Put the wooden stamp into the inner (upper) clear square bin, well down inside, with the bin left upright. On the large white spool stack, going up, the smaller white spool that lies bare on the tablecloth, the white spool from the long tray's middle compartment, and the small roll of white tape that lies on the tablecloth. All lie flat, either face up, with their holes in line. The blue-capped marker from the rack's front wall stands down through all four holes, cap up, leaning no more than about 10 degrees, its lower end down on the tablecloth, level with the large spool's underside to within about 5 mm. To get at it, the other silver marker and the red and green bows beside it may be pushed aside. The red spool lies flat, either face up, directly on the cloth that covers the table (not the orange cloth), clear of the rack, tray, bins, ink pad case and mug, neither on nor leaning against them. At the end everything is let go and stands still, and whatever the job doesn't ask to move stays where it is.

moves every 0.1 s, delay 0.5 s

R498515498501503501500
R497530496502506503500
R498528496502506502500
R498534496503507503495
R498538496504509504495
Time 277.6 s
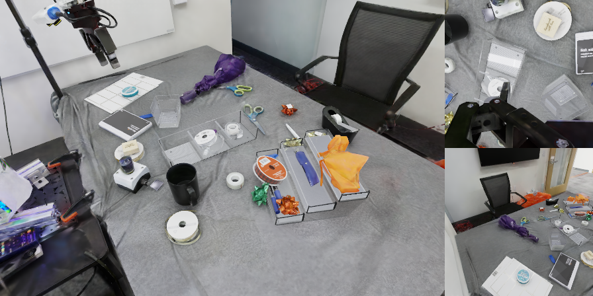C542 R417580426519598491432520571088e324477352

R498537496504509504500
R498541495504510504500
R498543495505511504500
R498539496505510504500
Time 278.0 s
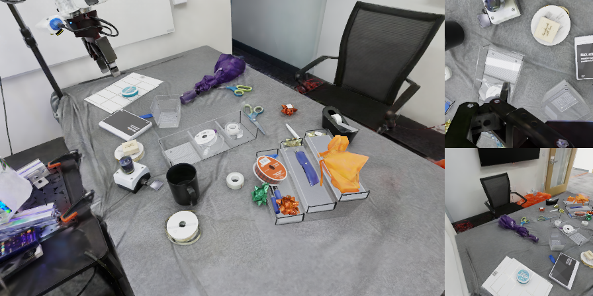C542 R416587424517598490434518573087e326477354

R498542495505511504489
R498543495505511504489
R498540495504511504491
R498542495504511504500
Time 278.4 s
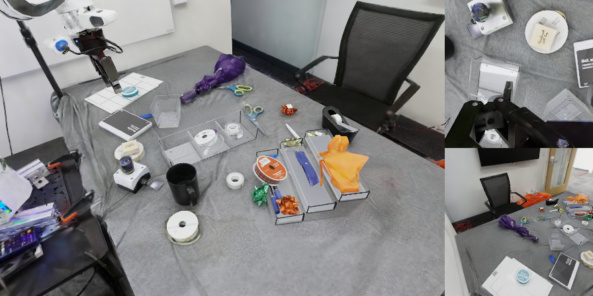C542 R415598423513599491439514578082e330476357

R498543495504511505500
R498540496504510504500
R499538496504510504500
R500533497503509503500
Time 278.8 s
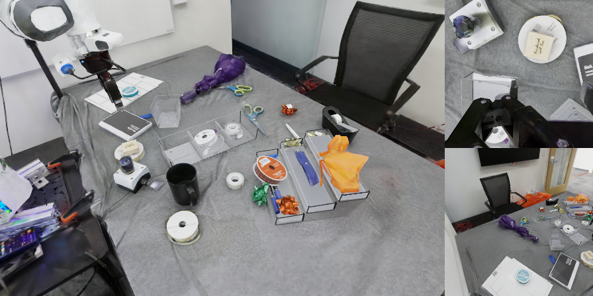C542 R414610421508599494446509583071e337475362

R500529498503509503500
R501521499502507502500
R502517500502506502500
R503514500502505501500
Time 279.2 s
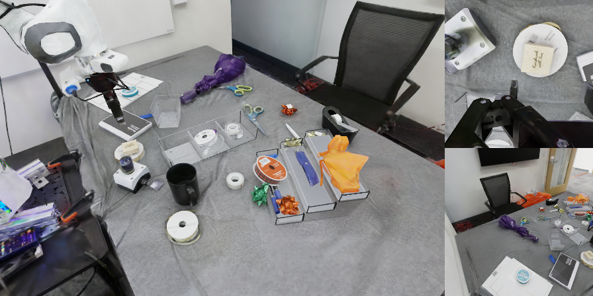C542 R412621419504600496452505587072e345475367

R504512501502504500500
R505511501502503500500
R504511501501503500500
R504511500501503500500
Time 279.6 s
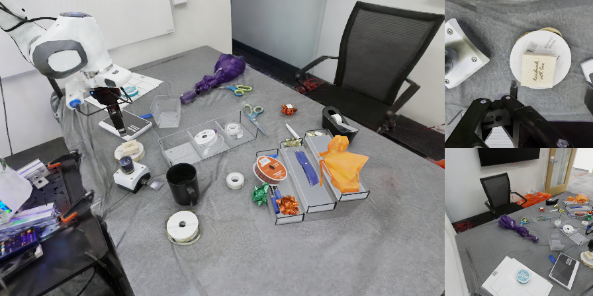C542 R411630418501600498458502591072e354477372

R505510500501503500500
R506507500
R506504501
R506502501
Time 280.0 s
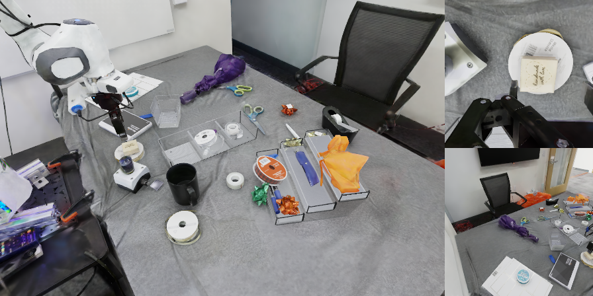C542 R411634418500600499459501591072e358478374

R507501502
R507500501
R507500501
R505500501
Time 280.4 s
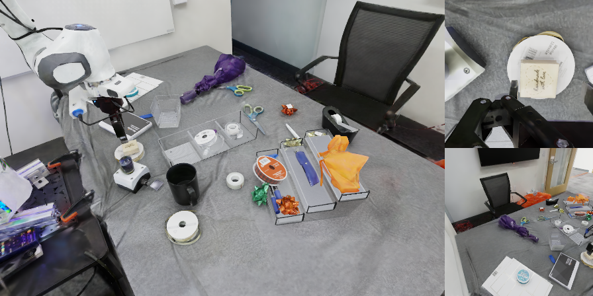C542 R410636418499600499461500592072e360479375

R504501500
R502501500
hold
hold
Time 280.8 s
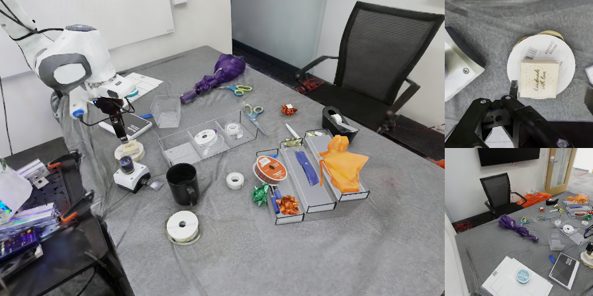C542 R411637418499600500461500592072e361479376

hold
hold
R501507498
R502514496
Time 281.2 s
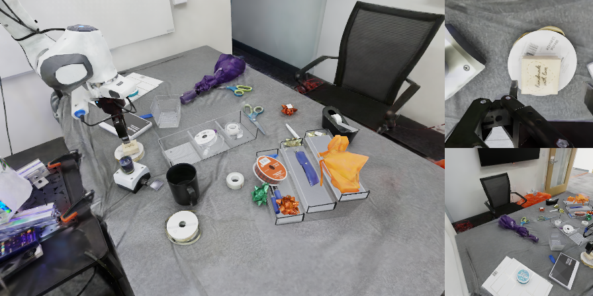C542 R412637418500600500462500593072e362479376

R502515496
R501517497
R501517499
R501515500
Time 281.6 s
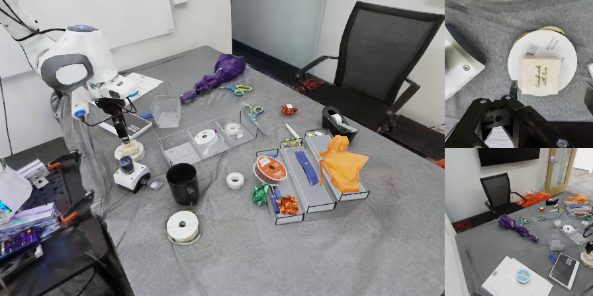C542 R412637418500600500462500593072e362479376

R501511501
R500510502
R500509502
R499509502
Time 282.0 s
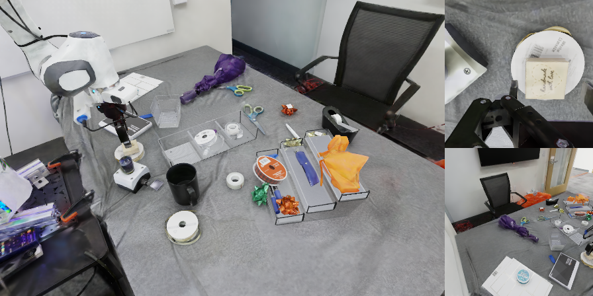C542 R413641417500600500462500593072e366481378

R499510503
R498509503
R498506503
R498504503
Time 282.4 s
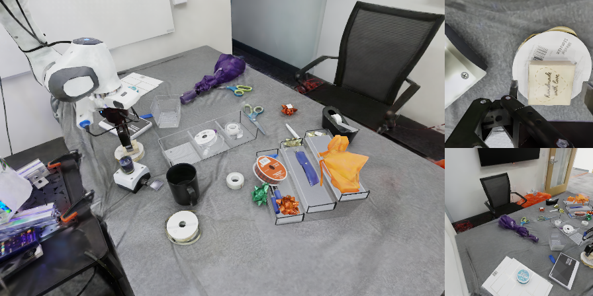C542 R413645416500600500462500593072e370483380

R499501503500499500460
R499500503500499500460
R499499503500499500460
R498500503500499500460
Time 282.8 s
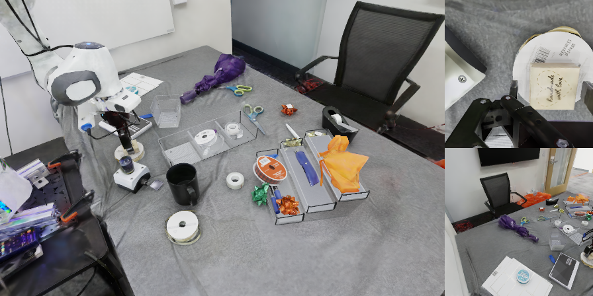C542 R413647416500600500462500593072e373484381

R498500502500499500460
R498500502500499500460
R498500502500499500460
hold
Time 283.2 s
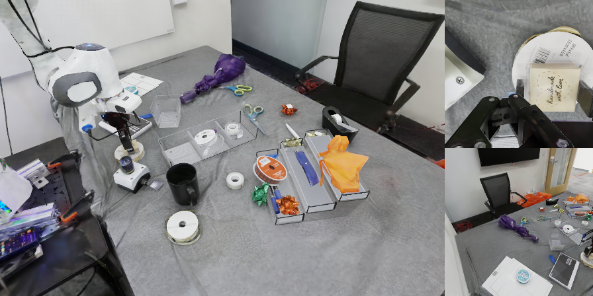C542 R413648416500600500462500593056e374485382

hold
R501500498
R501500498
R501500498
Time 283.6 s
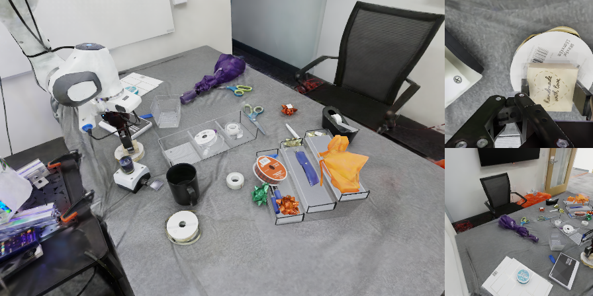C542 R413648417500600500462500592051e373485382

hold
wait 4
R500489500
R500478500
R503462506500501500490
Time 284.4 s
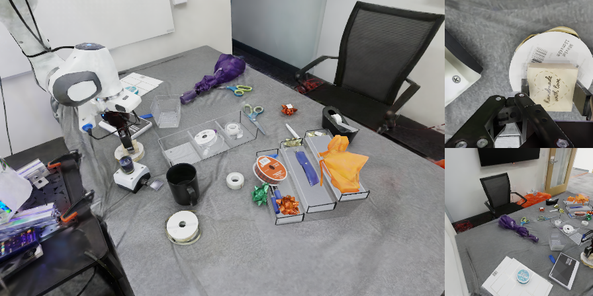C542 R413648417500600500461500592051e373484382

R505448512
R512443524499502500490
R517444534
R519456539499506500490
R519468541499512501490
R515479537499514501490
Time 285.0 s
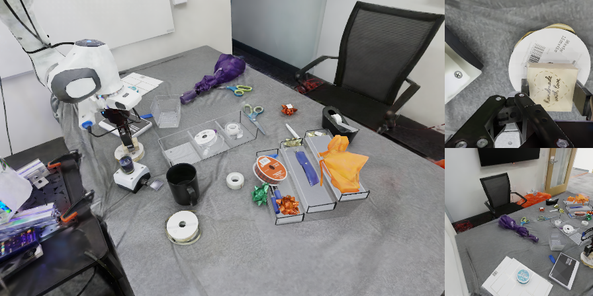C542 R413646418499600500463499593051e372483381

R515486539499514502490
R516491542499513502490
R516494540499511502490
R518495542499510502490
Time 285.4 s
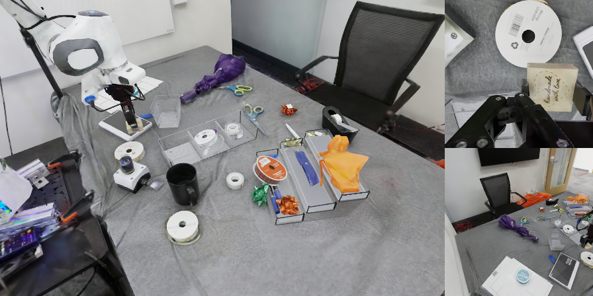C542 R419631426501600501464500593051e361479376

R519495544498510502490
R518495541498509502490
R517495538498509501490
R515496533498509501490
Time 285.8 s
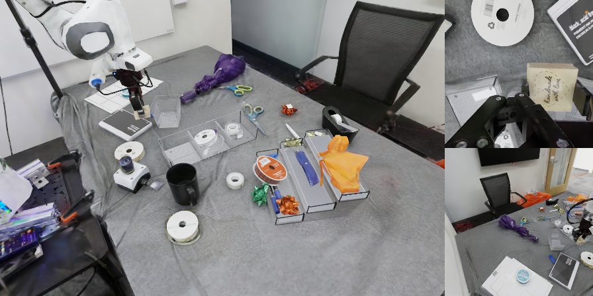C542 R425625437501600501477499597051e362480378

R513497528497509501490
R512497523497508500490
R510499519497506500490
R509500514497504500490
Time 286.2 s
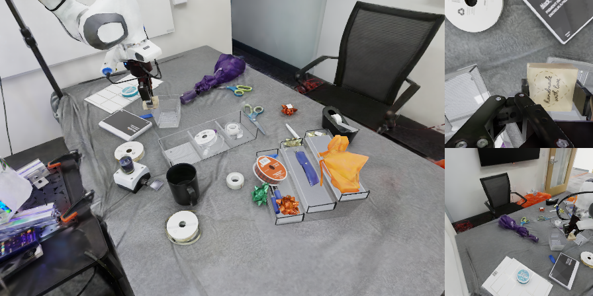C542 R431623450500600502487498599051e368483383

R508501511497503500490
R507501510497502500490
R507500509497502500490
R506500509497502499490
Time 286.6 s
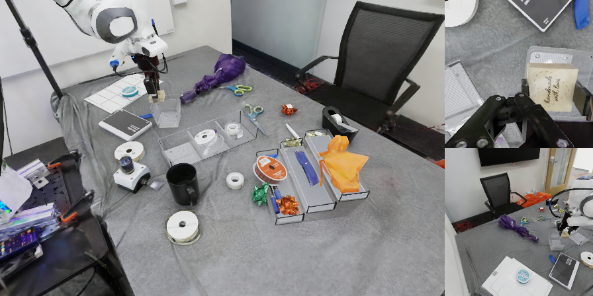C542 R434622457499600503494497600051e371485386

R506500508497502499490
R504499505497502499490
R503499503497501500490
R502498501497501500490
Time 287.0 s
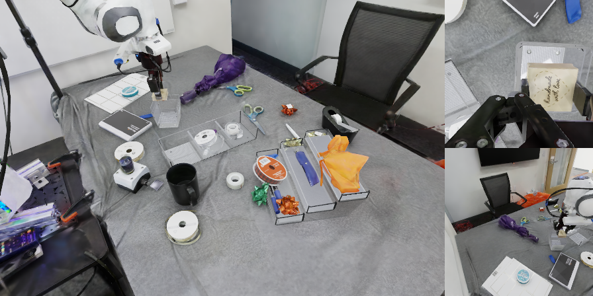C542 R436623461499600503497497600051e374487389

R502497500497501500490
R501497500497501499490
R501497500497501499490
R501497500
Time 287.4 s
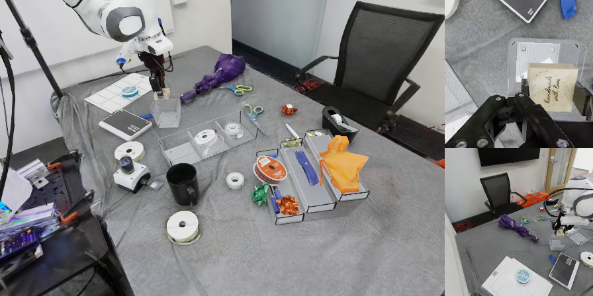C542 R438624463499600503498497600051e375488390

hold
hold
hold
hold
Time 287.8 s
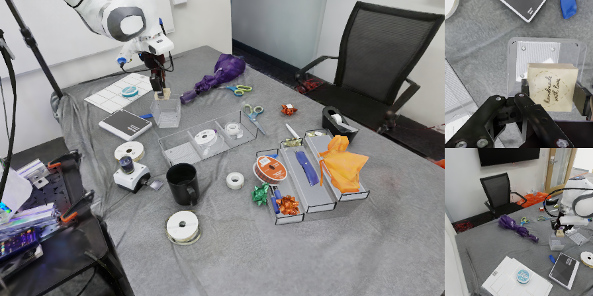C542 R438623463499600502499498600051e375488390

hold
hold
hold
R499510500500501500490
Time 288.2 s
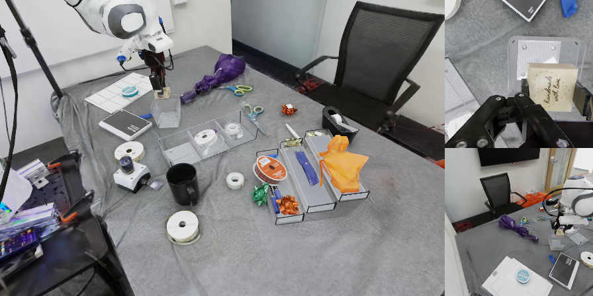C542 R438623464500600500499500600051e375489390

R499519500500503500490
R499527500500503500490
R501532502
R502524503
R502522503
R503519504
R503517504
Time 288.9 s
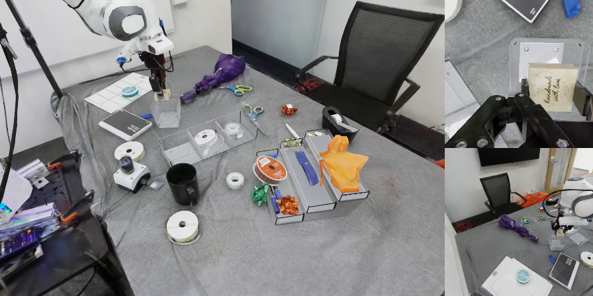C542 R438625463499600499501501600051e376489391

R503512504
R503511504
R503510504
R503510504
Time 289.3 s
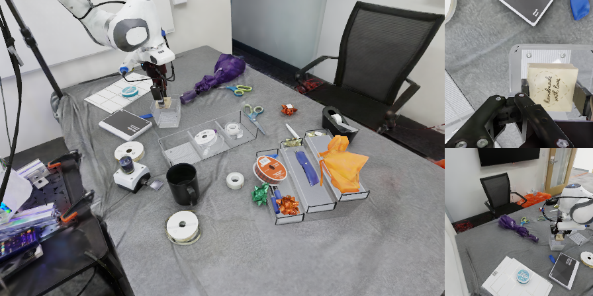C542 R437633462498600498502502600051e379492394

R503510504
R503511504
R503511504
R502508504
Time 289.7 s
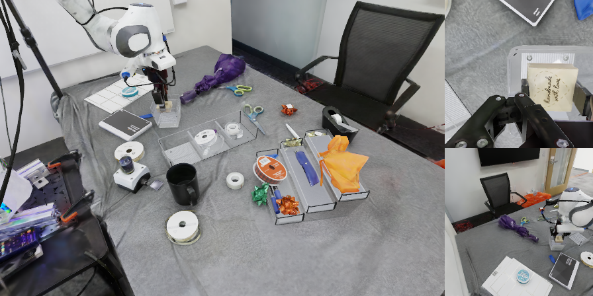C542 R437637462498600498502502600051e381494396

R502505504
R502502504
R503500503
R503499503
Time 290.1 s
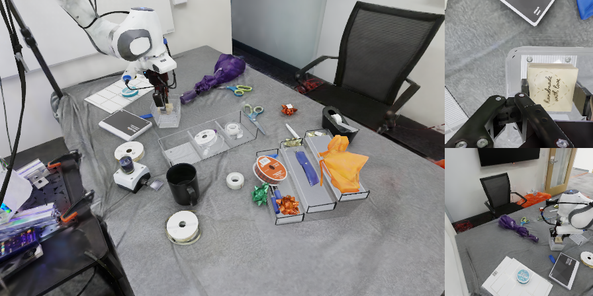C542 R437640462498600498502502600051e382496397

R502500502
hold
hold
hold
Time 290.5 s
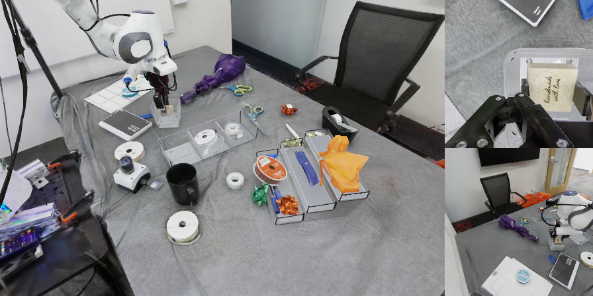C542 R437642463499600499502502600051e383497398

hold
hold
hold
hold
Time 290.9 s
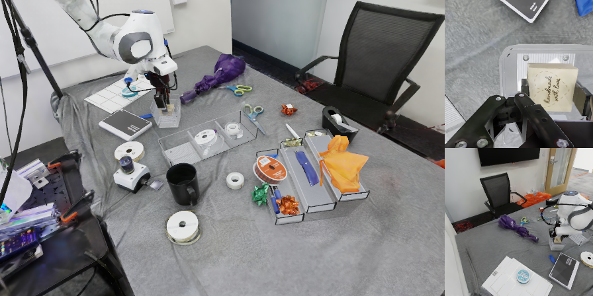C542 R438641464500600500502500600051e383497398

hold
hold
R499499499500500500514
R499499499500500500508
R499499499500500500508
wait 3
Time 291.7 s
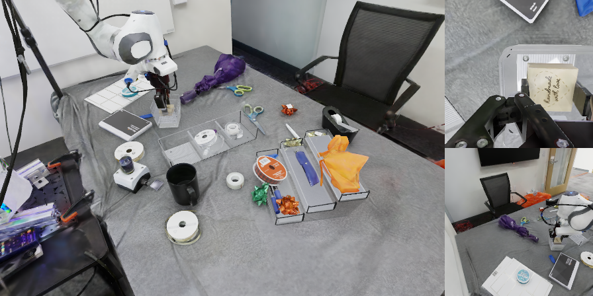C542 R438642464500600500502500600051e383497398

hold
hold
hold
hold
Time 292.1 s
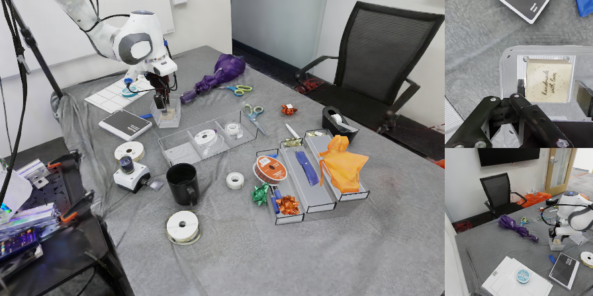C542 R438642463500600500502500600058e383497398

hold
R500486500
R500473500
R500462499
R498455496
R499463482499502502500
R501474468500503503500
R501486465500503503500
R502494459500507504500
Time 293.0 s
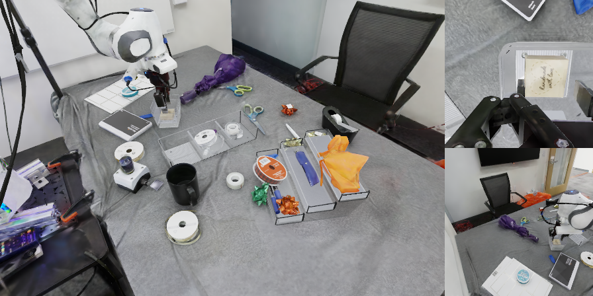C542 R439639464501600501502499600058e382495396

R503497457500510504500
R502498467501509503500
R504498466502508503506
R505498465502508502506
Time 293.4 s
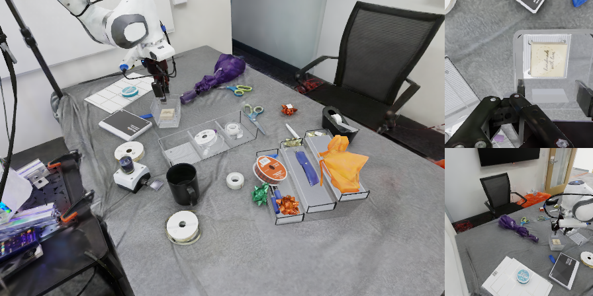C542 R441628461503600500504500600058e377490392

R506498463502508502505
R508498459502508501500
R509498458502508501500
R509498459503507501500
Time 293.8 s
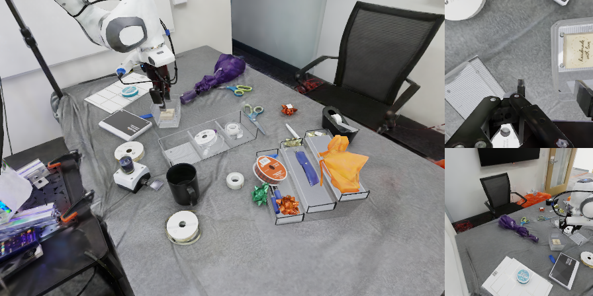C542 R443627447501600498513502599059e376487386

R509498459503507502505
R509498458503507502505
R509498460503507501500
R510498460503507501500
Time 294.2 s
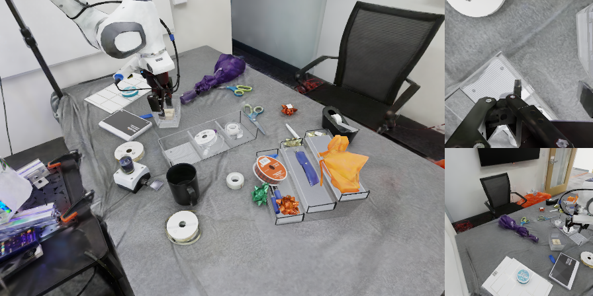C542 R446627435501600498523502597065e374485382

R510498459502507501500
R510498461502507501500
R511498460502507501500
R511498460503507501500
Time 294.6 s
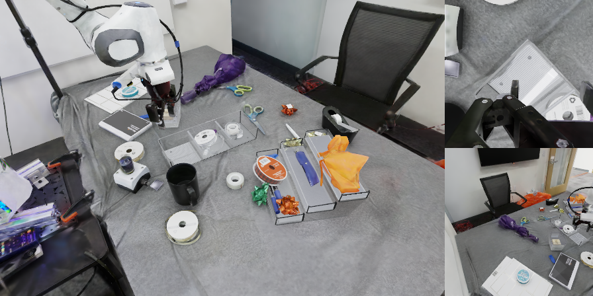C542 R449627421500600498532502595070e373484378

R511498461503507500500
R512498460503507500507
R512498459503507500507
R512499461503507501505
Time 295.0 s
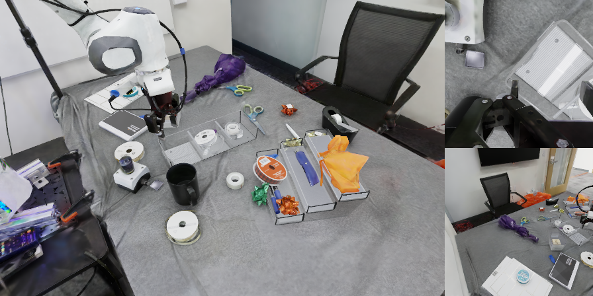C542 R452627409500600498539502592070e373483375

R513499460503507501500
R513499459502507500500
R513499461502506500500
R514499460502507500512
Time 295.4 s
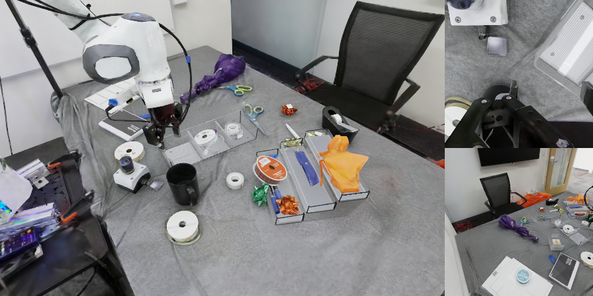C542 R455627396500600498547502588071e373482372

R515499459503507500512
R516500461503508500510
R518500460503509500500
R520501459502511500500
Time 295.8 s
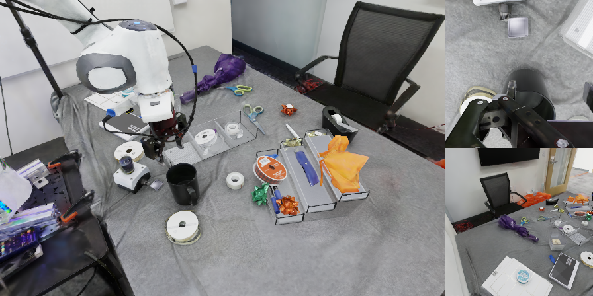C542 R458627380500600498556501583076e374482368

R520503460502512501500
R521506459502511501500
R521508458502510502500
R521510460502509502500
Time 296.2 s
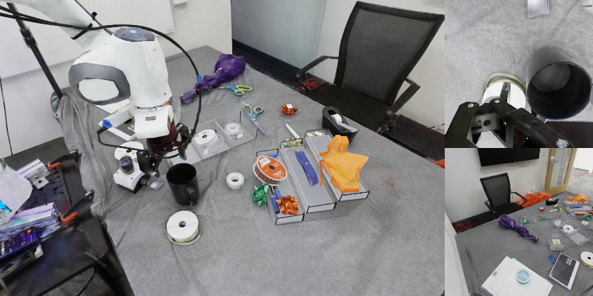C542 R460627367500600499564501577088e374482365

R521515460502506502500
R521520460502504502500
R520522463502502502500
R517530475502501502500
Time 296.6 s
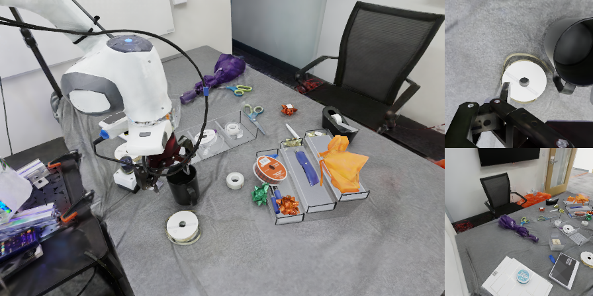C542 R463626354502600499573499568088e376483362

R515535487502501502500
R513536496
R513532501502500501500
R513529502
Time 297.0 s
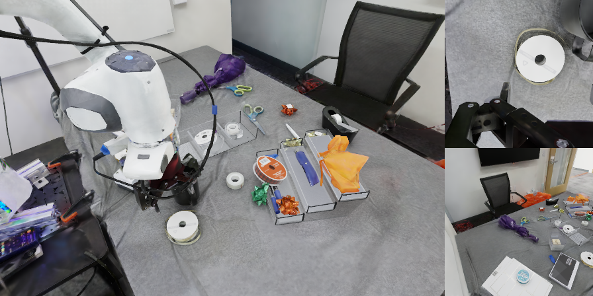C542 R466628341502600499579499562088e380485360

R513524501
R513521500
R512519500
R511518500
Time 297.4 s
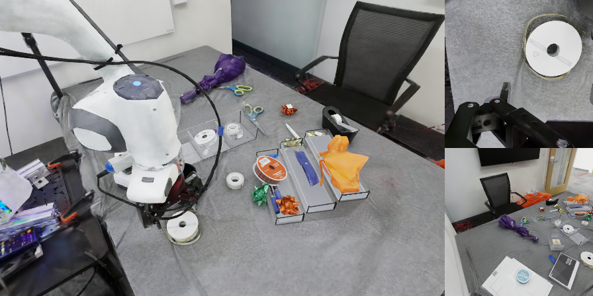C542 R467635336500600499580501560088e387489359

R511517501
R511517501
R511516501
R511513501
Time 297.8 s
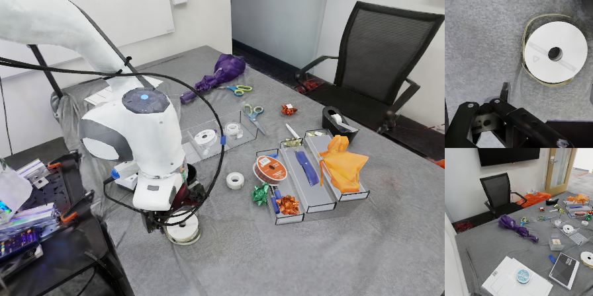C542 R468641336499600499581502559088e391492359

R511510501
R510508501
R510507501
R508507500
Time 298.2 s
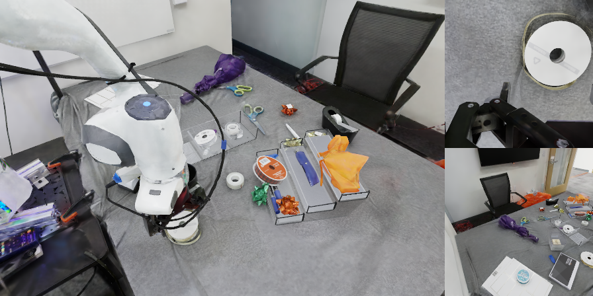C542 R468644336499600499581502559088e393493359

R506506500
R503504500
hold
hold
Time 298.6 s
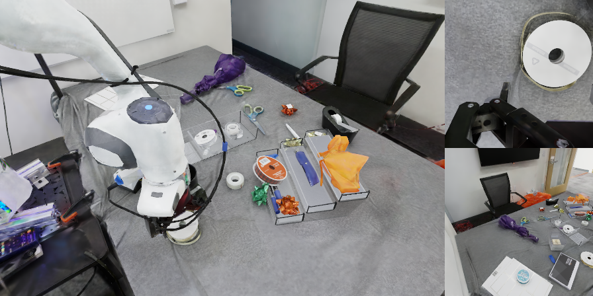C542 R469645336499600500580501559088e394494359

R499498501
R498498501
R498498501
R498498501
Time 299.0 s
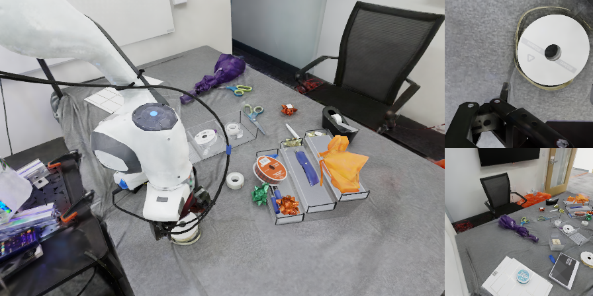C542 R470647336500600501580500560088e396496359

R498498501
R498498501
R498498501
R498498501
R500506502
R502514503
R502521503
R502527501
R504528499
R505526497
R504520499
R503515501
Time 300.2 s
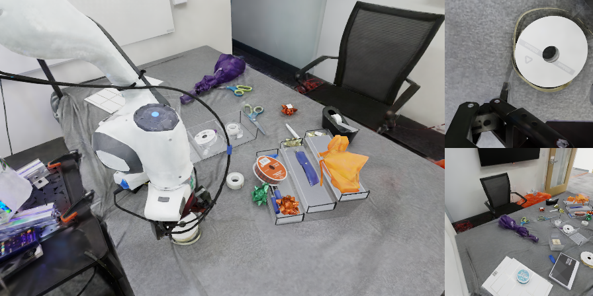C542 R471648337499600501580500560088e397497359

R500510505
R498507508
R496506508
R496506506
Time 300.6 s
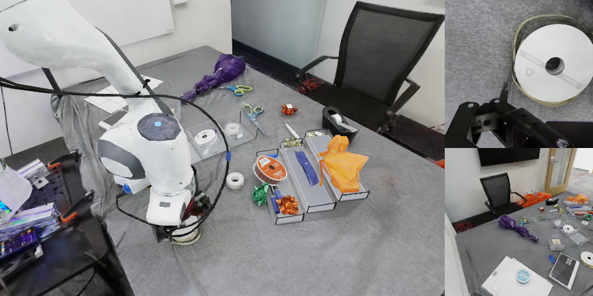C542 R469654338498600501580501560088e400500359

R495505505
R495504506
R494503507
R493503508
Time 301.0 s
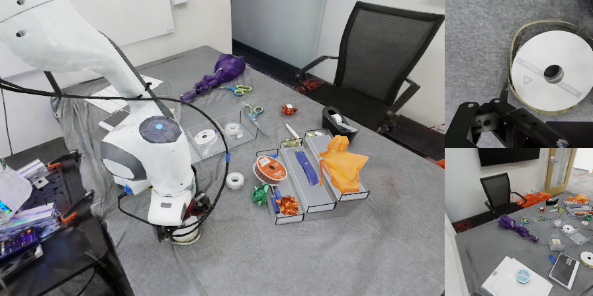C542 R469656340498600502580500560088e401501359

R493502508
R495501506
R496500504498502498500
R498499502498502498500
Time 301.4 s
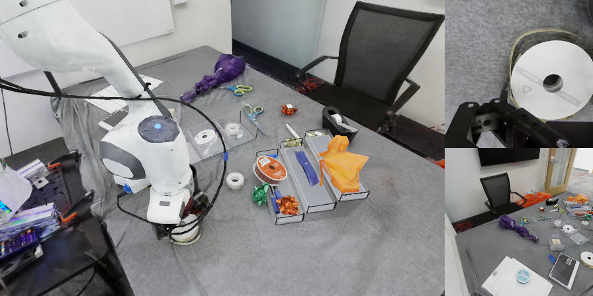C542 R468657342498600502579500561088e401501359

R498499501498502498500
R498498501
R498498500
R498498500
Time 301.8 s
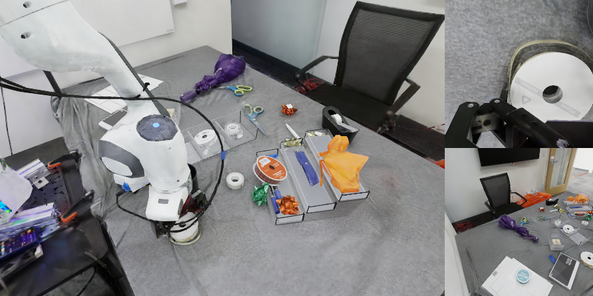C542 R467657343498600502579500561088e401501360

R498498499
R499499499
hold
hold
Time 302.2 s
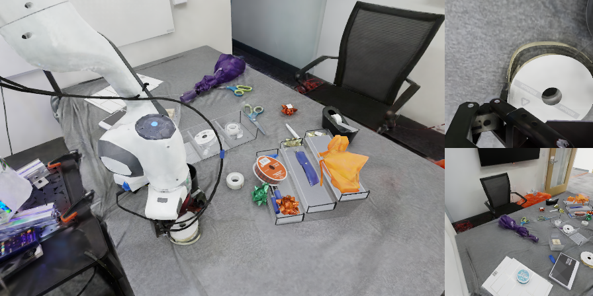C542 R467658344499600501579500561088e401501361

R500500499500500501460
R500500499500500501460
R500500500500500501460
R500501500500500501460
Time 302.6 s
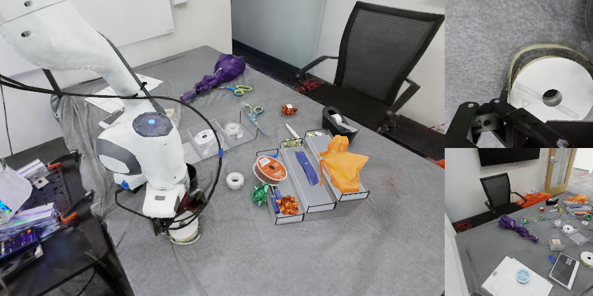C542 R466657344500600500580500560088e400500361

R500501500501500501460
R500501500501500501460
hold
hold
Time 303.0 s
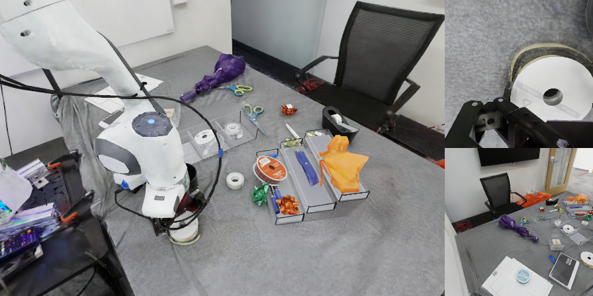C542 R466657344500600500580500560083e400500362

hold
hold
hold
hold
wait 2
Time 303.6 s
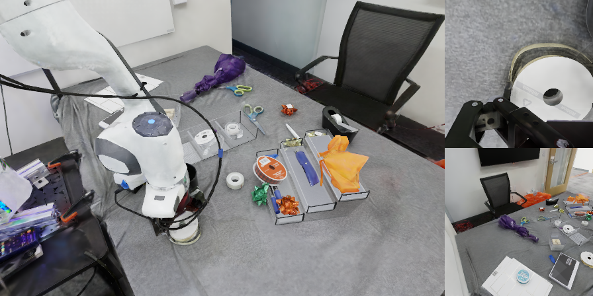C542 R466657344500600500580500560083e400500362

hold
hold
hold
hold
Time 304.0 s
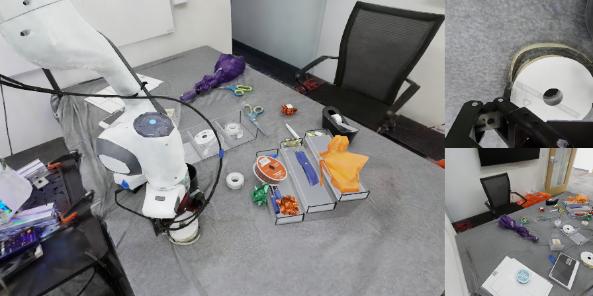C542 R466657344499600501580500559083e400500361

R500490499
R499479499
R498467498
R496457497
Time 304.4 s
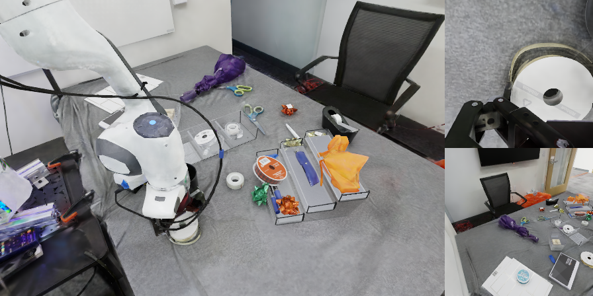C542 R466657344499600501581500559083e400500361

R494447498
R492442500
R490439503
R490438505
R487440508499500500490
R485442510499499499490
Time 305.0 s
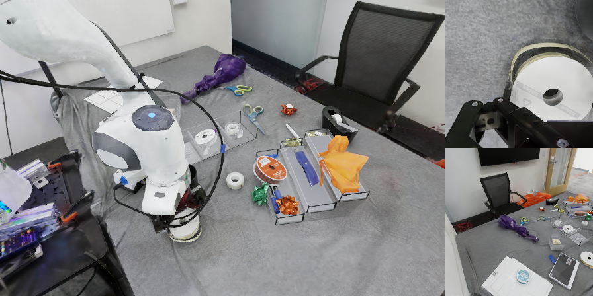C542 R467650343499600502580499560083e396496361

R476456521499498499490
R469468531499498500490
R465480535499498500490
R469488532499491500490
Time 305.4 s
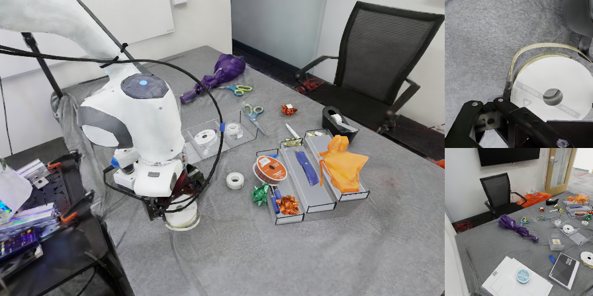C542 R468634342499600502579500561083e386488361

R473493526499485499490
R478495521500479499490
R481496519500475499490
R478496525500475499490
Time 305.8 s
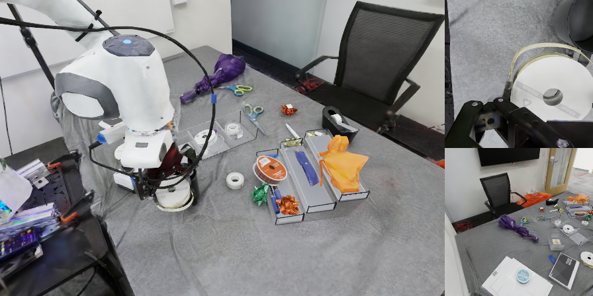C542 R464621347499600501577500563083e374482360

R473497533500475498490
R474497533500480498490
R471496536500480497490
R470496537500479497490
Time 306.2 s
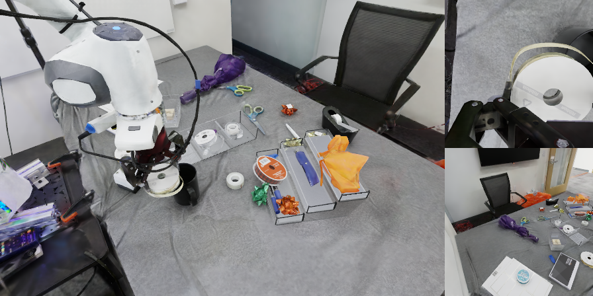C542 R458620354498600500569501572083e368480361

R473496532501482497490
R472496534501481497490
R471496535501479497490
R474496531501481497490
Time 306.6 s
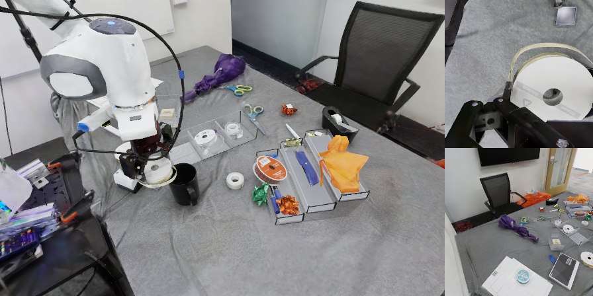C542 R451620362497600500548501587083e364478361

R473497534501481497490
R471497535501480496490
R475497531501482496490
R472497533501480497490
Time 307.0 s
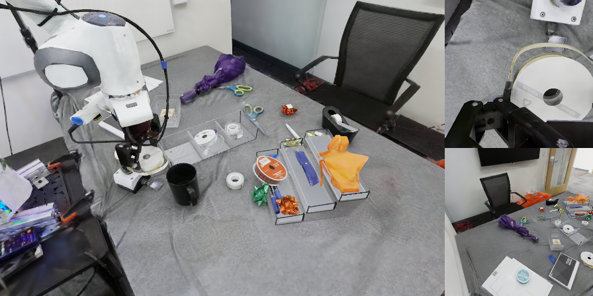C542 R444620372496600500531501595083e359477362

R471497535501477497490
R477497528501482497490
R477498529501480497490
R476499530501478497490
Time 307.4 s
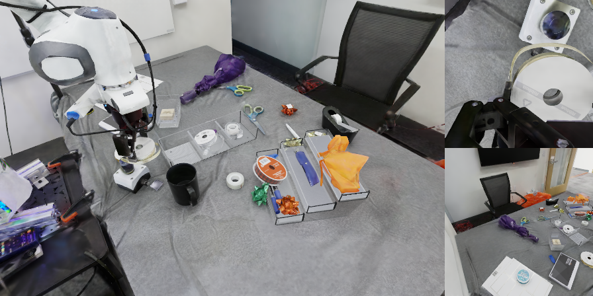C542 R438620380496600500515501599083e354476362

R474500533501474497490
R473501535501473497490
R474502533502472497490
R475503531502472497490
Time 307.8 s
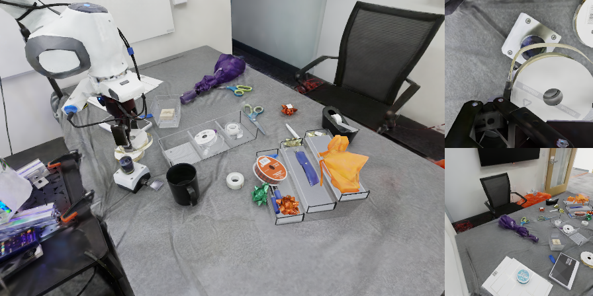C542 R430620390496600499495501600083e350475362

R474506532502477498490
R472510535502481498490
R477509529502488498490
R480520527502491498490
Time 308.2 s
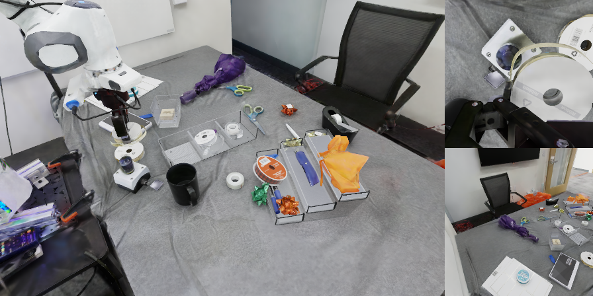C542 R424620399497600498472501596083e348475363

R483530524502494499490
R485534522502495499490
R489540516502496500490
R493541511502497500490
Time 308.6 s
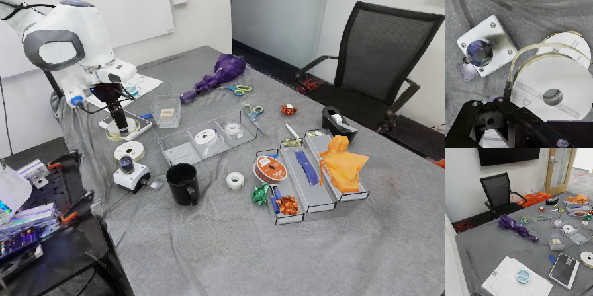C542 R416622409498600498448501585083e348475364

R496539508501497499490
R498534506501497499490
R500524506
R502519506
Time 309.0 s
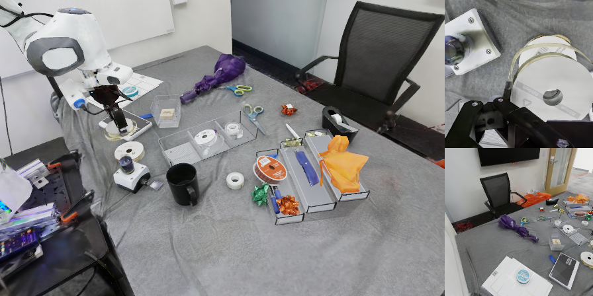C542 R411628415499600498441501581083e352476369

R503516507
R504514506
R503514505
R503514505
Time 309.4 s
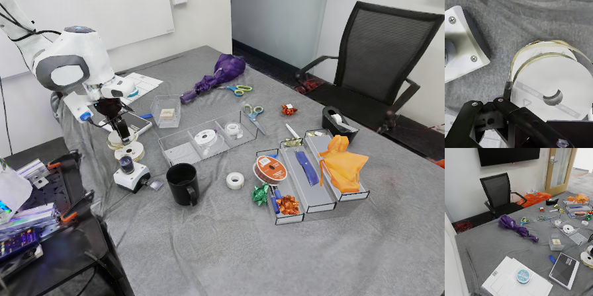C542 R410637415498600498438500579083e360479375

R503513505
R503513505
R502511505
R502508505
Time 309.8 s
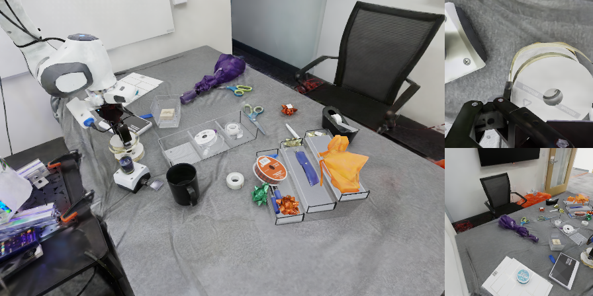C542 R409642416498600498437500578083e365481379

R502505505
R502503506
R502502505
R501502504
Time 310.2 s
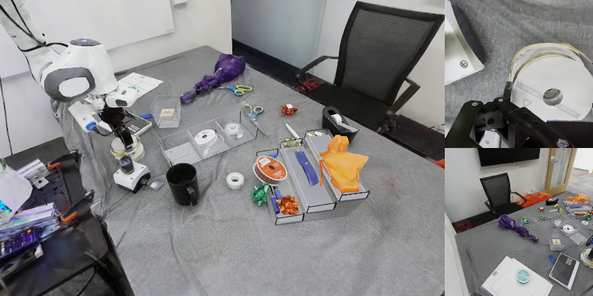C542 R410645416498600499437500578083e369482381

R500502503
R500501501
hold
hold
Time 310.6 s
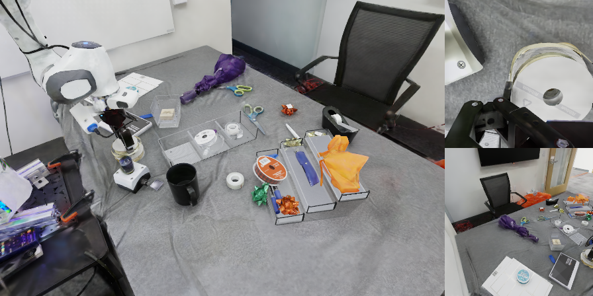C542 R410647416499600499437500578083e370483382

hold
hold
hold
R500503500
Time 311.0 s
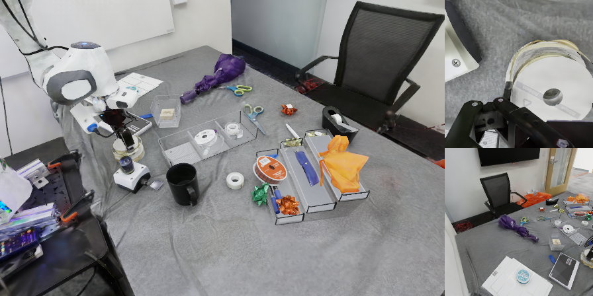C542 R410647417500600499438500578083e370484383

R500506500
R500507500
R500509500
R500510500
R500509500
R500507501
R500504501
R501502501
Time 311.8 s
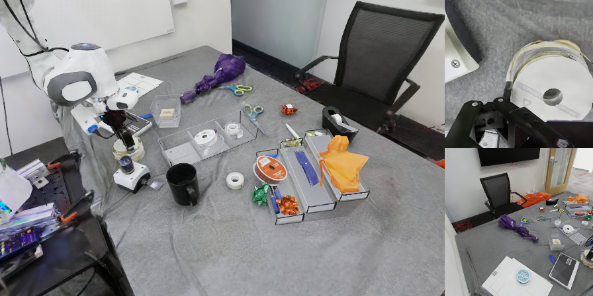C542 R410648417500600499438500578083e371484384

hold
hold
hold
hold
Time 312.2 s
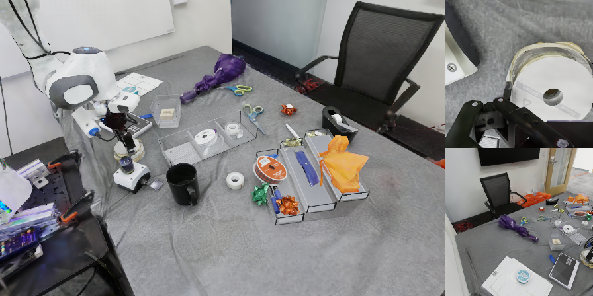C542 R410650417500600499438500578083e373486386

hold
R499501500500499500514
R500500500500499500505
R500500500500500500505
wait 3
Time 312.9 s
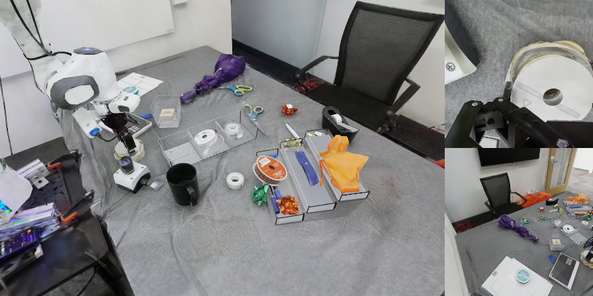C542 R410651417500600499438500578083e374486386

hold
hold
hold
hold
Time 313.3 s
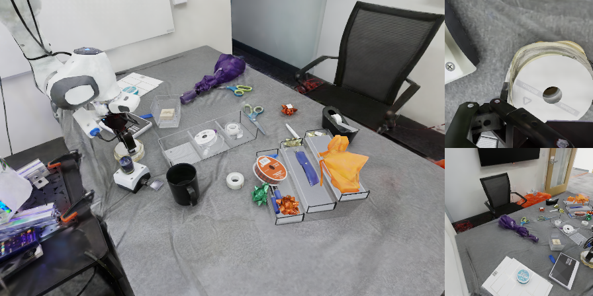C542 R410651417500600499437500578088e374486386

hold
R500493500
R500486500
R500479500
R499473499
R508463500500502501500
R517456500500504501500
R529459501500505501500
R538465502500505501500
R534475502500504502500
R530484502500510502500
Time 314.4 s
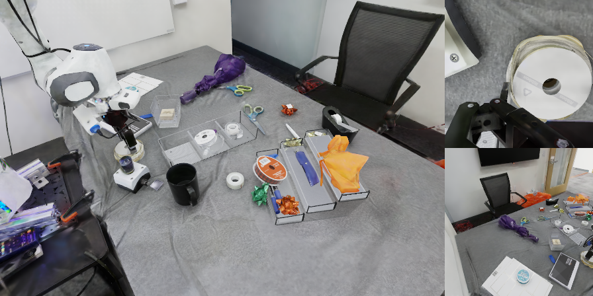C542 R411648418500600499438501578088e371484384

R527490502500516503500
R528494503500522503500
R530497504500526503500
R537499505500525503500
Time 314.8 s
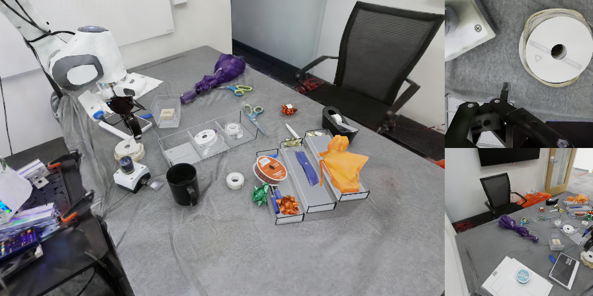C542 R421637419502600500443501582088e366481378

R542500506500524503500
R538501506500520503500
R540501507500518503500
R541502508500518503500
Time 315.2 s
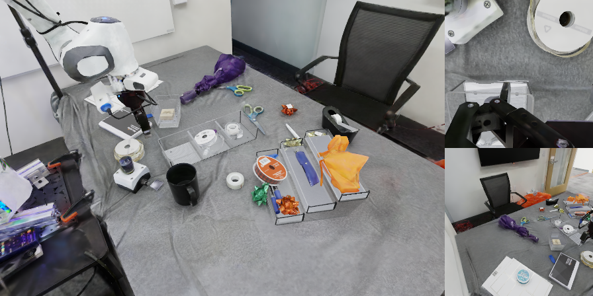C542 R430633420502600500456501590088e367481378

R540501508500517503500
R543501509500518503500
R545501509500519503500
R543501509500518504500
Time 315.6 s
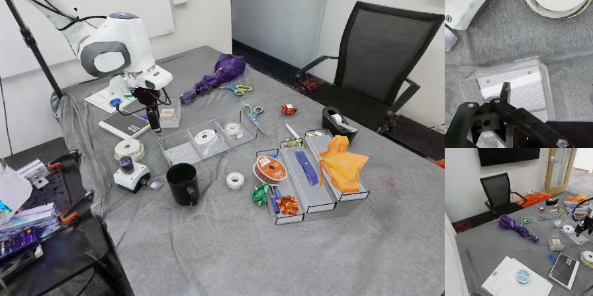C542 R442632421502600500478500598088e372483380

R544502510501519504500
R542502510501520504500
R536502509501518503500
R531503508501515503500
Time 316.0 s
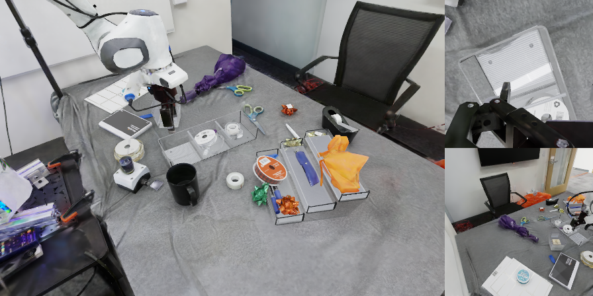C542 R455632423503600500495500600088e378487383

R526504508501513503500
R522504507501511504500
R515503506501508504500
R510506505501507503500
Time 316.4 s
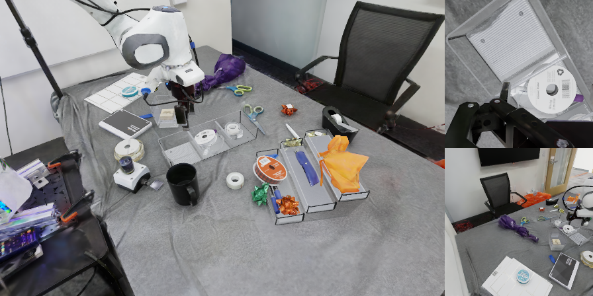C542 R468631425502600499514500599088e384491386

R505508504502506503500
R502510503502505503500
R502510503502504503500
R503510503502504503500
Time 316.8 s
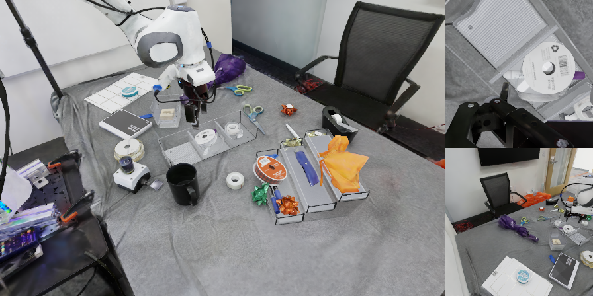C542 R475631426503600499525500597088e388495388

R504510503502504503500
R504509503502504502500
R503506503502503502500
R501504503502502502500
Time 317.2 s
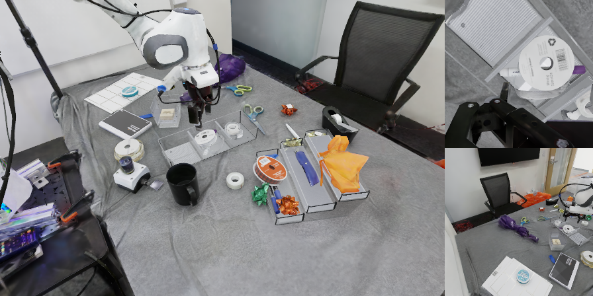C542 R478634427502600499531501595088e390498390

R501501503502502502500
R500500503502502502500
R500500503502502502500
hold
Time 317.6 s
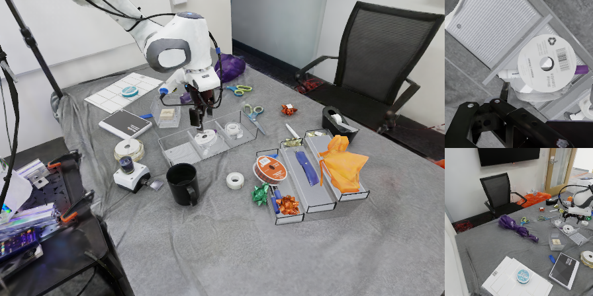C542 R479636427501600499533501594088e392500391

hold
R498501500
R498500501
R498500501
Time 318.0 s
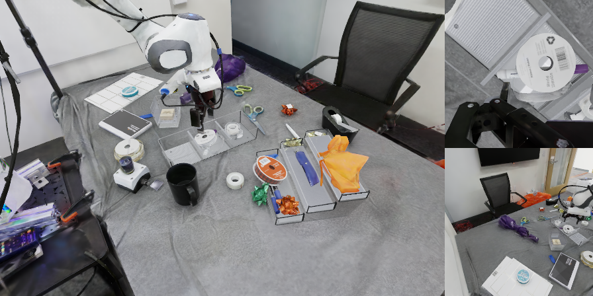C542 R480637427501600499534501594088e392500391

hold
hold
hold
hold
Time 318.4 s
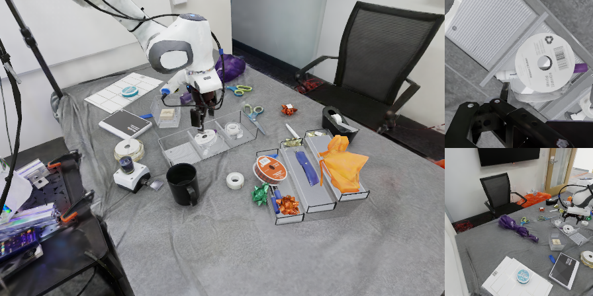C542 R480637427500600500536500593088e392501391

hold
R500506501500497500500
R500513502500494500500
R500519502500494500500
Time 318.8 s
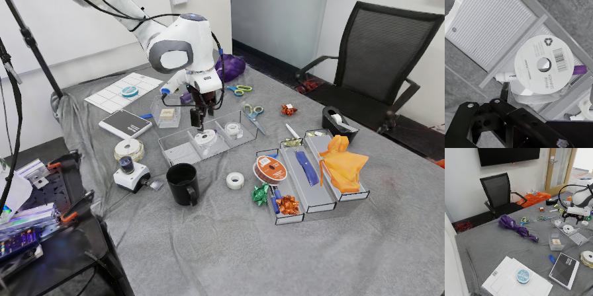C542 R479637428499600500535500594088e393501391

R502523502500496499500
R504524502
R505524502
R506517502
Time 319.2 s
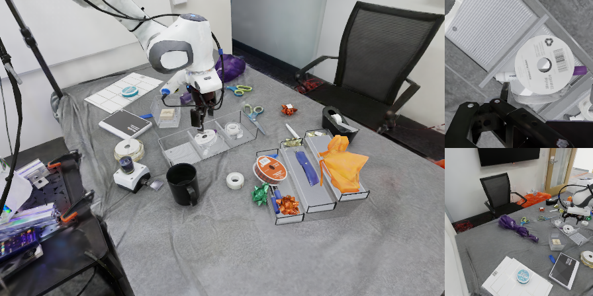C542 R479638428499600500534500594088e393501391

R506515502
R506514502
R505513502
R505510502
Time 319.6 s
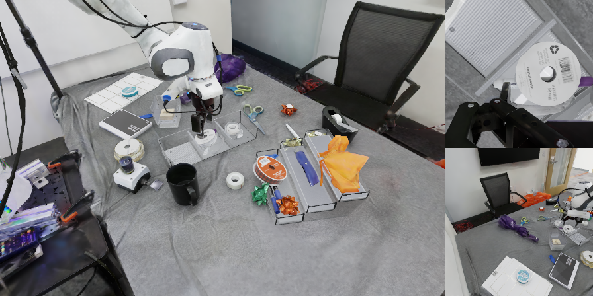C542 R478643428498600500530501595088e395504392

R505510502
R505509502
R505510502
R505511502
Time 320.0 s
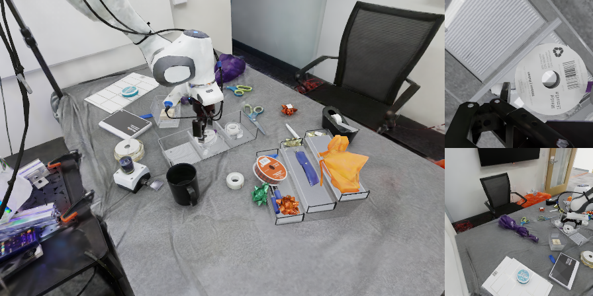C542 R478648428498600499529501596088e397506393

R505510502
R505507502
R504504502
R504502502
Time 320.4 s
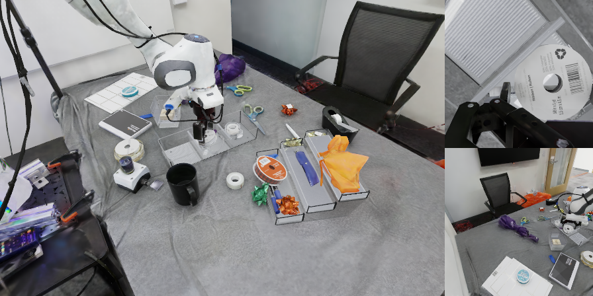C542 R478651428498600499529501596088e398508394

R504501502
R503501501
hold
hold
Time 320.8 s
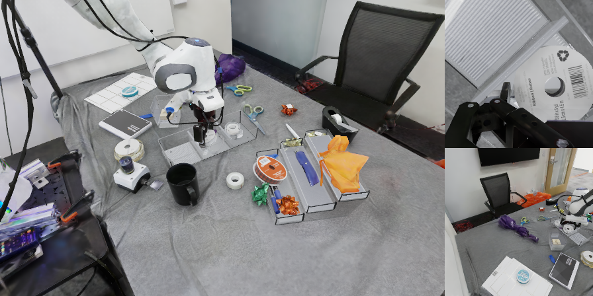C542 R478653428498600499529501596088e399509394

hold
R499500500500500500460
R499499500500500500460
R499499500500500500460
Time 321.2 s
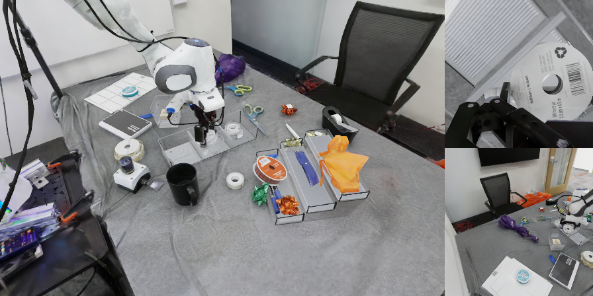C542 R480653428499600500529500596088e399510394

R499500500500500500460
R499500500500500500460
R499500500500500500460
hold
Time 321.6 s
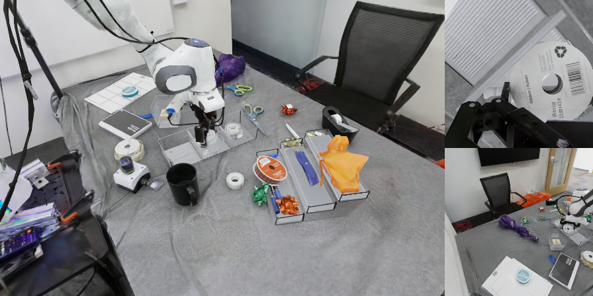C542 R480654428500600500529500596083e399510394

hold
hold
hold
hold
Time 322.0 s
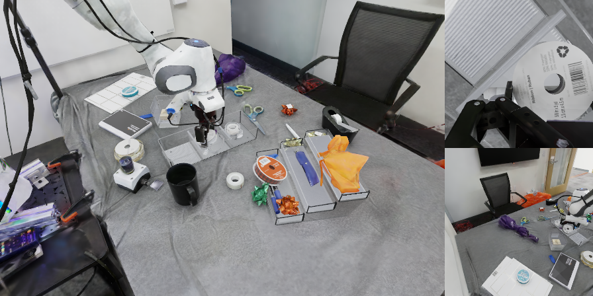C542 R480653428500600500529500596080e399510394

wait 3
R499489499
R500478499
R501468499
R500459498
R497454496
R495451494
R482453491498499502490
R468456487498498502490
R461468486496492504490
R458478485496486505490
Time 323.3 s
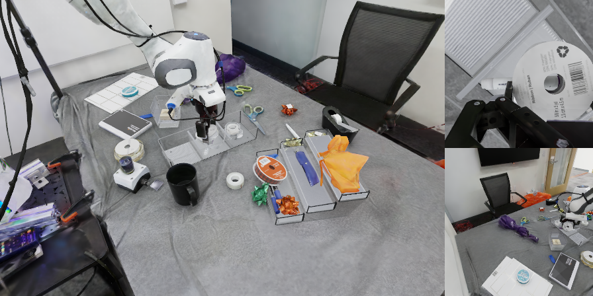C542 R482647430501600502529498596080e397507393

R455485484495480506490
R451490484495477507490
R461492485495482505490
R460491485496483505490
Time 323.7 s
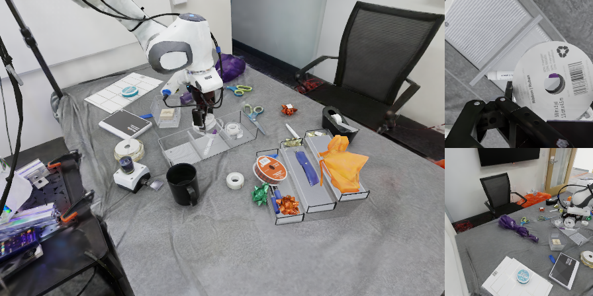C542 R479636430500600503529497596080e392500390

R458490484496483504490
R457490484496483504490
R453489483495483504490
R451489483495482505490
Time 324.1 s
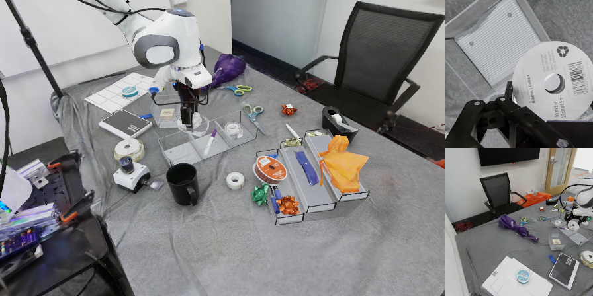C542 R466634428494600501511500599080e387494388

R453489483496482504490
R453489483496482504490
R452489483496481504490
R456489484496482504490
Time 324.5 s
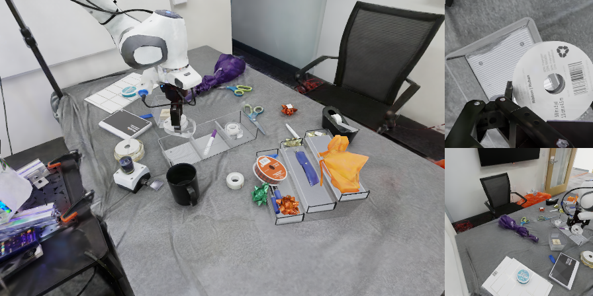C542 R455634427490599498495501600080e383491386

R456489485496480505490
R456489484495477505490
R457490484495475505490
R458491485495475505490
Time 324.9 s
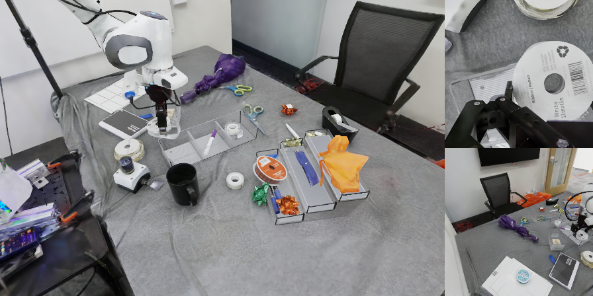C542 R441634424486599494477502597080e378487384

R462497486496481504490
R468502486496486502490
R474505487497490501490
R483504489498493500490
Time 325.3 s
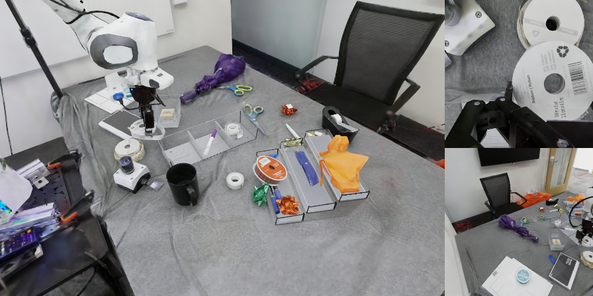C542 R429634423482598490461502592080e373484382

R492505492498495499490
R499506494499497498490
R503507496499497498490
R505508497498498498490
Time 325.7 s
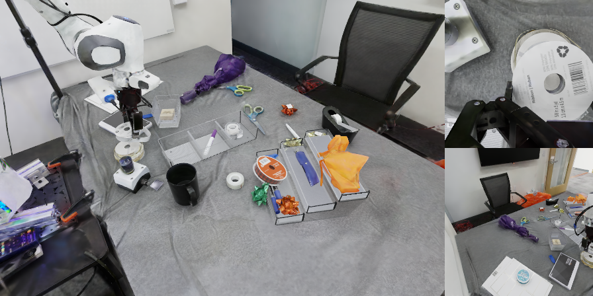C542 R415635420478596484442501581080e369483381

R506510498498498498490
R506510498498498498490
R506511499498498498490
R506509499
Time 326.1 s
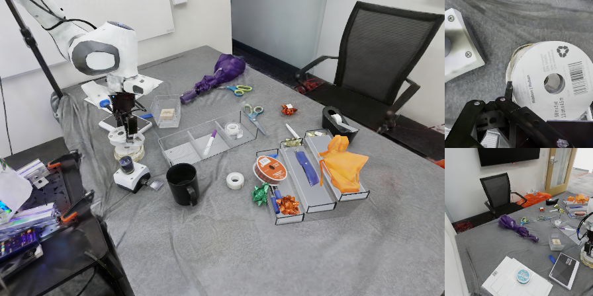C542 R410638419478596483439500579080e369483382

R507506499
R507503499
R507501499
R508500499
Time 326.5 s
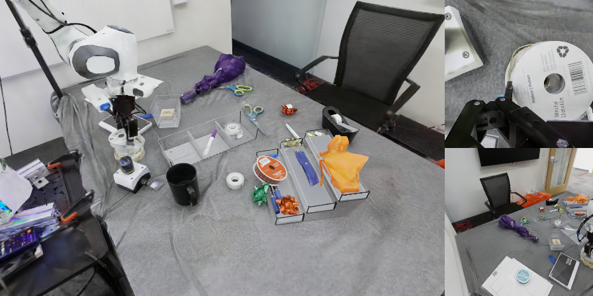C542 R410640418478596483438500579080e370483383

R508500499
R507500500
R506500500
R504500501
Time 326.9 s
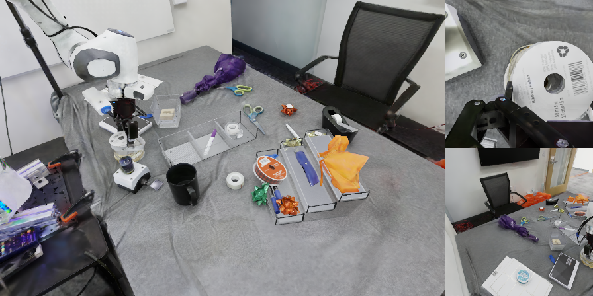C542 R410642418478596483438500578080e372484384

hold
hold
hold
hold
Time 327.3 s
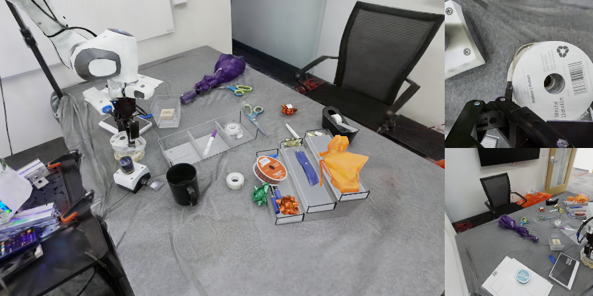C542 R411642418480596481436502577080e372484384

R499499499
R499499499
R499499499
hold
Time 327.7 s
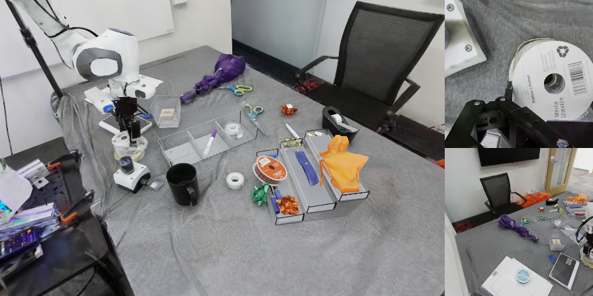C542 R412642418481596481437503578080e372485384

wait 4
R500502500
R500505500
R500507500
R500510500
R500512500
R501512501
R502510502
R503507503
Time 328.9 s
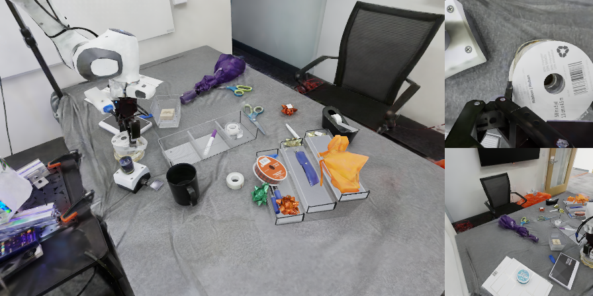C542 R412643418480596481437503578080e372485384

R503505503
R503504503
R502504502
R501503501
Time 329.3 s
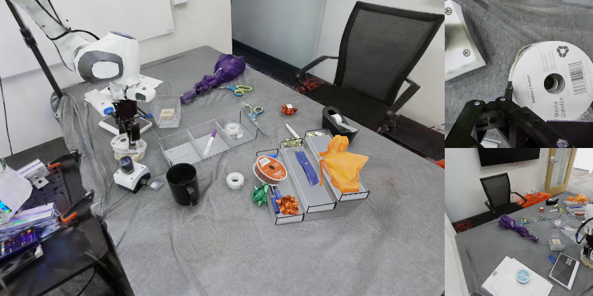C542 R411644417479596480437503578080e373486385

hold
hold
hold
hold
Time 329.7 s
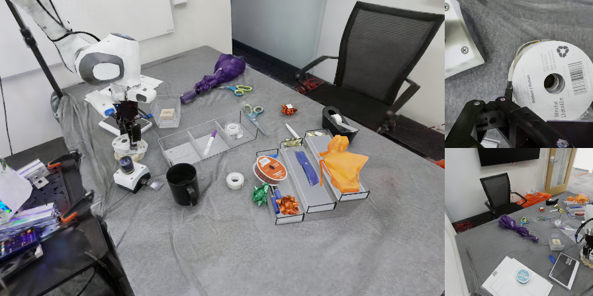C542 R411646418480596480437503578080e374486386

hold
R500499500500500500514
R500499500500500500508
R500499500500500500508
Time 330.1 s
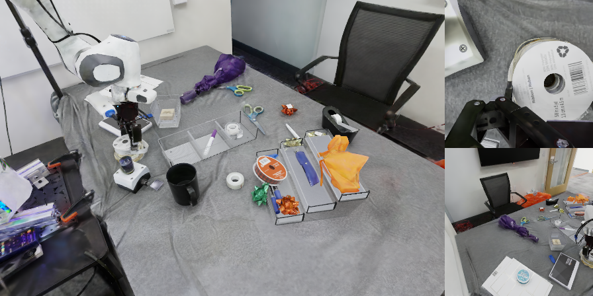C542 R412646418480596481437503578080e375487386

hold
hold
hold
hold
hold
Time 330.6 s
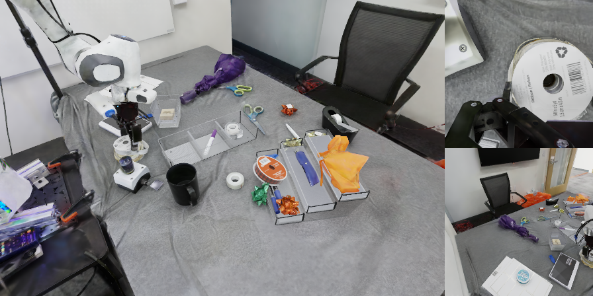C542 R412646418480596481437503578084e375487386

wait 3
R500492500
R500485500
R499477499
R498471498
R505460495500501501500
R512452491500502500500
R523456486
R532464482501502501500
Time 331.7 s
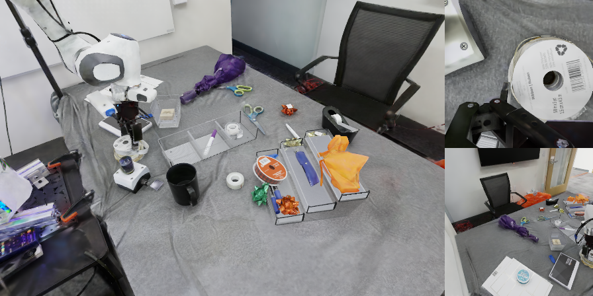C542 R412645418481596481437503578088e374486385

R534475481
R537486480502504500500
R539492480503508499500
R536496482503509498500
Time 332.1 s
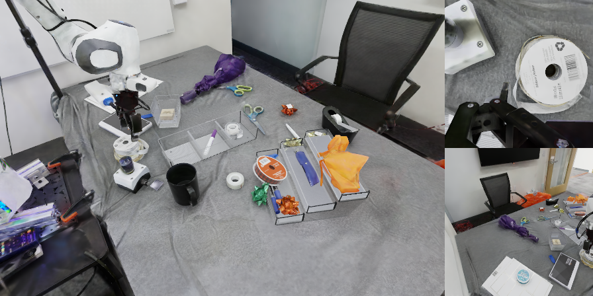C542 R415635418482596480438504578088e369483381

R539499483503509498494
R542502485504509498494
R542504487504508498500
R544507487504508498500
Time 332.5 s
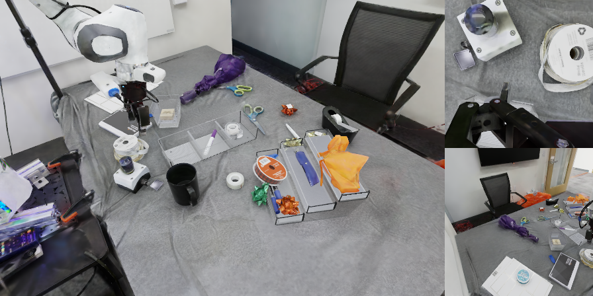C542 R426627413483597483442505582088e366481377

R545508487504507498500
R543508488504506499500
R544508488504505499490
R545508488504505499490
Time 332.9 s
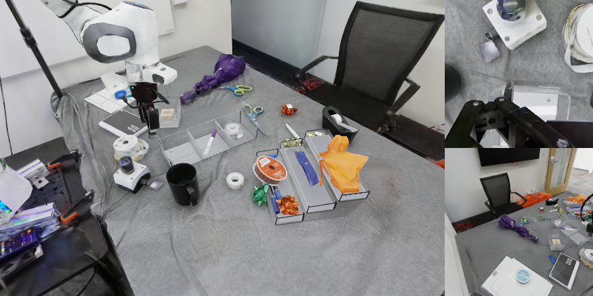C542 R438625406486598486451505587081e369481375

R544508489504505499492
R545508489505506499500
R546508488505506499500
R545508489505506499500
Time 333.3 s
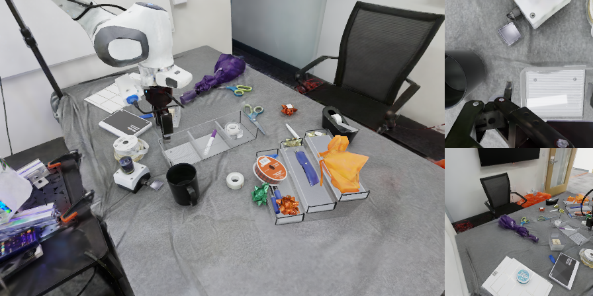C542 R449625402489599488458506591081e373483375

R546509488505506499500
R547510488505507498500
R545511489505507498500
R546512488505508498500
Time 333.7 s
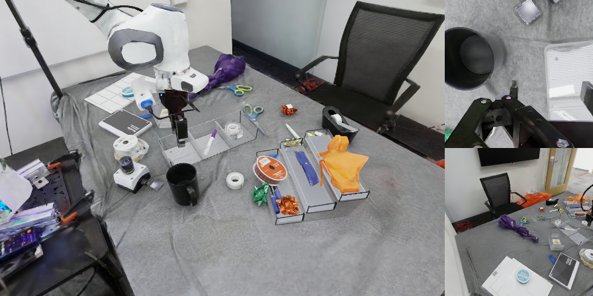C542 R463625396491599490465506594071e379486375

R548513488506509497500
R546514488506508497500
R547518488505506498500
R547521487504503499500
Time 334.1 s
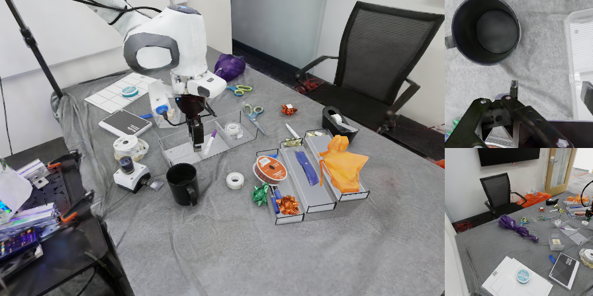C542 R476625391494600493473505596072e385489375

R545523489504501500500
R534532493504501500500
R522538498504501501500
R514540501504501501500
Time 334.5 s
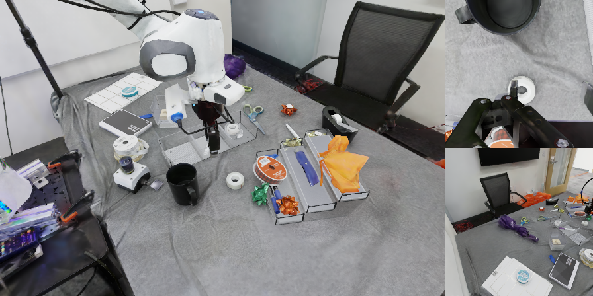C542 R486626387497600496482504598072e391493374

R510537503504500500500
R508526504504500500500
R506522504504500500500
R505518504504500500500
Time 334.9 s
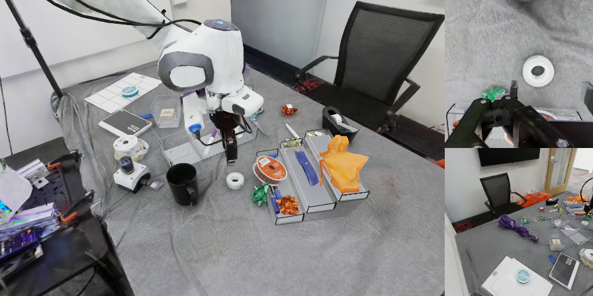C542 R499631381500600497486503599072e399501374

R505517504504499500500
R504518504504499500500
R503518504504500501500
R503518504504500501500
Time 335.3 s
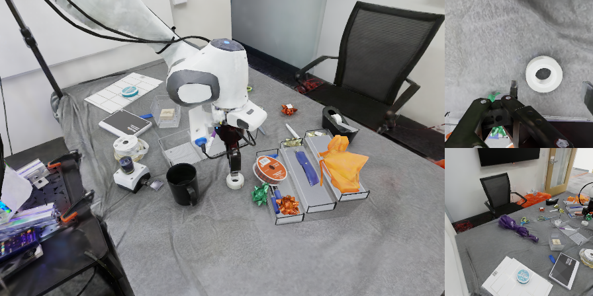C542 R500639381500600497488503599072e404506375

R503518504505500500500
R504516504505500500500
R503513504504500500500
R503510504504499500500
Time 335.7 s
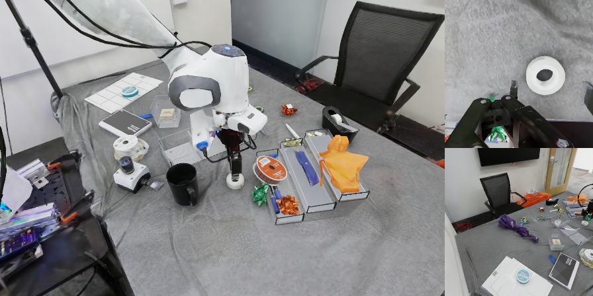C542 R501642381500600496487504599072e405508376

R503508504504499500500
R502507504504499501500
R502507504504499501500
R502507503504499501500
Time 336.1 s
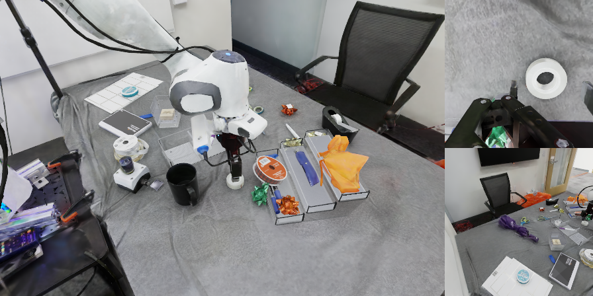C542 R501645381500600496488504599072e406509376

R501505501
R501503500
hold
hold
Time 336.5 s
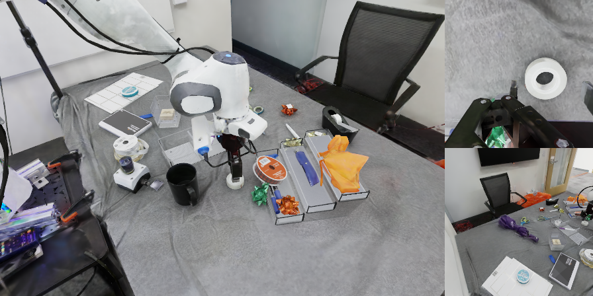C542 R501646382500600497488503599072e407510375

R499499502
hold
hold
hold
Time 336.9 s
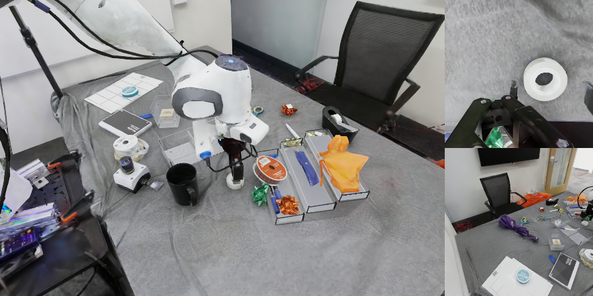C542 R502648382499600500487500599072e408511374

hold
hold
hold
hold
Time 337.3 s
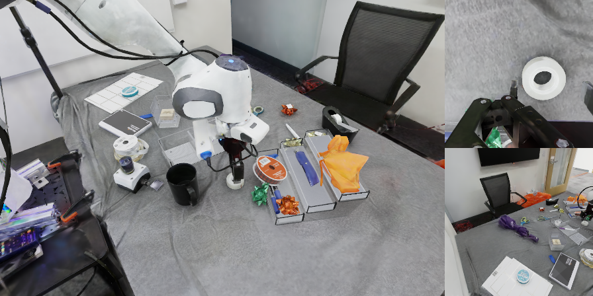C542 R502648382499600501487499599072e408512374

R499504498
R499508497
R499509497
R500511497
R501512497
R502511497
R503512497
R504512498
R504512498
R505509499
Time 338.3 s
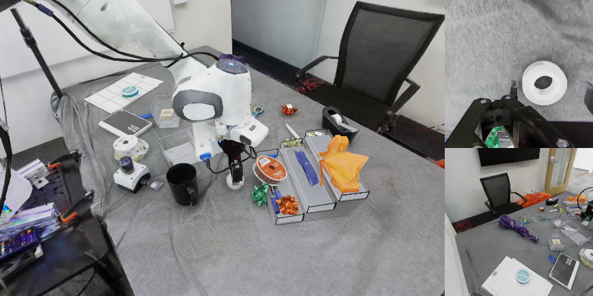C542 R501650382498600501487499599072e409512374

R505506499
R506504499
R506503499500500498460
R506502499500500498460
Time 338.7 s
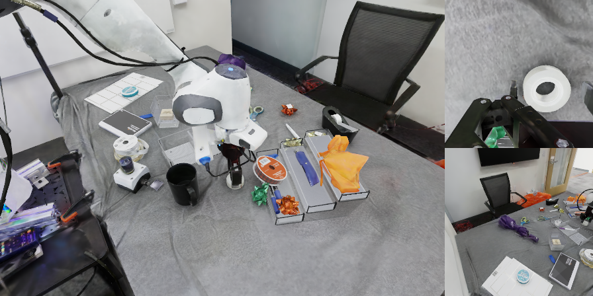C542 R500652382498600500487499599072e409514375

R505502499500500499460
R503502499500500499460
R502502499500500500460
R502502500500500500460
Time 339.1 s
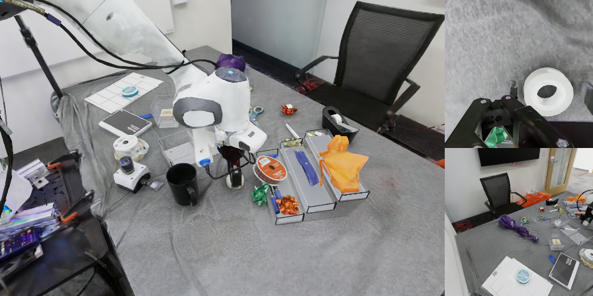C542 R500654381498600500487500599072e410515375

R501502500500500500460
R501502500
R500502500
R500502500
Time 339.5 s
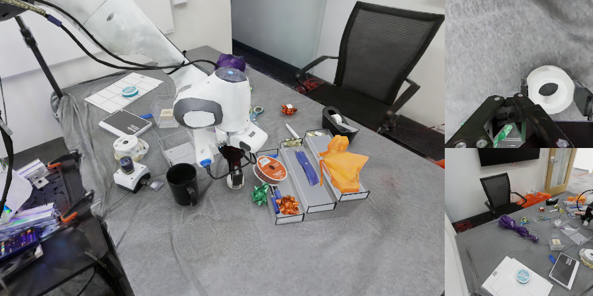C542 R501654381499600500487500599053e410515375

R500502500
R500502500
R500502500
R499502500
R499502500
R499502500
R499502500
R499502500
R499502500
R499502500
R499502500
R499502500
R499502500
R499502500
R499490500
R499477500
R495458501500499500490
R490440503
R477427506500497501490
R464422508499496502490
R462440505499497502490
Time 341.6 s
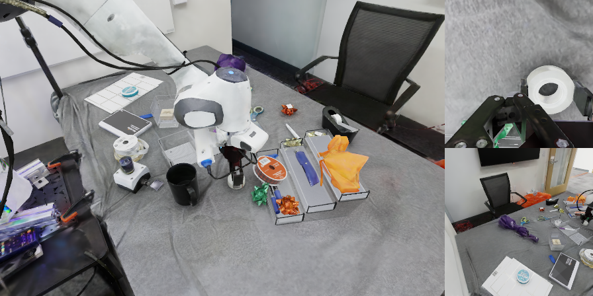C542 R502654381500600500487500599052e410515375

R451448507498497502490
R442454508497497502490
R435461510497494502490
R432464512497493502490
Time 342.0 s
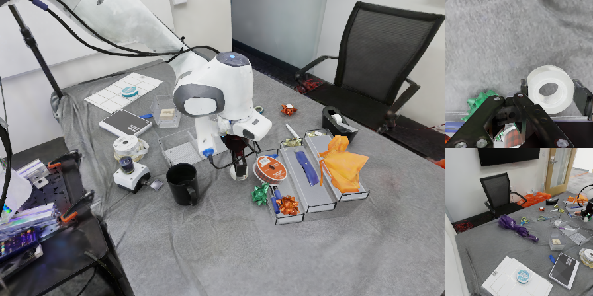C542 R504643383501600502486499599052e407510374

R436468510497493501490
R437474509498492500490
R437478509498490500490
R441481508498489499490
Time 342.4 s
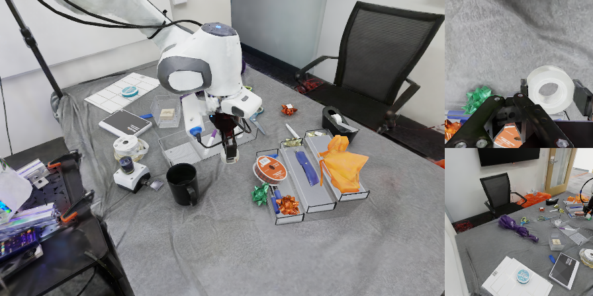C542 R498631386501600503484498599052e399500374

R441484509498489499490
R440486510499489498490
R443487509499491498490
R441488509499491498490
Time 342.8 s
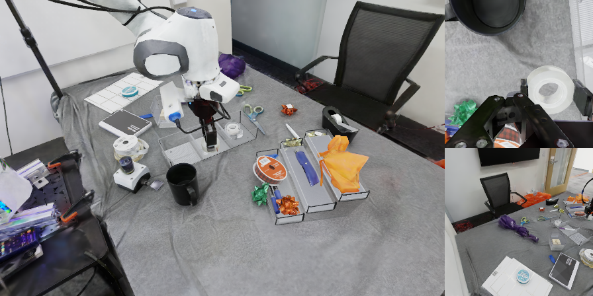C542 R482624392499600502476498597052e388491373

R441488509498492498490
R444488508498492498490
R443488509499493498490
R442488510499494498490
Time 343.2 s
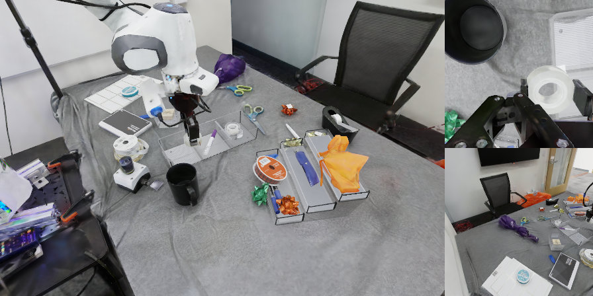C542 R470623397498600501466498594052e380486373

R445488508499494498490
R444489509499494498490
R443489509499494498490
R446490507499495498490
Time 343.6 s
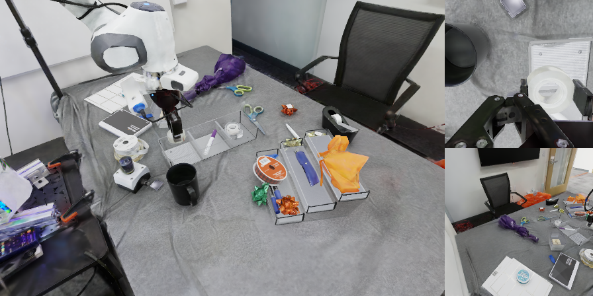C542 R458623401498600501460498591052e373482372

R444491508499493497490
R444491508499492497490
R446492507499492497490
R445494507499494497490
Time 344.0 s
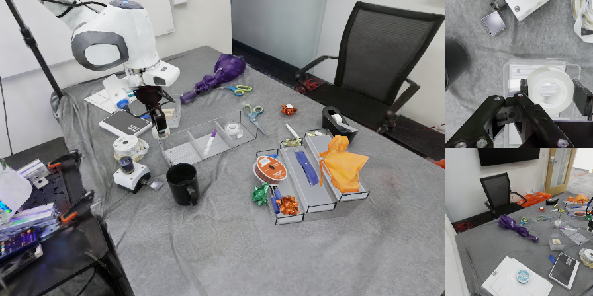C542 R444622407497600501452498588052e365479371

R445496507499495497490
R448497506499496498490
R455505504500497498490
R464511501
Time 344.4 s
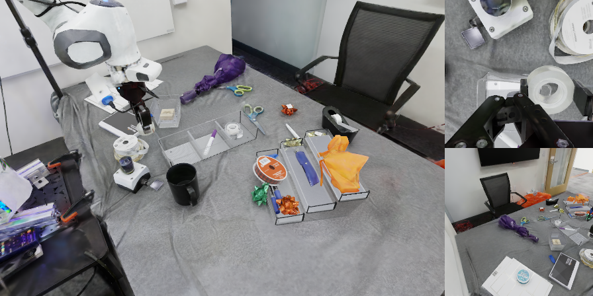C542 R431622412497600501445498583052e358477370

R471516498500500498490
R476515497
R482515497
R487514497
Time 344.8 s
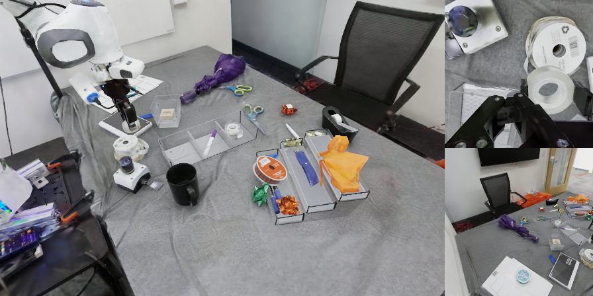C542 R419623416498600500439499579052e352476369

R490513497
R491512496
R491511496
R492510496499500499490
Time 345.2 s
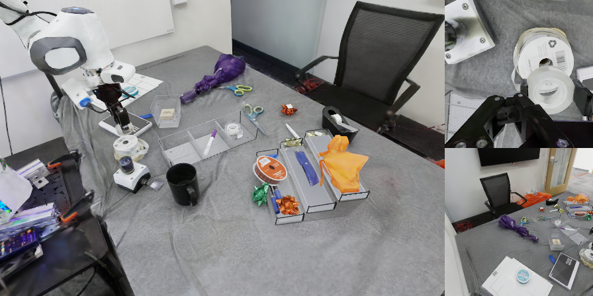C542 R412627417499600500437499578052e352476370

R492509496
R493507496
R493504496
R494501496
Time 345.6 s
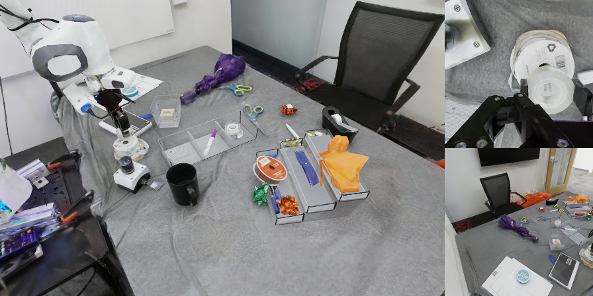C542 R412631418499600501438499578052e355477372

R494499496
R494498496
R495497496
R495497496
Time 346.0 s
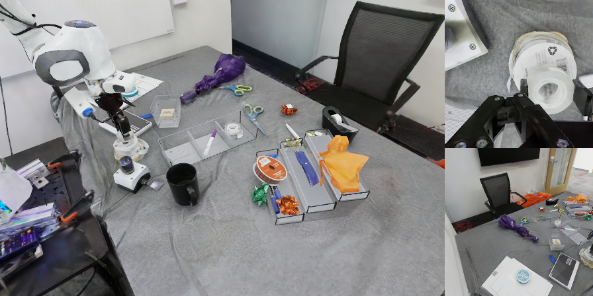C542 R411634418498600501437498578052e358478374

R496497496
R497496497
R498496498
R499497499
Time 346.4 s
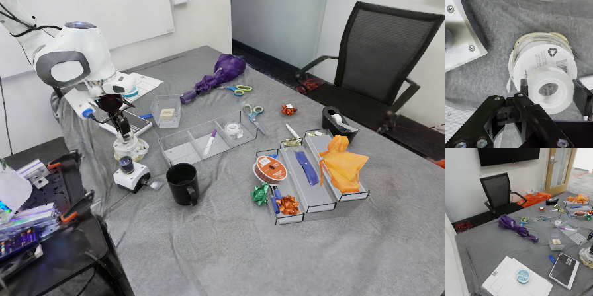C542 R411635418499600500437499578052e359478374

hold
hold
hold
hold
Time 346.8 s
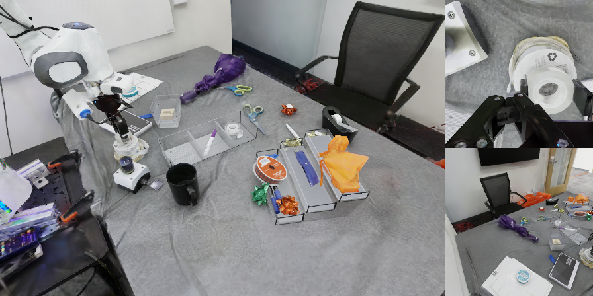C542 R410635417499600500438500578052e358478374

hold
R500504501
R500507501
R500509501
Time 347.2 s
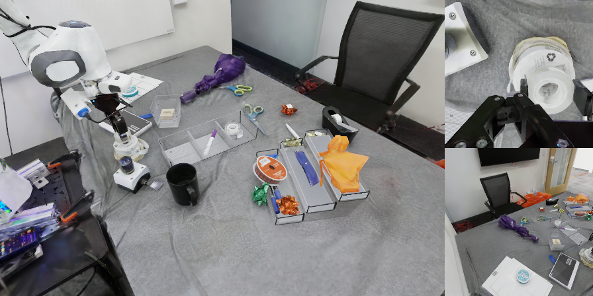C542 R409634417500600500438500578052e357477373

R501512501
R501514501
R501514501
R501512502
R501509502
R502506503
R502505503
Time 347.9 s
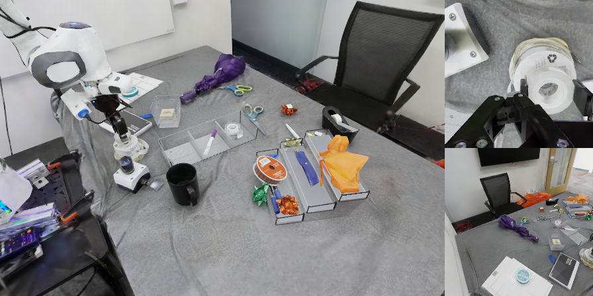C542 R409635416500600500437500578052e358478374

R503505503
R502505502
R502504502
R503502502
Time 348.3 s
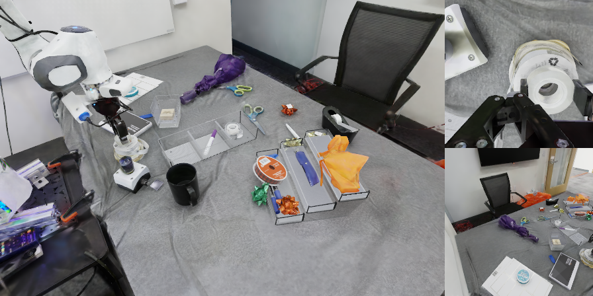C542 R409637416500600500437500578052e360478375

R503501502
R502500501
hold
hold
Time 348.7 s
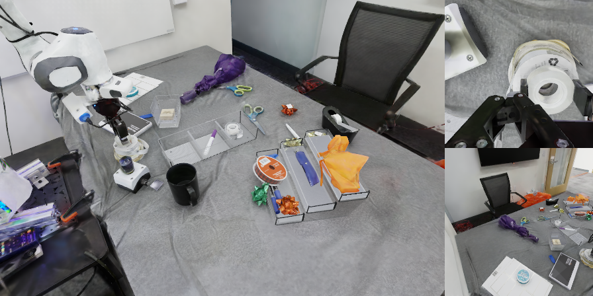C542 R409638416500600500437500578052e361479375

hold
hold
hold
hold
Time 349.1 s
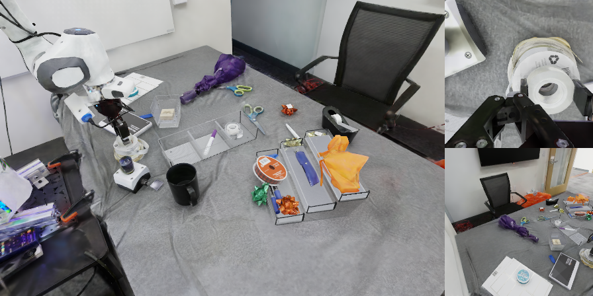C542 R410638417499600500437500578052e362479376

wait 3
R500499499500500500519
R500499499500500500519
R500499499500500500519
R500499499500500500514
R500499499500500500505
hold
hold
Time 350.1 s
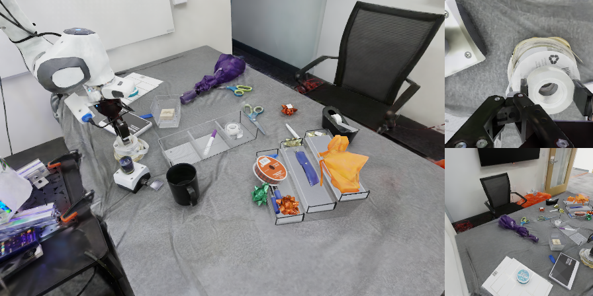C542 R410638417499600500437500578055e362479376

hold
hold
hold
hold
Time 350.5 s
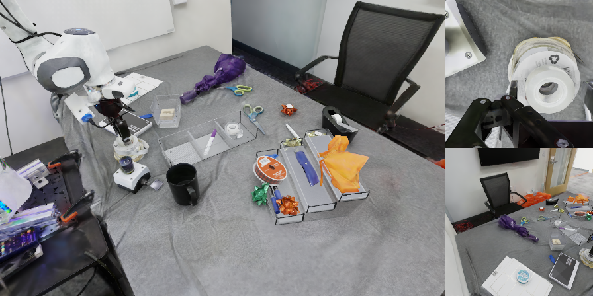C542 R410638417500600500438500578072e362479376

hold
R499492499
R498486499
R501472498501502500500
R503461498502503500500
R517456493503506499500
R531455489505508498500
R541465485505509499500
R545477484505509499500
R538488489504507500500
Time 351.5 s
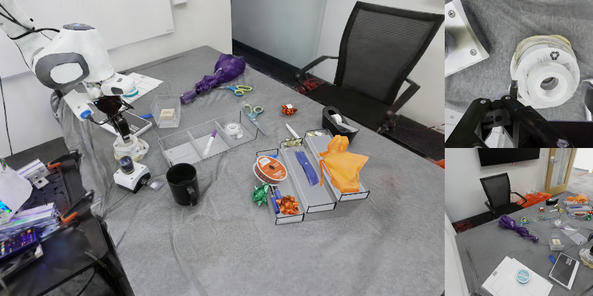C542 R411634417500600500439500579072e358478373

R530496494506511500500
R523500499508516500500
R522503500510520499500
R523504500511523497500
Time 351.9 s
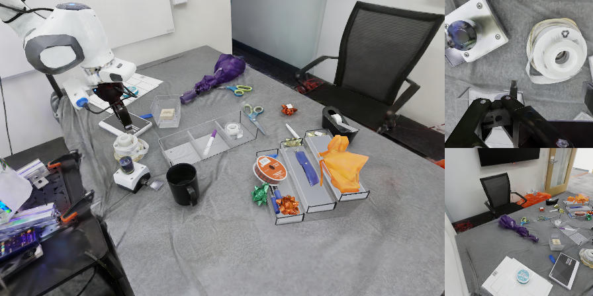C542 R420622413503600503446499584072e349476367

R524506498512525496500
R524507497511525496500
R528508495511525496500
R532508493511524496500
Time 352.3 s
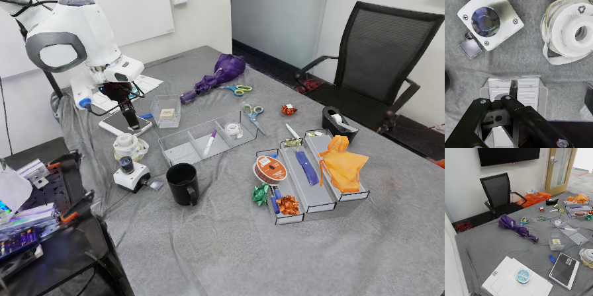C542 R428619409505599509457495590072e349475365

R540508491510524496495
R547508489509523496495
R541508492506517497500
R544509491505517497493
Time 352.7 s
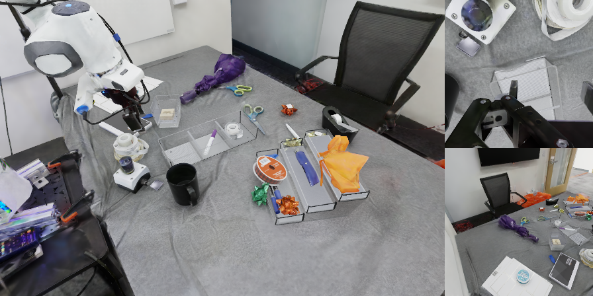C542 R435618408513597518481484597072e351476365

R548510490505518496493
R541510492504515497494
R544511490504516497500
R547511487505519497500
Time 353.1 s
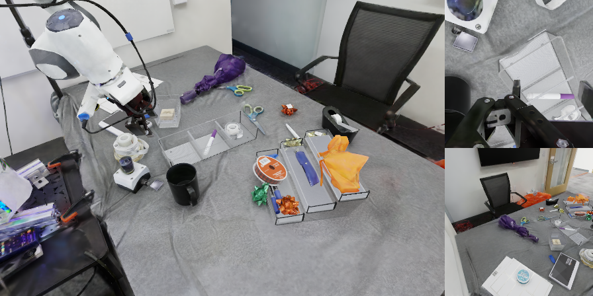C542 R443617405521594525503473596067e354476366

R541511488504516497500
R545511486504517497500
R548512484505519497500
R540512487503516497500
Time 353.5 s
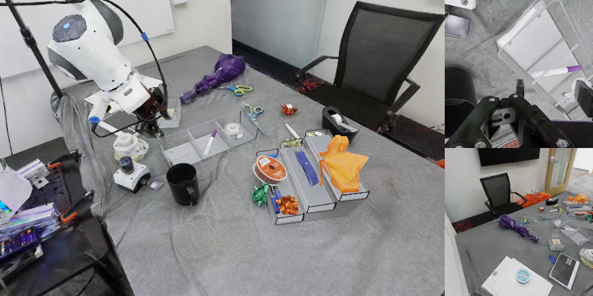C542 R454617402529591529520464591060e361478369

R543513485504517497500
R546513484504519497500
R539513486503516498500
R539513485504518498500
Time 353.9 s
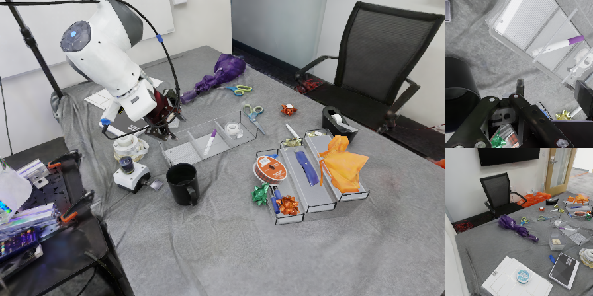C542 R465616399537588530534457583060e367480372

R539514486505520498500
R541514485506523497500
R542514484506525497500
R541515484506526497500
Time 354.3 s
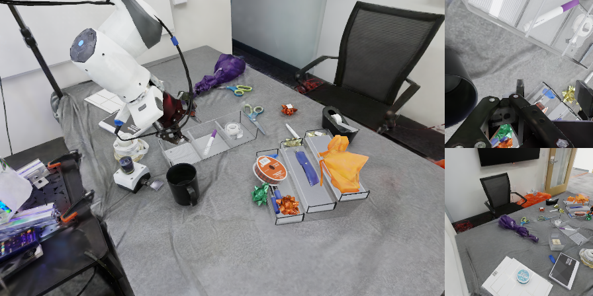C542 R476616396545584530547449572060e373483374

R539516485506526498500
R535517487506526498500
R533518489506526498500
R536520489503520499500
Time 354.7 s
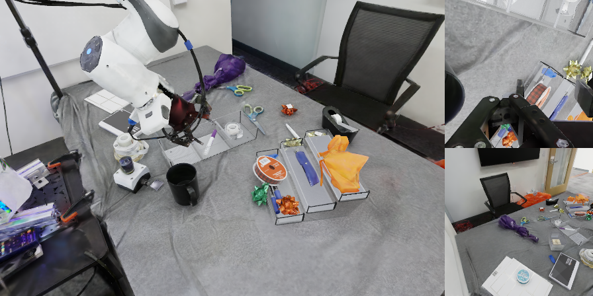C542 R486616392553580528558441556060e379486376

R542522488501514500500
R541523487499509501500
R534533487500510502500
R525541489500511502500
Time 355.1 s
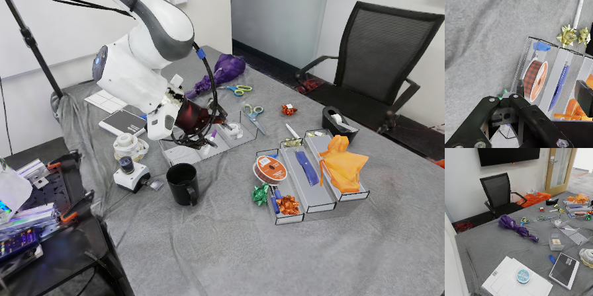C542 R497616388563574522567433532060e385490378

R518544493501510502500
R514542497501509502500
R512537499500506502500
R510531501499505501500
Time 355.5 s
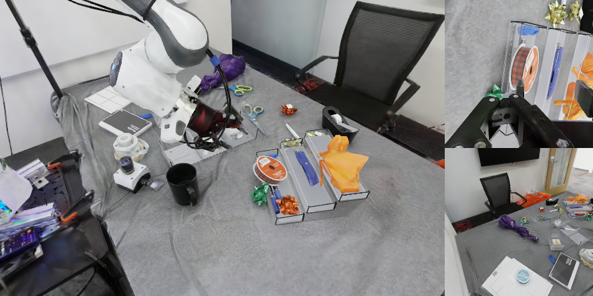C542 R507617385568571517568430519060e391495382

R509527502499504501500e512524522
R507524502499503501500
R506523503498503501500
R505523503498503501500
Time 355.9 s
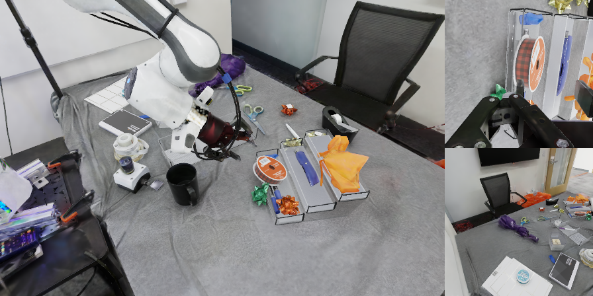C542 R512625382569571513570430512060e397502384

R505522502499503501500
R504521502
R503518501
R502516500
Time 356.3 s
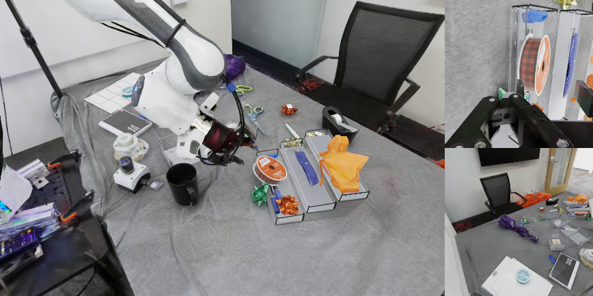C542 R515629382569571512570430510060e399505387

R501514500
R500513500
R500513501
R500513501
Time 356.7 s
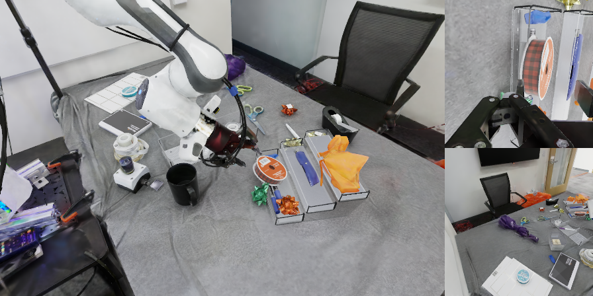C542 R516632382569571512570430510060e401508389

R500512501
R500509501
R500505500
hold
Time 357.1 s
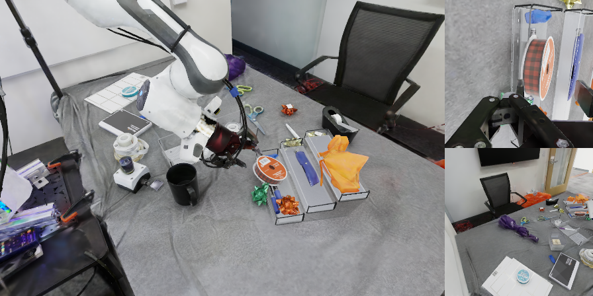C542 R516633382569571511570430509060e401509390

R500498498
R499497498
R498498498e498499503
R498498500
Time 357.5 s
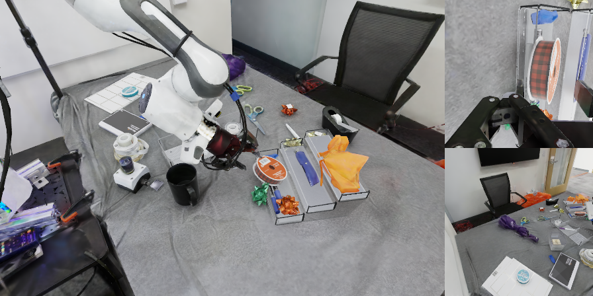C542 R516636383569572510571430509060e402511391

R497499501
R497501501
R497501500
R497501499
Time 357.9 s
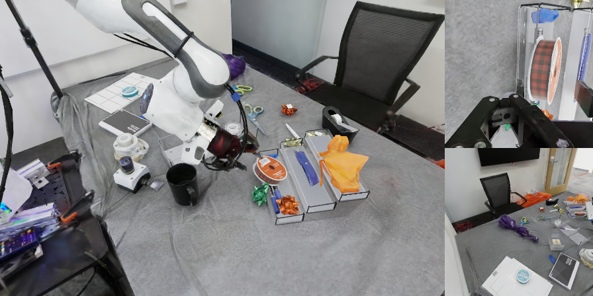C542 R517636382569571510571430509060e402512392

R498501499
R498501499
hold
hold
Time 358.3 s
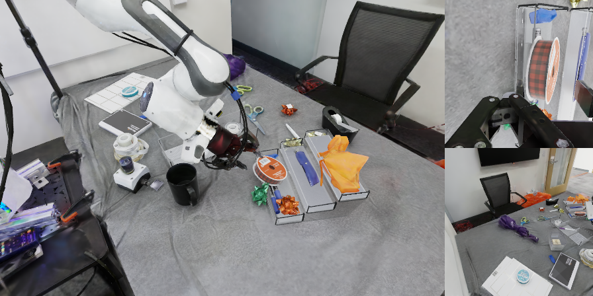C542 R517636383569571509571430508060e402512392

hold
hold
hold
R504502501
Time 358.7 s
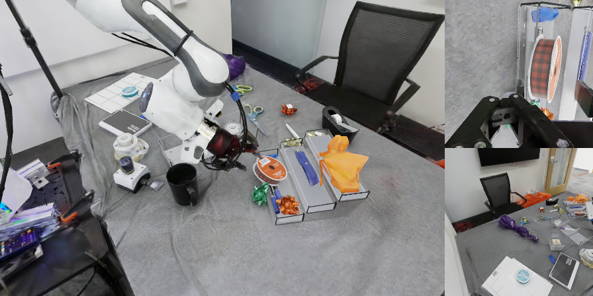C542 R516636382569572509571430509060e402512392

R508505501
R511509502
R514512502
R518515502
R520517502
R518514501
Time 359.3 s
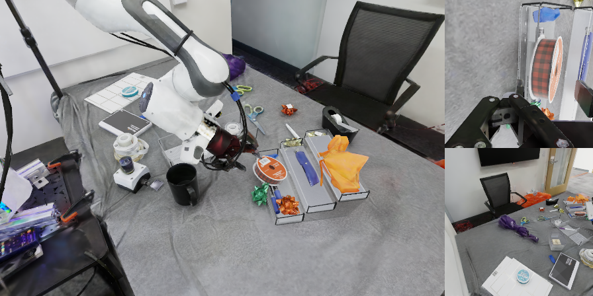C542 R516636382569572509572431509060e402512393

R517513501
R516512501
R516511501e510517501
R516511501e510518501
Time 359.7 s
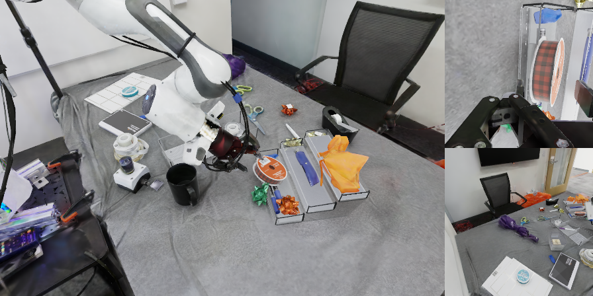C542 R517638383569572510572431509060e403513393

R516512501
R516512501
R515511500
R513508499
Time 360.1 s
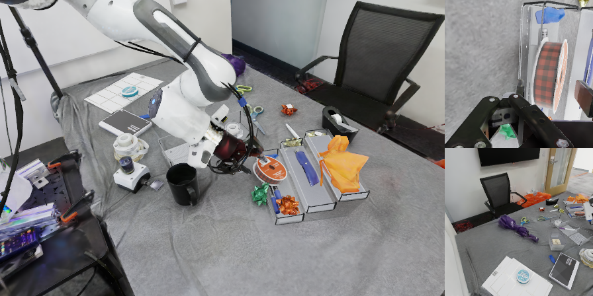C542 R520641383569572509571431510060e405517394

R511506498
R510504498
R509503498
R508503498
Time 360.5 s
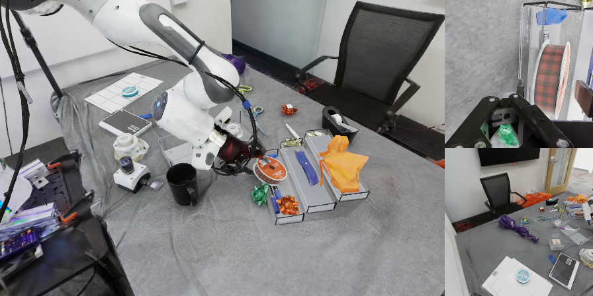C542 R522643384568572510572431509060e406520395

R506503499
R504503500
R502503501
hold
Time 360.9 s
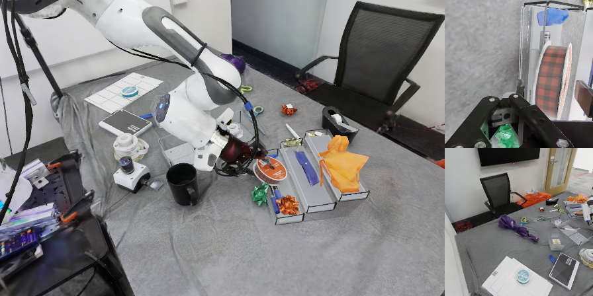C542 R523644384568572510572431510060e407522395

hold
hold
R498498500
R498498499
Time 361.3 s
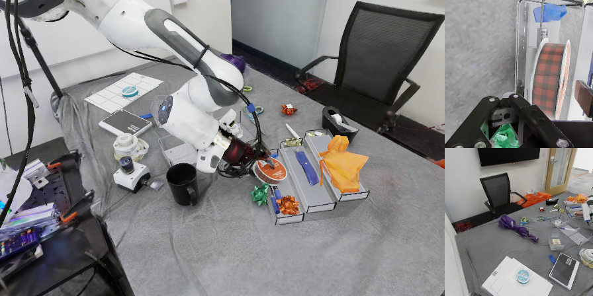C542 R525645383569572510571430509060e408523394

R498498499
R499498500
R499498500
R499498501
R499498501
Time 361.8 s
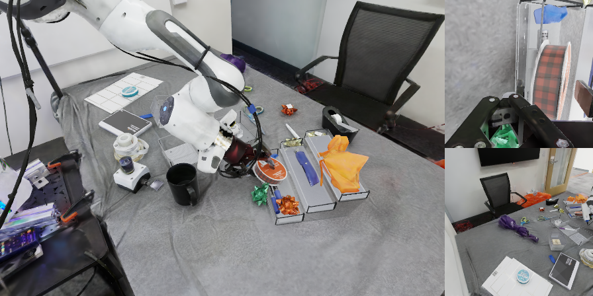C542 R526645384569572510571430509060e408524394

R499495501499499500492
R500491501499499500492
R500487501500499500486
R500485501500500500493
R499484501501500500486
R499485500501500500493
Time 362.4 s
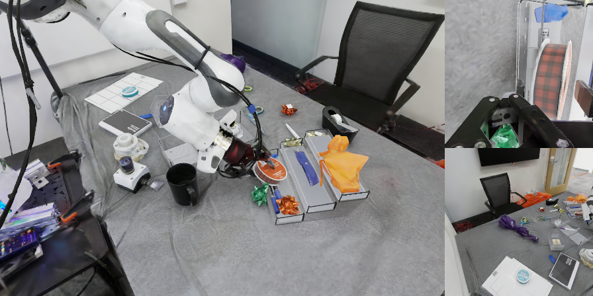C542 R525645383569572509571430509059e408523394

R498485499501500500485
R497486499501500501489
R496490499502500501493
R496494500
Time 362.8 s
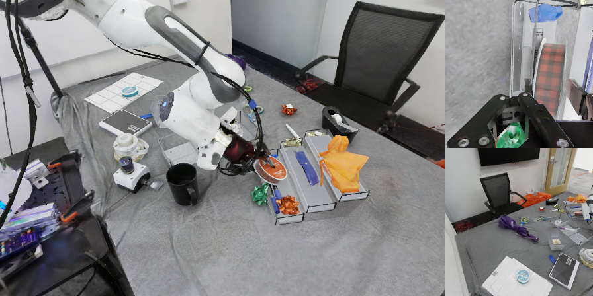C542 R526643384569572509571430510044e408522394

R495497499
R494499499
R494500500
R494500500
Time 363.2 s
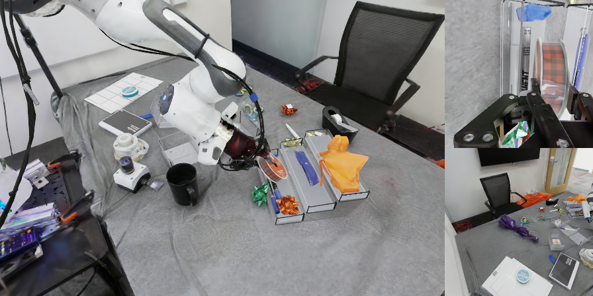C542 R527639384569572508571430511030e407520393

R495499500
R496499500
R498499500
hold
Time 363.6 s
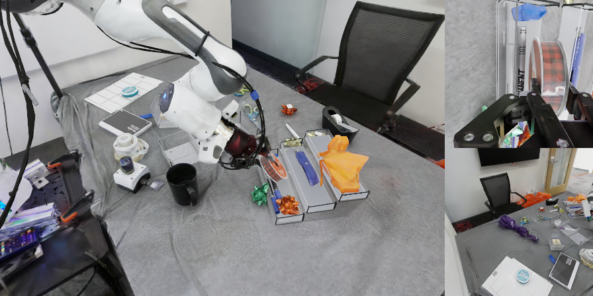C542 R527638383569572509571430510030e407519392

hold
hold
hold
hold
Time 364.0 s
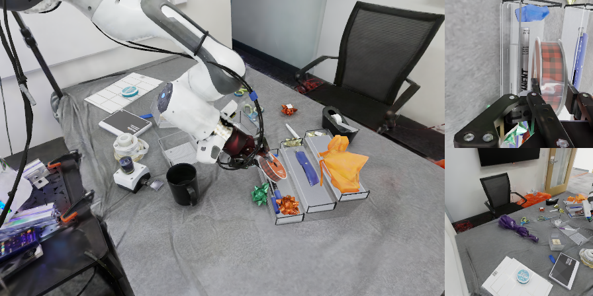C542 R526638383569572509572431509030e407518392

R501500500500500500470
R501500500499500500470
R501500500499500500472
R501500500500500500474
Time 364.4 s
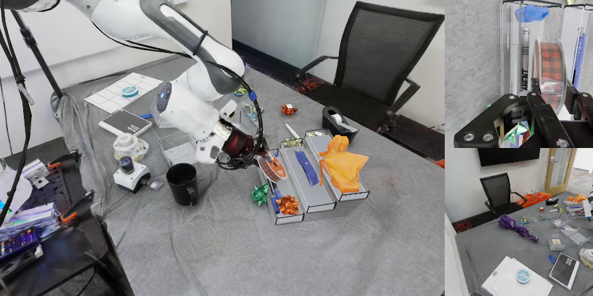C542 R525637383569572510572431509030e406518391

R501500500500500500474
R501500500500500500474
hold
hold
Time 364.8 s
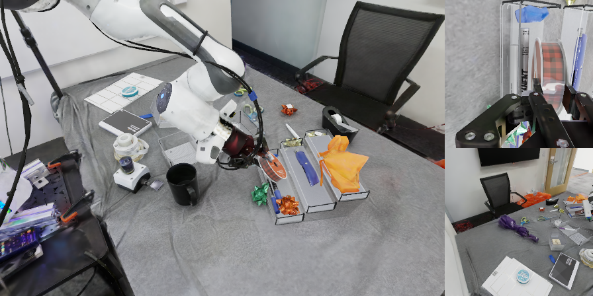C542 R526637383569572510571431509026e406518391

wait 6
R498491499
R495483499
R492474499
R490467499
R489460490
R489457481
R489467467
R488479457
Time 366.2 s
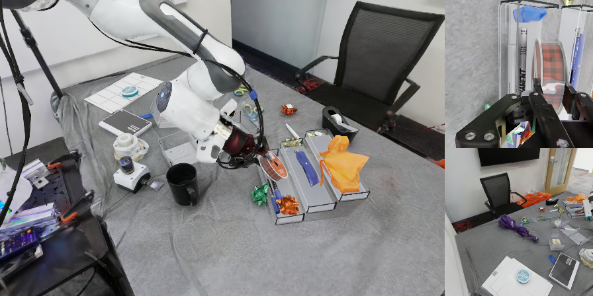C542 R526637383569572510571431509026e406517391

R487490457
R487498458
R488502460
R489502465
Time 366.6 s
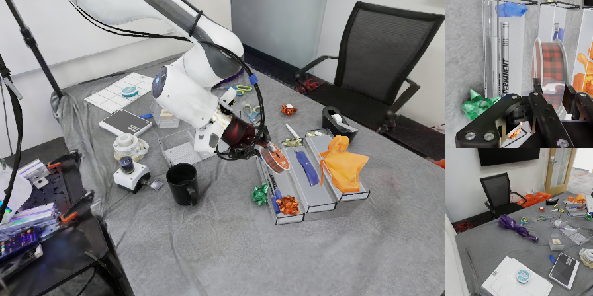C542 R526625381569571510571430510026e403510387

R490502463
R491501461e497493488
R491500464e497494490
R491500461
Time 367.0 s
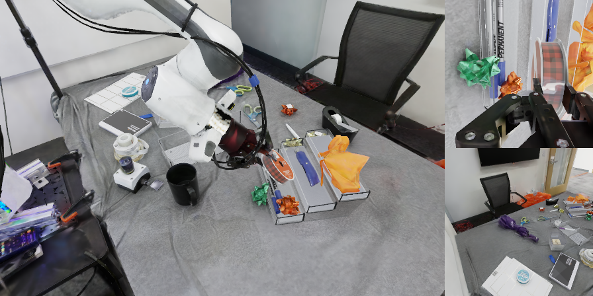C542 R525620368570571508571430510026e402506380

R491500460
R492500462
R493502460
R493503458
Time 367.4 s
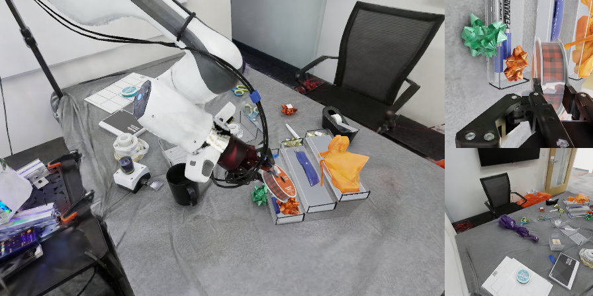C542 R524621353569572509571430510026e403504374

R493504462
R494513462
R495520466
R496524471
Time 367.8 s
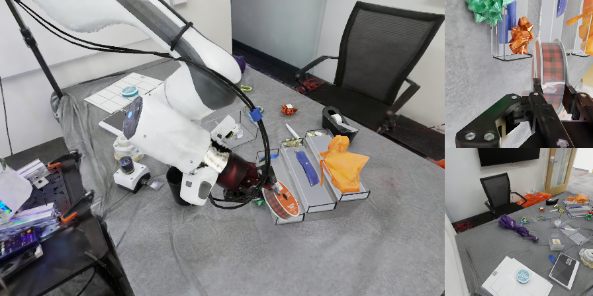C542 R523621342569572509571431510026e403504370

R498529481
R501528489
R504526495497498499490
R506522497497499499490
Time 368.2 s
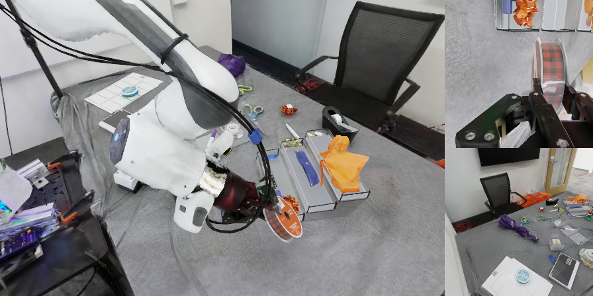C542 R522622328569571510571430508026e404504365

R506519497
R507516497
R507514497
R506513497
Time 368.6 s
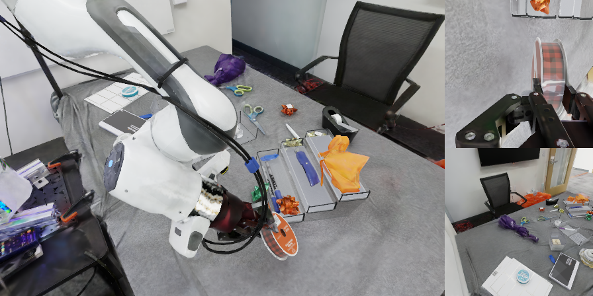C542 R520628323568573511572431508026e406507362

R506513497
R506512497
R506510497
R506507496
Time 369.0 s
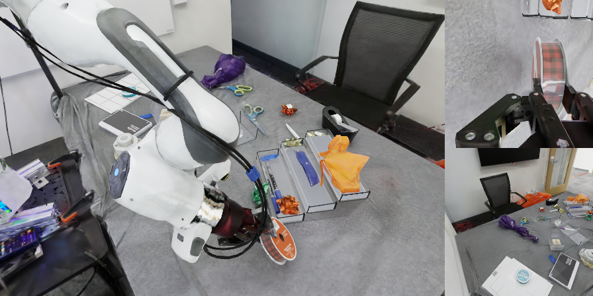C542 R520633323567573511573432508026e408510362

R505505496
R505504496
R505503496
R505503496
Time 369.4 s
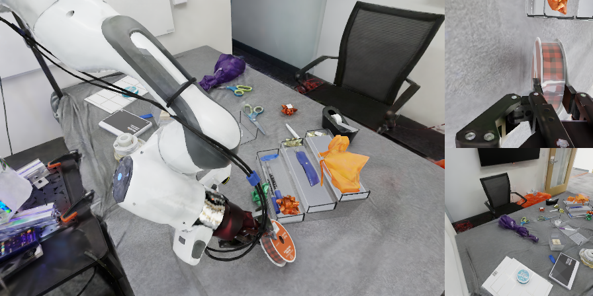C542 R520636323567573511573432509026e409511363

R504504496
R503503497
R502502499
hold
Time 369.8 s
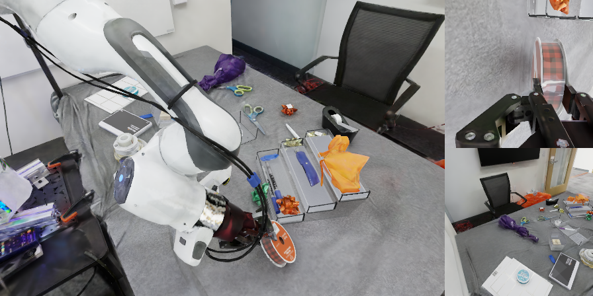C542 R520636323567573510573432509026e410512363

R500499502
R499499502
hold
hold
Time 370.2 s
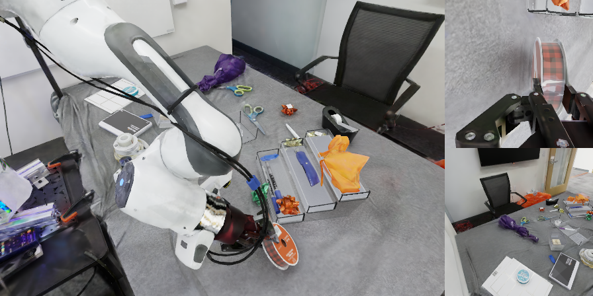C542 R521637322569572510571431509026e411513363

R498500499
R498500499
hold
hold
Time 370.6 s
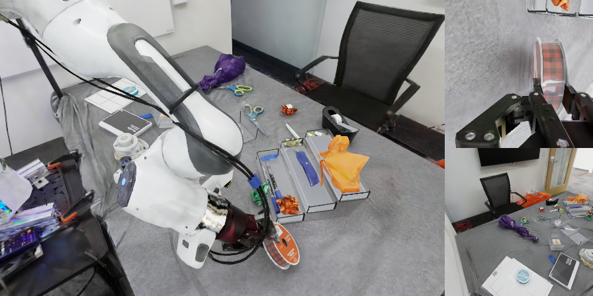C542 R522637323569572510571431510026e411514363

hold
R498503500
R498505500
R498507500
R498508500
R497509500
R495508500
R494508500500499499514
R491510500500498499513
R489513499500498500529
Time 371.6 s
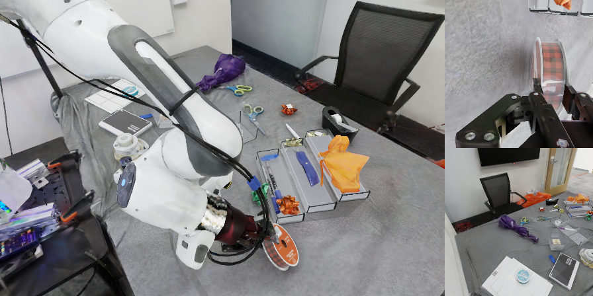C542 R521638322569572509572431509026e411514363

R488514499500498500523
R491514499500498500514
R492515499500498499506
R493516499
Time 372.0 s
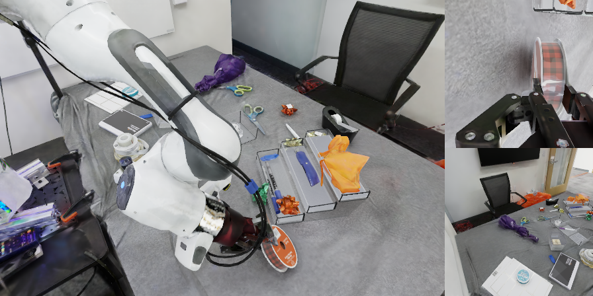C542 R520640322569572509571430509029e412515364

R493518499
R491515498
R489511498
R489506498
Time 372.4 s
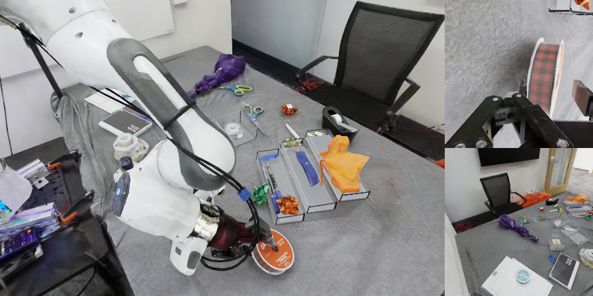C542 R517644322568572509572431509055e412516364

R489502498
R490499498
R489498499
R489496500
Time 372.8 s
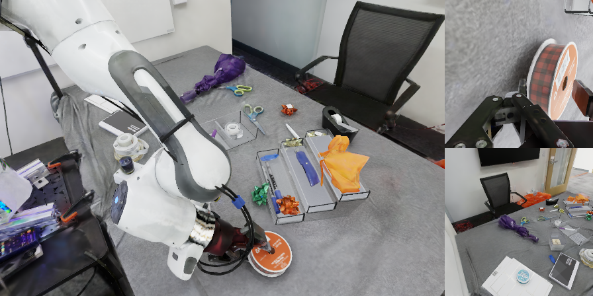C542 R515648322568572509572431509055e413518364

R488496500
R489496501
R491496502
R493496503
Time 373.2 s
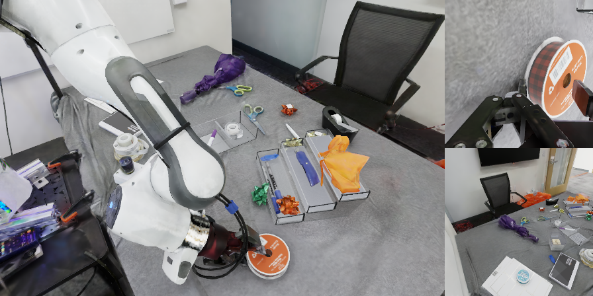C542 R512651321568572509572431510055e413518363

R494496503
R495496503
R498496502
R500496501
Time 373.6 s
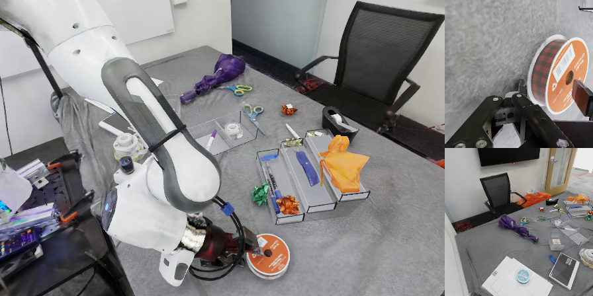C542 R511651320569572509572431510055e413518363

R502497501
R502499501
hold
hold
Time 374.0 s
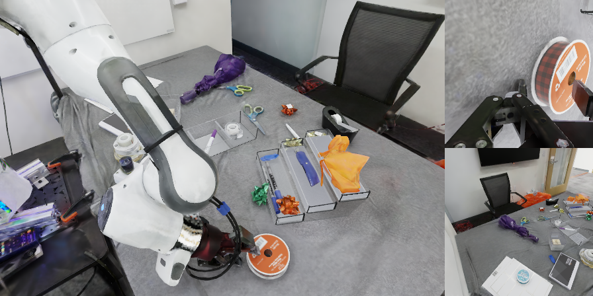C542 R509651321568572509572431510055e412517363

hold
hold
hold
hold
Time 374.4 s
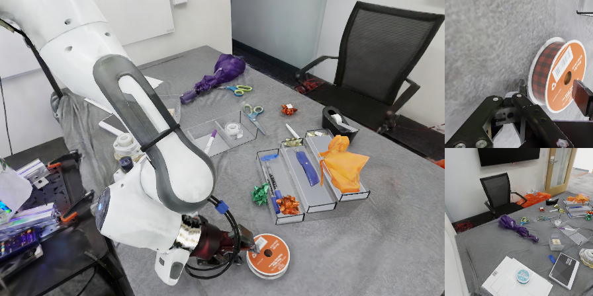C542 R509649321569572510571430510055e412515363

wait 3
R497489498
R493477497
R490467500
R487459503500500502500
R491466517499500506500
R496476531499500510500
R501488545499501516500
R504497553498501521500
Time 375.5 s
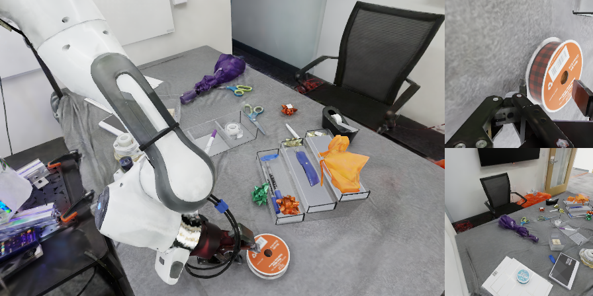C542 R509647321570571510570430510055e411514362

R505500538498501517500
R510500535497502515489
R511501532497503514489
R512502531496503514491
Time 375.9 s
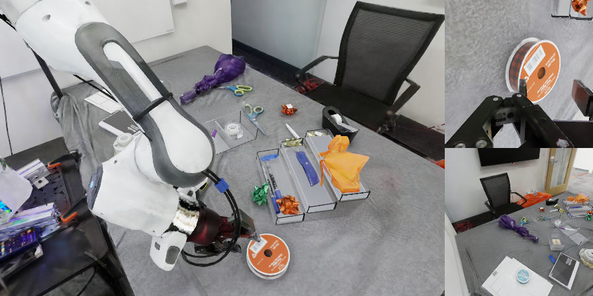C542 R509638324567574510573432511055e406507363

R513504536496504515500
R514505539495504516500
R515507538495503515500
R516507538495503516500
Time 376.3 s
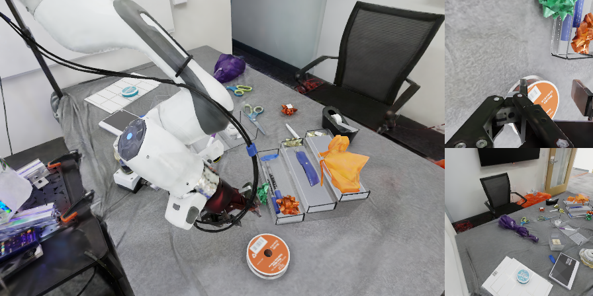C542 R510637339553584510583446513049e405506369

R517507538495503516500
R517507534494503516500
R518506534493502519500
R518506535492502522500
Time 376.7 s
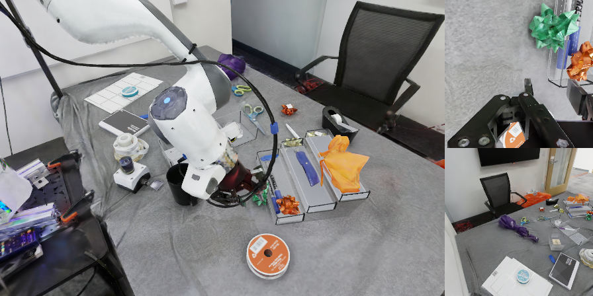C542 R513636351540591509590459513044e404508377

R516506523492502517500
R518507520492502513500
R515510519492502510500
R514510519493502509500
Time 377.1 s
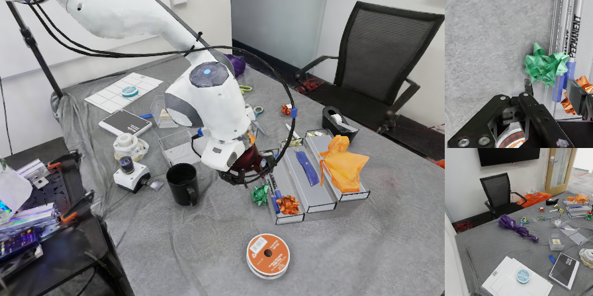C542 R516637364525597508596474513044e405513387

R512509517493502507500e512528504
R510512509493502505500
R507514502494502504500
R505516499495502503500
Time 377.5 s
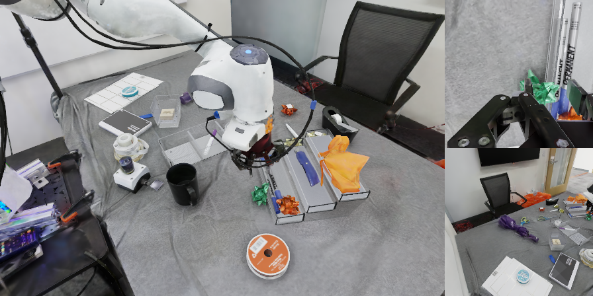C542 R519637374509599507599490514044e408520390

R504515497496502503500
R503514498496502503500
R503513500496502503500
R502512501496502503500
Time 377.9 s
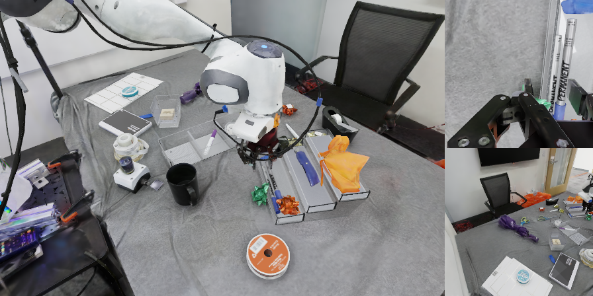C542 R522639379504600504599496514044e411526391

R502511501496502503500
R502508501496502502500
R502505501496502502500
R502504501496501502500
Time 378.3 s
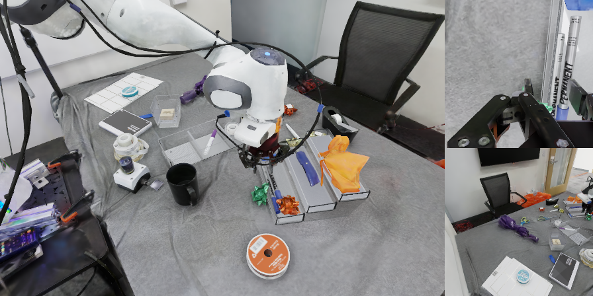C542 R522643379502600504599497514044e412529391

R502503501497501502500
R502503500496501502500
R502503500497502501500
R501503500
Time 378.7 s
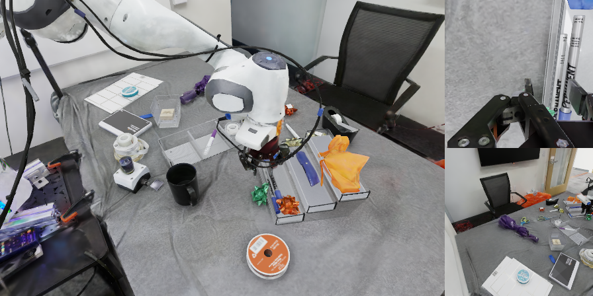C542 R522645379501600503599498513044e413531391

hold
hold
hold
R500498500
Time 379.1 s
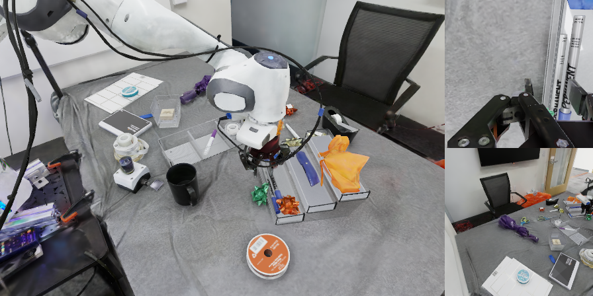C542 R523645379500600502599499513044e413532391

R500498500
R499498499
R499499499
hold
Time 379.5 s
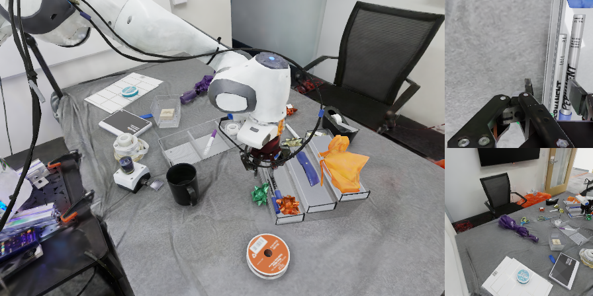C542 R523646379500600500599500512044e413533391

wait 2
R499502500
R499505500
R499507500
R500509500
R500512500500501500500
R501512501
R502510501
R503507502
R504505503
R505504503
R505504503
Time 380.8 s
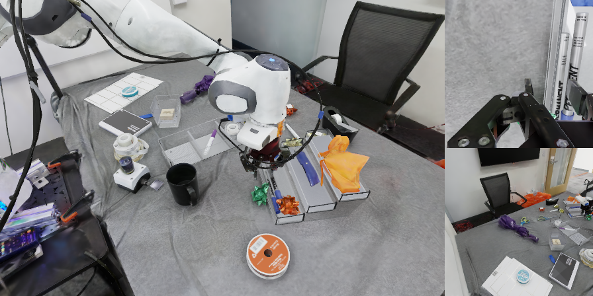C542 R522647379499600500599501512044e414534391

R504503503
R503503502
R502501501
hold
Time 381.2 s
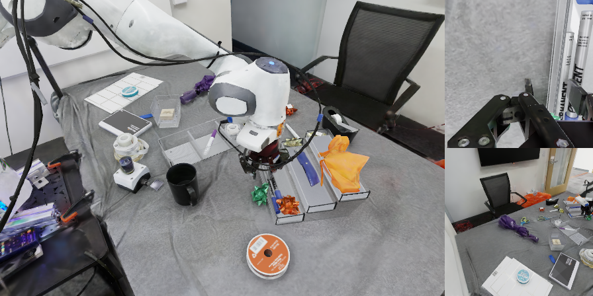C542 R522649378499600499599501511044e414534391

hold
R500500501501500500468
R500500501500500500468
R500500500500500500470
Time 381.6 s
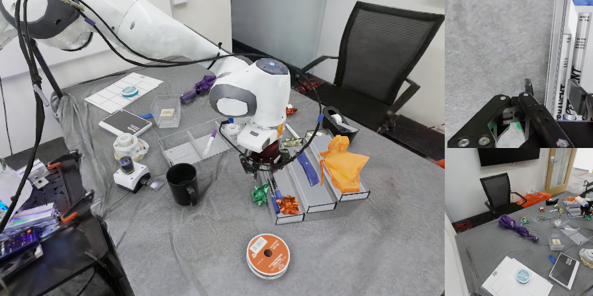C542 R523650379500600500599501511044e414535391

R500500500500500500480
R499500500500500500489
hold
hold
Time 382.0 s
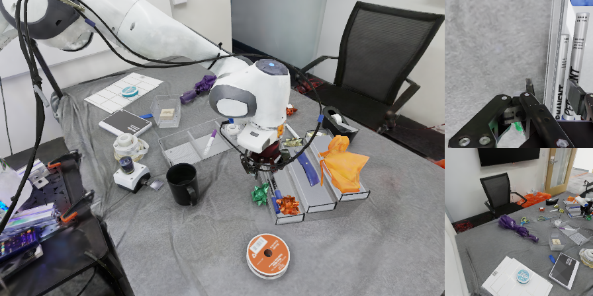C542 R523650379500600500599500510037e414535391

hold
hold
hold
hold
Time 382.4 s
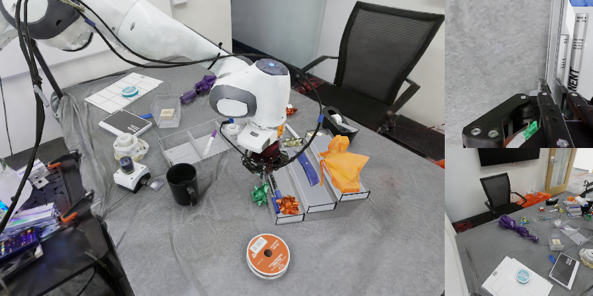C542 R523650379500600500599500510012e414535391

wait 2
R499502500
R499503500
R499505500
R500506500
R500504500
R500504500
R500504500
R500504500
R500503500
R500503500
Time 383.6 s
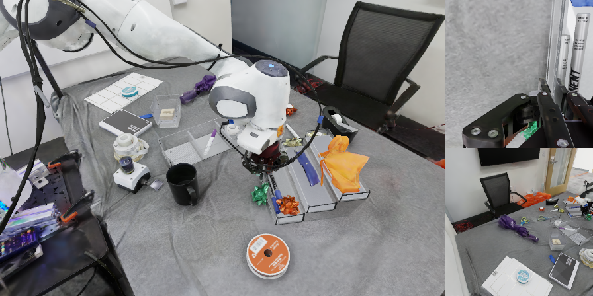C542 R523650379500600500599500510012e414536391

R500503500
R500503500
R500503500
R500503500
R500503500
R500503500
R500503500
R500502500
R500501500
R500501500500499500528
R500501500500499500528
R499501500500499500526
R499501499500500501517
R499501499500500501508
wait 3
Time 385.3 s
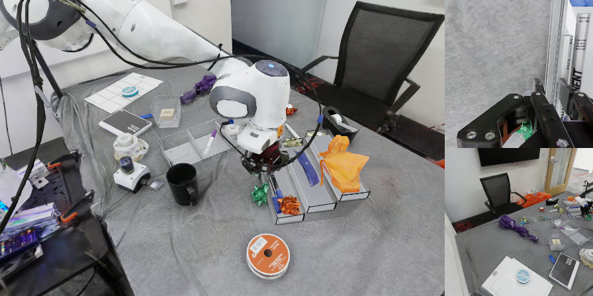C542 R523650379500600500599500510027e414536391

hold
hold
hold
hold
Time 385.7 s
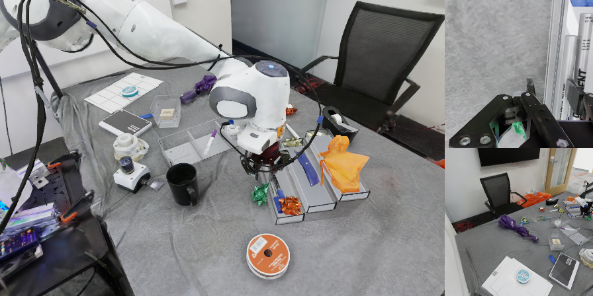C542 R523651379500600500599500510040e414536391

R499494499
R499488499
R499489500
R499489500
R499490500
R499490500
R499490500500500500472
R499490500500500500472
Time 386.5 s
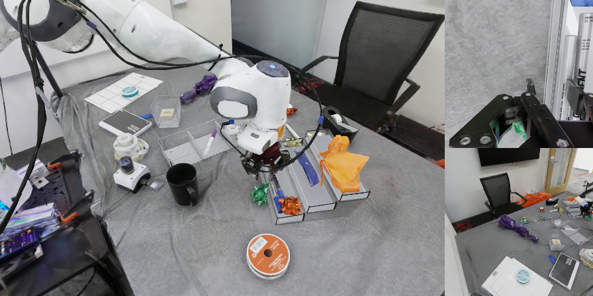C542 R523651379500600501599500510040e415536391

R499491500500500500475
R498491500500500500484
R498492500500500500493
R499492500
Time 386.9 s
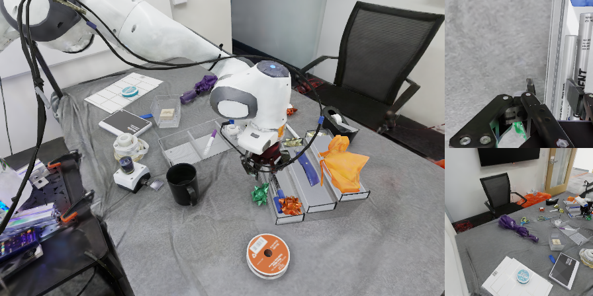C542 R523651379500600501599500510040e415536390

R499493500
R498494500
R498497500
R497499500
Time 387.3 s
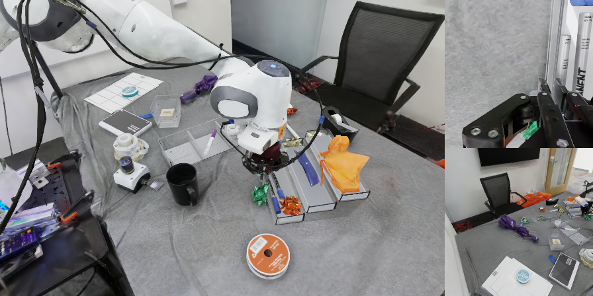C542 R523650379499600501599500510012e415536390

R497501500
R498501499
R500505499
R501508499
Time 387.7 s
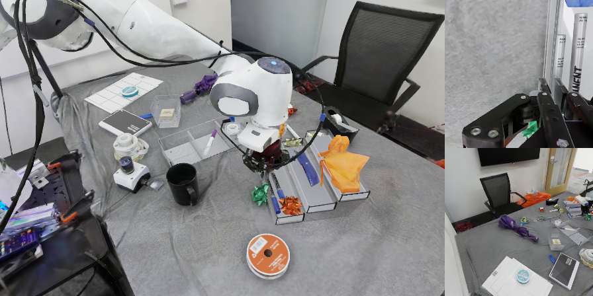C542 R524648379500600501599500510012e414535390

R501511499
R501513499
R501516499
R501518499
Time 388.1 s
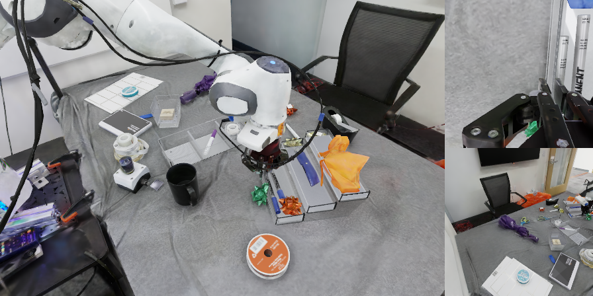C542 R523648379499600501599501510012e414534391

R502520499
R503518499
R503516500
R504513500500499499534
R504512500500499499534
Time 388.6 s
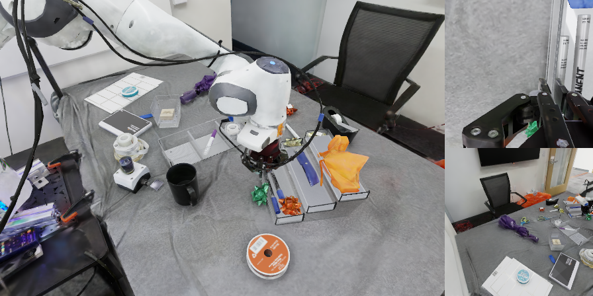C542 R523649379499600501599501510012e414535391

R505512500500500499532
R504512500500500499523
R505511501500500499514
R505511501500500498505
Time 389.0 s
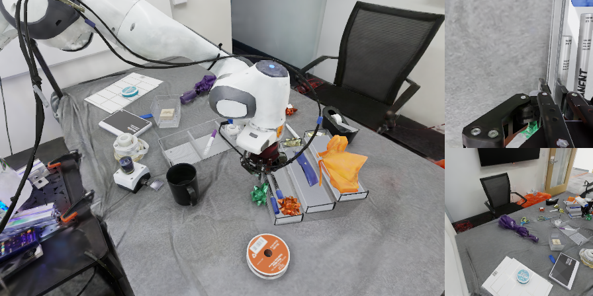C542 R522650379499600501599501510013e414535391

R505510501
R504510500
R504510500
R503510500
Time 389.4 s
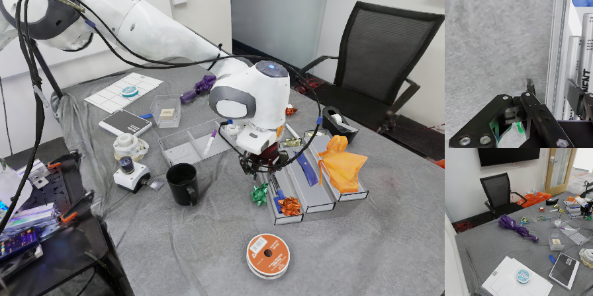C542 R522651379499600501599501511043e414535391

R502510500
R502509500
R502509500
R502509500
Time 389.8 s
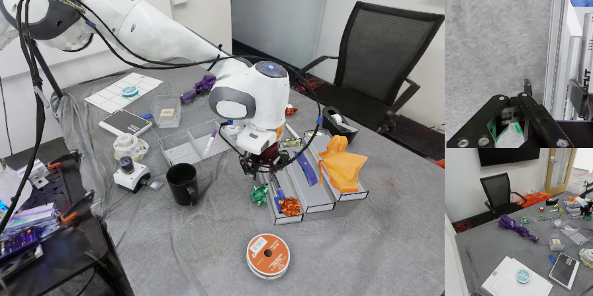C542 R522651379500600500599500511046e414536391

R502509500
R501509500
R501509500
R501509500
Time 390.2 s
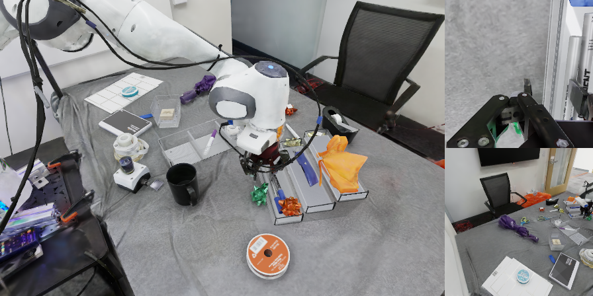C542 R523651379500600500599500511046e414536391

R501509500
R501509500
R501509500
R501509500
R501509500
R501509500
R501509500
R501509500
R501498500
R501487500
R501488500
R501488500
R501489500
R501490500
R501490500500500500466
R500490500500500500466
R500491500500500501468
R500492500500500501478
R500492499500500501487
R499492500
R499494500
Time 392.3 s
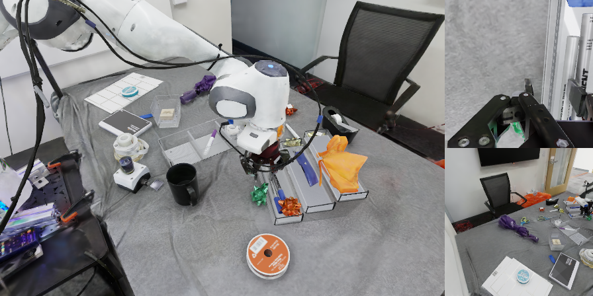C542 R523650379500600500599499511039e414535391

R499497501
hold
hold
hold
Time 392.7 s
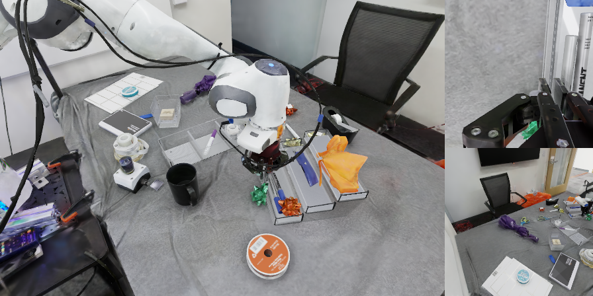C542 R523649379500600500599500511012e414535391

hold
hold
R501506499
R501509499
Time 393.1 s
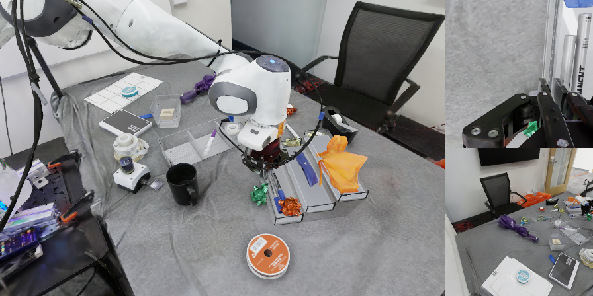C542 R523648379500600501599500511012e414534391

R501512499
R501513499
R502514500
R504514501
R505514502
R505513502
R505511502
R505509502501501498534
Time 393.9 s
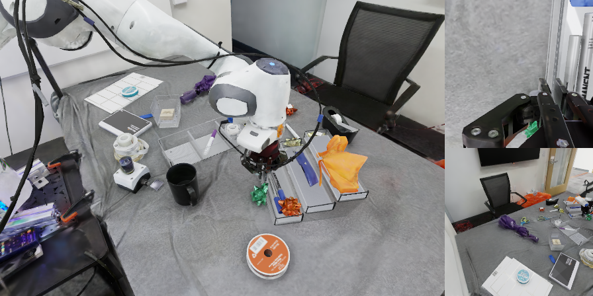C542 R522650379499600500599501511012e414535391

R505508502501501498534
R506508502501501498532
R506507502501501498523
R506506502501501498514
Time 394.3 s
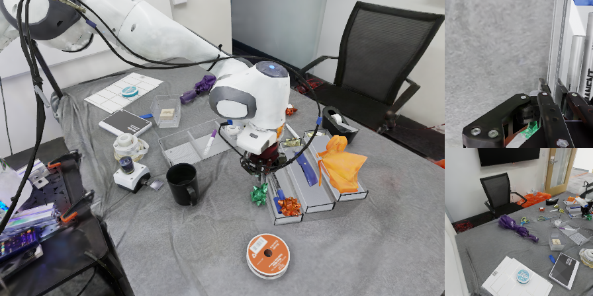C542 R522651379498600500599502512012e414536391

R506504501501501498506
R505502501
R504500501
R502499501
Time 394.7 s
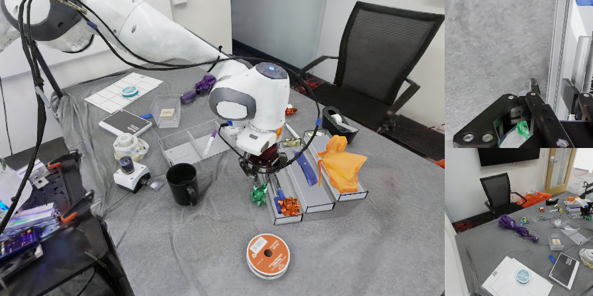C542 R522652379498600499599502512036e414536391

hold
hold
hold
hold
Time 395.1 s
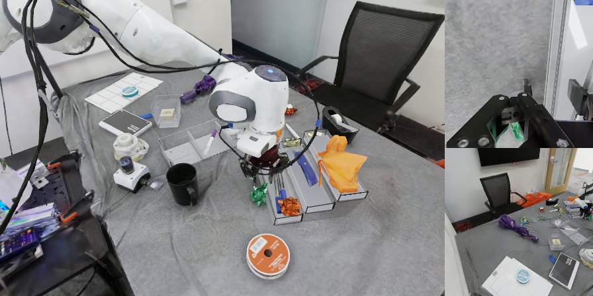C542 R523654379500600499599500511046e415537391

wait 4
R500489501504501499500
R500478501508502498500
R500468500512502497500
R499461498515502497500
R500467494519502497488
R502475491522503497488
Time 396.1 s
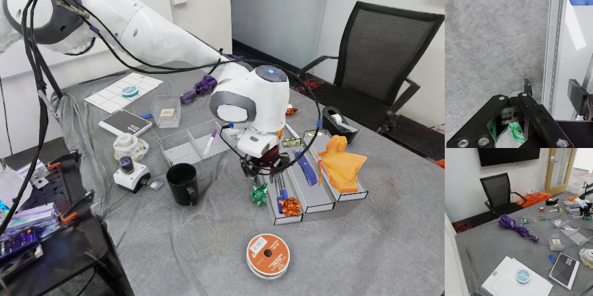C542 R523653379500600500599500511046e415537390

R504486488524503497476
R504493488523502497485
R501496493517500498486
R501499498514499498495
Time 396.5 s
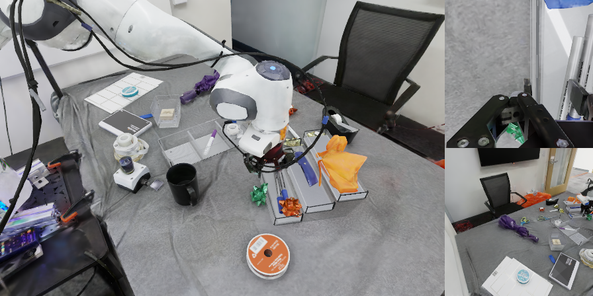C542 R527647379505599510600495506045e415534387

R501501503511499499500
R500503506509499499500
R498506504507498499500
R497509503505498500500
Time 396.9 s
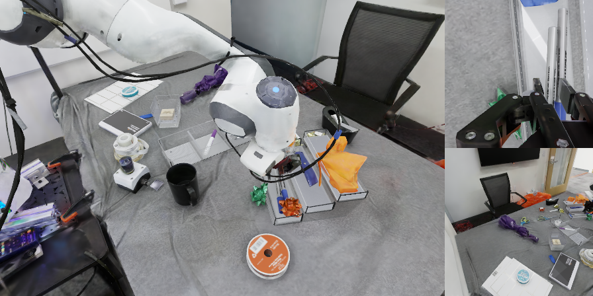C542 R530643375511595528599489499025e417531378

R497511502504497500500
R497512502504497500500
R497510502503497500500
R497508501502497500500
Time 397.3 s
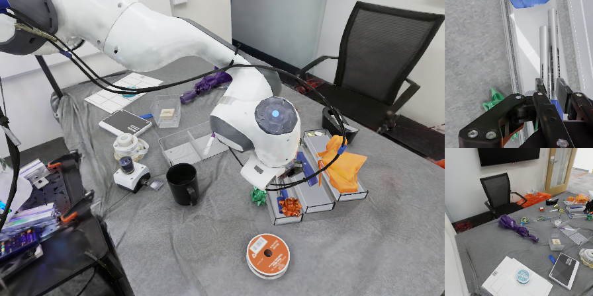C542 R532644373515590540599486495019e418532372

R498505501
R498502502
R498502502
R497502501
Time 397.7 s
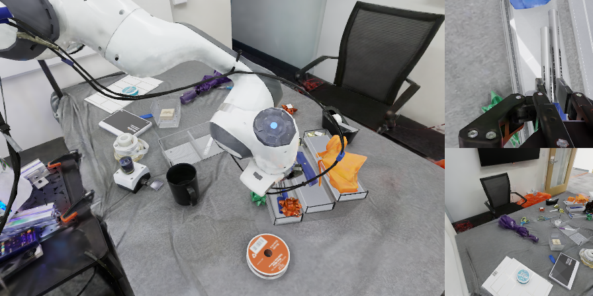C542 R532646374515589543599486494019e419533371

R497502501
R497502501
R498501500
hold
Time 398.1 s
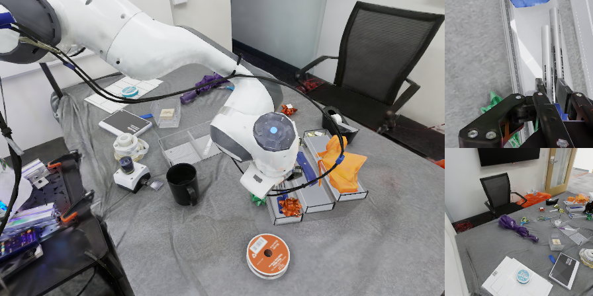C542 R532647374515588544599486494019e419534370

hold
hold
R500503501
R500506501
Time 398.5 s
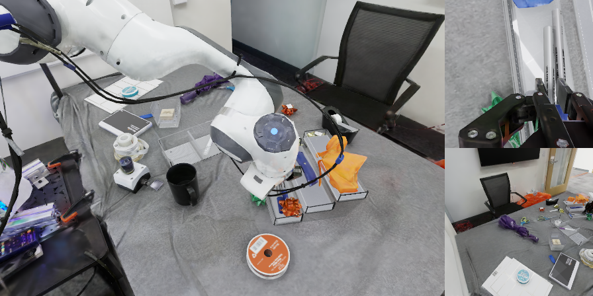C542 R532647374514588545599486496019e419534370

R500507501
R501508500
R501508500
R502508500
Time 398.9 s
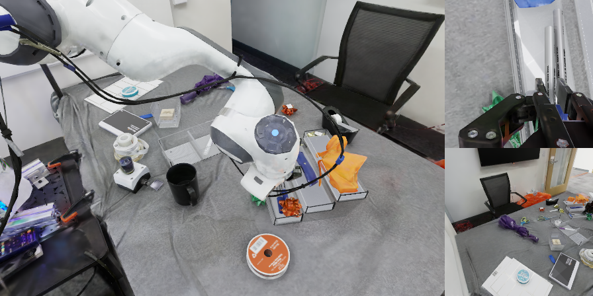C542 R531647374514588545599486496019e419534370

R503508500
R502507499
R501506499
R500506499
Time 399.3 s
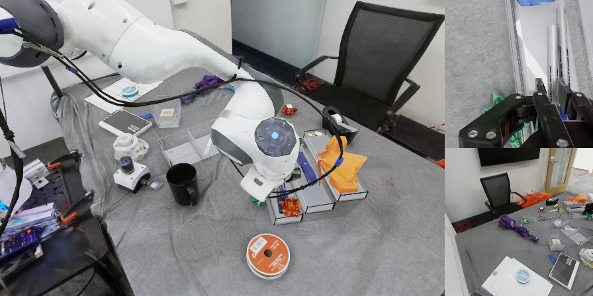C542 R531649374514588545599487497019e420535370

R499505499
R499505499
R499505499
R499505499
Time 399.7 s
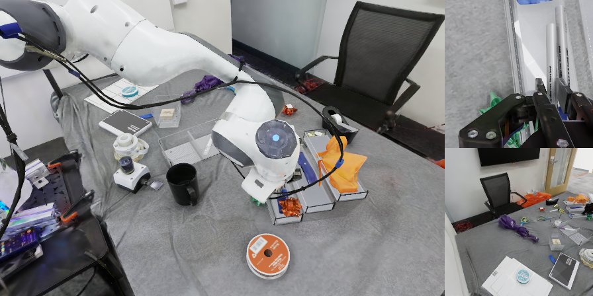C542 R532650374514588546599486497020e420537370

R499504499
hold
R503498499
R503497500
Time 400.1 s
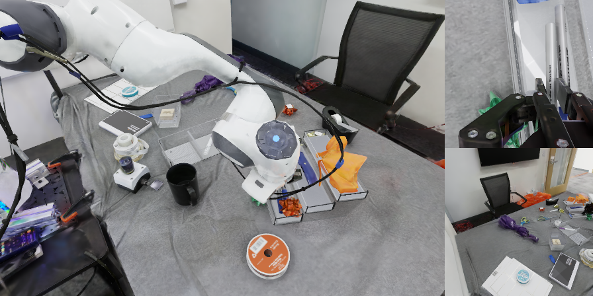C542 R532650374514588546599486497020e420537370

R502497500
R501497500
R500497500
R500498500
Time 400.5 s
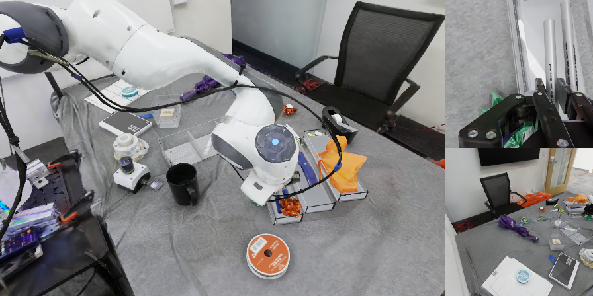C542 R531652374513588546599487497020e420538370

R499498500
R499498500
hold
R501499500
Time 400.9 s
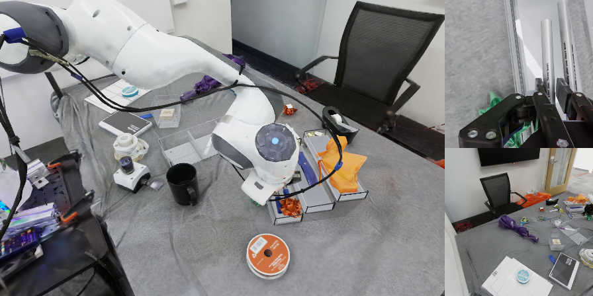C542 R532652374514588545599486496020e420538370

R503500500
R505501500
R506503500
R505504500
R503506500
R502506500
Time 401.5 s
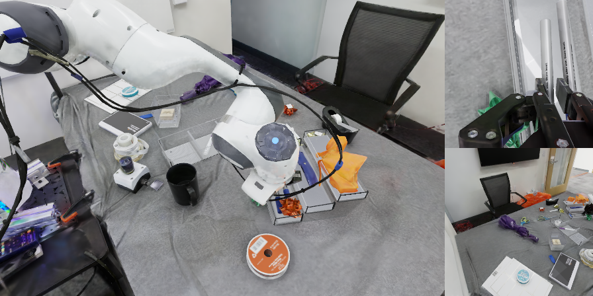C542 R532652374514588545599486496020e420538370

R501506500
R501506500500501502480
R501506499500501502480
R500506499500501502482
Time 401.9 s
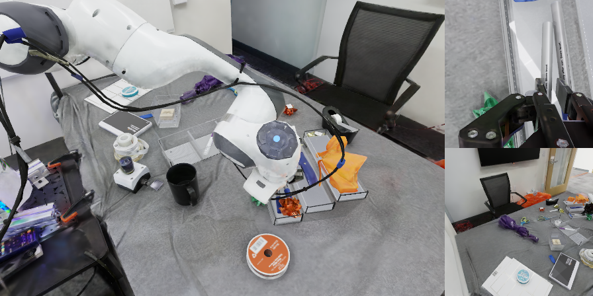C542 R533651374515588545599485497020e420538369

R500505499500500502488
R500505499500500501488
R499505499499500501488
R499505499
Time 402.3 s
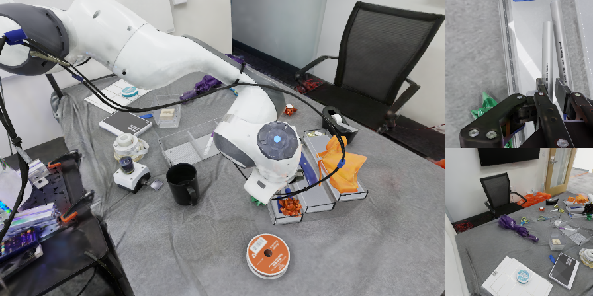C542 R534651374515588545599485497015e421539369

R498505499
R498505499
R498505499
R498505499
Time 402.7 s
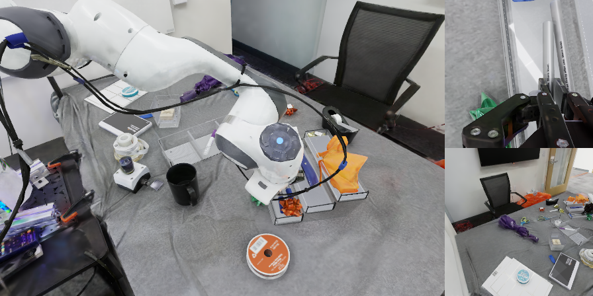C542 R534651374514588546599486496012e421540369

R498505499
R498505499
R498505499
R498505499
R498505499
R498505499
R498505499
R498505499
R498505499
R498505499
R498505499
R498505499
R498503499499500500514
R497501499499500500508
R497501499499500500508
hold
R499497500
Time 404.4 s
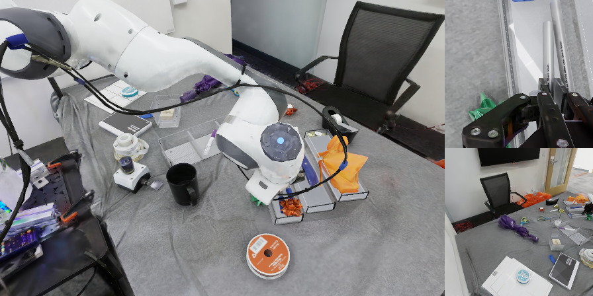C542 R534651374514588546599486496012e421540369

R499497500
R499497500
R499497500
R499497500
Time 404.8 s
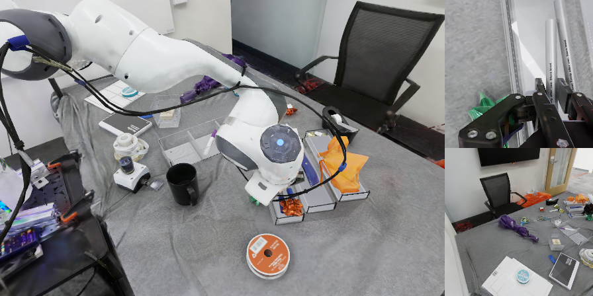C542 R534652374514588546599487496020e421540369

R498497500
R498497501
R498497501
R498497501
R498497500
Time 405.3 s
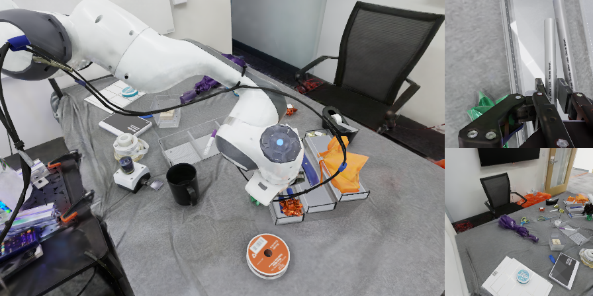C542 R534652374514588546599486496020e421540369

R498498500
R498499499
R498500498
R498500498
R499500499
hold
R500496500
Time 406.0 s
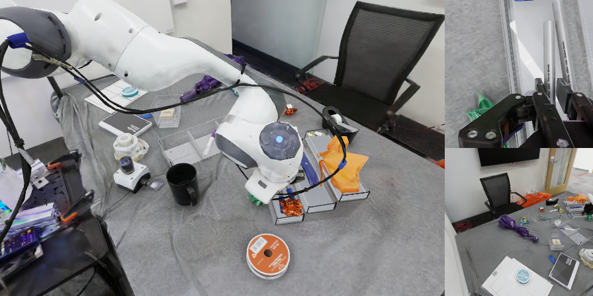C542 R534652375515588545599486496020e421540369

R499492500
R495488500
R492486500
R492489500
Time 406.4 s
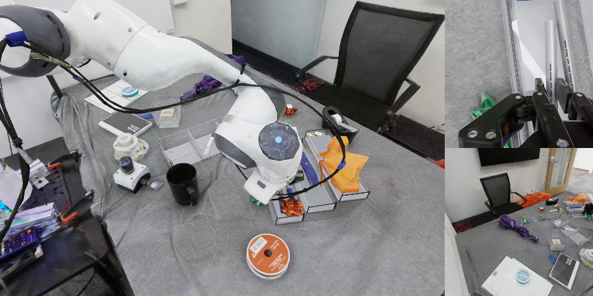C542 R534652374514588545599486495020e421539369

R493493500
R495497500
R497500500
R498501500
hold
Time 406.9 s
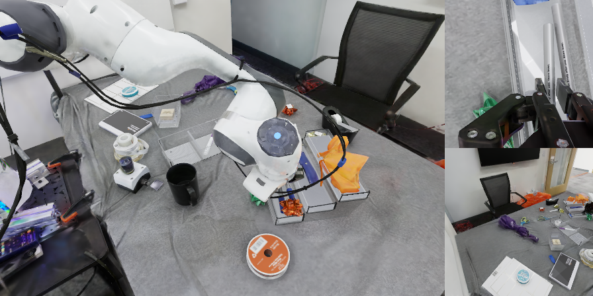C542 R533649374515588545599486495020e420537370

hold
hold
hold
hold
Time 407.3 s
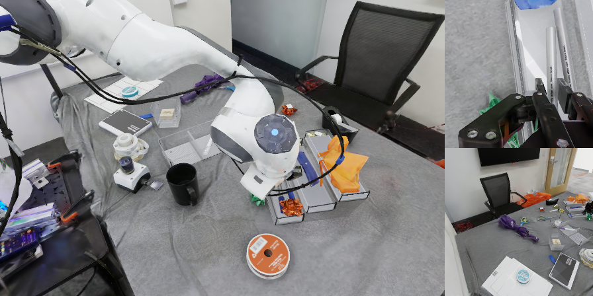C542 R532647374514588545599486495020e419534370

R502503500
R504506500
R504506500
R505509500
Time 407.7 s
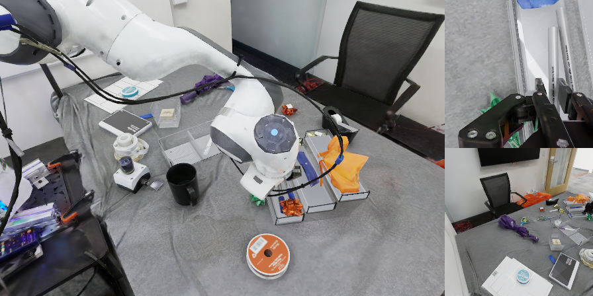C542 R531648374514588545599486496020e419534370

R505512500
R506514500
R507516500
R507513501
R508511502
R508509502
R508509502
R508509502
R508509502
R507507502
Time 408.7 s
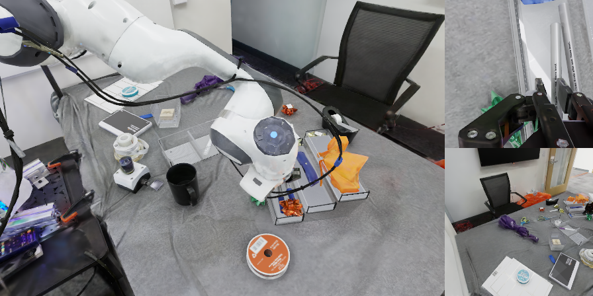C542 R531649374514588545599486496020e420535370

R506507502
R503507501
R501506501
R499504501
R500498501
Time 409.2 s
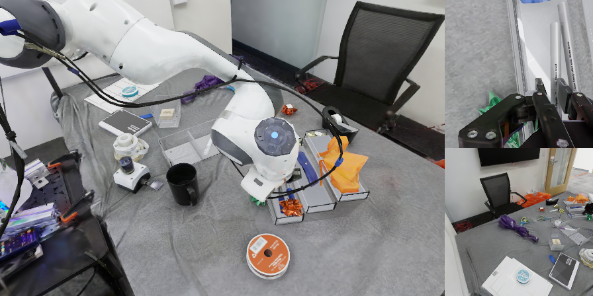C542 R532650374514588544599486496020e420536370

R500496501
R500496501
R500496501
R500497501
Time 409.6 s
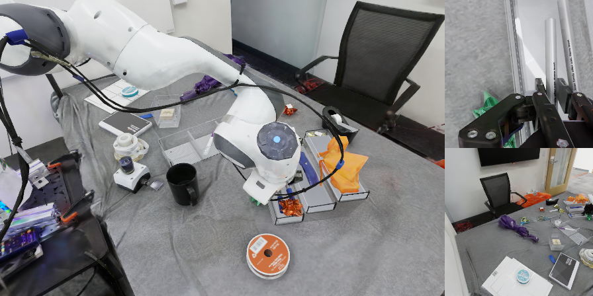C542 R533652374514588545599486497020e421539370

R500497501
R500497501
R500497501
R500497501
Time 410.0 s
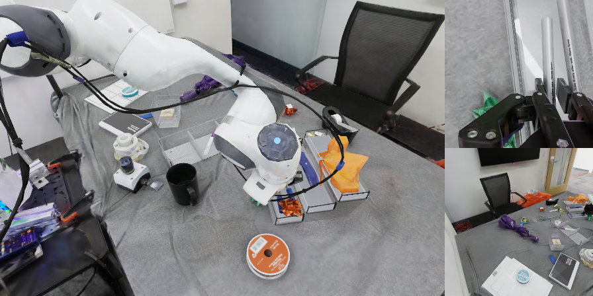C542 R533652374514588545599486496020e421539369

R500497500
R501499500
R503500500
R503501500
R502501500
R502502499
R501502499
R501502499500499500479
R501502499500499500479
R501502499500499500482
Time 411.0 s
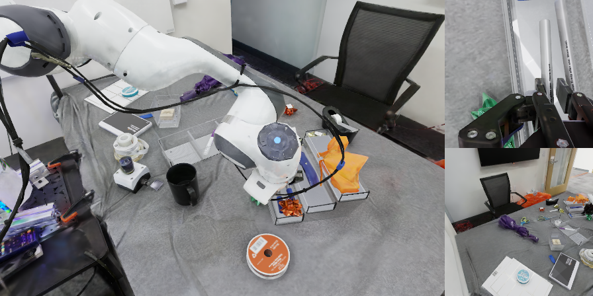C542 R533652375515588545599486496020e421539369

R501502499500499500487
R501502499500499500487
R500502499500500500487
R500502499
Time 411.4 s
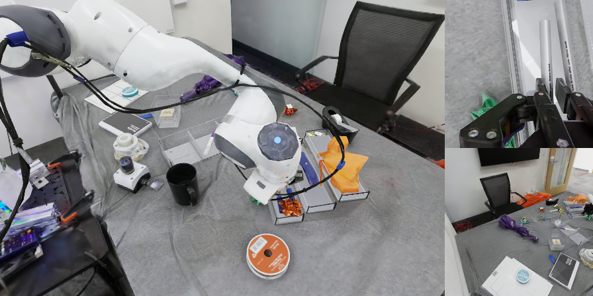C542 R533652375515588545599486496015e421539369

R499502499
R499502499
R499502499
R499502499
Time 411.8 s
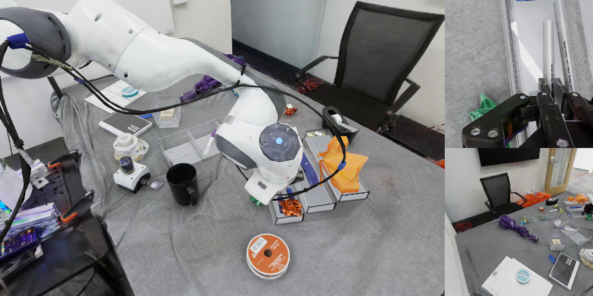C542 R534652375514588546599486496013e421540369

R499502499
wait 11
R499498504
R500495509
R500489512
R500484515
R500473518
R499463519
R499453517
R498446513
R492436509497499501490
R486428506494498501490
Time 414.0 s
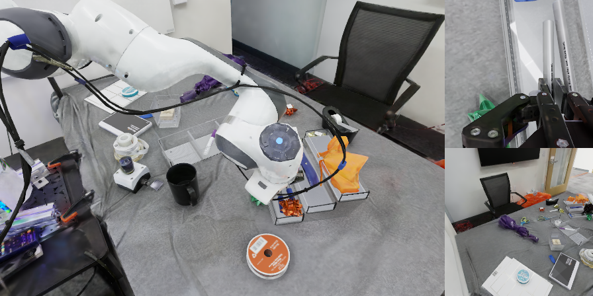C542 R534652375514588546599486496013e421540369

R473424508492497501490
R462423512492497501490
R463441511494498501490
R452450513494498501490
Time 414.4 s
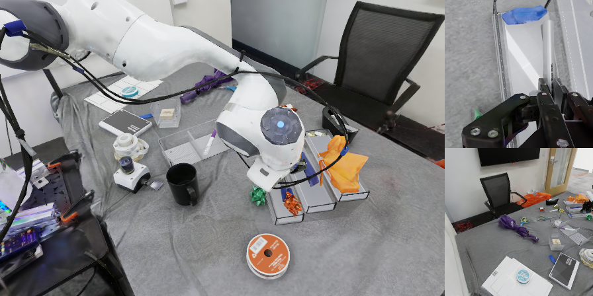C542 R536644379516587546599484496013e419536371

R443456513493499500490
R438462514491498500490
R435465517490498499490e444435510
R444470514493498499490e451446504
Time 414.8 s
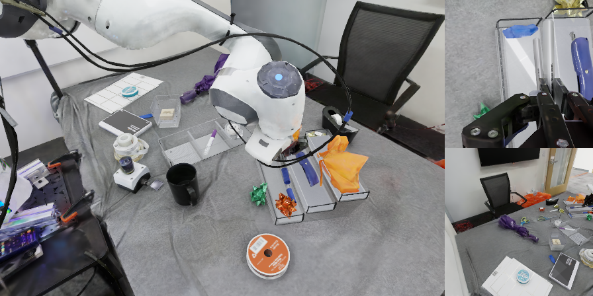C542 R534628381516590540598482499013e414524376

R448474512489497497490
R452477508484495496490
R452480508479494495490
R451481512477493494490
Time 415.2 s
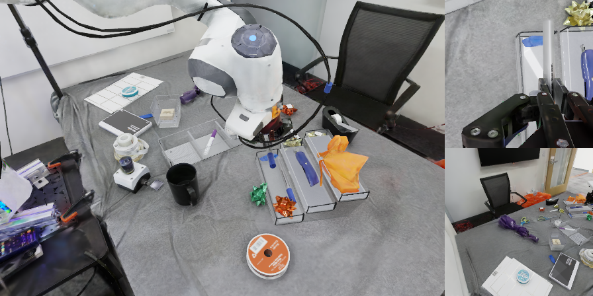C542 R524619384516593533598482503013e405510381

R447483515478493494490
R444484515480494494490
R453486511487496496490
R452487510490496496490
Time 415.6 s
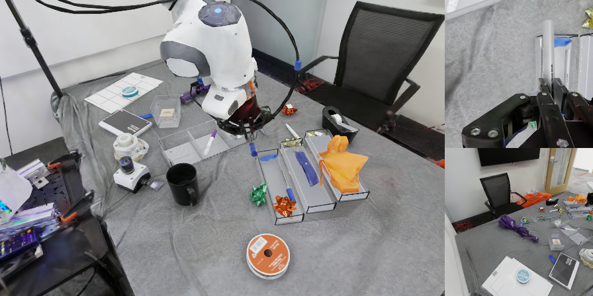C542 R512616387518596520597480510013e395500385

R451487508491496497490
R451487508491497497490
R447488513491497497490
R445490516491496497490
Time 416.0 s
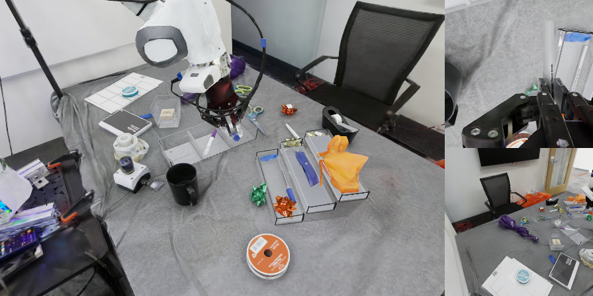C542 R500614392523597496595478522013e383494393

R447492516492496497490e459480488
R446495516492496497490e459482488
R445496514492496497490
R449497513492496498490
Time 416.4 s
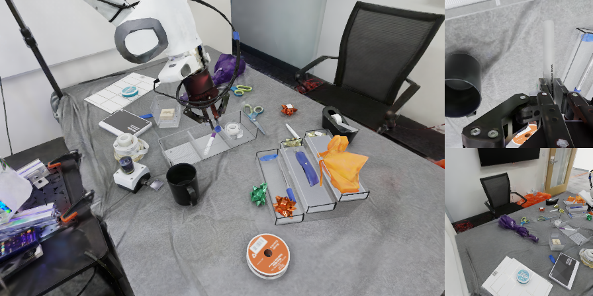C542 R491613393526595485594478528013e374490396

R448498514492496499490
R448499512490497499490
R452499509489498498490
R452498507487498497490
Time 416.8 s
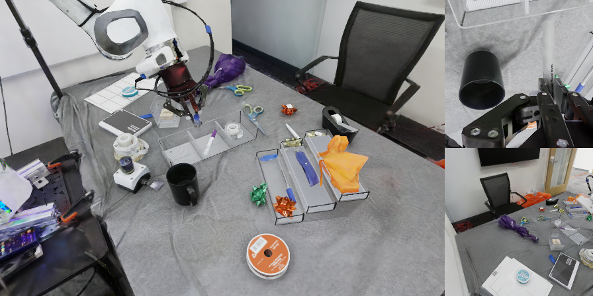C542 R476610398532591472591479535013e360487398

R453497506486497496490
R456496504486497496490
R456495504485497496490
R455494504484497495490
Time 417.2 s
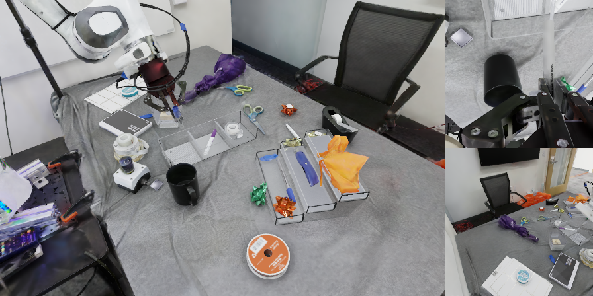C542 R462610404536587466589480542013e348485399

R458494504485498495490e451514504
R457493505485497495490
R456494505485497495490
R457495505487498496490
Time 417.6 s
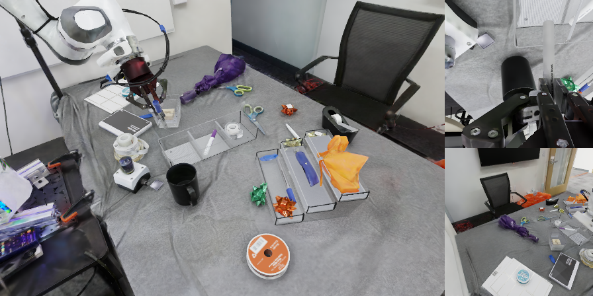C542 R448611409539582458587483547013e335487403

R454496507485498496490
R454497507484498496490
R462497506487498496490
R468496506488498496490
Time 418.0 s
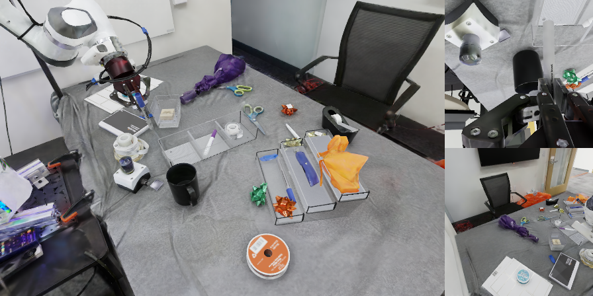C542 R436610412545573448584487553013e321491405

R471495506488499496490
R479495504491500498490
R480497505494501499490
R481499504496501499490
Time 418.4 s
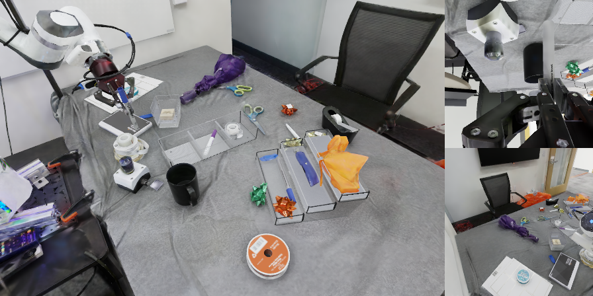C542 R423609415550563440581492559013e311495404

R480500504497502500490
R483500503
R487502502497502500490
R490503501496501500490
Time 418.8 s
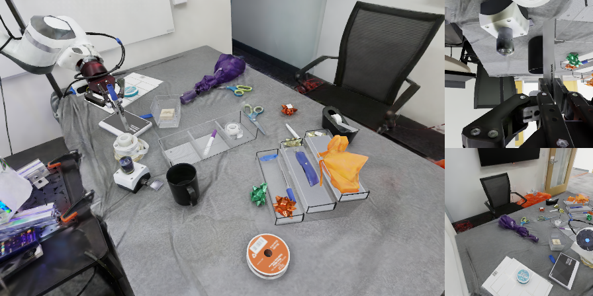C542 R416609417554555436578495562013e305498405

R492505501496501499490
R494507500495501499490
R496507500495502499490
R497506500496502499490
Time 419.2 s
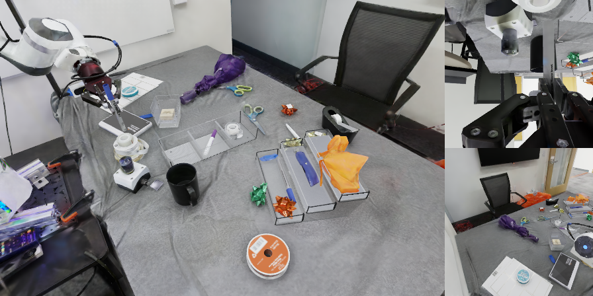C542 R413610418555552435578497563013e302500405

R497503501497502499490
R496500502
R495498502
R495498502
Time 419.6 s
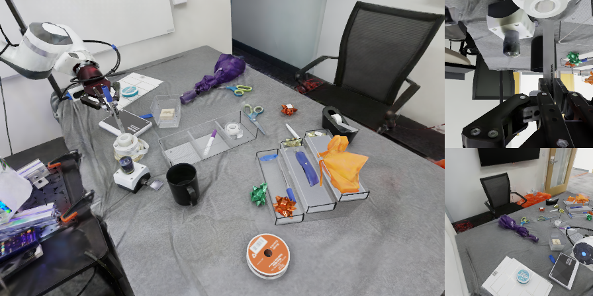C542 R411612418557549434577498564013e301502406

R495498501500503501490
R494498501500503501490
R495499501
R496500501
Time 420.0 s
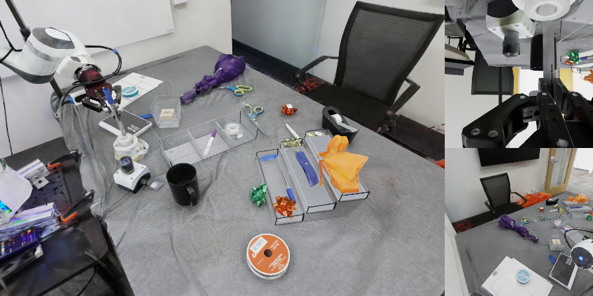C542 R412614418558546433576499565013e301505409

R497501500
R498501499
R498501499
R498501499
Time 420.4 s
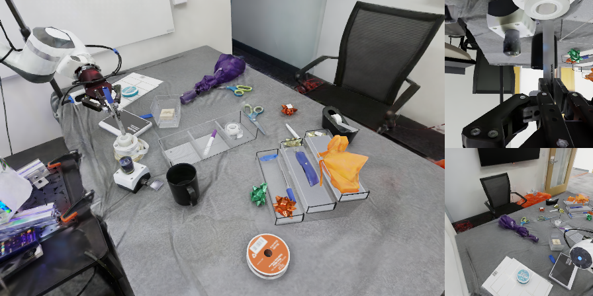C542 R411613418557545432577499564013e300505409

R498501500
hold
hold
hold
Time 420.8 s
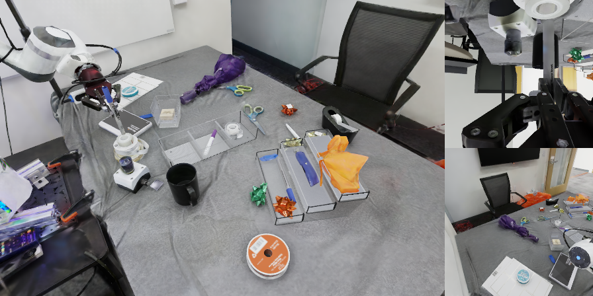C542 R411613418556545431578499563013e301505409

hold
hold
hold
R501502499
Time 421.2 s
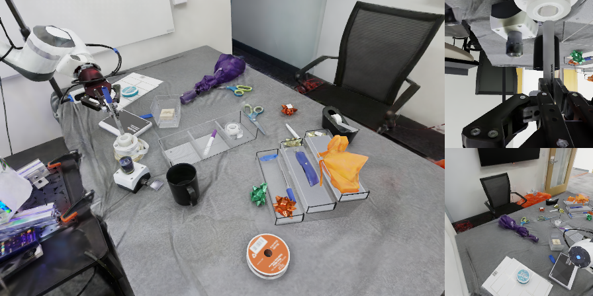C542 R410614418556546431578500563013e301504409

R502504500
R502507500
R503509501
R504509502
R504509504
R504510505
R504510505
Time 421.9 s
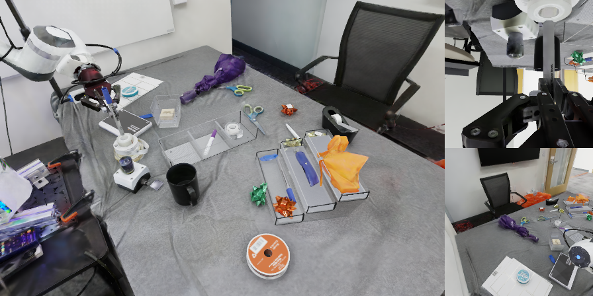C542 R410614418555547431578500562013e302504409

R504511504
R504511503
R504512502
R505512502
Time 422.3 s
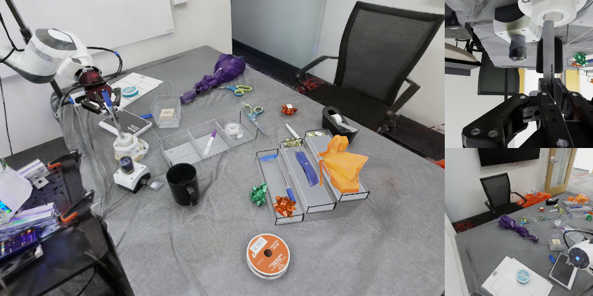C542 R410616417554546430579501562013e303504410

R505509502
R506506502
R506504503
R506504503
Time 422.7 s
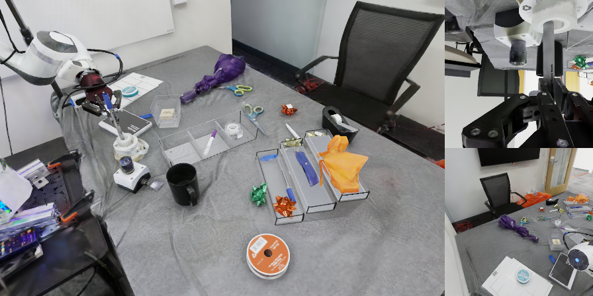C542 R409618417554547430579501562013e303505411

R506504503
R506503502
R505502501
R503500501
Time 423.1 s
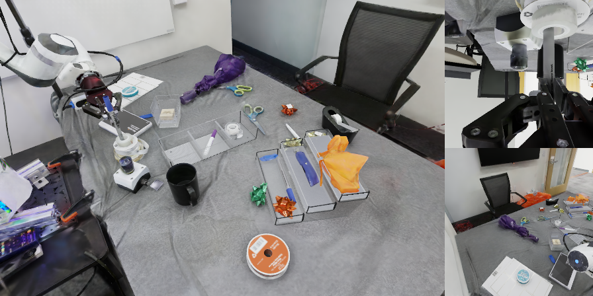C542 R409620417554547430579501562013e304505412

hold
hold
hold
hold
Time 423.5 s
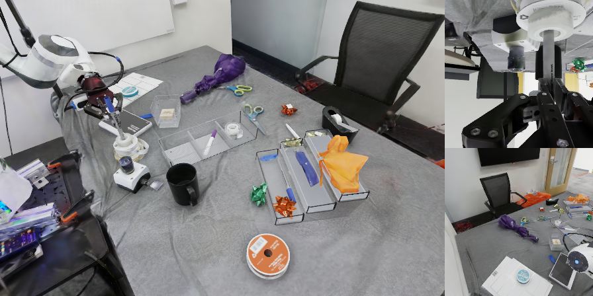C542 R410621417555547431578499562013e303507413

hold
R498500499
R497500499
R497500499
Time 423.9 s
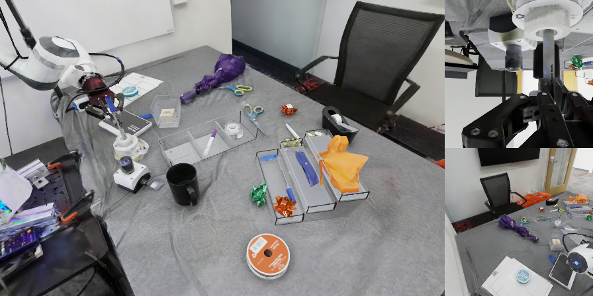C542 R411621418556546431578499563013e302509414

R497500499
R497500499
R497500499
R497500499
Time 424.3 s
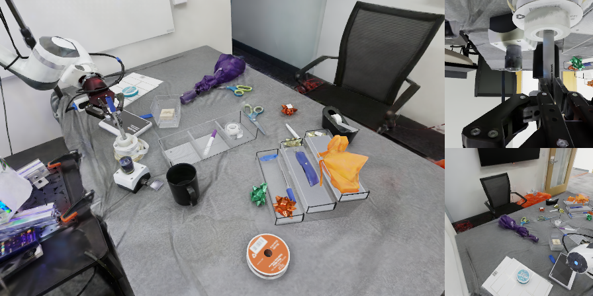C542 R411621418556546431578499563013e302509414

R497500499
R497500499
R497500499
R498500498
R498499498
R499499498
R499499498
R499499498
R500499498
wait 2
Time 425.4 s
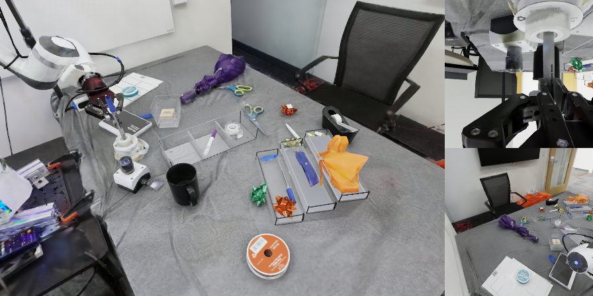C542 R410621418556547431578500563013e302508414

hold
R502499501
R503499502
R503499502
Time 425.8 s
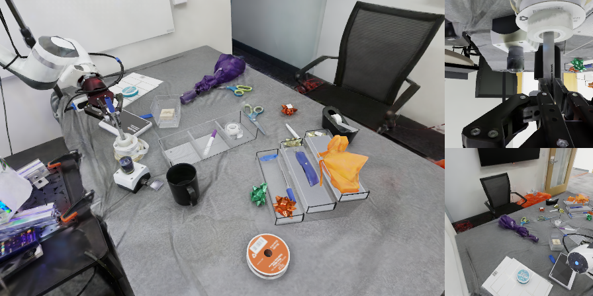C542 R410622417556546431578500563013e302508413

R503499502
R503499502
R502499502
R502499502
R502499502
R502500502
R502500502
R502500501
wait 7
R501502501
R500503501
R500505501
R500507500
R500507500
R501505500
R501504501
R501504501
R501504501
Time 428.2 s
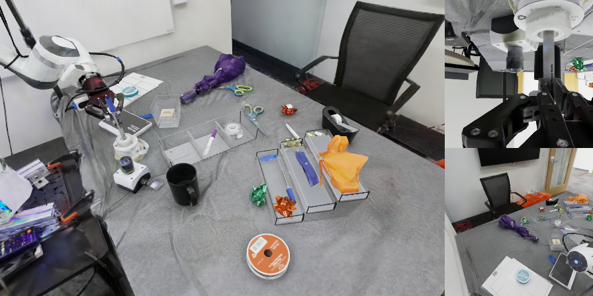C542 R410621418555547431578500562013e302508414

R501504501
R501503501
R501502501
hold
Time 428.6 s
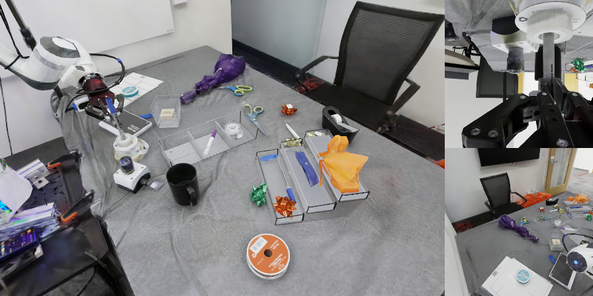C542 R410622417555546431578500562013e303508414

hold
hold
hold
hold
R498504499
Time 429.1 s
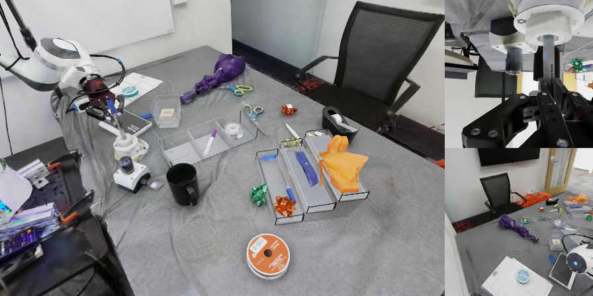C542 R411623418556546431578500563013e302509415

R498507499
R498507499
R498508499
R498508499
R498507500
R498505500
R499503500
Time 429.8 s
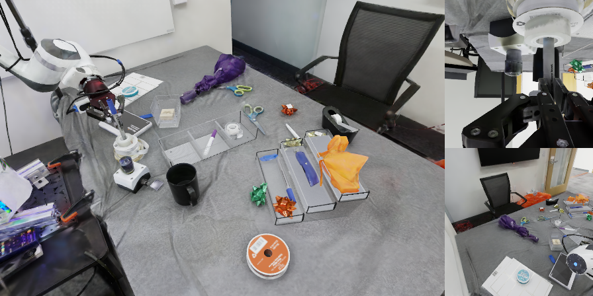C542 R411624418556546431578500563013e302510415

hold
hold
hold
hold
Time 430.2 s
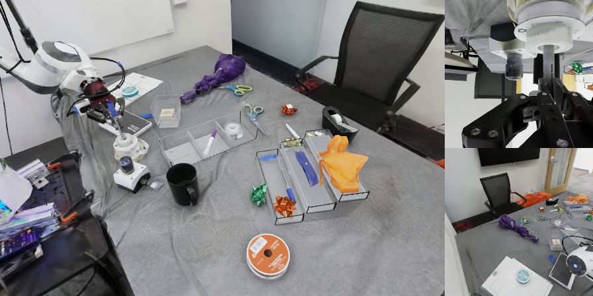C542 R410626418556546431577500563013e303510416

R500502500
R500504500
R500505500
R500506500
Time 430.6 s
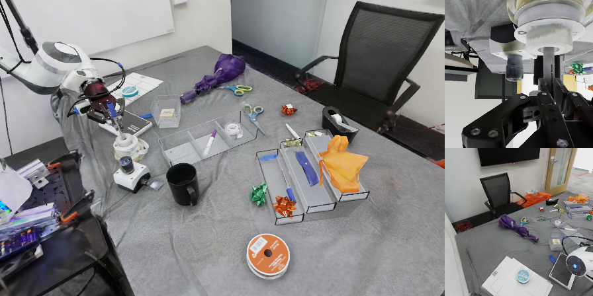C542 R410626418556546431578499563013e302511416

R500504500
hold
hold
hold
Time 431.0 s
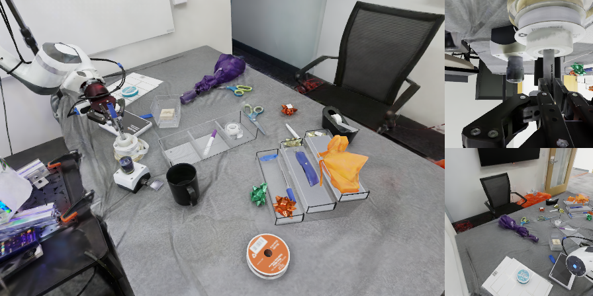C542 R410627418556546431578499563013e302511416

hold
hold
R500503500
R500506500
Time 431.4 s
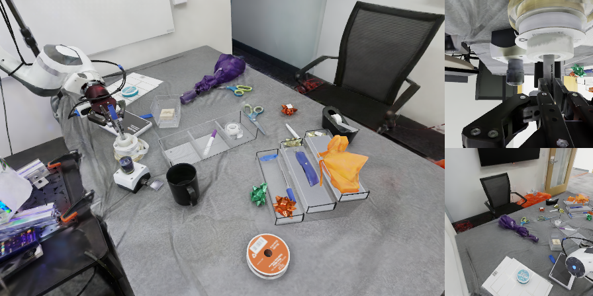C542 R410628417556546431578500563013e302512417

R501505500
R501506500
R501507500
R500506500
R500504500
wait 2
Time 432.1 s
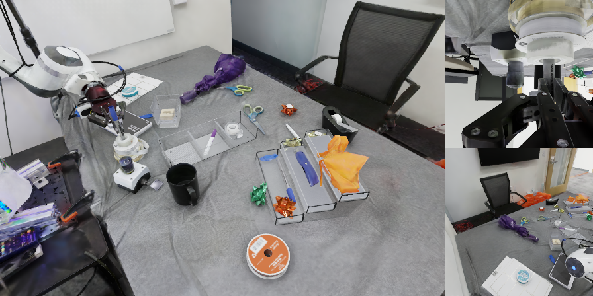C542 R410629418556547431578500563013e303513418

hold
hold
R501500500
R502501500
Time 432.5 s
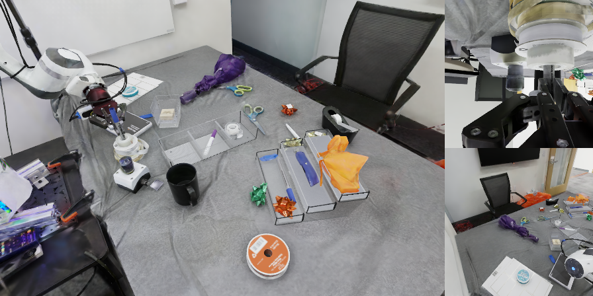C542 R410631417556546431578500563013e303514419

hold
hold
hold
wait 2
R500501500
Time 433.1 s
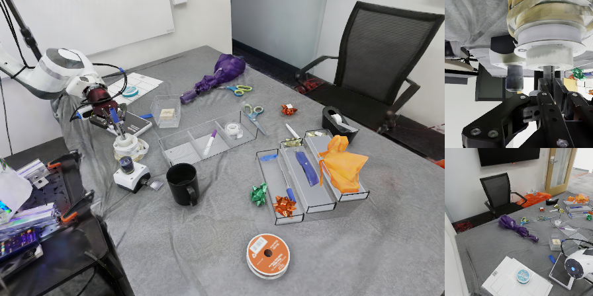C542 R410631418556546431578500563013e303514419

R500503499
R500504499
R500505500
R500504500
R500502500
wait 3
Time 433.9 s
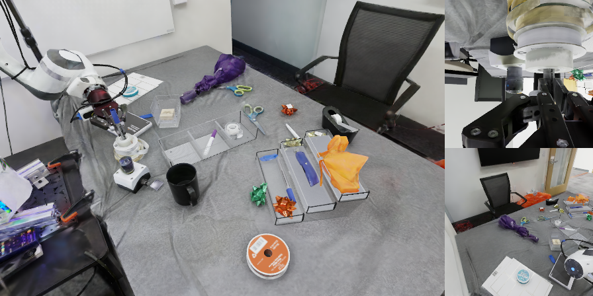C542 R410632417556546431578500563013e303515420

R500500500500500500531
R500500500500500500531
R500500500500500500531
R500500500500500500523
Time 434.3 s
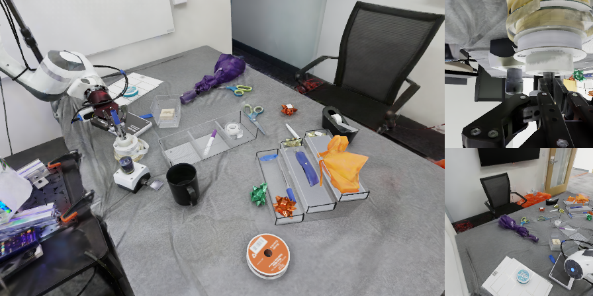C542 R410633417556546431578500563013e303516420

R500500500500500500514
R500500500500500500505
hold
hold
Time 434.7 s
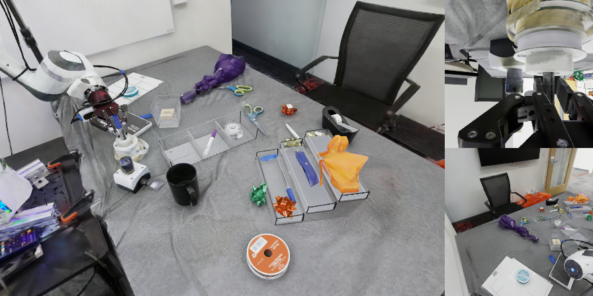C542 R410633417556546431578500563025e303516420

hold
hold
hold
hold
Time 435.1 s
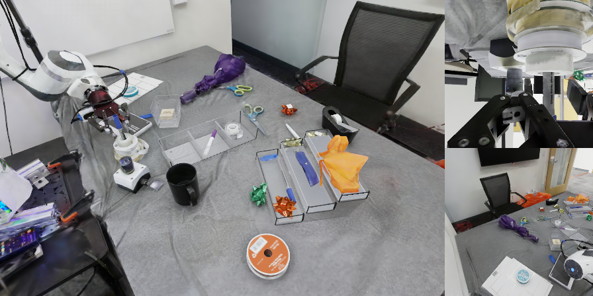C542 R410633418556546431578500563044e303516420

hold
R495496506
R490492512
R486487516
R482481517
R478472518
R477465518
R475460518
R475457518
R481467511499501503500
R487477504499500503500
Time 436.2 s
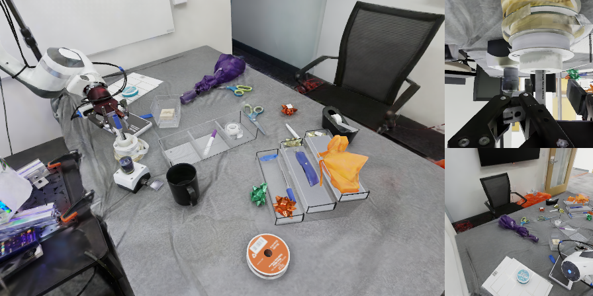C542 R409631423557546432577499564043e302515419

R493486498498500503500
R497489495497500502500
R498490495497499502500
R498490496497499502500
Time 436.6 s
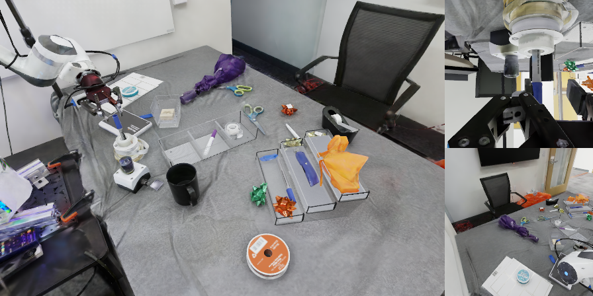C542 R403622429557546432578497563043e299512415

R498491497
R497494498
R498497498
R498499498
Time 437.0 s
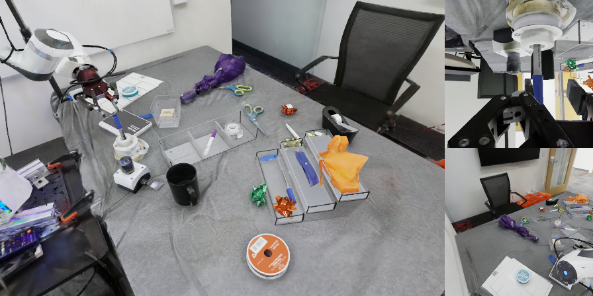C542 R401620431556547432578497562043e300509413

R499500497
R500501498
hold
hold
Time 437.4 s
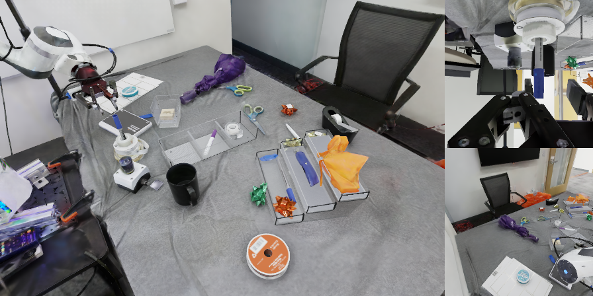C542 R401617430556546431578500563043e300508412

R502501501
R502501501
R502501501
R502501501
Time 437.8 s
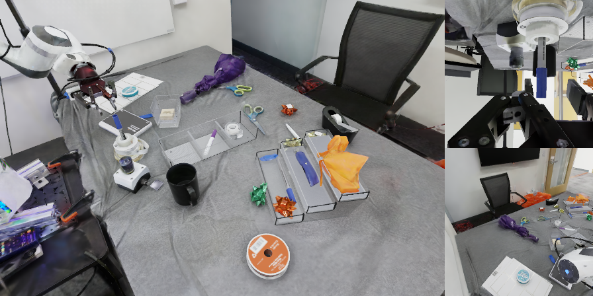C542 R400617429555546431578501563043e301506411

R502501501
R502501501
R502501501
R502501501
R502501501
R502501501
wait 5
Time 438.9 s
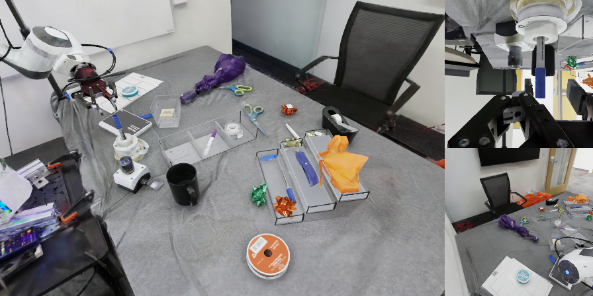C542 R401617429556546431577500563043e300507411

done
